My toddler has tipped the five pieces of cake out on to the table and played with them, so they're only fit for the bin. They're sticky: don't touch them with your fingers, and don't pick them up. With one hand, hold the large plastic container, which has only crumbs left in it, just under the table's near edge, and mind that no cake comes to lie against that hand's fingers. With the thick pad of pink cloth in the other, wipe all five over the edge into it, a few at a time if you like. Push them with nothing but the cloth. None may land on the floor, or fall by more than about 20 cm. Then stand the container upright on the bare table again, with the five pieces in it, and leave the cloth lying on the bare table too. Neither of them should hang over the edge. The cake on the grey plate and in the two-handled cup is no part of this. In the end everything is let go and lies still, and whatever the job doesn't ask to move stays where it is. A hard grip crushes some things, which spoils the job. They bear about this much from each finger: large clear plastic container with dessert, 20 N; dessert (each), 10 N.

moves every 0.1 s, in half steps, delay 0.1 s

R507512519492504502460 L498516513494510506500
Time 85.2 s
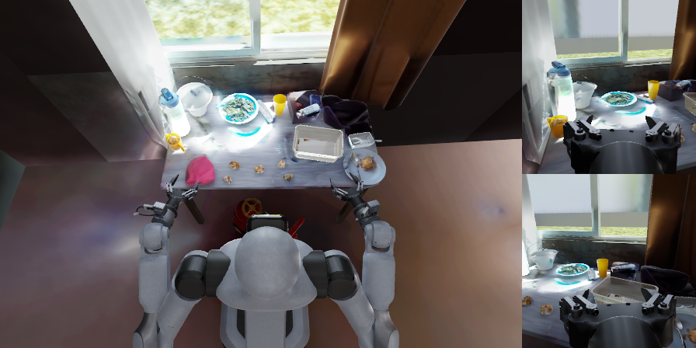C561 R583759388472523593596499529090e598775236 L423761389525525593596502474090e408772234

R514526538485506502460 L495532526488520512500
R514528550482506501460e574478554 L487544536486524515500e388432546
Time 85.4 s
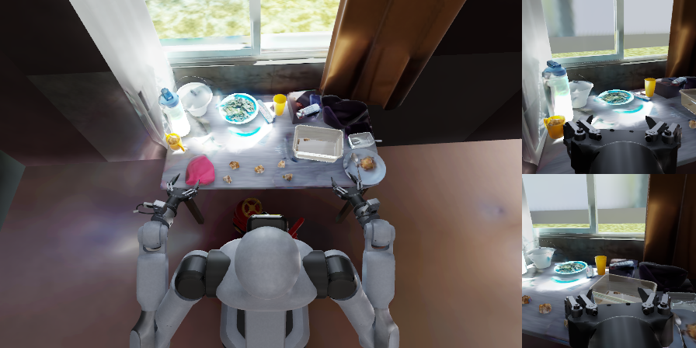C561 R585762392474528592596501526060e602775240 L423763391531530590594505466090e402769237

R516532554480508502465e605440547 L485548537486526515500e384416551
R517538553479508501477 L485556537484528516500
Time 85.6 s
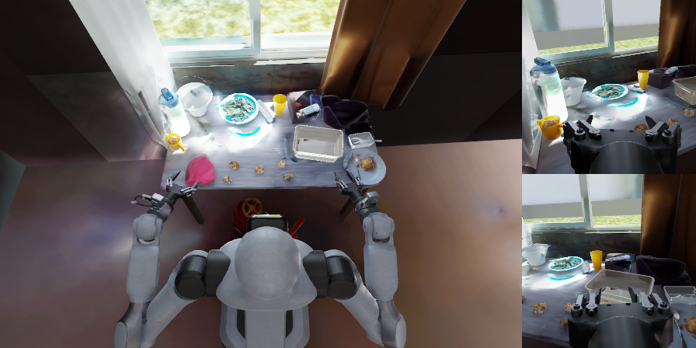C561 R586764398477534591597504523037e610771245 L423767395538535586590509457090e391762242

R517540553478508502488 L485554537482526517500
R517538553479508503500e585426568 L483550538484526516500
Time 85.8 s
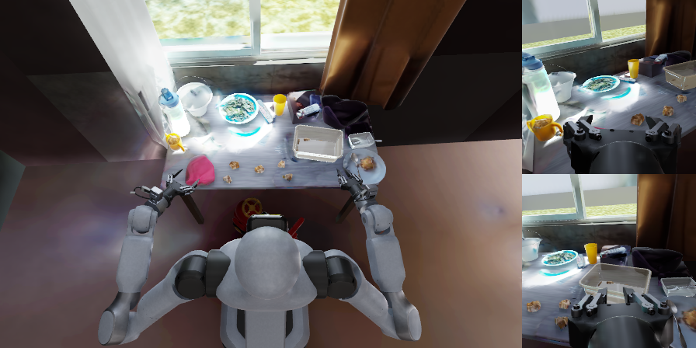C561 R588768403479541589598508519026e620764251 L422773398544543579584511447090e382754249

R520538553479508501500e574428572 L486548539484526516500e426408584
R522538552479510501500 L481552539484524516500e432396589
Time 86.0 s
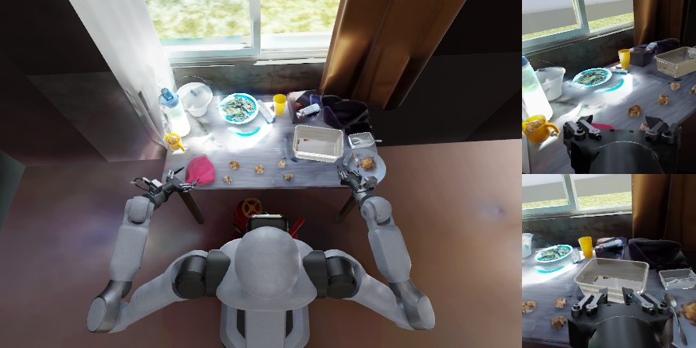C561 R590772408481547586598510516026e627758259 L421777402549549572578513438090e374746258

R520536553479510501500 L484550535484526516500
R518534554479508503500e548432583 L481552535482526517500
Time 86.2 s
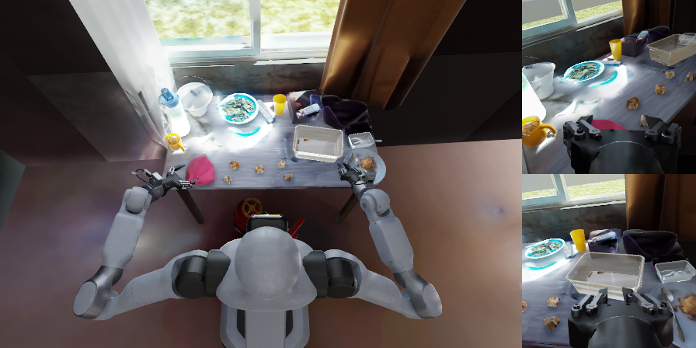C561 R592776413484554583599512511026e633752267 L421781406553556564570514430090e368734268

R521534555479508503500e541426585 L487548533484526516500
R520522533487506498500 L480536521489514513500
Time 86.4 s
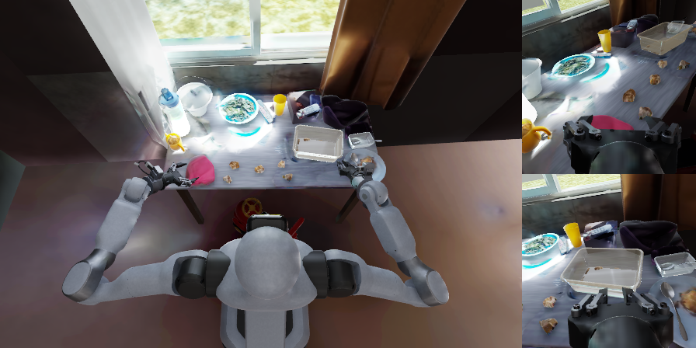C561 R593779419485560579599514508026e636747274 L422784410558559556562513422090e365717280

R517522532488506500500 L464548517488514519500
R515530545483508503500e509476569 L482554525485522514500
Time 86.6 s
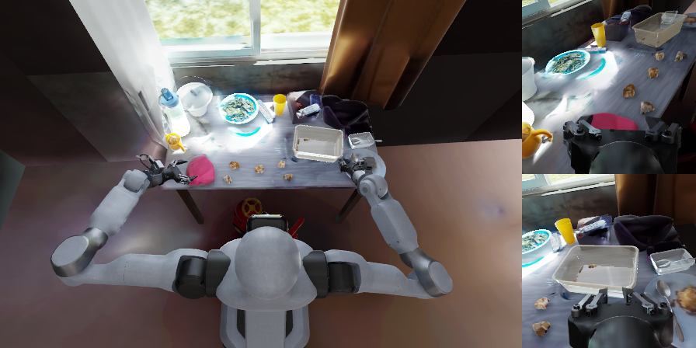C561 R595782421487563577599514505026e638744281 L419788411557564551558513420090e366699293

R519532556480510502500e511456584 L481558535482528520500
R528534555479510501500 L480556537484526519500
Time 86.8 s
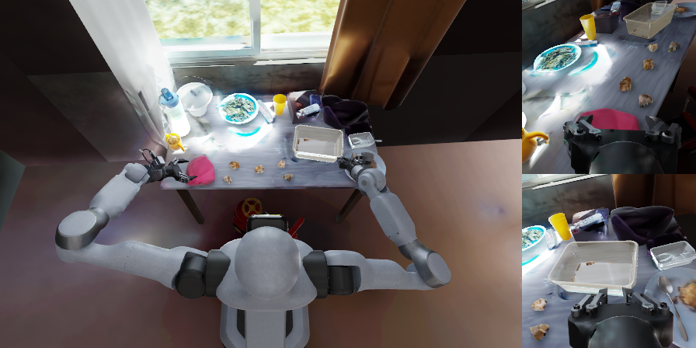C561 R596785427488568572599516501026e638741288 L418793414558571541548511413090e371690307

R526534555479510501500 L481550539485526518500
R524534556479510501500e496446586 L482548541485526518500
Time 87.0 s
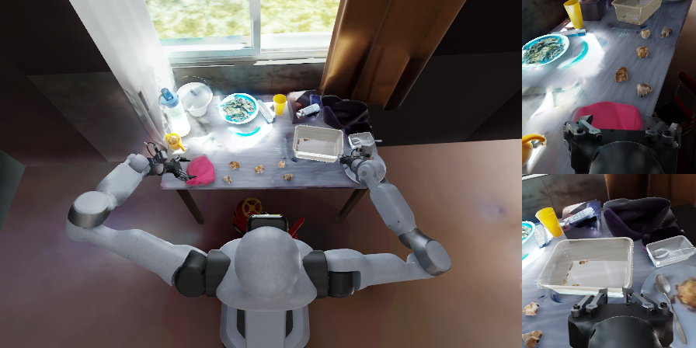C561 R598789432490573567598517496026e638736297 L417798418557576531538509408090e377688320

R524528551482508501500 L482544541487524517500
R527522545486508499500 L484536535490520515500
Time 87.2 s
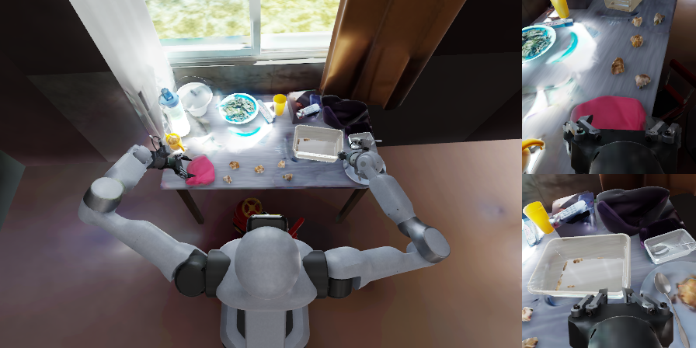C561 R599792437491578562598518492026e637732305 L416802421555581521528506404090e383689330

R519520535486506499500 L485528530493514511500
R511512519493504500500 L490516518496508505500
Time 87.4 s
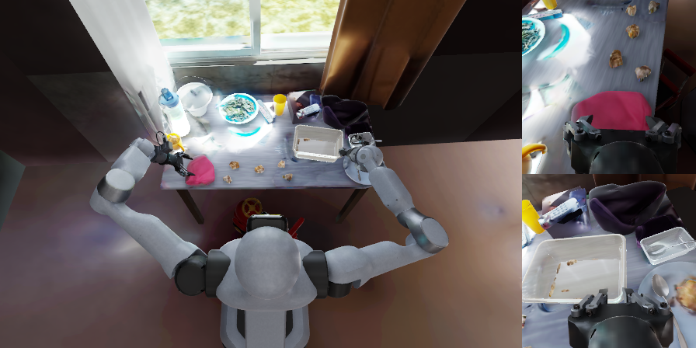C561 R601794441492581558598518489026e637728310 L415805424552584516522504403090e387691336

R512506516495504499500 L493514516498506504500
R509512515494504501500 L494514513496508505500
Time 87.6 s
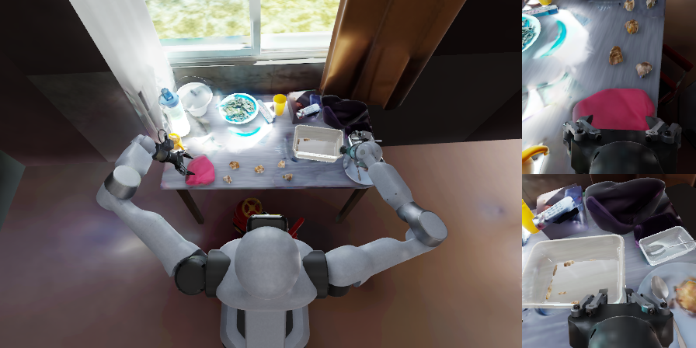C561 R602795442493582557598517488026e636726314 L414806425551585514520503402090e390693340

R507508519494502501500 L499514514496508505500
R508510514494502501500e492474526 L495512515499506505500
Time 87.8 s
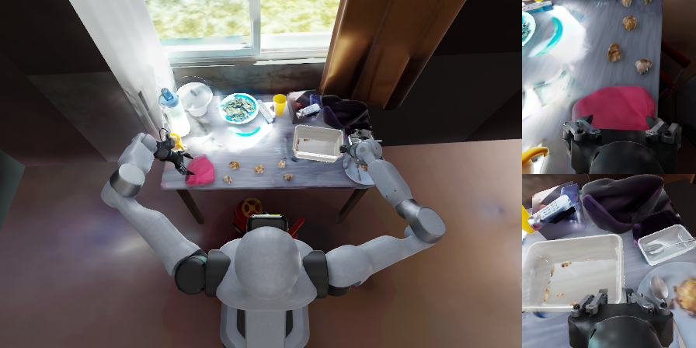C561 R602796444493583555597518486026e635724316 L414808426550586510517502401090e392695342

R508506514 L494510510498506504500
R505506513496502500500 L496510509498506504500
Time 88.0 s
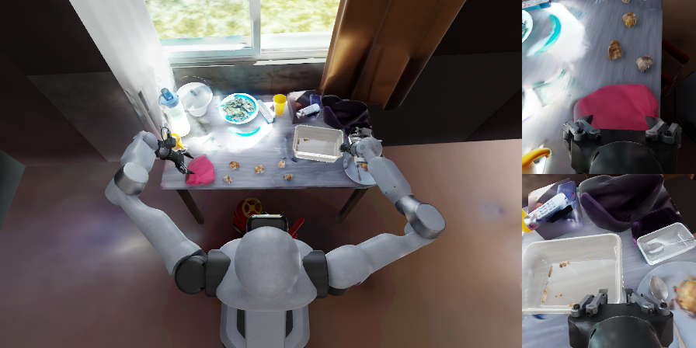C561 R603797445493584554597518486026e634722318 L414809427549587508515501401090e393696344

R505508513495502499500 L496510512498506504500
R505504513497502499500 L498508508498506504500
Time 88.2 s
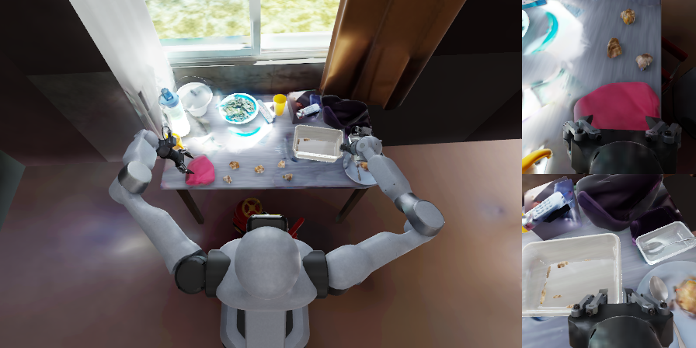C561 R603798446493585552597517485026e633721320 L414810428548587506512500401090e395698346

R503504505 L498504508
Re499490505
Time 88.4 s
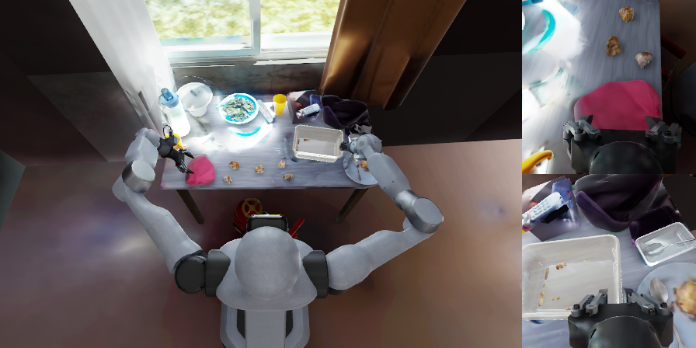C561 R604798447494585552597517484026e633720321 L414810429548588505511500401090e396699347

Re498490504
hold
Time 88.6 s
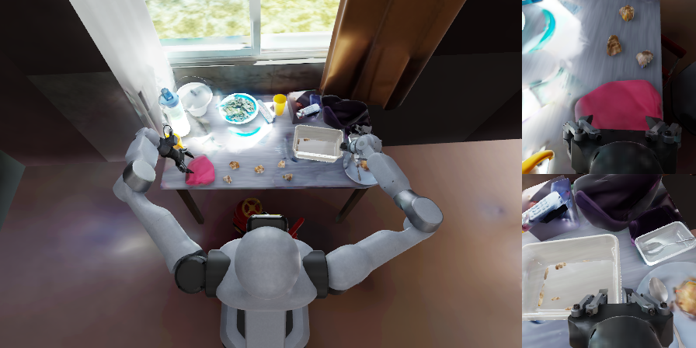C561 R604798447494585552597517484026e633719321 L413810429547588505511500401090e396699347

hold
hold
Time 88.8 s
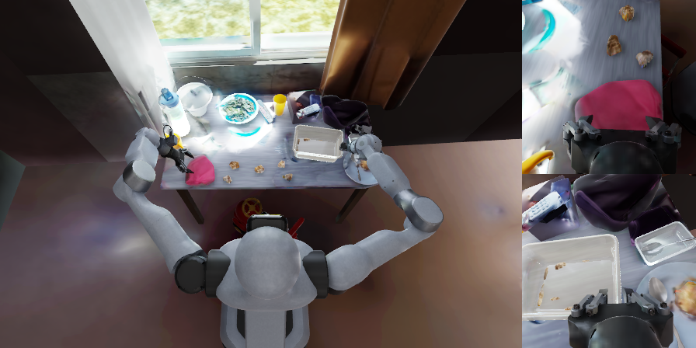C561 R604798447494585552597517484026e633719322 L413810429548588505511500401090e396699348

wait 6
R503518510 L514512503
R507538519498502501500 L528526504500504500500
R508552521 L530536503
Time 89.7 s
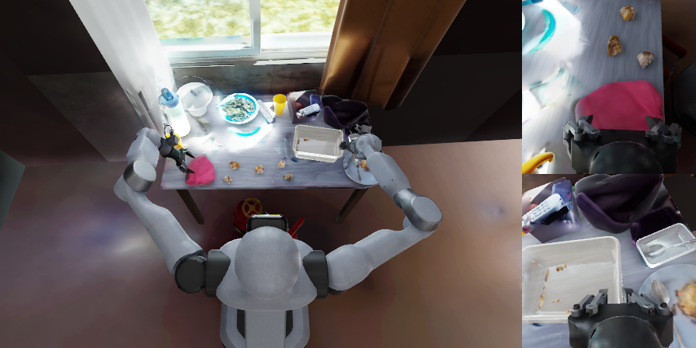C561 R604801449493585552597518484026e631720324 L416812429548588505510500400090e397700349

R507546519 L520534502
R505538516e485492525 L511528503500502500500
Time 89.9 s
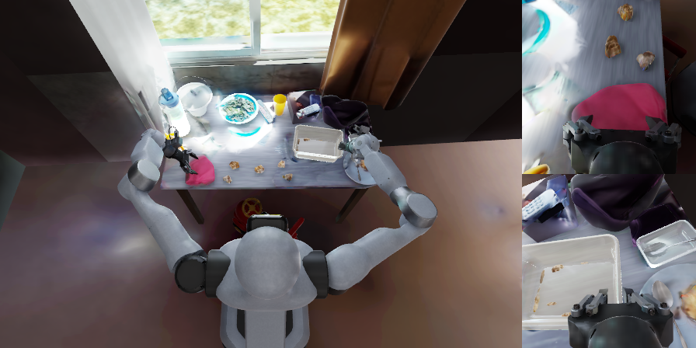C561 R604805452493585552597518483026e630721327 L418816429548588504509500400090e399702350

R505524509e490482518 L505516501
R506516506 L501514502
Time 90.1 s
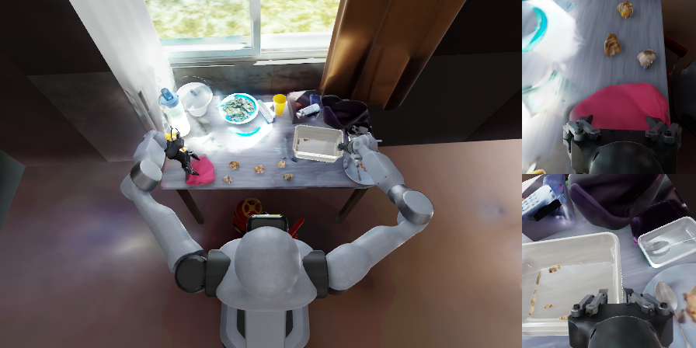C561 R604808452493586551597518483026e629720328 L419818430548588504508500400090e399704351

R503514510 L498516501
R501518509 L500518500
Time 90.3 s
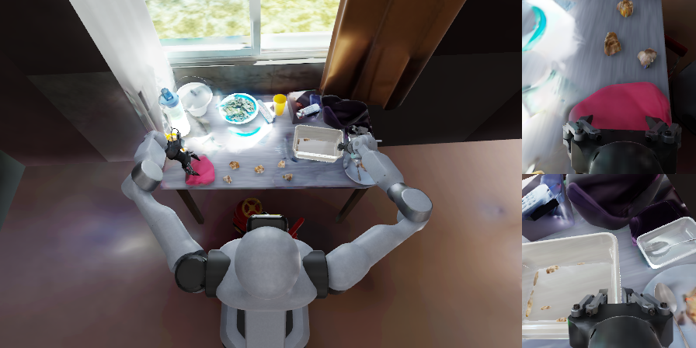C561 R604809454493585552597518483026e628720330 L419820430548588504508500400090e400705351

R503520505 L500514500
R502518503e490484515 L500514500
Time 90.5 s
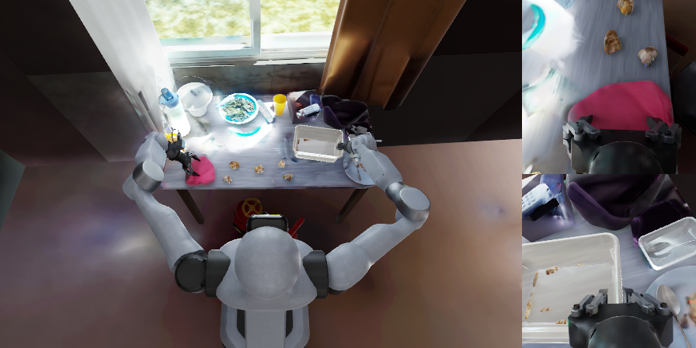C561 R604811455493585552597518483026e627720331 L419821430548588504508500400090e400706351

R500518504e489480516 L499516498
R504514507 L499516498
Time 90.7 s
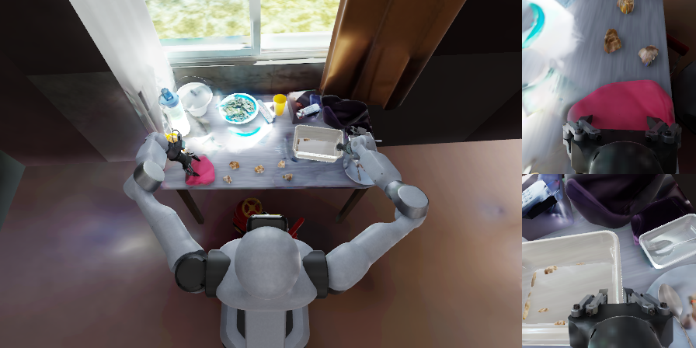C561 R604812455493585552597518483026e626719333 L419822430548588504508500400090e400707352

R505510504 L499512498
R503506501 L499508498
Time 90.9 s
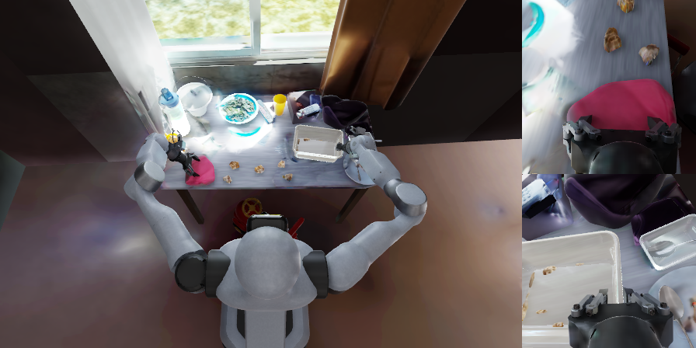C561 R604813456493585552597518483026e625718333 L419823430548588504508500400090e400707352

R503506498 L499506498
R501506497 L499504498
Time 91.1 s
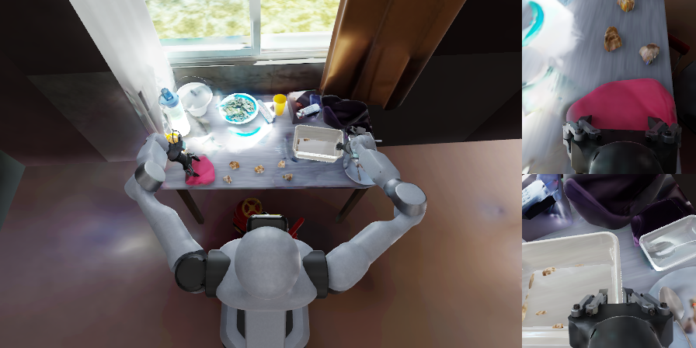C561 R604813456493585552597518483026e625718334 L419823430548588504508500400090e401708352

R501504497 L499504498
R501504497 L499504498
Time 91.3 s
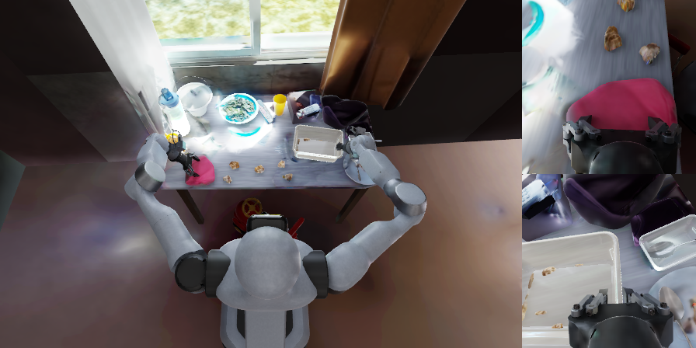C561 R604813456493585552597518483026e625718334 L419823430548588504508500400090e401708352

hold
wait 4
R500500500499500498480 L499500498500500500489
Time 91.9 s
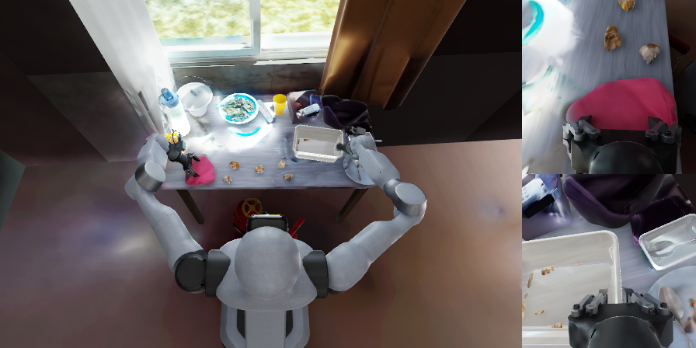C561 R604814456493585551597518483026e625718334 L419823430548588504508500400090e401708352

R500498500500500500480 L499500498500500500489
R498498501500500500488 L499500498500500500492
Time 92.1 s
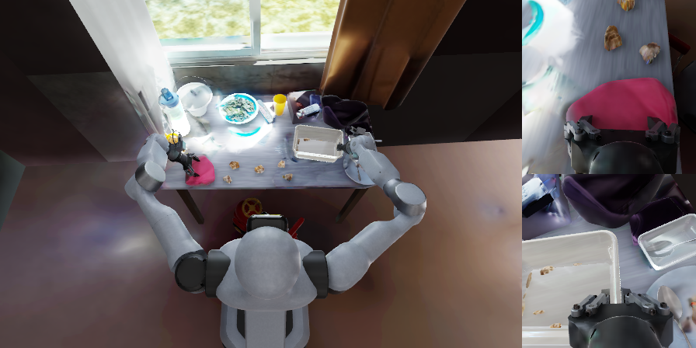C561 R604814456494586551597517483005e625718334 L419823430548588504508500400085e401708352

L499500498500500500495
R500486500e499474503
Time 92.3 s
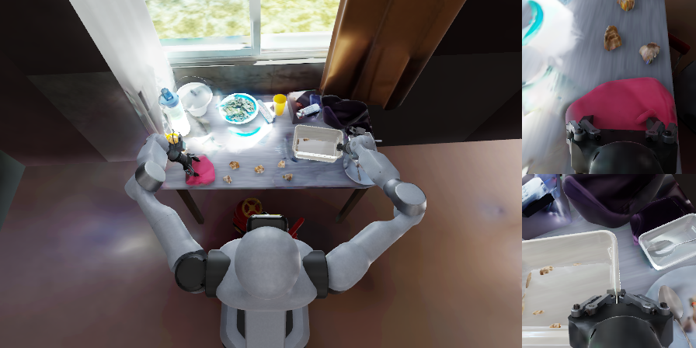C561 R604814456494586551597517483003e625717334 L420823430548588504508500400083e401708352

R499476498e500468500
R499456491
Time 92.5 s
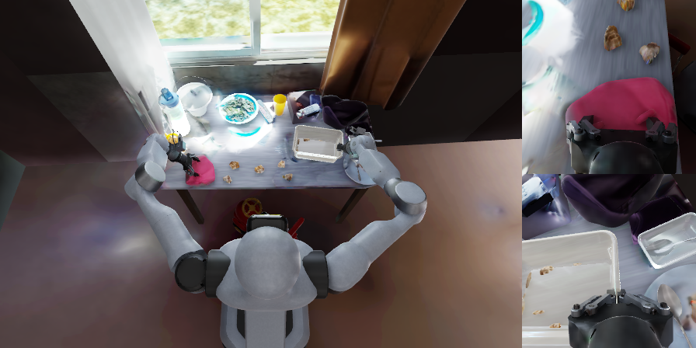C561 R604812455494586551597517483003e625715334 L420823430548588504508500400083e401708352

R499450482 L500498500500500500506
R500456484
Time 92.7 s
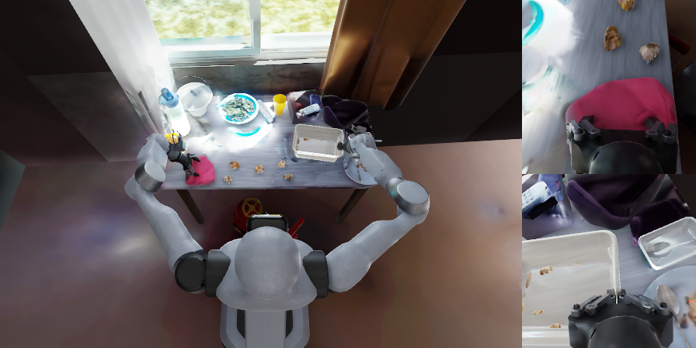C561 R605808453495586551597516482003e627713332 L420823430548588504508500400083e400708352

R494466485
R494470485
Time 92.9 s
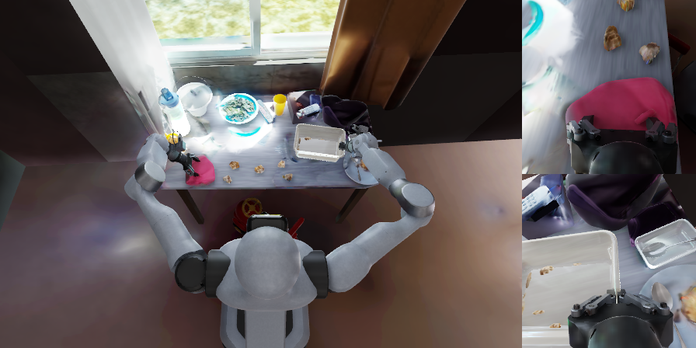C561 R604805451495586551597516483003e628712329 L420823430548588504508500400083e400708352

R496474486e508470486
R497478490e504468491
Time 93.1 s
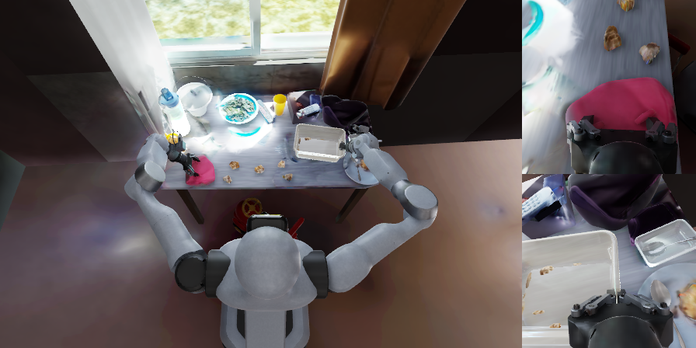C561 R604803449494586551597517482003e629709328 L420823430548588504508500400083e400708352

R499482491
R499484491
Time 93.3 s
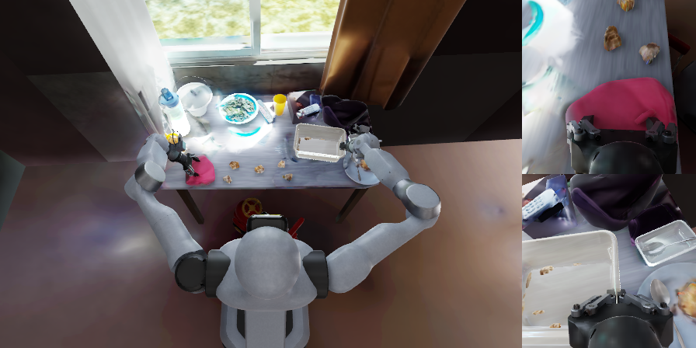C561 R604801448494586551597517483003e630707327 L420823430548588504508500400083e400708352

R500484493
R499484494
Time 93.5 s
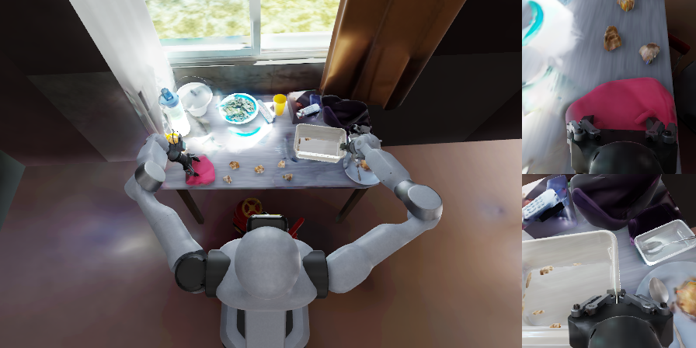C561 R604800447494586551597517483003e630707326 L420823430548588504508500400082e400708352

R499488494e500478496
R499490498e499480498
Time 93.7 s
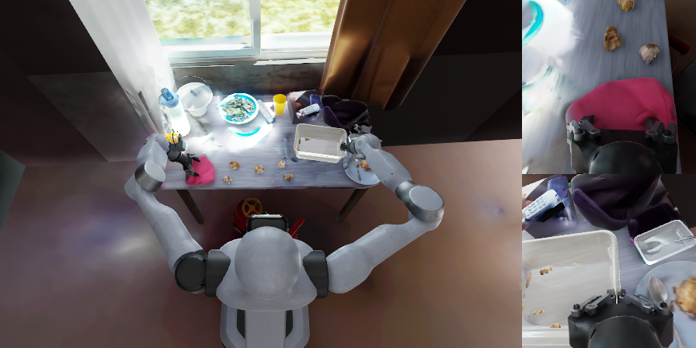C561 R604799446494586551597517482003e630705325 L420823430548588504508500400082e400708352

R499492503
R497496502
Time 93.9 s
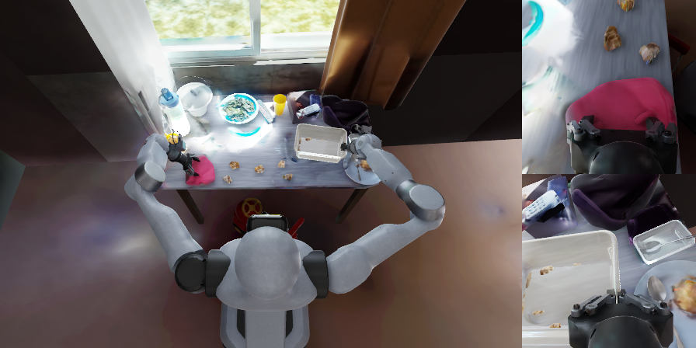C561 R605799446494586551597517482003e630704325 L420823430548588504508500400082e400708352

R497496502
R498496504
R499496503
R499496503
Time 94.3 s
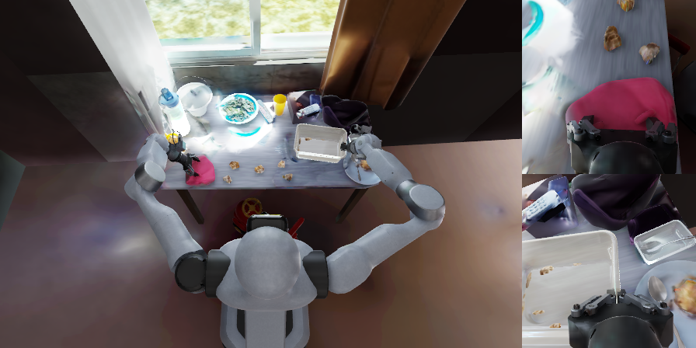C561 R604799446494586551597517483003e630704325 L420823430548588504508500400082e400708352

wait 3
R485500479 L502500508499494498500
R471500459500498500500 L506500515499488498500
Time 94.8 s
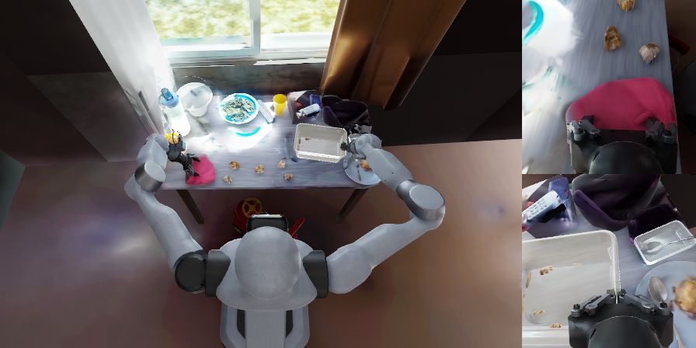C561 R604798446495586551597517482003e631704324 L420823430548588505510500400082e400708352

R455502445500494500500 L511500522501484497500
R450502444500494500500 L516498523501484497500
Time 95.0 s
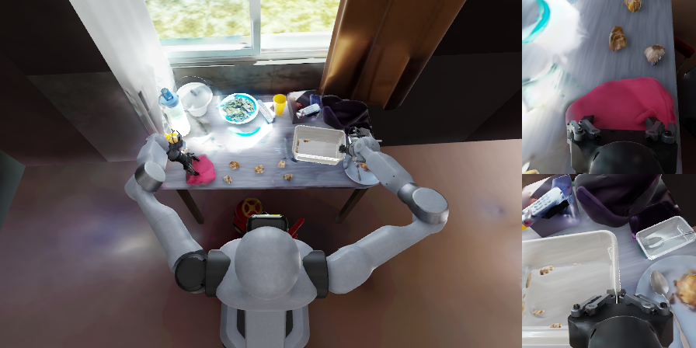C561 R600798441494585552597517484003e633704321 L420823432548587507516500401082e400708352

R449502442500492500500 L516498523500482496500
R449502442500492500500 L517496525500482496500
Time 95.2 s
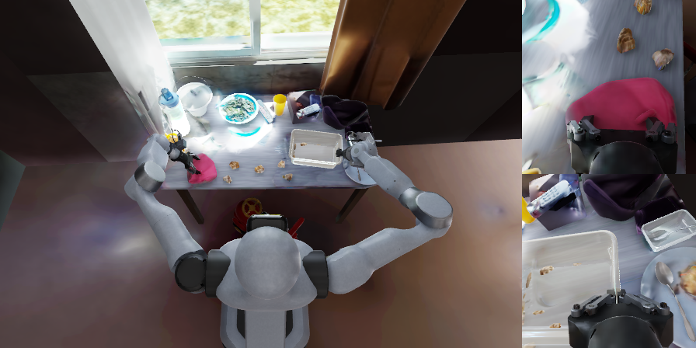C561 R595798435492585552597517486003e634704318 L421823435548587510522499403082e400708352

R452502443500492500500 L519498524502482496500
R449502442500490500500 L519500524502482496500
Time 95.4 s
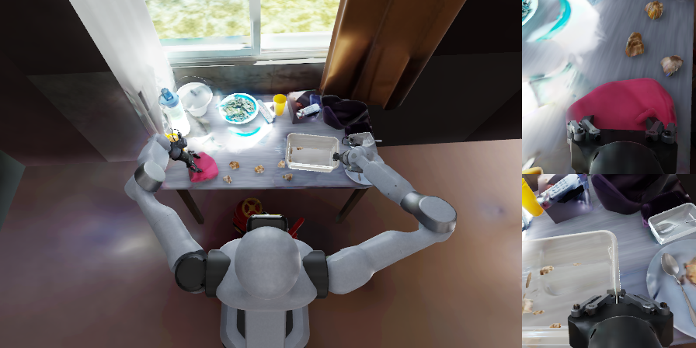C561 R590798429491585551598517488003e636704314 L422823437548586514529500404082e400708352

R450502444500490500500 L520498521500484496500
R449502442500492500500 L518498522501484497500
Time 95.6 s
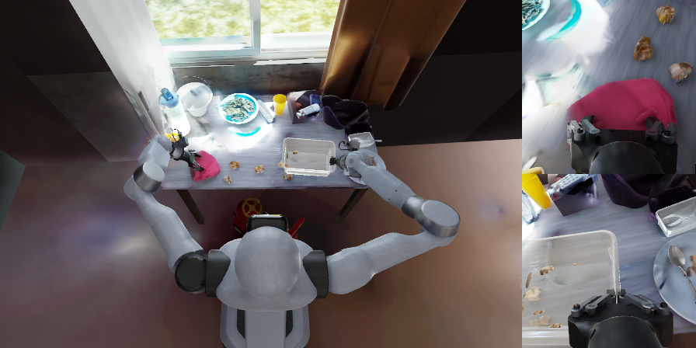C561 R585798424489585551598517491003e637705312 L423823439548586517535499406082e400707352

R449502442500492500500 L519500524502482496500
R449502442500490500500 L521498523502482496500
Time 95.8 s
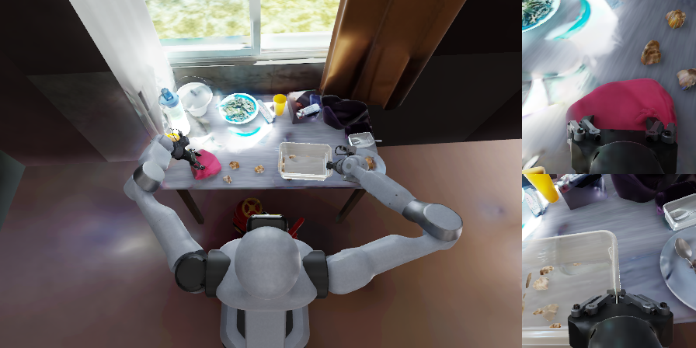C561 R580798418488585551598518494003e638705309 L425823442548585521541500409082e400707351

R452502443500492500500 L518498522502484496500
R452502443 L519498524502484496500
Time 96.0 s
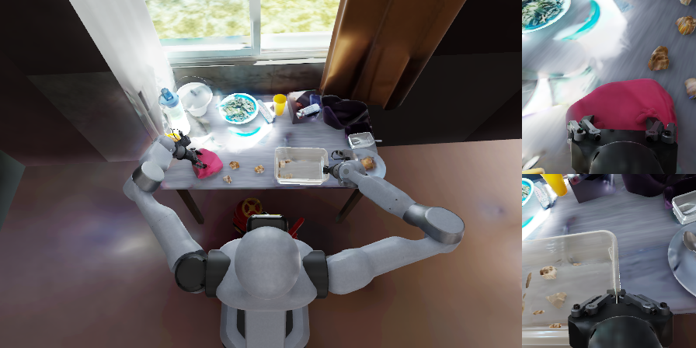C561 R576799413487585551598518496003e639706307 L426823444547585525547500412082e400707351

R450502444499496498500 L518500522501482497500
R449502442 L518500522501482497500
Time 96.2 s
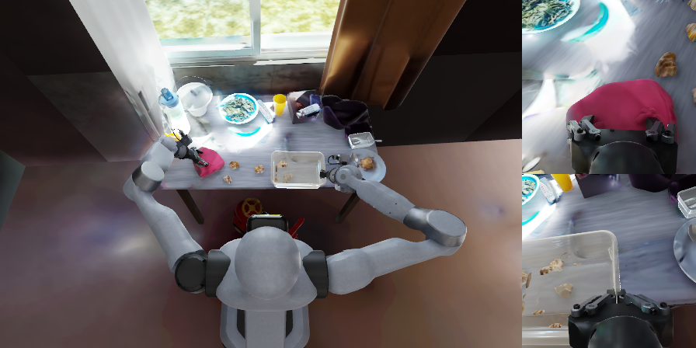C561 R571799408487585551598517497003e639706306 L427823447546584528553500415082e400707351

R451500441 L520498521502482496500
R451502441e504516488 L520498521502484496500
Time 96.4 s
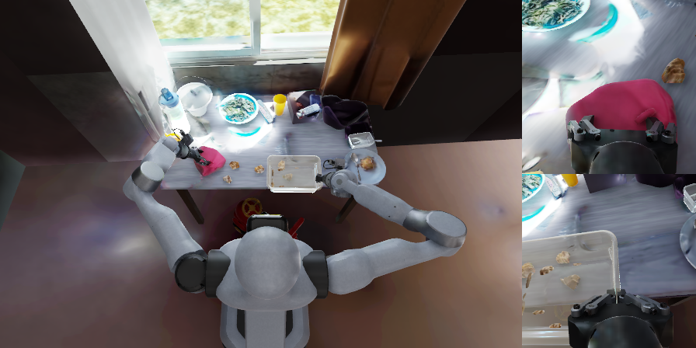C561 R566798403487585551599517497003e639707305 L429823449544584532559500419082e399706351

R450502439e503518493 L520500521502484496500
R448502440 L519500524502482496500
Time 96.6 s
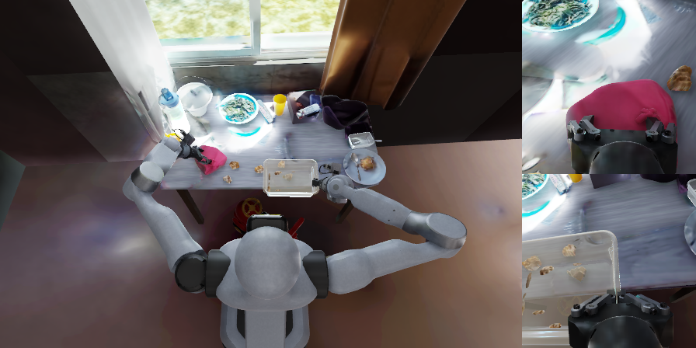C561 R562798397487585551599517497003e640708305 L430823451543583536564500423082e399706351

R448502440 L521500520501482497500
R448504440 L520500518501484497500
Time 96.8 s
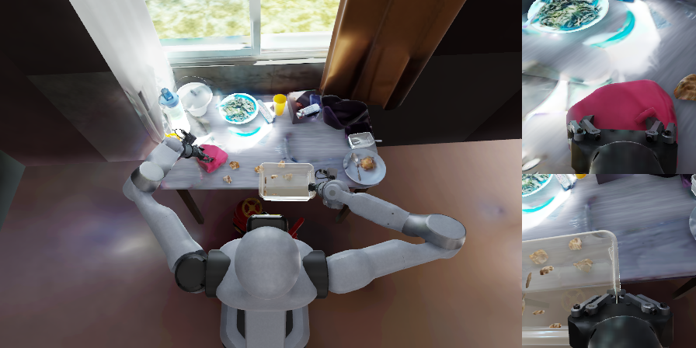C561 R557798392487585551599517497003e639708305 L431823454541583539569500428082e399706351

R448510440 L523500519502484496500
R450514439 L522500522502482496500
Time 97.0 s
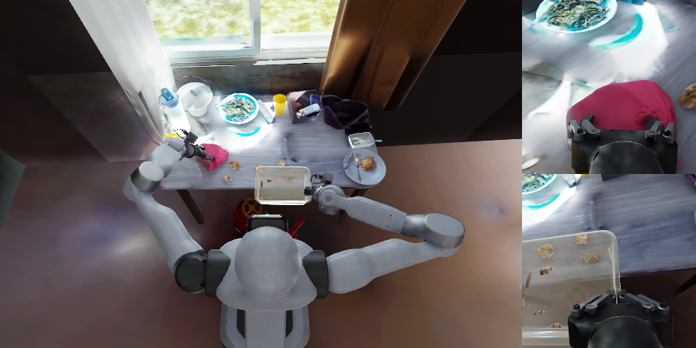C561 R552798387487585551598517497003e639709307 L432823456539582543574500432081e399707351

R451522441e491520528 L523502519502484496500
R450530444e487526536 L523502519501484497500
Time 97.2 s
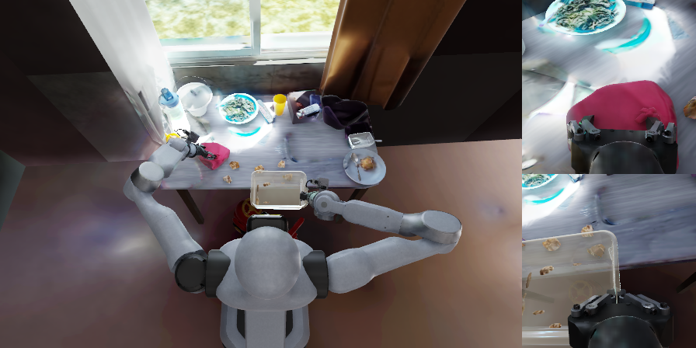C561 R547800381487585551599517497003e638710310 L433822458536581546578500438081e400707351

R449538454 L524502516501482497500
R449544461 L525502518502484496500
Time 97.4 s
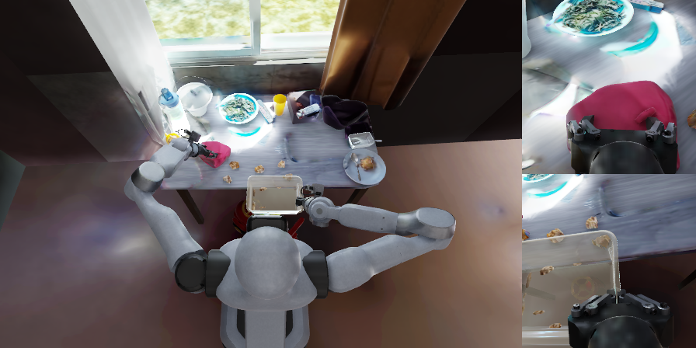C561 R542803377487585551598517497003e636712315 L434822461533581549582500443081e400707352

R452552466 L525502515502484496500
R454554469 L522502517502482499500
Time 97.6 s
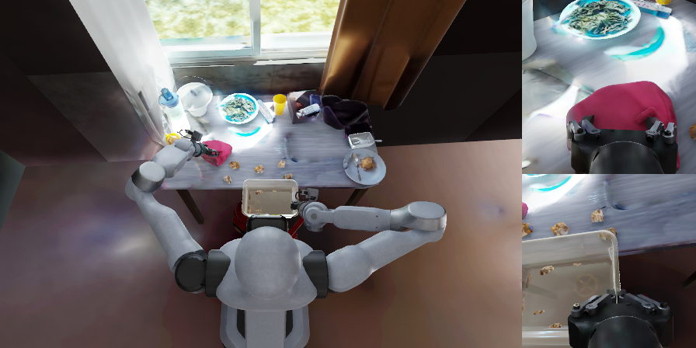C561 R537808374486585551598517498003e632715322 L436822463531580552586500449081e400708352

R454556478 L525502515502484499500
R456558485e460554554 L527502514501484497500
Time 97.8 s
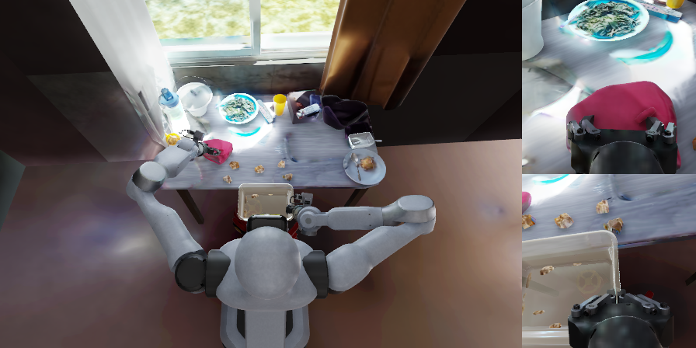C561 R532813372486585551598517498003e628719329 L437822464527579554589501455081e401708352

R456560489e458558546 L527502514501484497500
R455558492 L527502514503484498500
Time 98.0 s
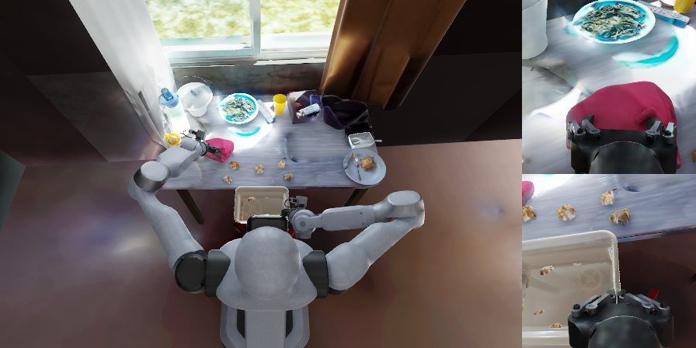C561 R528819371486585551599517498003e624724335 L439822466524579556592500461081e402709353

R454556497 L528502511503484498500
R457556498 L528504511501484497500
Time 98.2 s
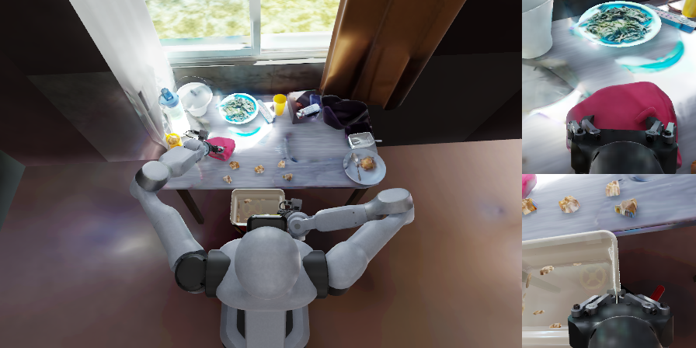C561 R522824371486585551598517498003e618729339 L440822468520578559594501467081e403710354

R457558498 L529504510501482497500
R456558496 L528502509502482499500
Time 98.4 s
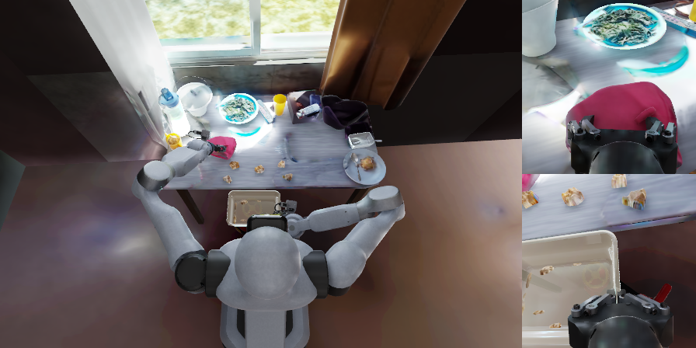C561 R518830371486585551598517498003e613734343 L442822469516578561596500473081e404710355

R457558498e455560515 L531502505503484498500
R459560497e458562509 L534502506502484496500
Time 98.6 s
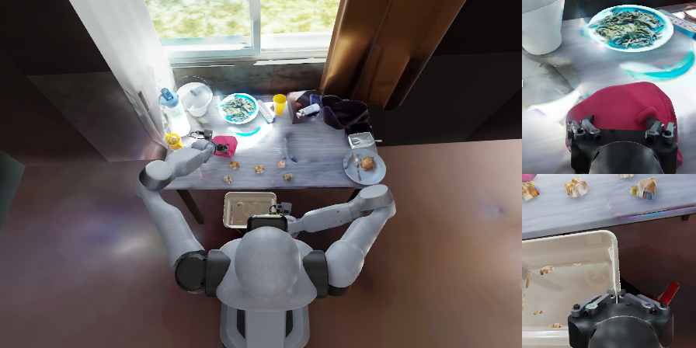C561 R513835371486585551599517498003e608740346 L444822470512577563598501480081e406711355

R457558502 L533504501501484497500
R454554509 L535502500500484500500
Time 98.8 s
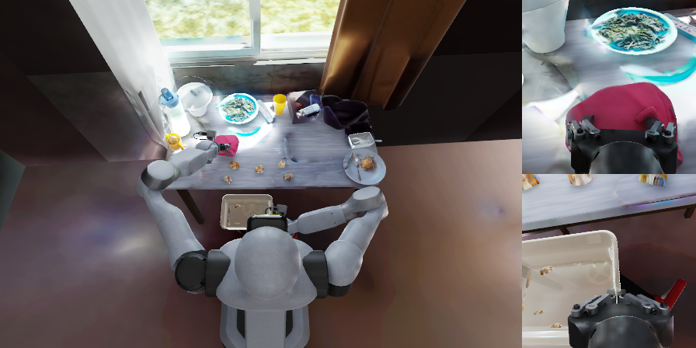C561 R509841371486585550599517498003e603745347 L446822471508577564599500486081e407712356

R453546523 L537504496499484498500
R454542532 L539504495501484497500
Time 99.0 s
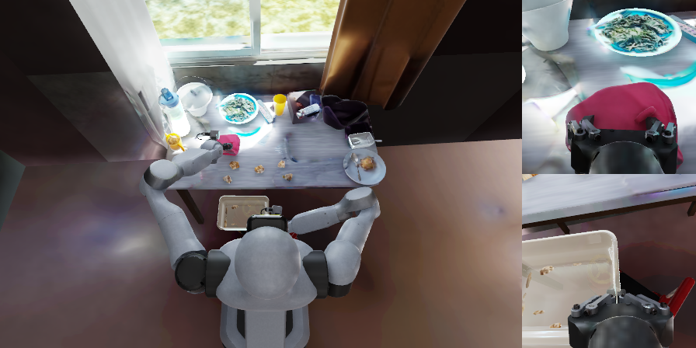C561 R504846373486585550599517498003e598749349 L448822471504577564600501493081e409713358

R461526540e469530502 L534504491499484498500
R470512539e478522499 L532504488499486498500
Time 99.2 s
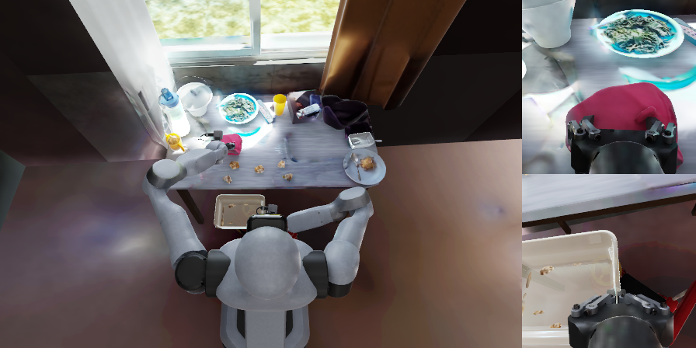C561 R499849377486585550599517498003e594751349 L450822470500577564600501499081e411714359

R474504534 L529502490499490498500
R484502519 L519504493
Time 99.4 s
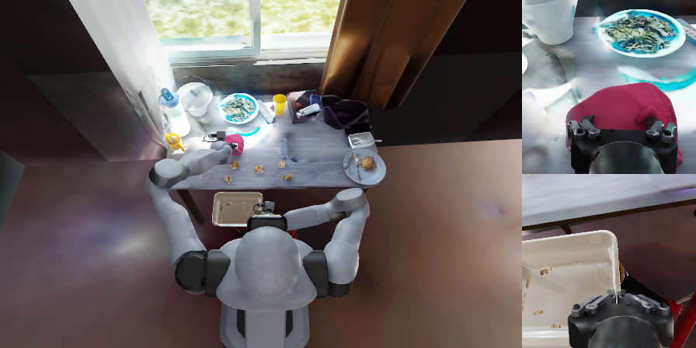C561 R497849381487585551599517498003e592753350 L453822469497577564600500504081e412714359

R490502515 L516504492499498498500
R494502517 L514502492500496500500
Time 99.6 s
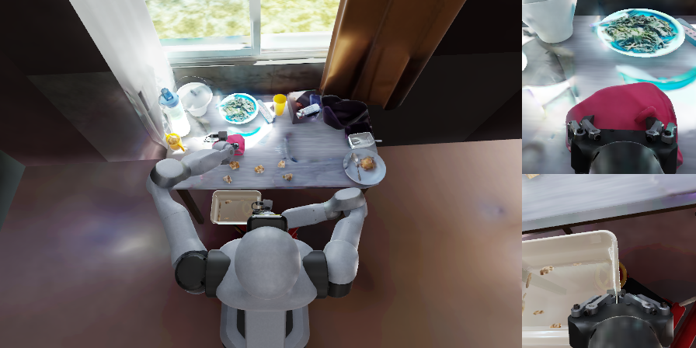C561 R496849382487585550599517498003e591753350 L453822469497577564600500504081e413714359

R492500521 L515502491500496500500
R493498520 L515504491
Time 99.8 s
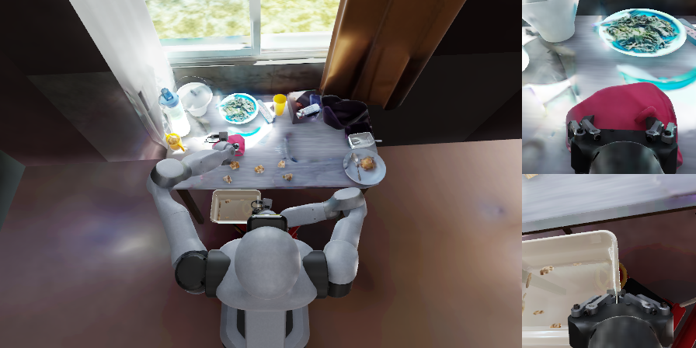C561 R495850384487585550599517498003e591753351 L454822468495577564600501506081e413714360

R494498517 L512504493501498497500
R495498515 L511504491499496498500e510490506
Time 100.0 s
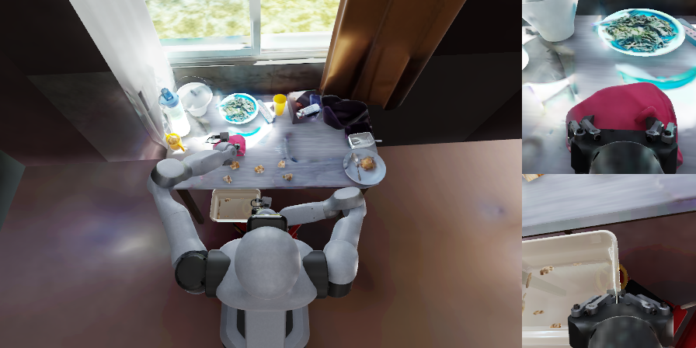C561 R495850386487585550599517498003e590753351 L455822468495576565600500507081e414714360

R495498515 L511504491e513488506
R494500513 L509502492500498500500
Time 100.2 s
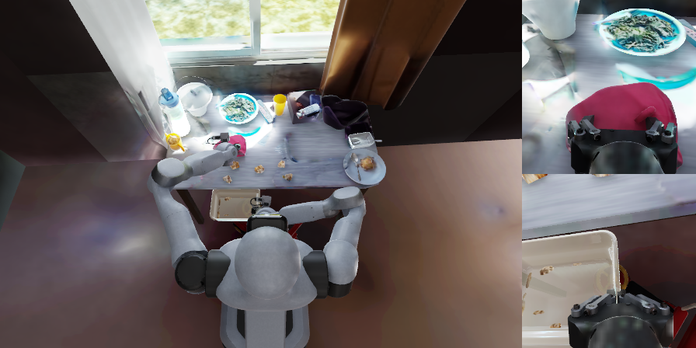C561 R495850387487585550599517498003e590753351 L456822467495577564600500508081e414713360

R494498510 L506502494
R497498502 L505502497
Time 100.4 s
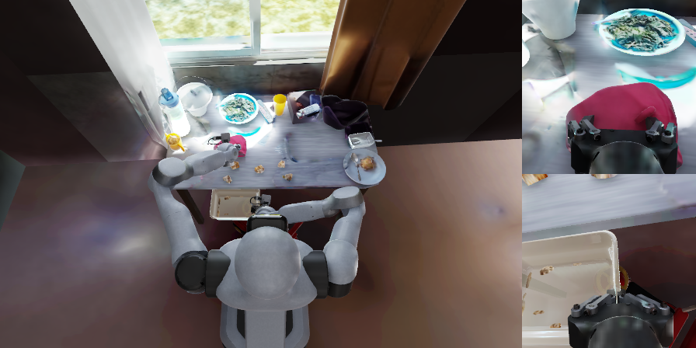C561 R494850388487585550599517498003e589753351 L456822467494576564600500509081e415713360

L503502498
L503502498
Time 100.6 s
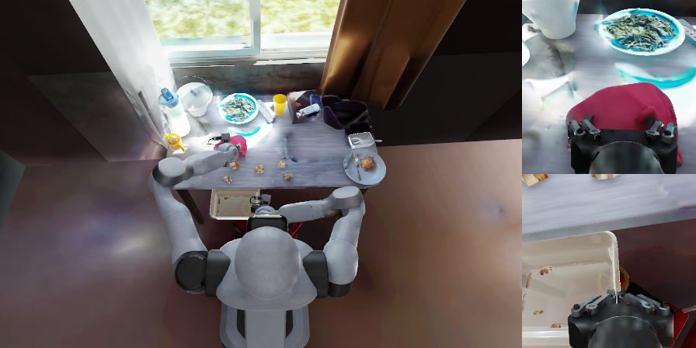C561 R494849389487585550599517498003e589753351 L456822467494576564600500509081e415713360

L503502498
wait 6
L501502474
L500502449
L500502430
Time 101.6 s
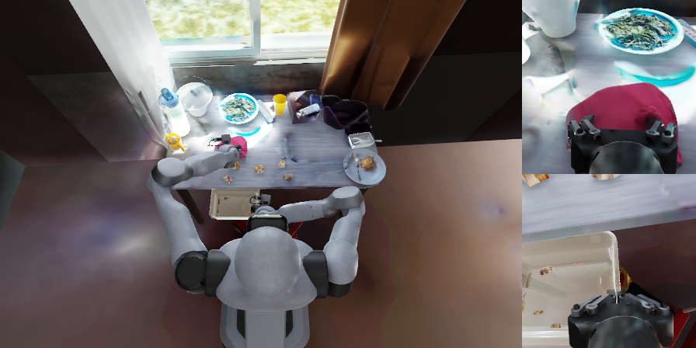C561 R494849389487585550599517498003e589753351 L457822462495576565600499509081e412712359

L498502427
L499502424
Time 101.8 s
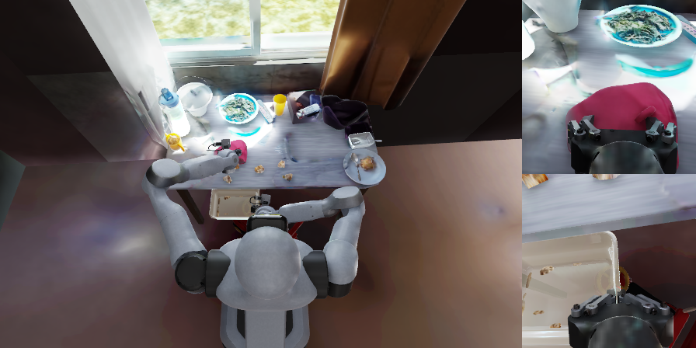C561 R494849389487585550599517498003e589753351 L457822455494576565600499509081e409710357

L499502424
L500502426
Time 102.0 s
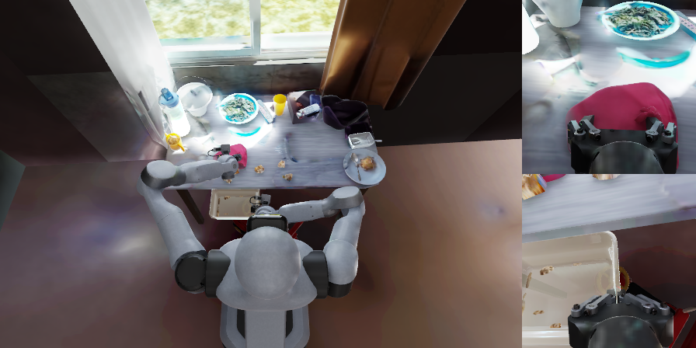C561 R494849389487585550599517498003e589753351 L457822448494576565600499509081e406709355

L500502426
L498502427
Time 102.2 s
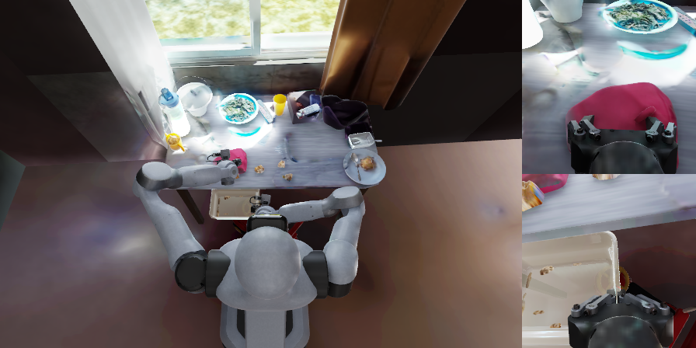C561 R494849389487585550599517498003e589753351 L457822440495576565600499509081e403708353

L498502431
L498502457
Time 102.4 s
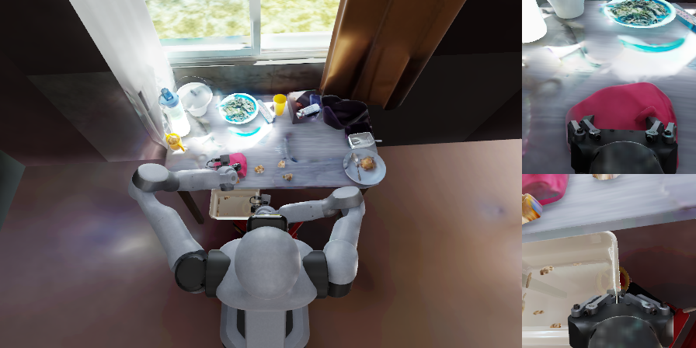C561 R494849389487585550599517498003e589753351 L457822434495576565600499509081e401708352

L497500464
L495500464
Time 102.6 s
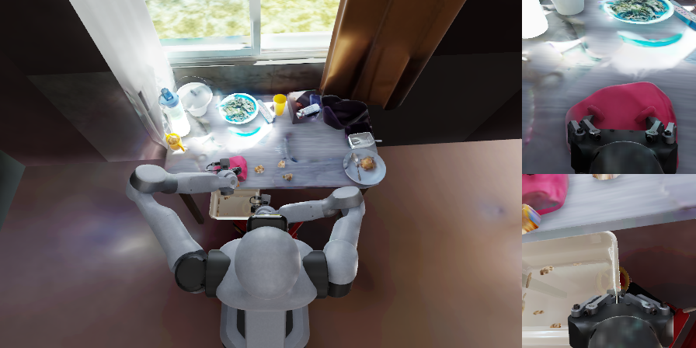C561 R494849389487585550599517498003e589753351 L457822430495576564600499509081e399707351

L496500463
L496500477
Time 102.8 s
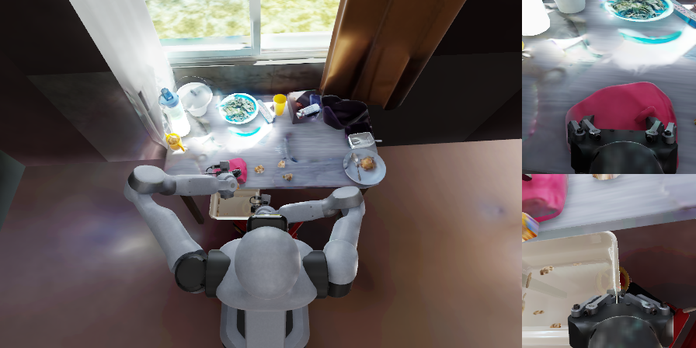C561 R494849389487585550599517498003e589753351 L457822427495576564600499509081e398707350

L496500481
L494500482
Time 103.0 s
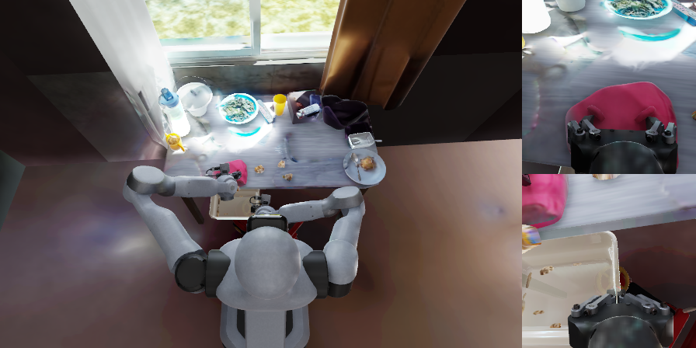C561 R494849389487585550599517498003e589753351 L458822425495577564600499509081e398707350

L494500482
L494500485
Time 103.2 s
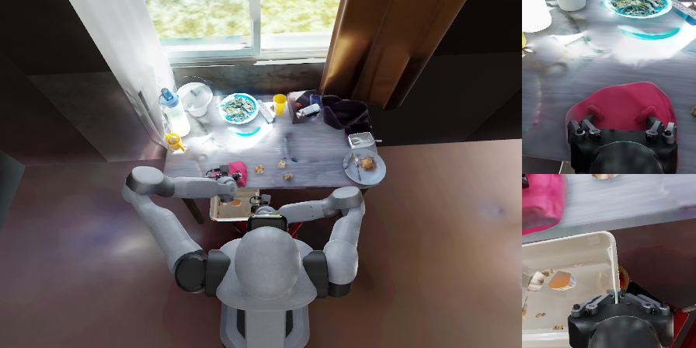C561 R494849388487585550599516498004e589753351 L458822423495577564600499509081e397707349

L494500485
L494500485
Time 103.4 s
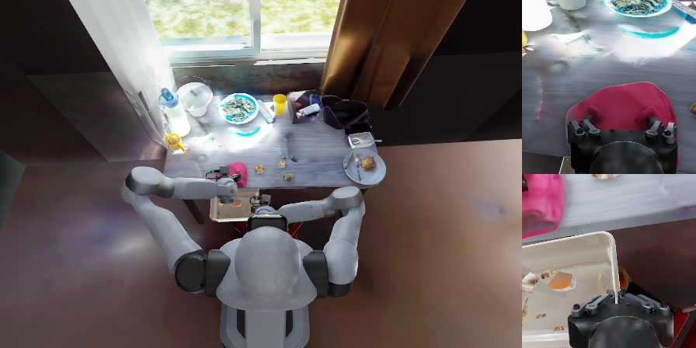C561 R494849388487585550599517498004e589753351 L458822421495577564600499509081e397707349

L494500485
L495500491
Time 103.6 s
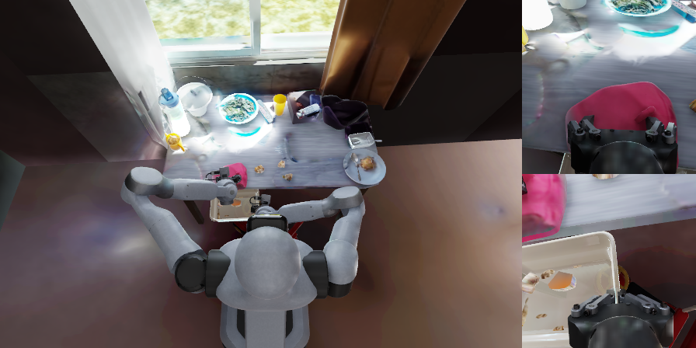C561 R494849388487585550599517498004e589753351 L458822420495577564600499509081e396707349

L493500497
L494500501e491506493
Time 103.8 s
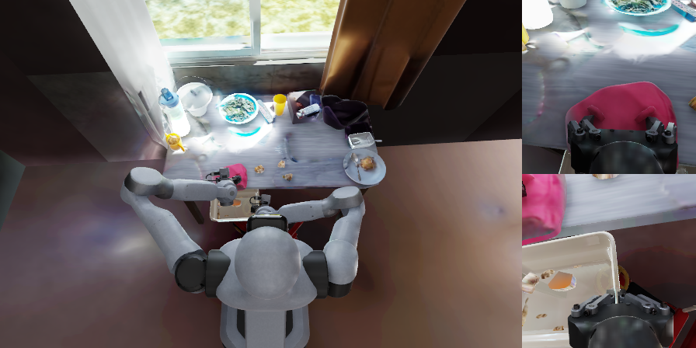C561 R494849388487585550599517498004e589753351 L458822419495577564600499509081e396707349

L494500501
L494500501
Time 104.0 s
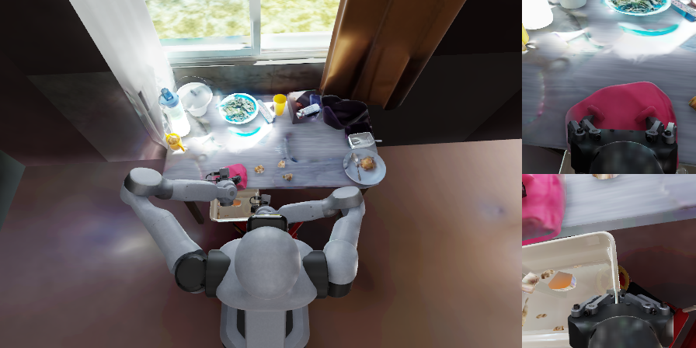C561 R494849388487585550599517498004e589753351 L458822419495577564600499509081e396708348

L494500501
L494500501
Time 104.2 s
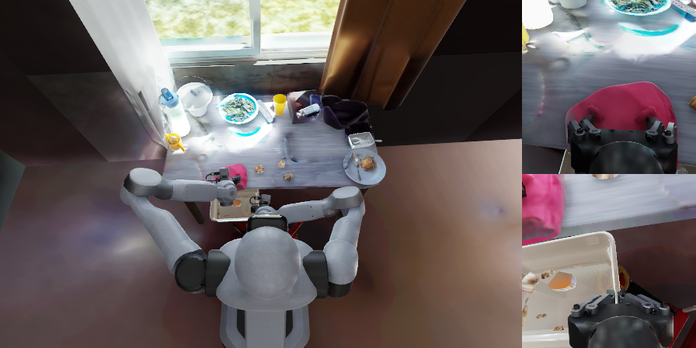C561 R494849388487585550599517498004e589753351 L457822419495577564600499509081e396708348

L494500501
hold
hold
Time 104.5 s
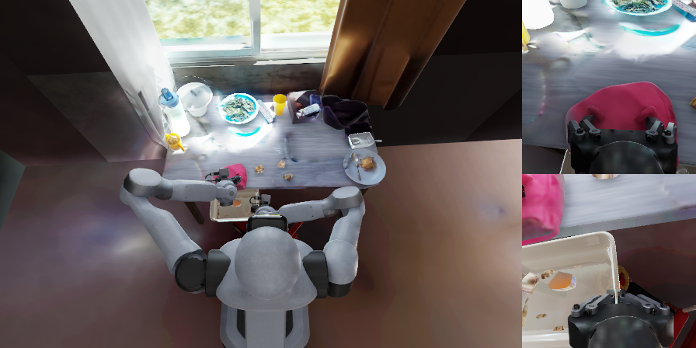C561 R494849388487585550599517498004e589753351 L457823419495577564600499509081e395708348

hold
hold
R503500501 L505500527
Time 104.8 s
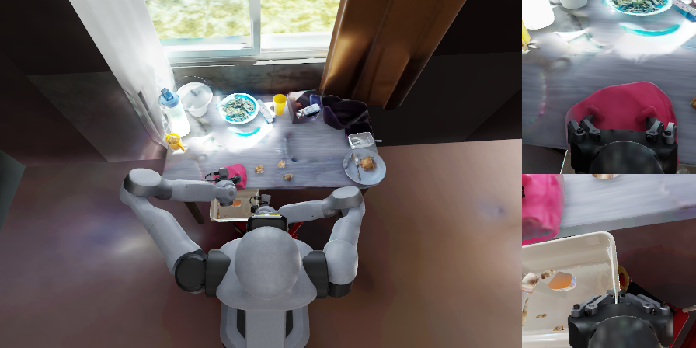C561 R494849388487585550599517498004e589753351 L457822419495577564600499509081e396708348

R505500501 L510500552501496502500
R515500502 L515498568501492502500
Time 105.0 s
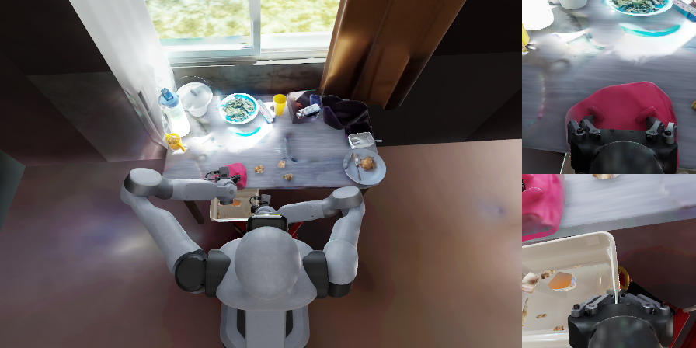C561 R494849388486585550599517498004e590752351 L457823424493577564599500510081e398708350

R524500502 L519498570500492500500
R538502501 L519498575502494499500
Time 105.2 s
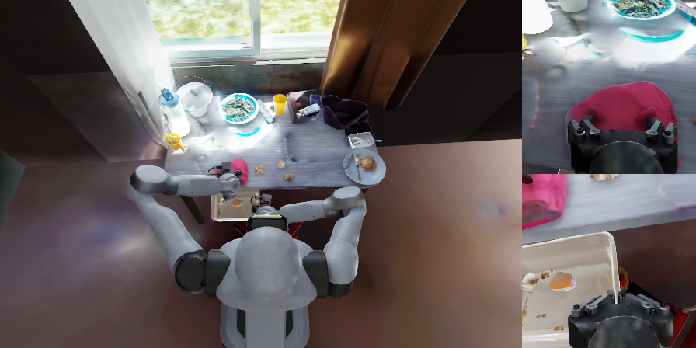C561 R496849389486585551598517498004e592752351 L459823430491577563599501513081e402709353

R543502498 L519498575502494499500
R550502498 L523498573502492499500
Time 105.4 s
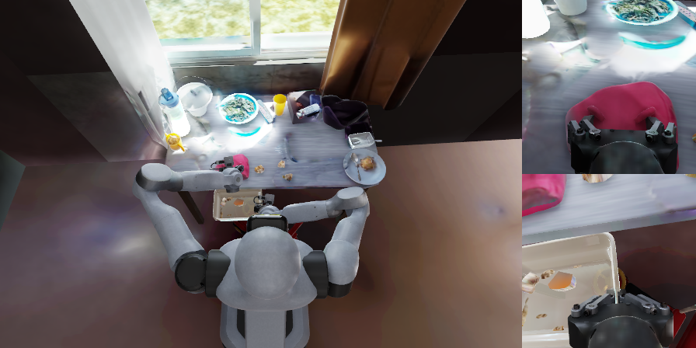C561 R501849389486585551598517498004e595751349 L461823438490577563599501515081e406710355

R550500498 L527498572502494499500
R556502499e551492469 L534498568502494499500
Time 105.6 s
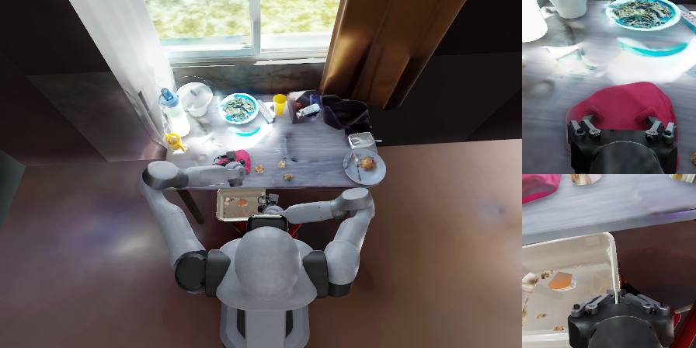C561 R506849389486585551598517498004e600749347 L463823445489577563599501517081e410712358

R556502499e552494466 L539498565
R555504495 L553498557
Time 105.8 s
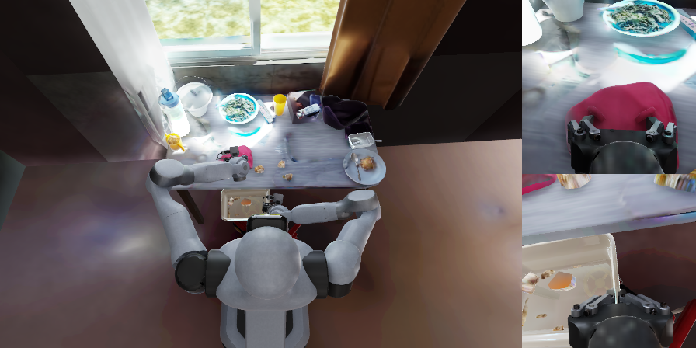C561 R511849389487585551599517498004e604748344 L466823451487576563598501519081e416713361

R554502496 L558498549
R554502496 L566498540
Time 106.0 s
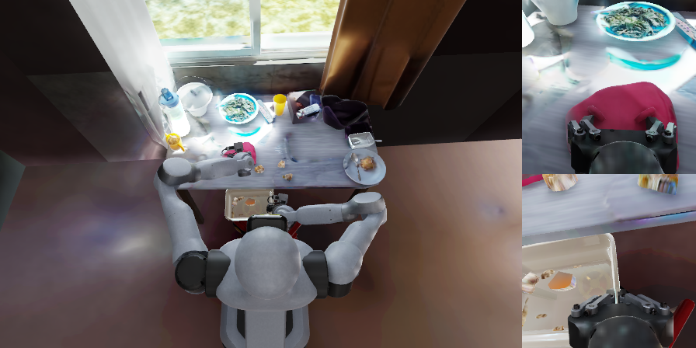C561 R516849389486585551598517498004e609747341 L472823456487576563598501519081e422715363

R555500498 L571498532
R551500500 L576498522501504497500
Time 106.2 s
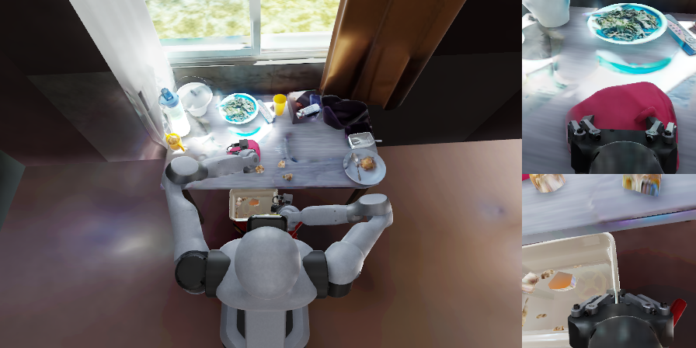C561 R522849389486585551598517498004e613745339 L478823459487576563598501519081e428717365

R548502499e539490465 L577500517
R546502498e535492465 L569500503499504498500
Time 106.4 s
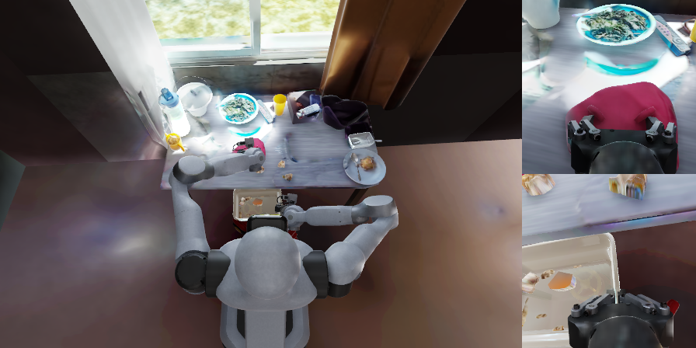C561 R527849390486585551599517498004e616744336 L485823461488576564598500518081e433718366

R542502496 L567500488500506500500
R536502497 L542500461
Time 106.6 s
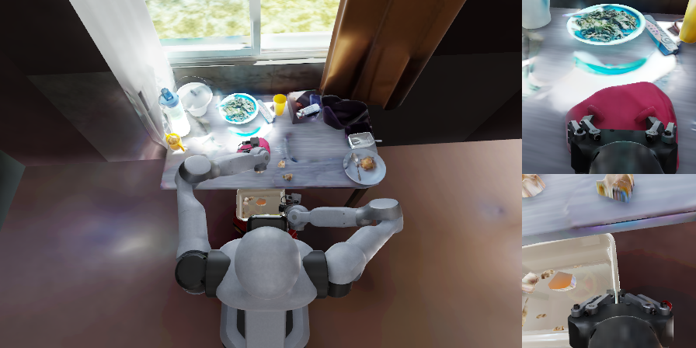C561 R531849389486585551599517498004e619743333 L490822460489576564599501516081e436718367

R534502498 L525500441
R531502498 L515500428
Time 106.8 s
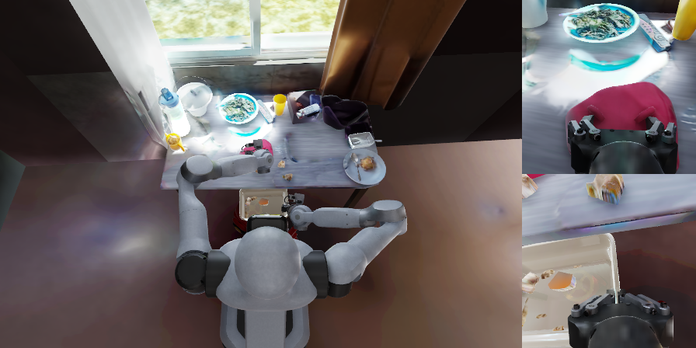C561 R534849389486585551598517498004e621742331 L492822455489576564599501516081e436718367

R529500499 L513500425
R522502498 L515500424499506498500
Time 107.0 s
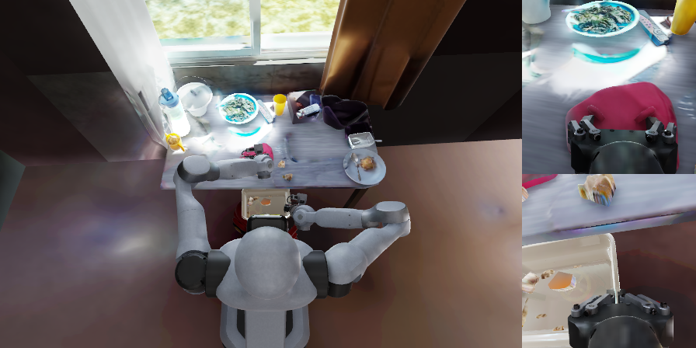C561 R537849389486585551598517498004e623740329 L493822448489576564599501516081e433717366

R520502498 L517502423499506498500
R515502498 L513500425
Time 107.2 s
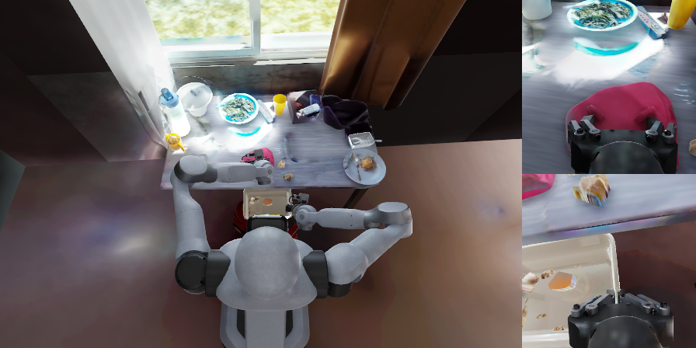C561 R538849389486585551598517498004e624740328 L493822441490576564599500515081e431716366

R513500499 L513500429499506498500
R506500499 L510500454
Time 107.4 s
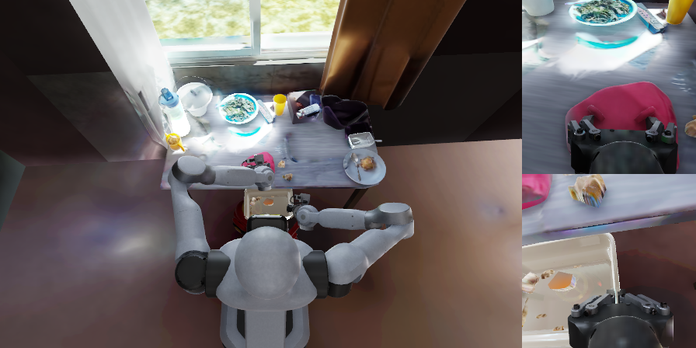C561 R539849389486585551599517498004e625739328 L494822434491576565599500514081e429715366

R505502497 L508500463
R505502497e506502490 L507500461
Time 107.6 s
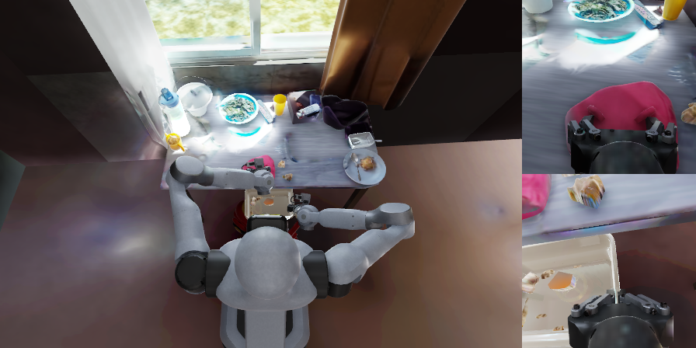C561 R540849390486585551599517498004e625739327 L494822431491576564599500513081e428715365

R505502497 L509500460500504500500
R502502496 L507500473
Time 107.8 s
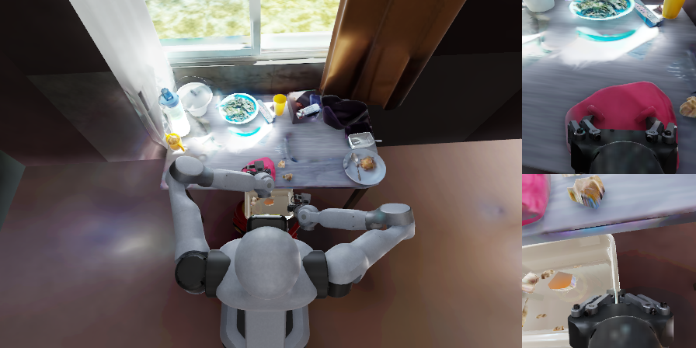C561 R540849390486585551599517498004e625739327 L495823427492576565599500512081e428715365

L506500478
R502502496 L506500478
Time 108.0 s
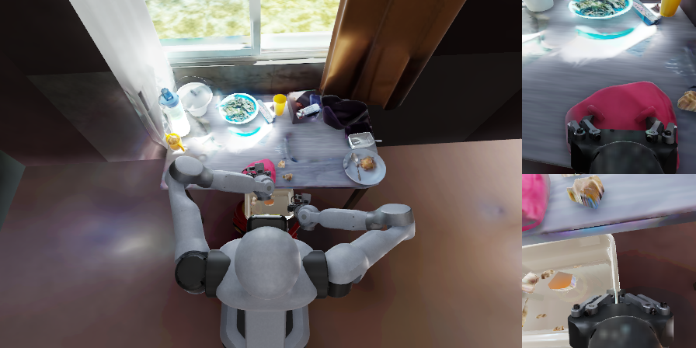C561 R540849389486585551599517498004e625740327 L495823425492576565599500512081e428715365

R503502498 L506500478
L505500481499502498500
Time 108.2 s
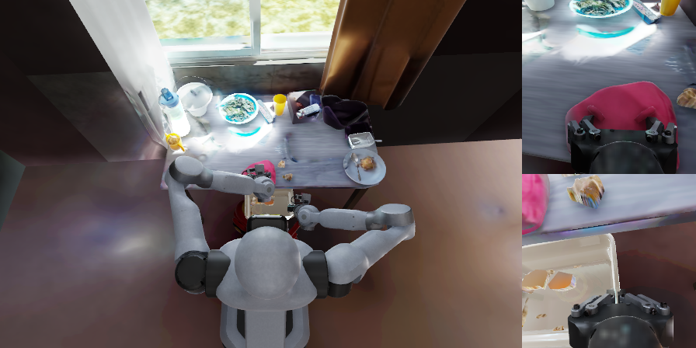C561 R540849389486585550599517498004e625740327 L495823423492576565599500512081e428714365

L505500481
L505500481
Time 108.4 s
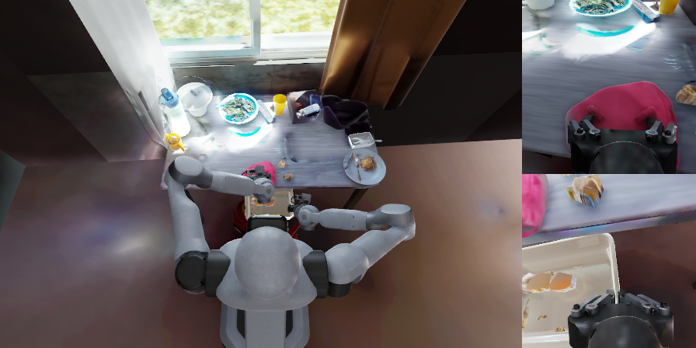C561 R540849389487585550599517498004e625740327 L495823422493576565599500512081e427714365

L505500481500504500500
L504500488
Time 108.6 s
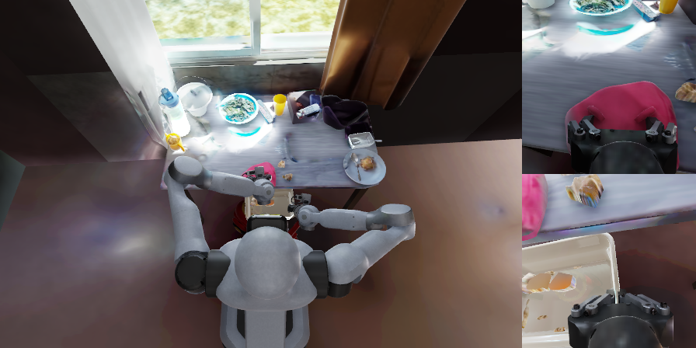C561 R540849389487585550599517498004e625740327 L495823420493576565599500511081e427714365

L503500493
L503500498
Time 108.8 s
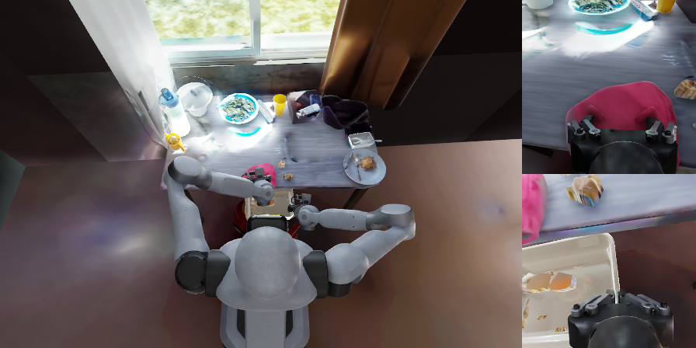C561 R540849389487585550599517498004e625740327 L495823420493576565599500510081e427714365

L503500498
L503500498
L503500498
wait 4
L498498524
R502500499 L496498549502504499500
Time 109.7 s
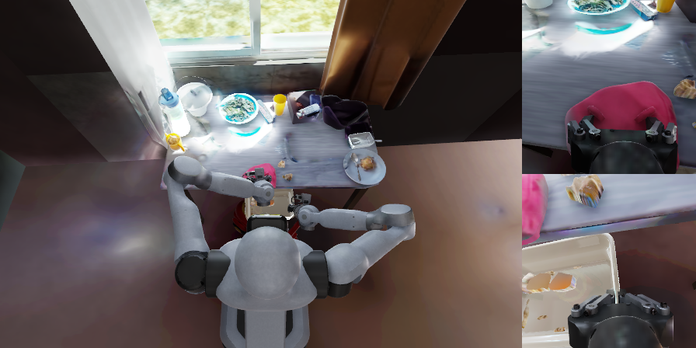C561 R540849389486585550599517498004e625740327 L496823420494576564600500509081e427714365

R504500500 L491498571504506500500
R504500500 L486498578505506501500
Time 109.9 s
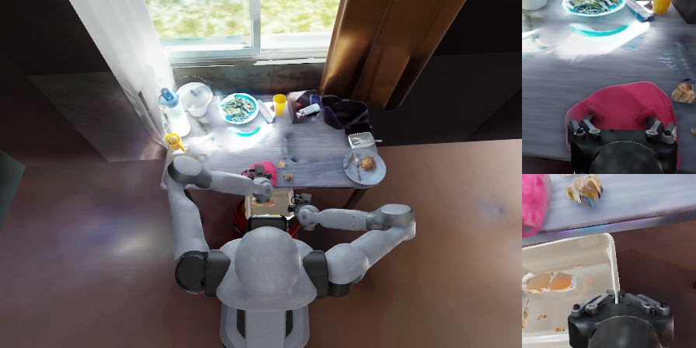C561 R541849389487585550599517498004e625739326 L497823426497576565600499506081e427714365

R507500500 L485498581504504502500
R510500501498498501500 L485498581504504502500
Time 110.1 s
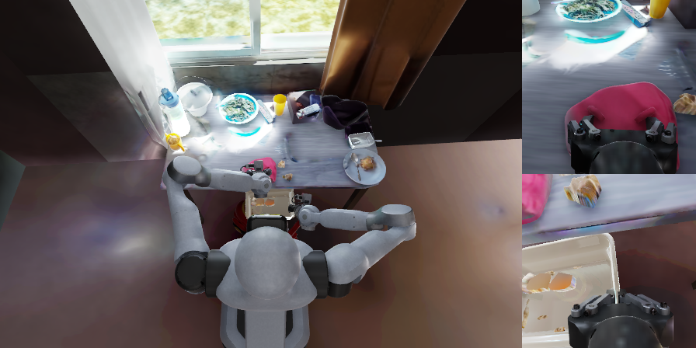C561 R541850389486585550599517498004e626739326 L496823434498575566600499503081e427714365

R514500501 L492496580505504501500
R518498503 L495498578505504501500
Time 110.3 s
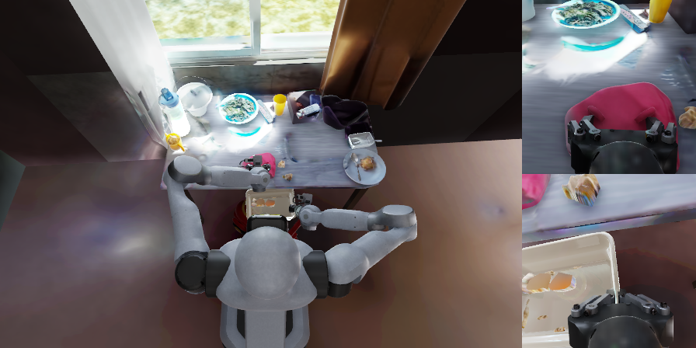C561 R542850389486586549598517498004e627739325 L496823441500574567600499501081e428714365

R520498502 L501498576504506500500
R522500501 L505498579504506500500
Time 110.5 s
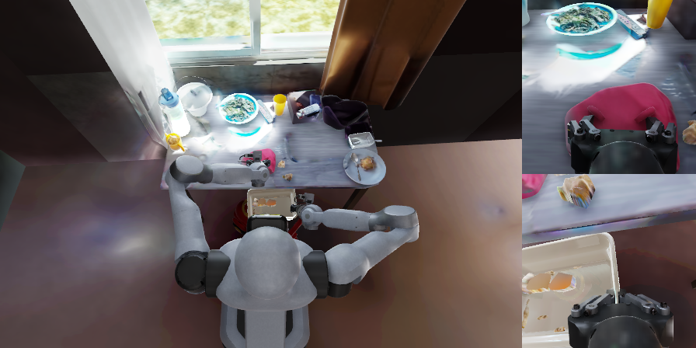C561 R544850389486586549598518498004e628738324 L497823448502574568600499498081e429715366

R522500501 L510498575504504502500
R523498503 L518498573504504502500
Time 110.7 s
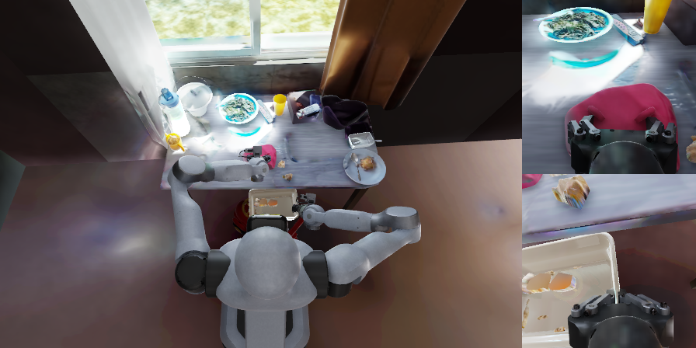C561 R546850389485586549598518498004e629737323 L498823455503573568600499496081e432716366

R523498503 L528498567504506500500
R523498503 L532498565504506500500
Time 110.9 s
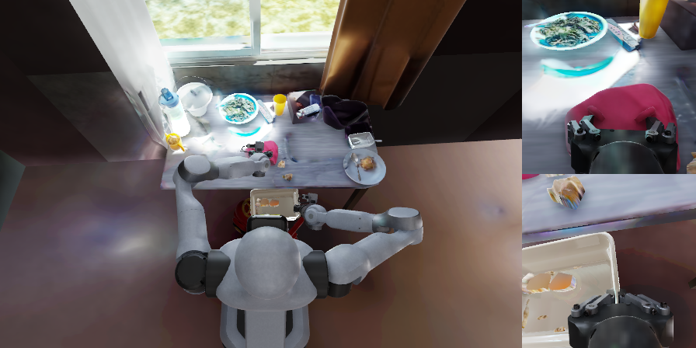C561 R548850389485586549598518498004e630736321 L501823462505572569600499493081e437718367

R523500503 L542498554503508501500
R523500503 L551498546503510501500
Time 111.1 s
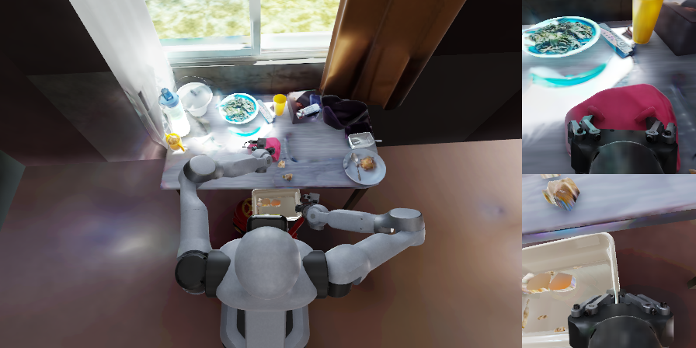C561 R550850389485586549598518498004e631735320 L506823467508572569599499490081e442719367

R524498502 L558498531503512501500e542526500
R523498503e511498479 L562500519501514502500e539524500
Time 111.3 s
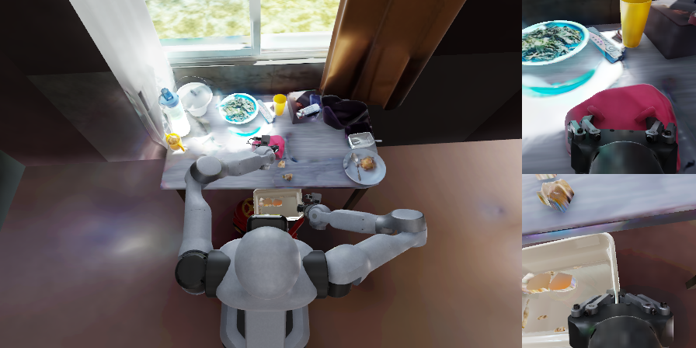C561 R553850389485586549598518498004e632734319 L512822470511571570599500485081e446721368

R523500503e509498480 L567502507500514500500
R519500500 L570500500500516500500
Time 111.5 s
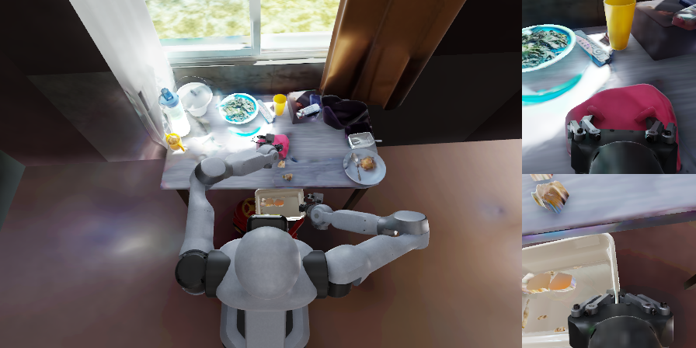C561 R555850389486586550598518499004e633734317 L519822471514571569598500480081e450723368

R519500500 L569500491500516500500
R519500500 L566500489500516500500
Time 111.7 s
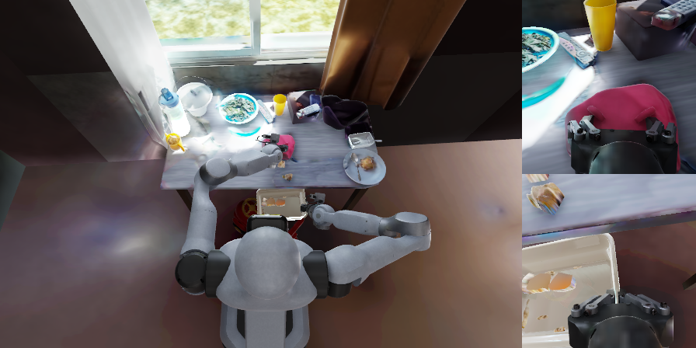C561 R557850389485586549598518498004e633734316 L527822470519571568596499474081e454724368

R519500500 L562502484500516500500
R517500501 L565500480500514500500
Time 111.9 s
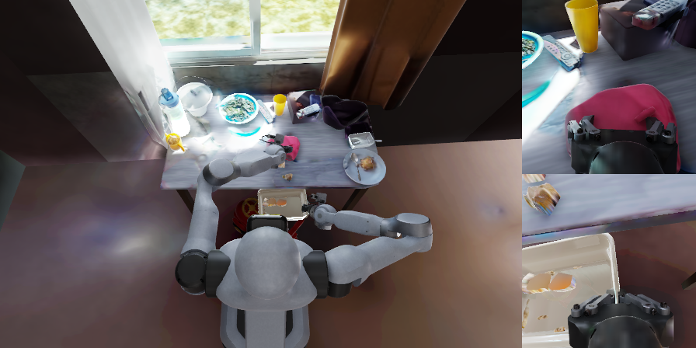C561 R558850389485586549598518498004e634733315 L533822469523571567595501468081e455727367

R515500502 L549502466499504498500
R515498502 L533504454498496497500
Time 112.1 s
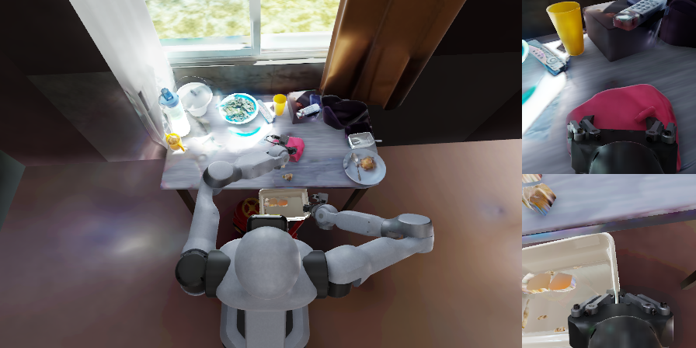C561 R560850389485586549598518498004e634732314 L538822466524571566594501466081e455730366

R514498501 L499502447499486498500
R513500502 L470502446499476498500e473492502
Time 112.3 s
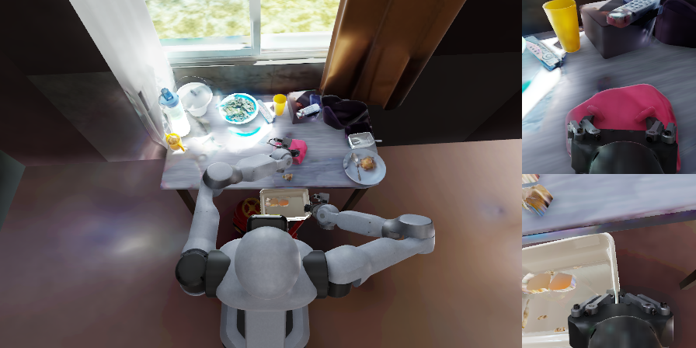C561 R561850389486586549598518498004e635732313 L539822461521571567595500470081e454731366

R510500501 L455502445497472499500e474488504
R510500501 L454500446495474503500
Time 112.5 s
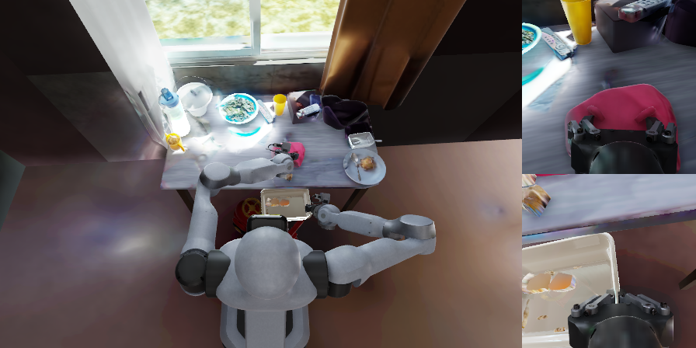C561 R562850389486586549598518498004e635732312 L534822455514571569598499481081e451731366

R508498502 L462500441494476501500
R508498502 L471500436493476500500
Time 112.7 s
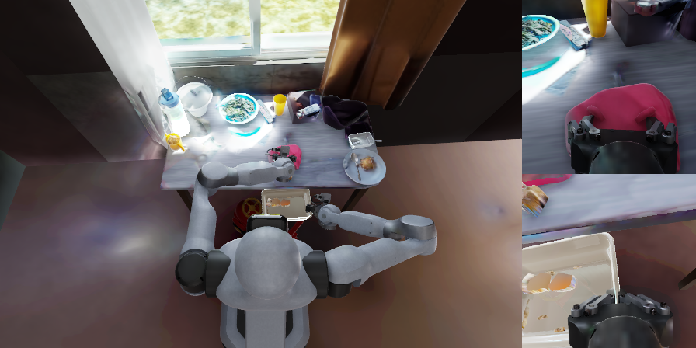C561 R563850389486586549598518498004e635731312 L529822450507573568600500490081e449730366

R507498503 L482502431493482500500
R505500501 L488500430493486500500e495484503
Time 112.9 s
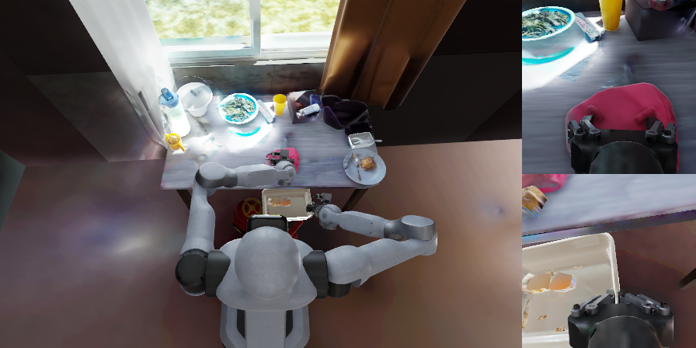C561 R563850389486586549598518498004e635731312 L527822443502574567600500498081e448730367

R504500502 L491500431493490500500e496478505
R505500501 L493498437497494502500
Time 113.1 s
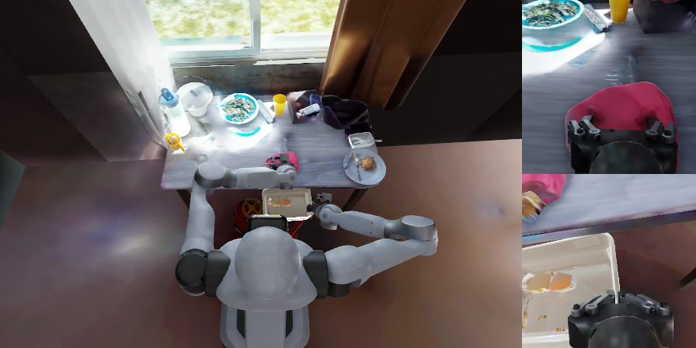C561 R564850389486586549598518498004e636731312 L526822436499576565600499502081e448729367

L496500463
L496500470
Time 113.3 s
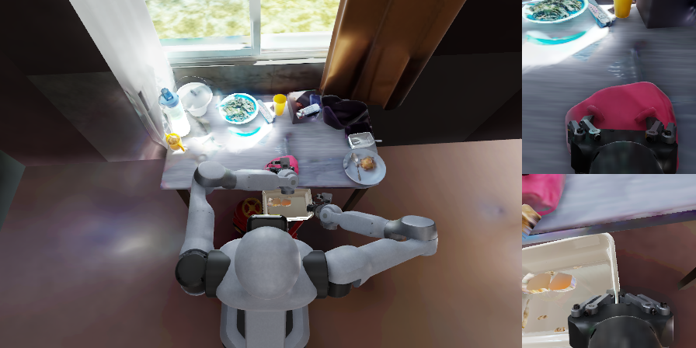C561 R564850389486586549598518498004e636731311 L526822431498577564600500503081e447728367

L492500467500496500500e499480503
L495500464e505476504
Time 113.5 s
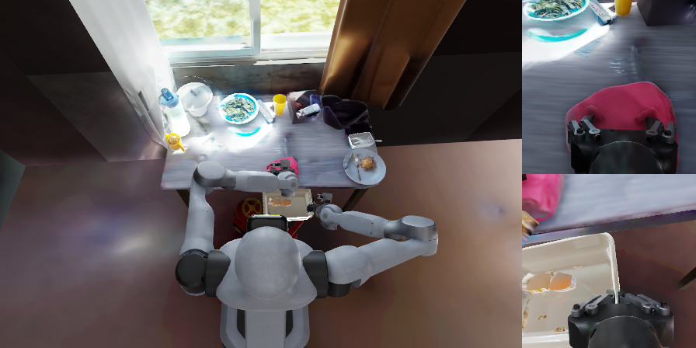C561 R564850389486586549598517498004e636731311 L525823428497577564600499505081e447727367

L497498479
L497498483
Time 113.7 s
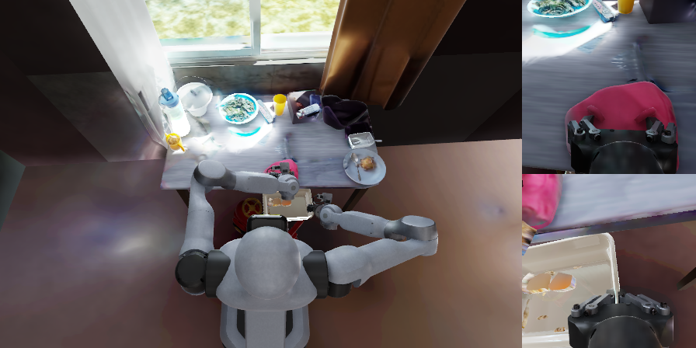C561 R564850389486586550598517498004e636731311 L525823425497577564600500505081e448725367

L497498483500498500500
L498500485
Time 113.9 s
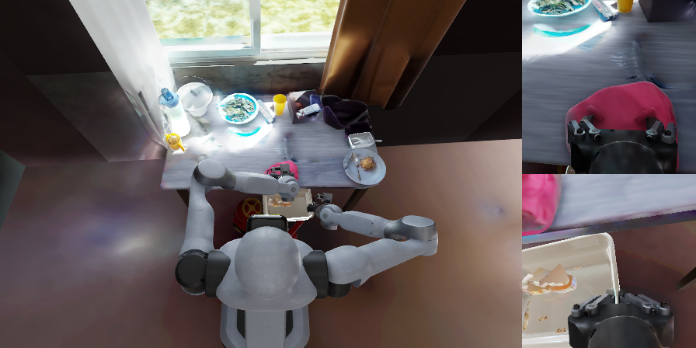C561 R564850389486586549599517498005e636731311 L525822423497577564600500505081e448725367

R498498501501500502506 L497500488e511482503
L496500486500498500500e511480503
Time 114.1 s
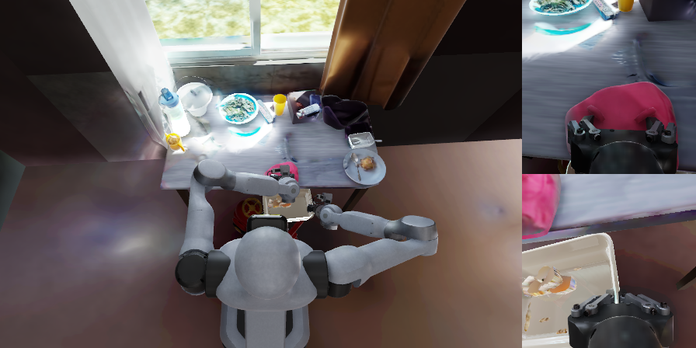C561 R564850389485586550598518499005e636731311 L525823422497577564600499506081e448724368

L496498486
L499498487501498502500
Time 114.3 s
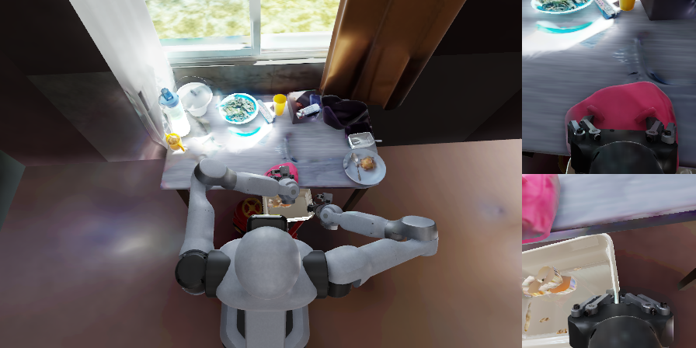C561 R564850389485586550598518499005e636731311 L525823420497577564600499506081e449722368

L499498494
L501498497
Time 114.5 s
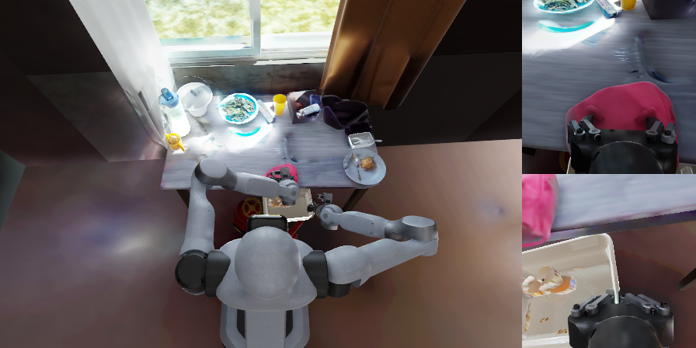C561 R564850389485585550598518499005e636731311 L525823419496577564600500507081e449722368

hold
hold
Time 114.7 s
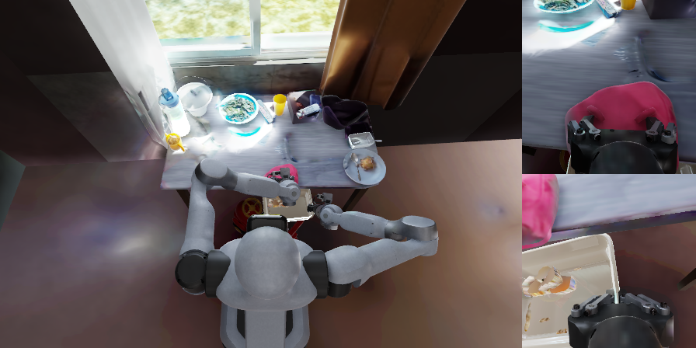C561 R564850389485585550598518499005e636730311 L525823419496577564600500507081e449722368

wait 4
R506500475 L498500504
R512500451 L498500504
R519500430 L492500507
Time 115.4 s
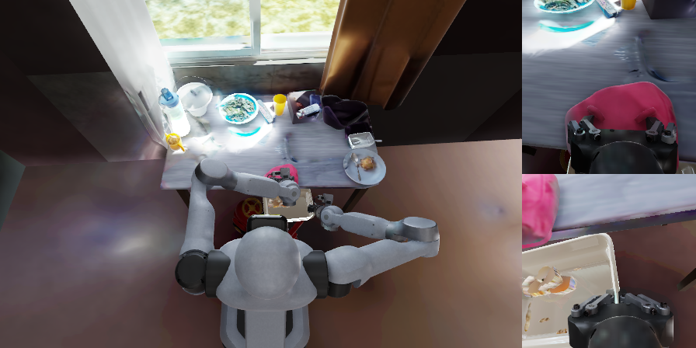C561 R566849385486585551598518498005e637729308 L525823419496577564600500507081e449722368

R521494429 L486500511
R523472442 L476500514
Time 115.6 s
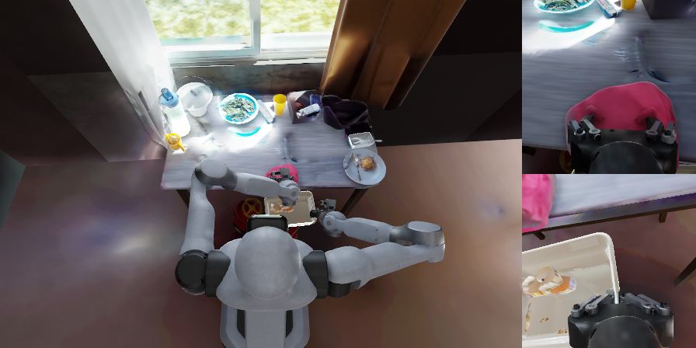C561 R568848379485585550598518499005e639727303 L524823420496577564600500507081e448722368

R522456454 L473500516
R521440476 L468500517e479484501
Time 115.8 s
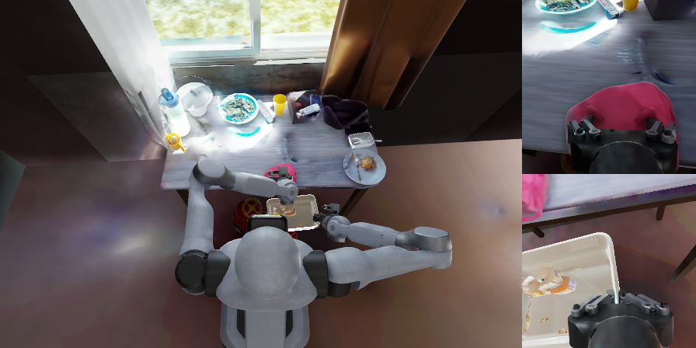C561 R571844373486586550598518498005e641723297 L521823421496577564600500507081e446721368

R521434492 L465500519e477484500
R521428504 L461500521
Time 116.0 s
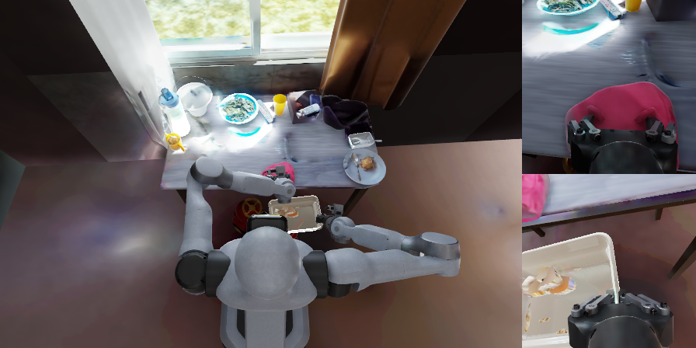C561 R574838372486586549598518498005e642719291 L518822423496577564600500507081e444720368

R521428504 L459500522
R521430504 L461500524
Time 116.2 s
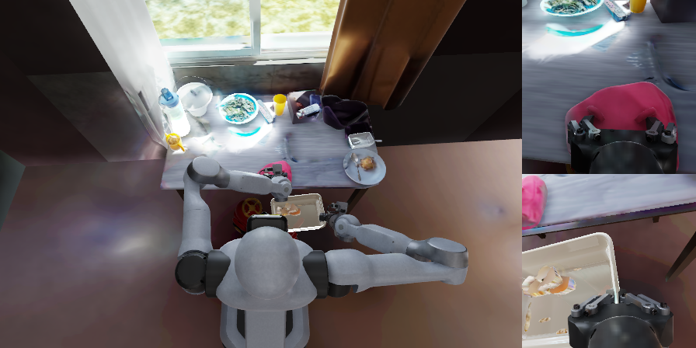C561 R576831372485586549598518499005e643715285 L515823425496577564600500507081e441719367

R524430504 L459500525
R523428507 L458500523
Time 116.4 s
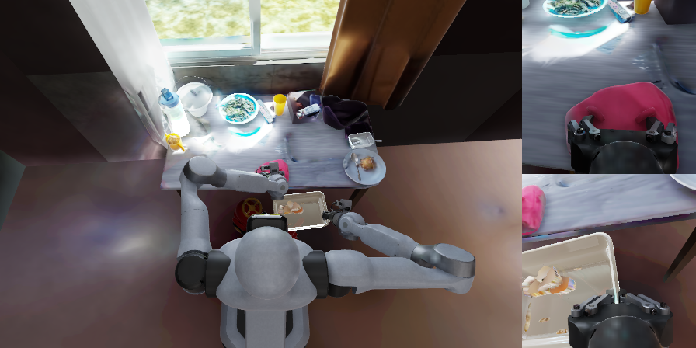C561 R579825372485586549598518499005e643712279 L511823427496577564600500507081e438719367

R523428507 L458500523
R523430512 L459500522
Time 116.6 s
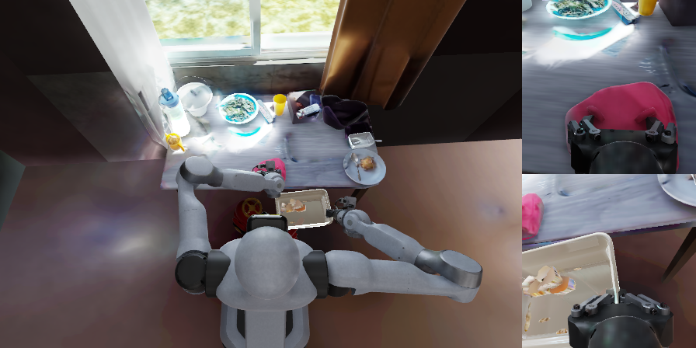C561 R581818372485586549598518499005e643710273 L507823429496577564600500507081e435718367

R523430514 L459500522
R525434530e496484481 L461500521
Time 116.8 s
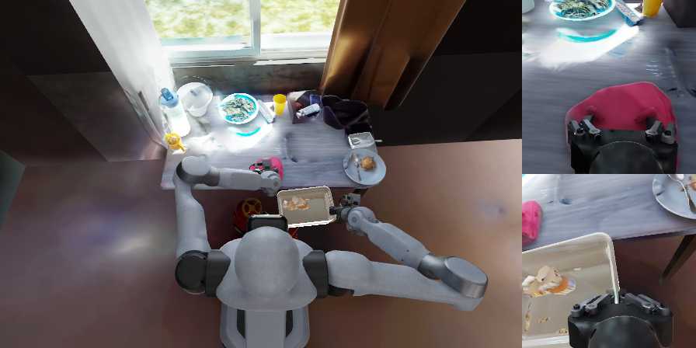C561 R584811373485586549598518498005e642708269 L503823431496577564600500507081e432717366

R525440538e499488498 L462500523
R529462553 L464500522
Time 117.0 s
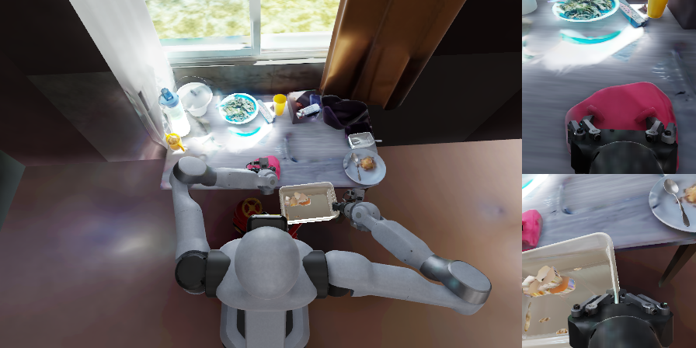C561 R585805376485586549598518499005e642707268 L500823433496577564600500506081e430717366

R531478563 L464500522
R530488570 L466500521
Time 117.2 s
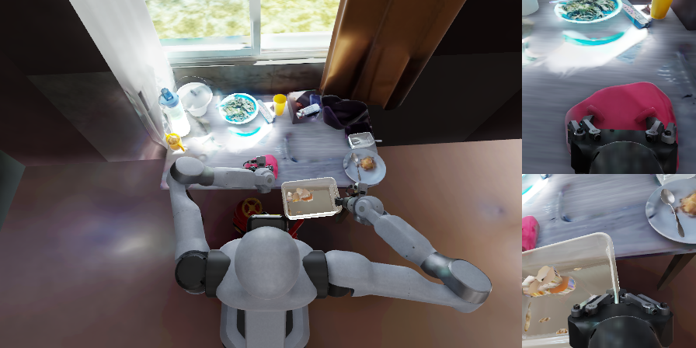C561 R588803382485586549598518499005e642708270 L497823435496577564600500506081e428716365

R531494572 L467500520
R525498573 L469498518
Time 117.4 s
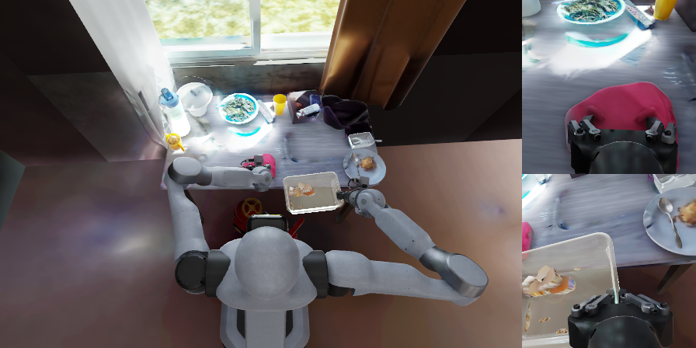C561 R591802389485586549598518499005e643711275 L494823436496577564600500507081e426716365

R519496575502502499500 L471498517
R512496574 L474500515
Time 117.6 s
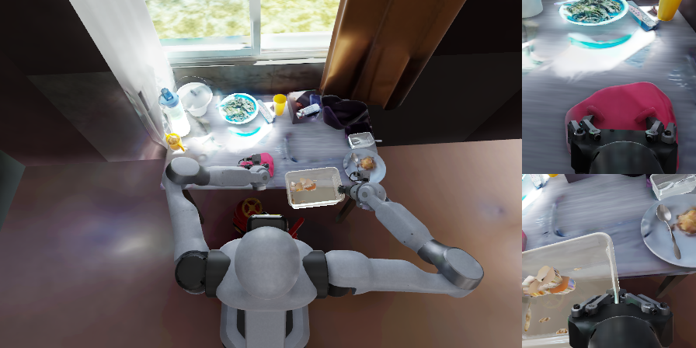C561 R593802396485585550598518499005e643713281 L492822438496577564600500507081e424716364

R507496575 L476500514
R506498576 L479500512
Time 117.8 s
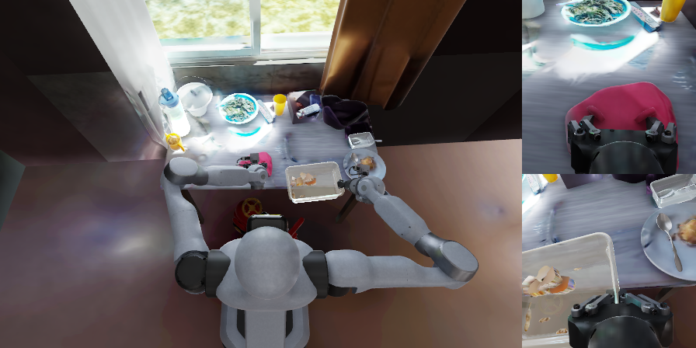C561 R593802403485585550598517499005e643715287 L490823439496577564600500506081e423715364

R506496576 L479500512e497486499
R506496576 L483500510e500486500
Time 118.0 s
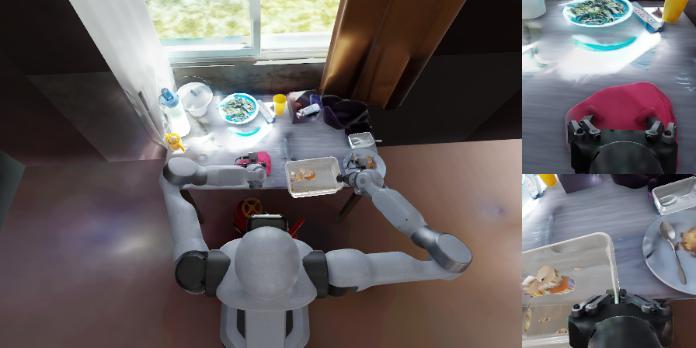C561 R593803410485585550598517499005e642718293 L489823440496577564600499506081e423714364

R507496578 L485498509
R507500578 L490498506
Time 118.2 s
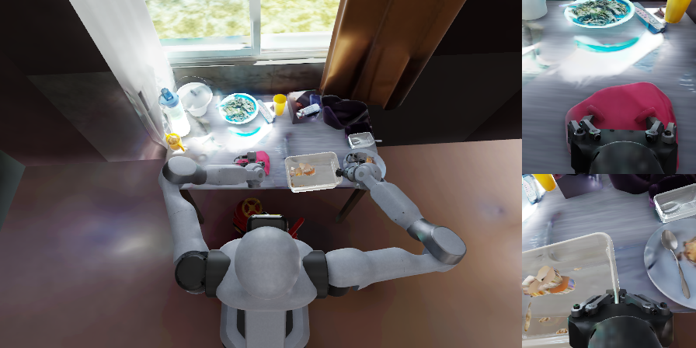C561 R593803418485585550598517499005e641720299 L488823440496577564600500506081e423713364

R506502576 L490500506
R504500546 L491500505
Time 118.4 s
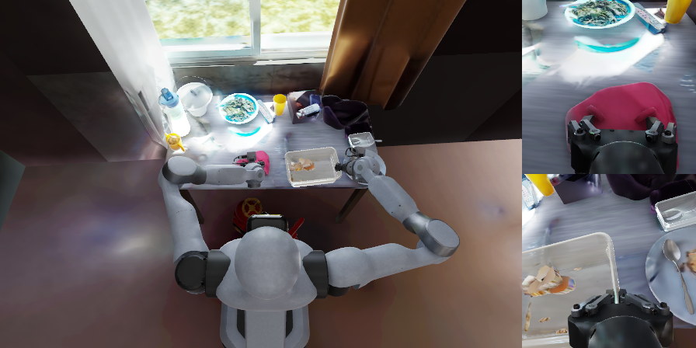C561 R593803425486585550598517499005e639721305 L487822441496577564600500507081e423713363

R505508536 L493500504
R505518539 L493500504
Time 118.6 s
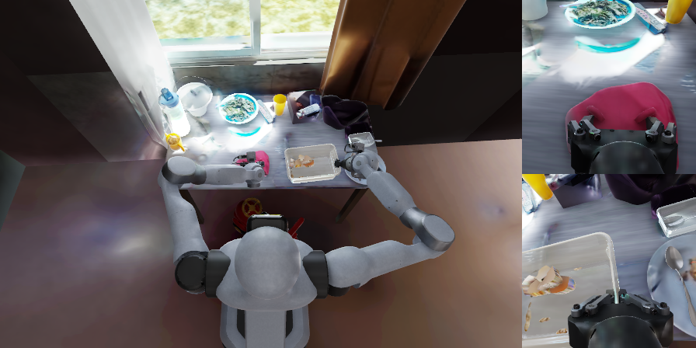C561 R594804428486585550599517499005e638723309 L487822441496577564600500507081e422713363

R500522539 L493500504
R503516521 L497500502
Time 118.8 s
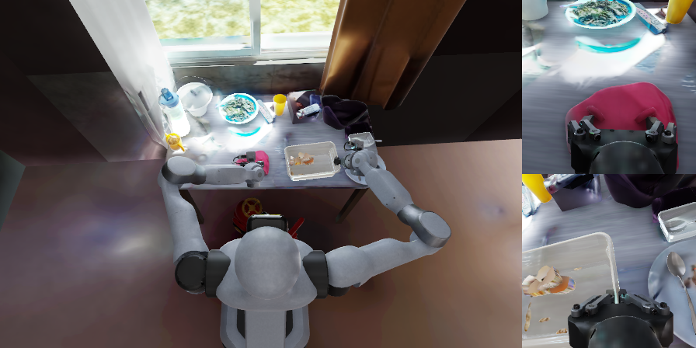C561 R593806433485585551598517499005e637724311 L487822441496577564600500507081e422713363

R505518509e494484517
R503522505e496482516
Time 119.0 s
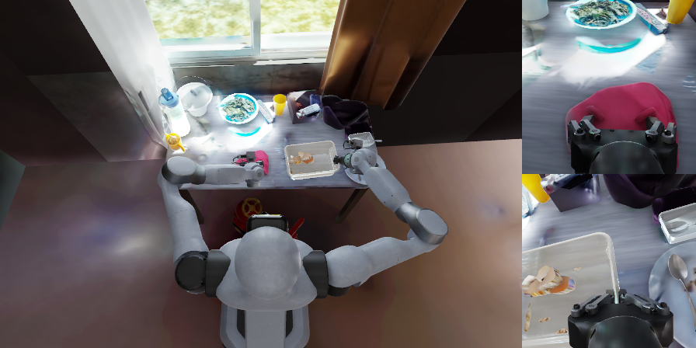C561 R593807434485585551598518499005e636723313 L486822441496577564600500507081e422713363

R501520506
R501514506
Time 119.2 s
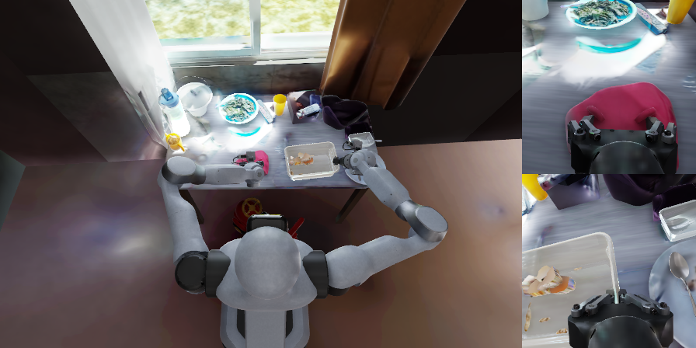C561 R593810434486585550598518499005e636722314 L486822441496577564600500507081e422713363

R501514506 Le505490501
R503518505 Le505490501
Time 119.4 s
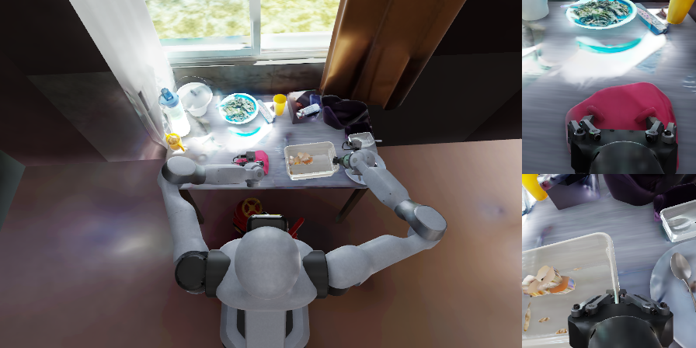C561 R593810435485585551598518499005e635722315 L486823441496577564600500507081e422713363

R502520503e495486515
R504518502e496482516
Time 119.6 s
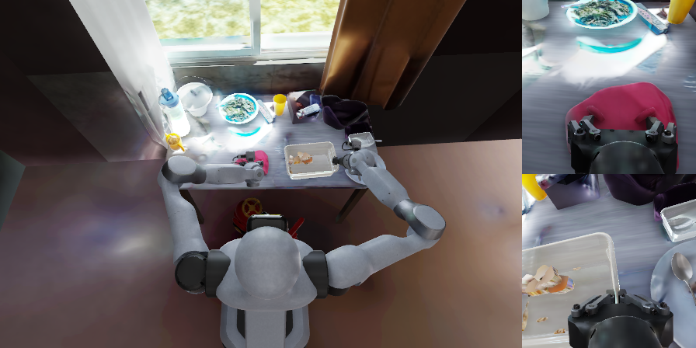C561 R593812435485585551598518499004e635722316 L486822441495577564600500507081e423712364

R505508501
R505504501
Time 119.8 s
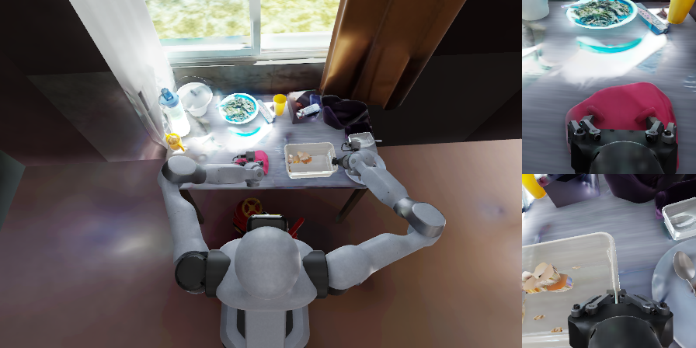C561 R593813435485585551598518499004e635721317 L486822441495577564600500507081e423712364

R504504500
R504504500
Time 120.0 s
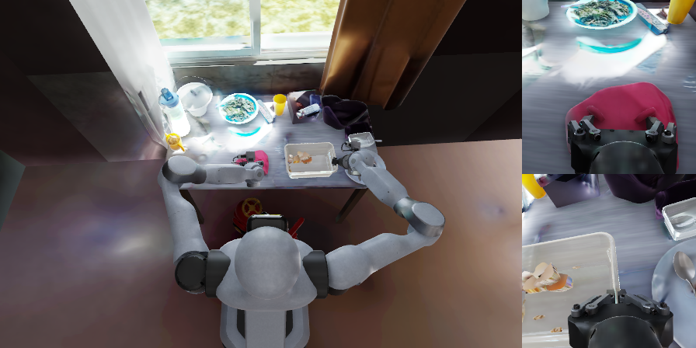C561 R593813436485585551598518499004e635720317 L486822441495577564600500507081e423712364

R506504499
R506504499
R504502500
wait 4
R502502499499500498516 L500500500502500499514
R502500499499500498516 L500500500502500499509
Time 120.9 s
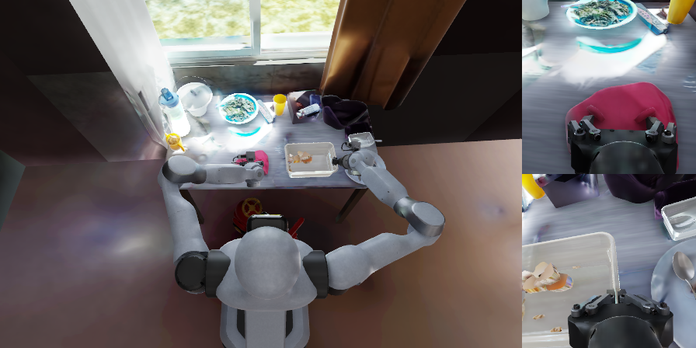C561 R594813435486585550599517498008e635720317 L486822441496576564600500507083e423712364

R499496498500500500512 L498496501500500500506
R496492498 L498492504
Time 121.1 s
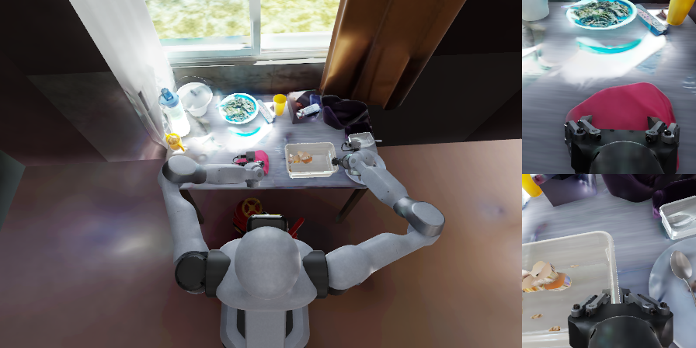C561 R594813435486585550599517498019e635720317 L486822441496576564600500507088e423712364

R498480489e505476492 L498482508
R501468483e508470486 L500474512
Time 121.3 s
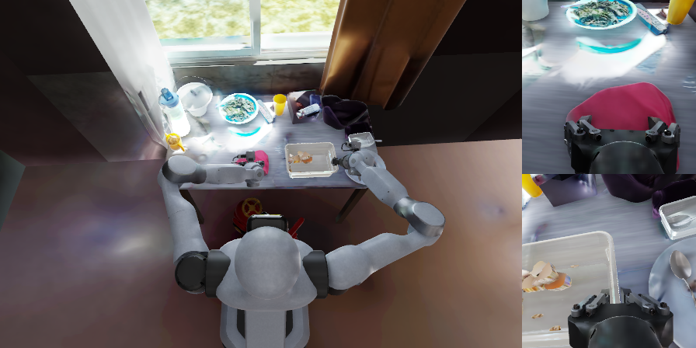C561 R594812434486586550599517498019e635719316 L486822441496577564600500507088e423711364

R506450475 L500460512
R506442466 L499450510
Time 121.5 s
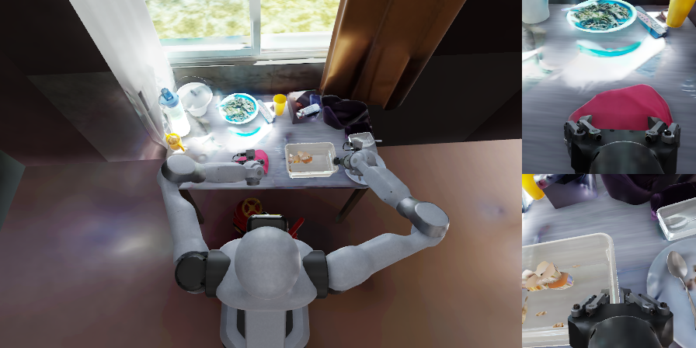C561 R595808432487586550599517498019e637716314 L486818442495577564600500507089e422709363

R504428460 L500428507
R503418459 L500414504
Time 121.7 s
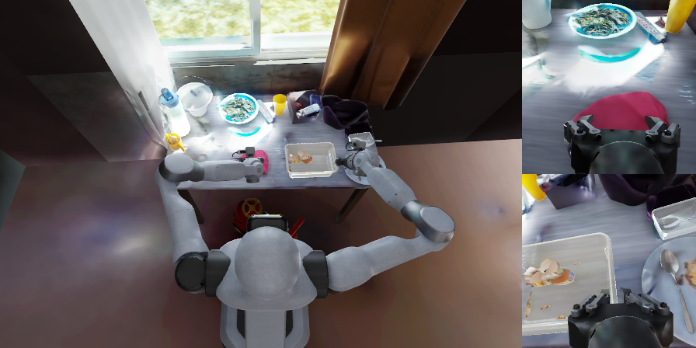C561 R597802428487586549599516498019e638714309 L486812443495577564600500507089e421706363

R498446478 L503440505
R492478495 L504476502
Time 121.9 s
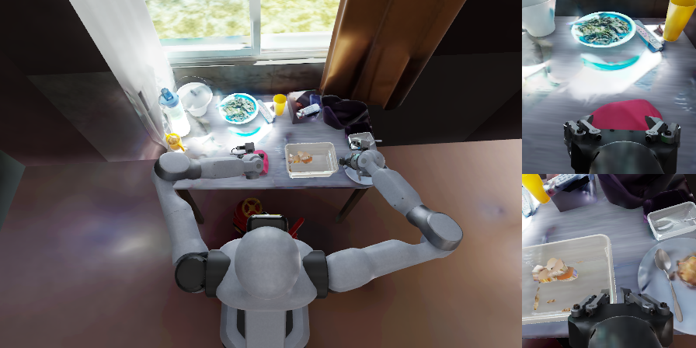C561 R597795425487585550599517498019e640713305 L486805444496576565600500507089e420703362

R493498500
hold
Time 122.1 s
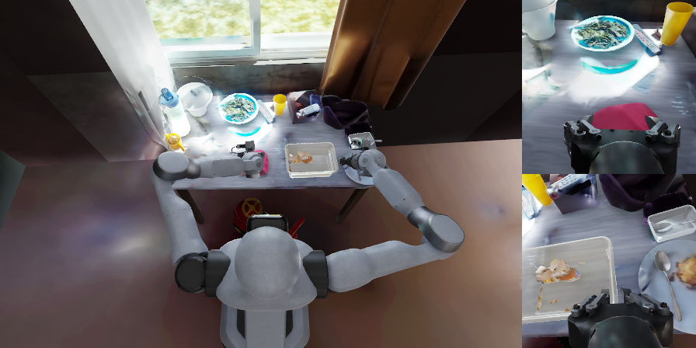C561 R597795425487585550599517498019e640713304 L486805443496576565600500507089e420702362

R497498499
hold
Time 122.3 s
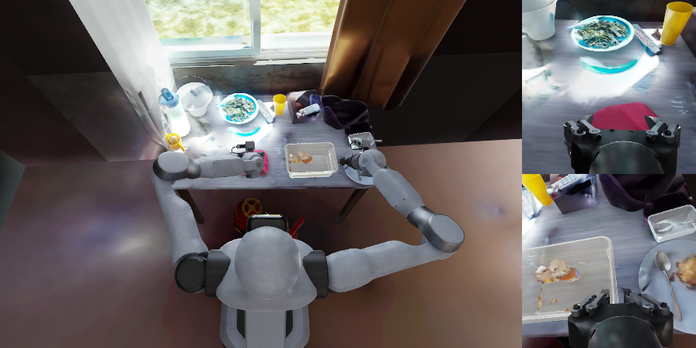C561 R597795425487585550599517498019e640713304 L486805443496576564600500507089e419702362

hold
hold
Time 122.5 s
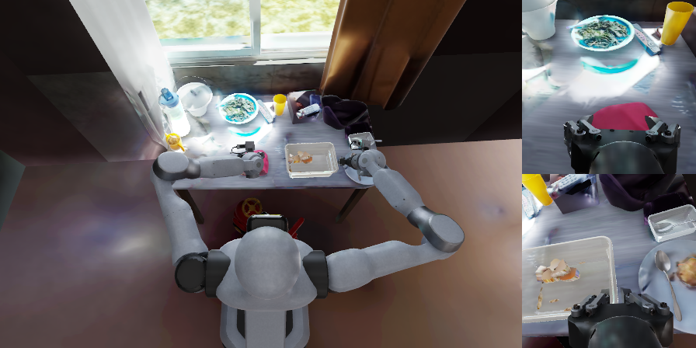C561 R597795425487585550599517498019e640713304 L486805443496576564600500507089e419702362

hold
hold
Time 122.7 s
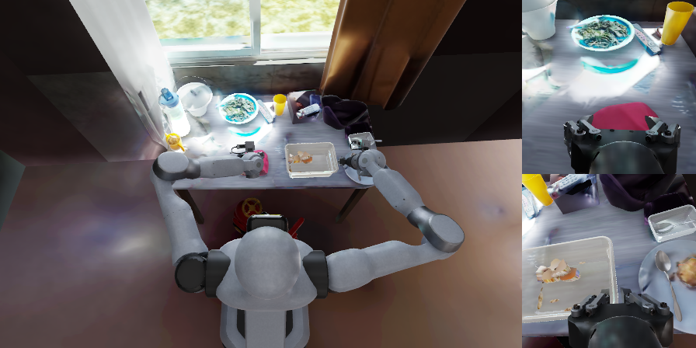C561 R597795425486585550599517498019e640713304 L486805443496576564600500507089e419702362

hold
hold
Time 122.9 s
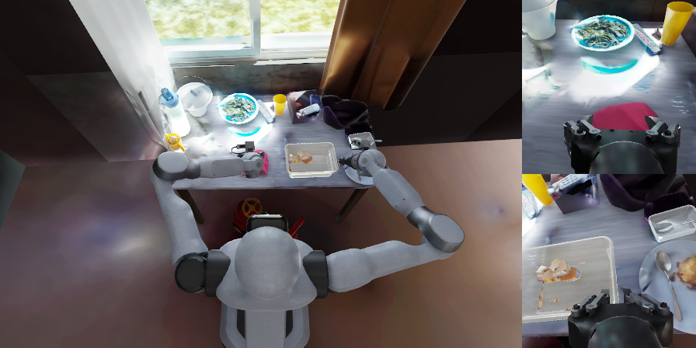C561 R597795425486585550599517498019e640713304 L486805443496576564600500507089e419702362

hold
hold
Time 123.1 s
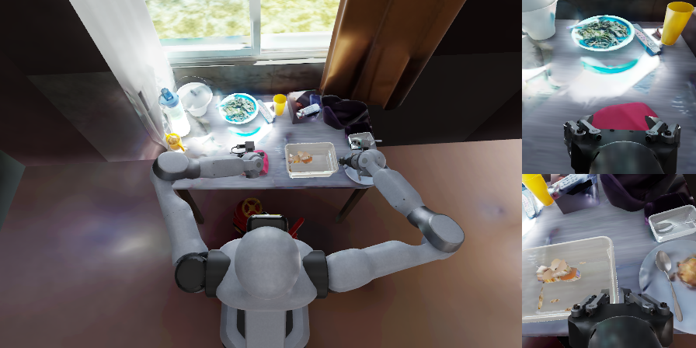C561 R597795425486585550599517498019e640713304 L486805443496576564600500507089e419702362

hold
hold
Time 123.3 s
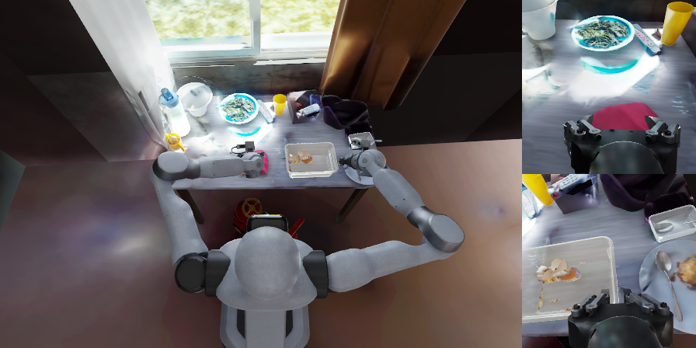C561 R597795425486585550599517498019e640713304 L486805443496576564600500507089e419702362

done
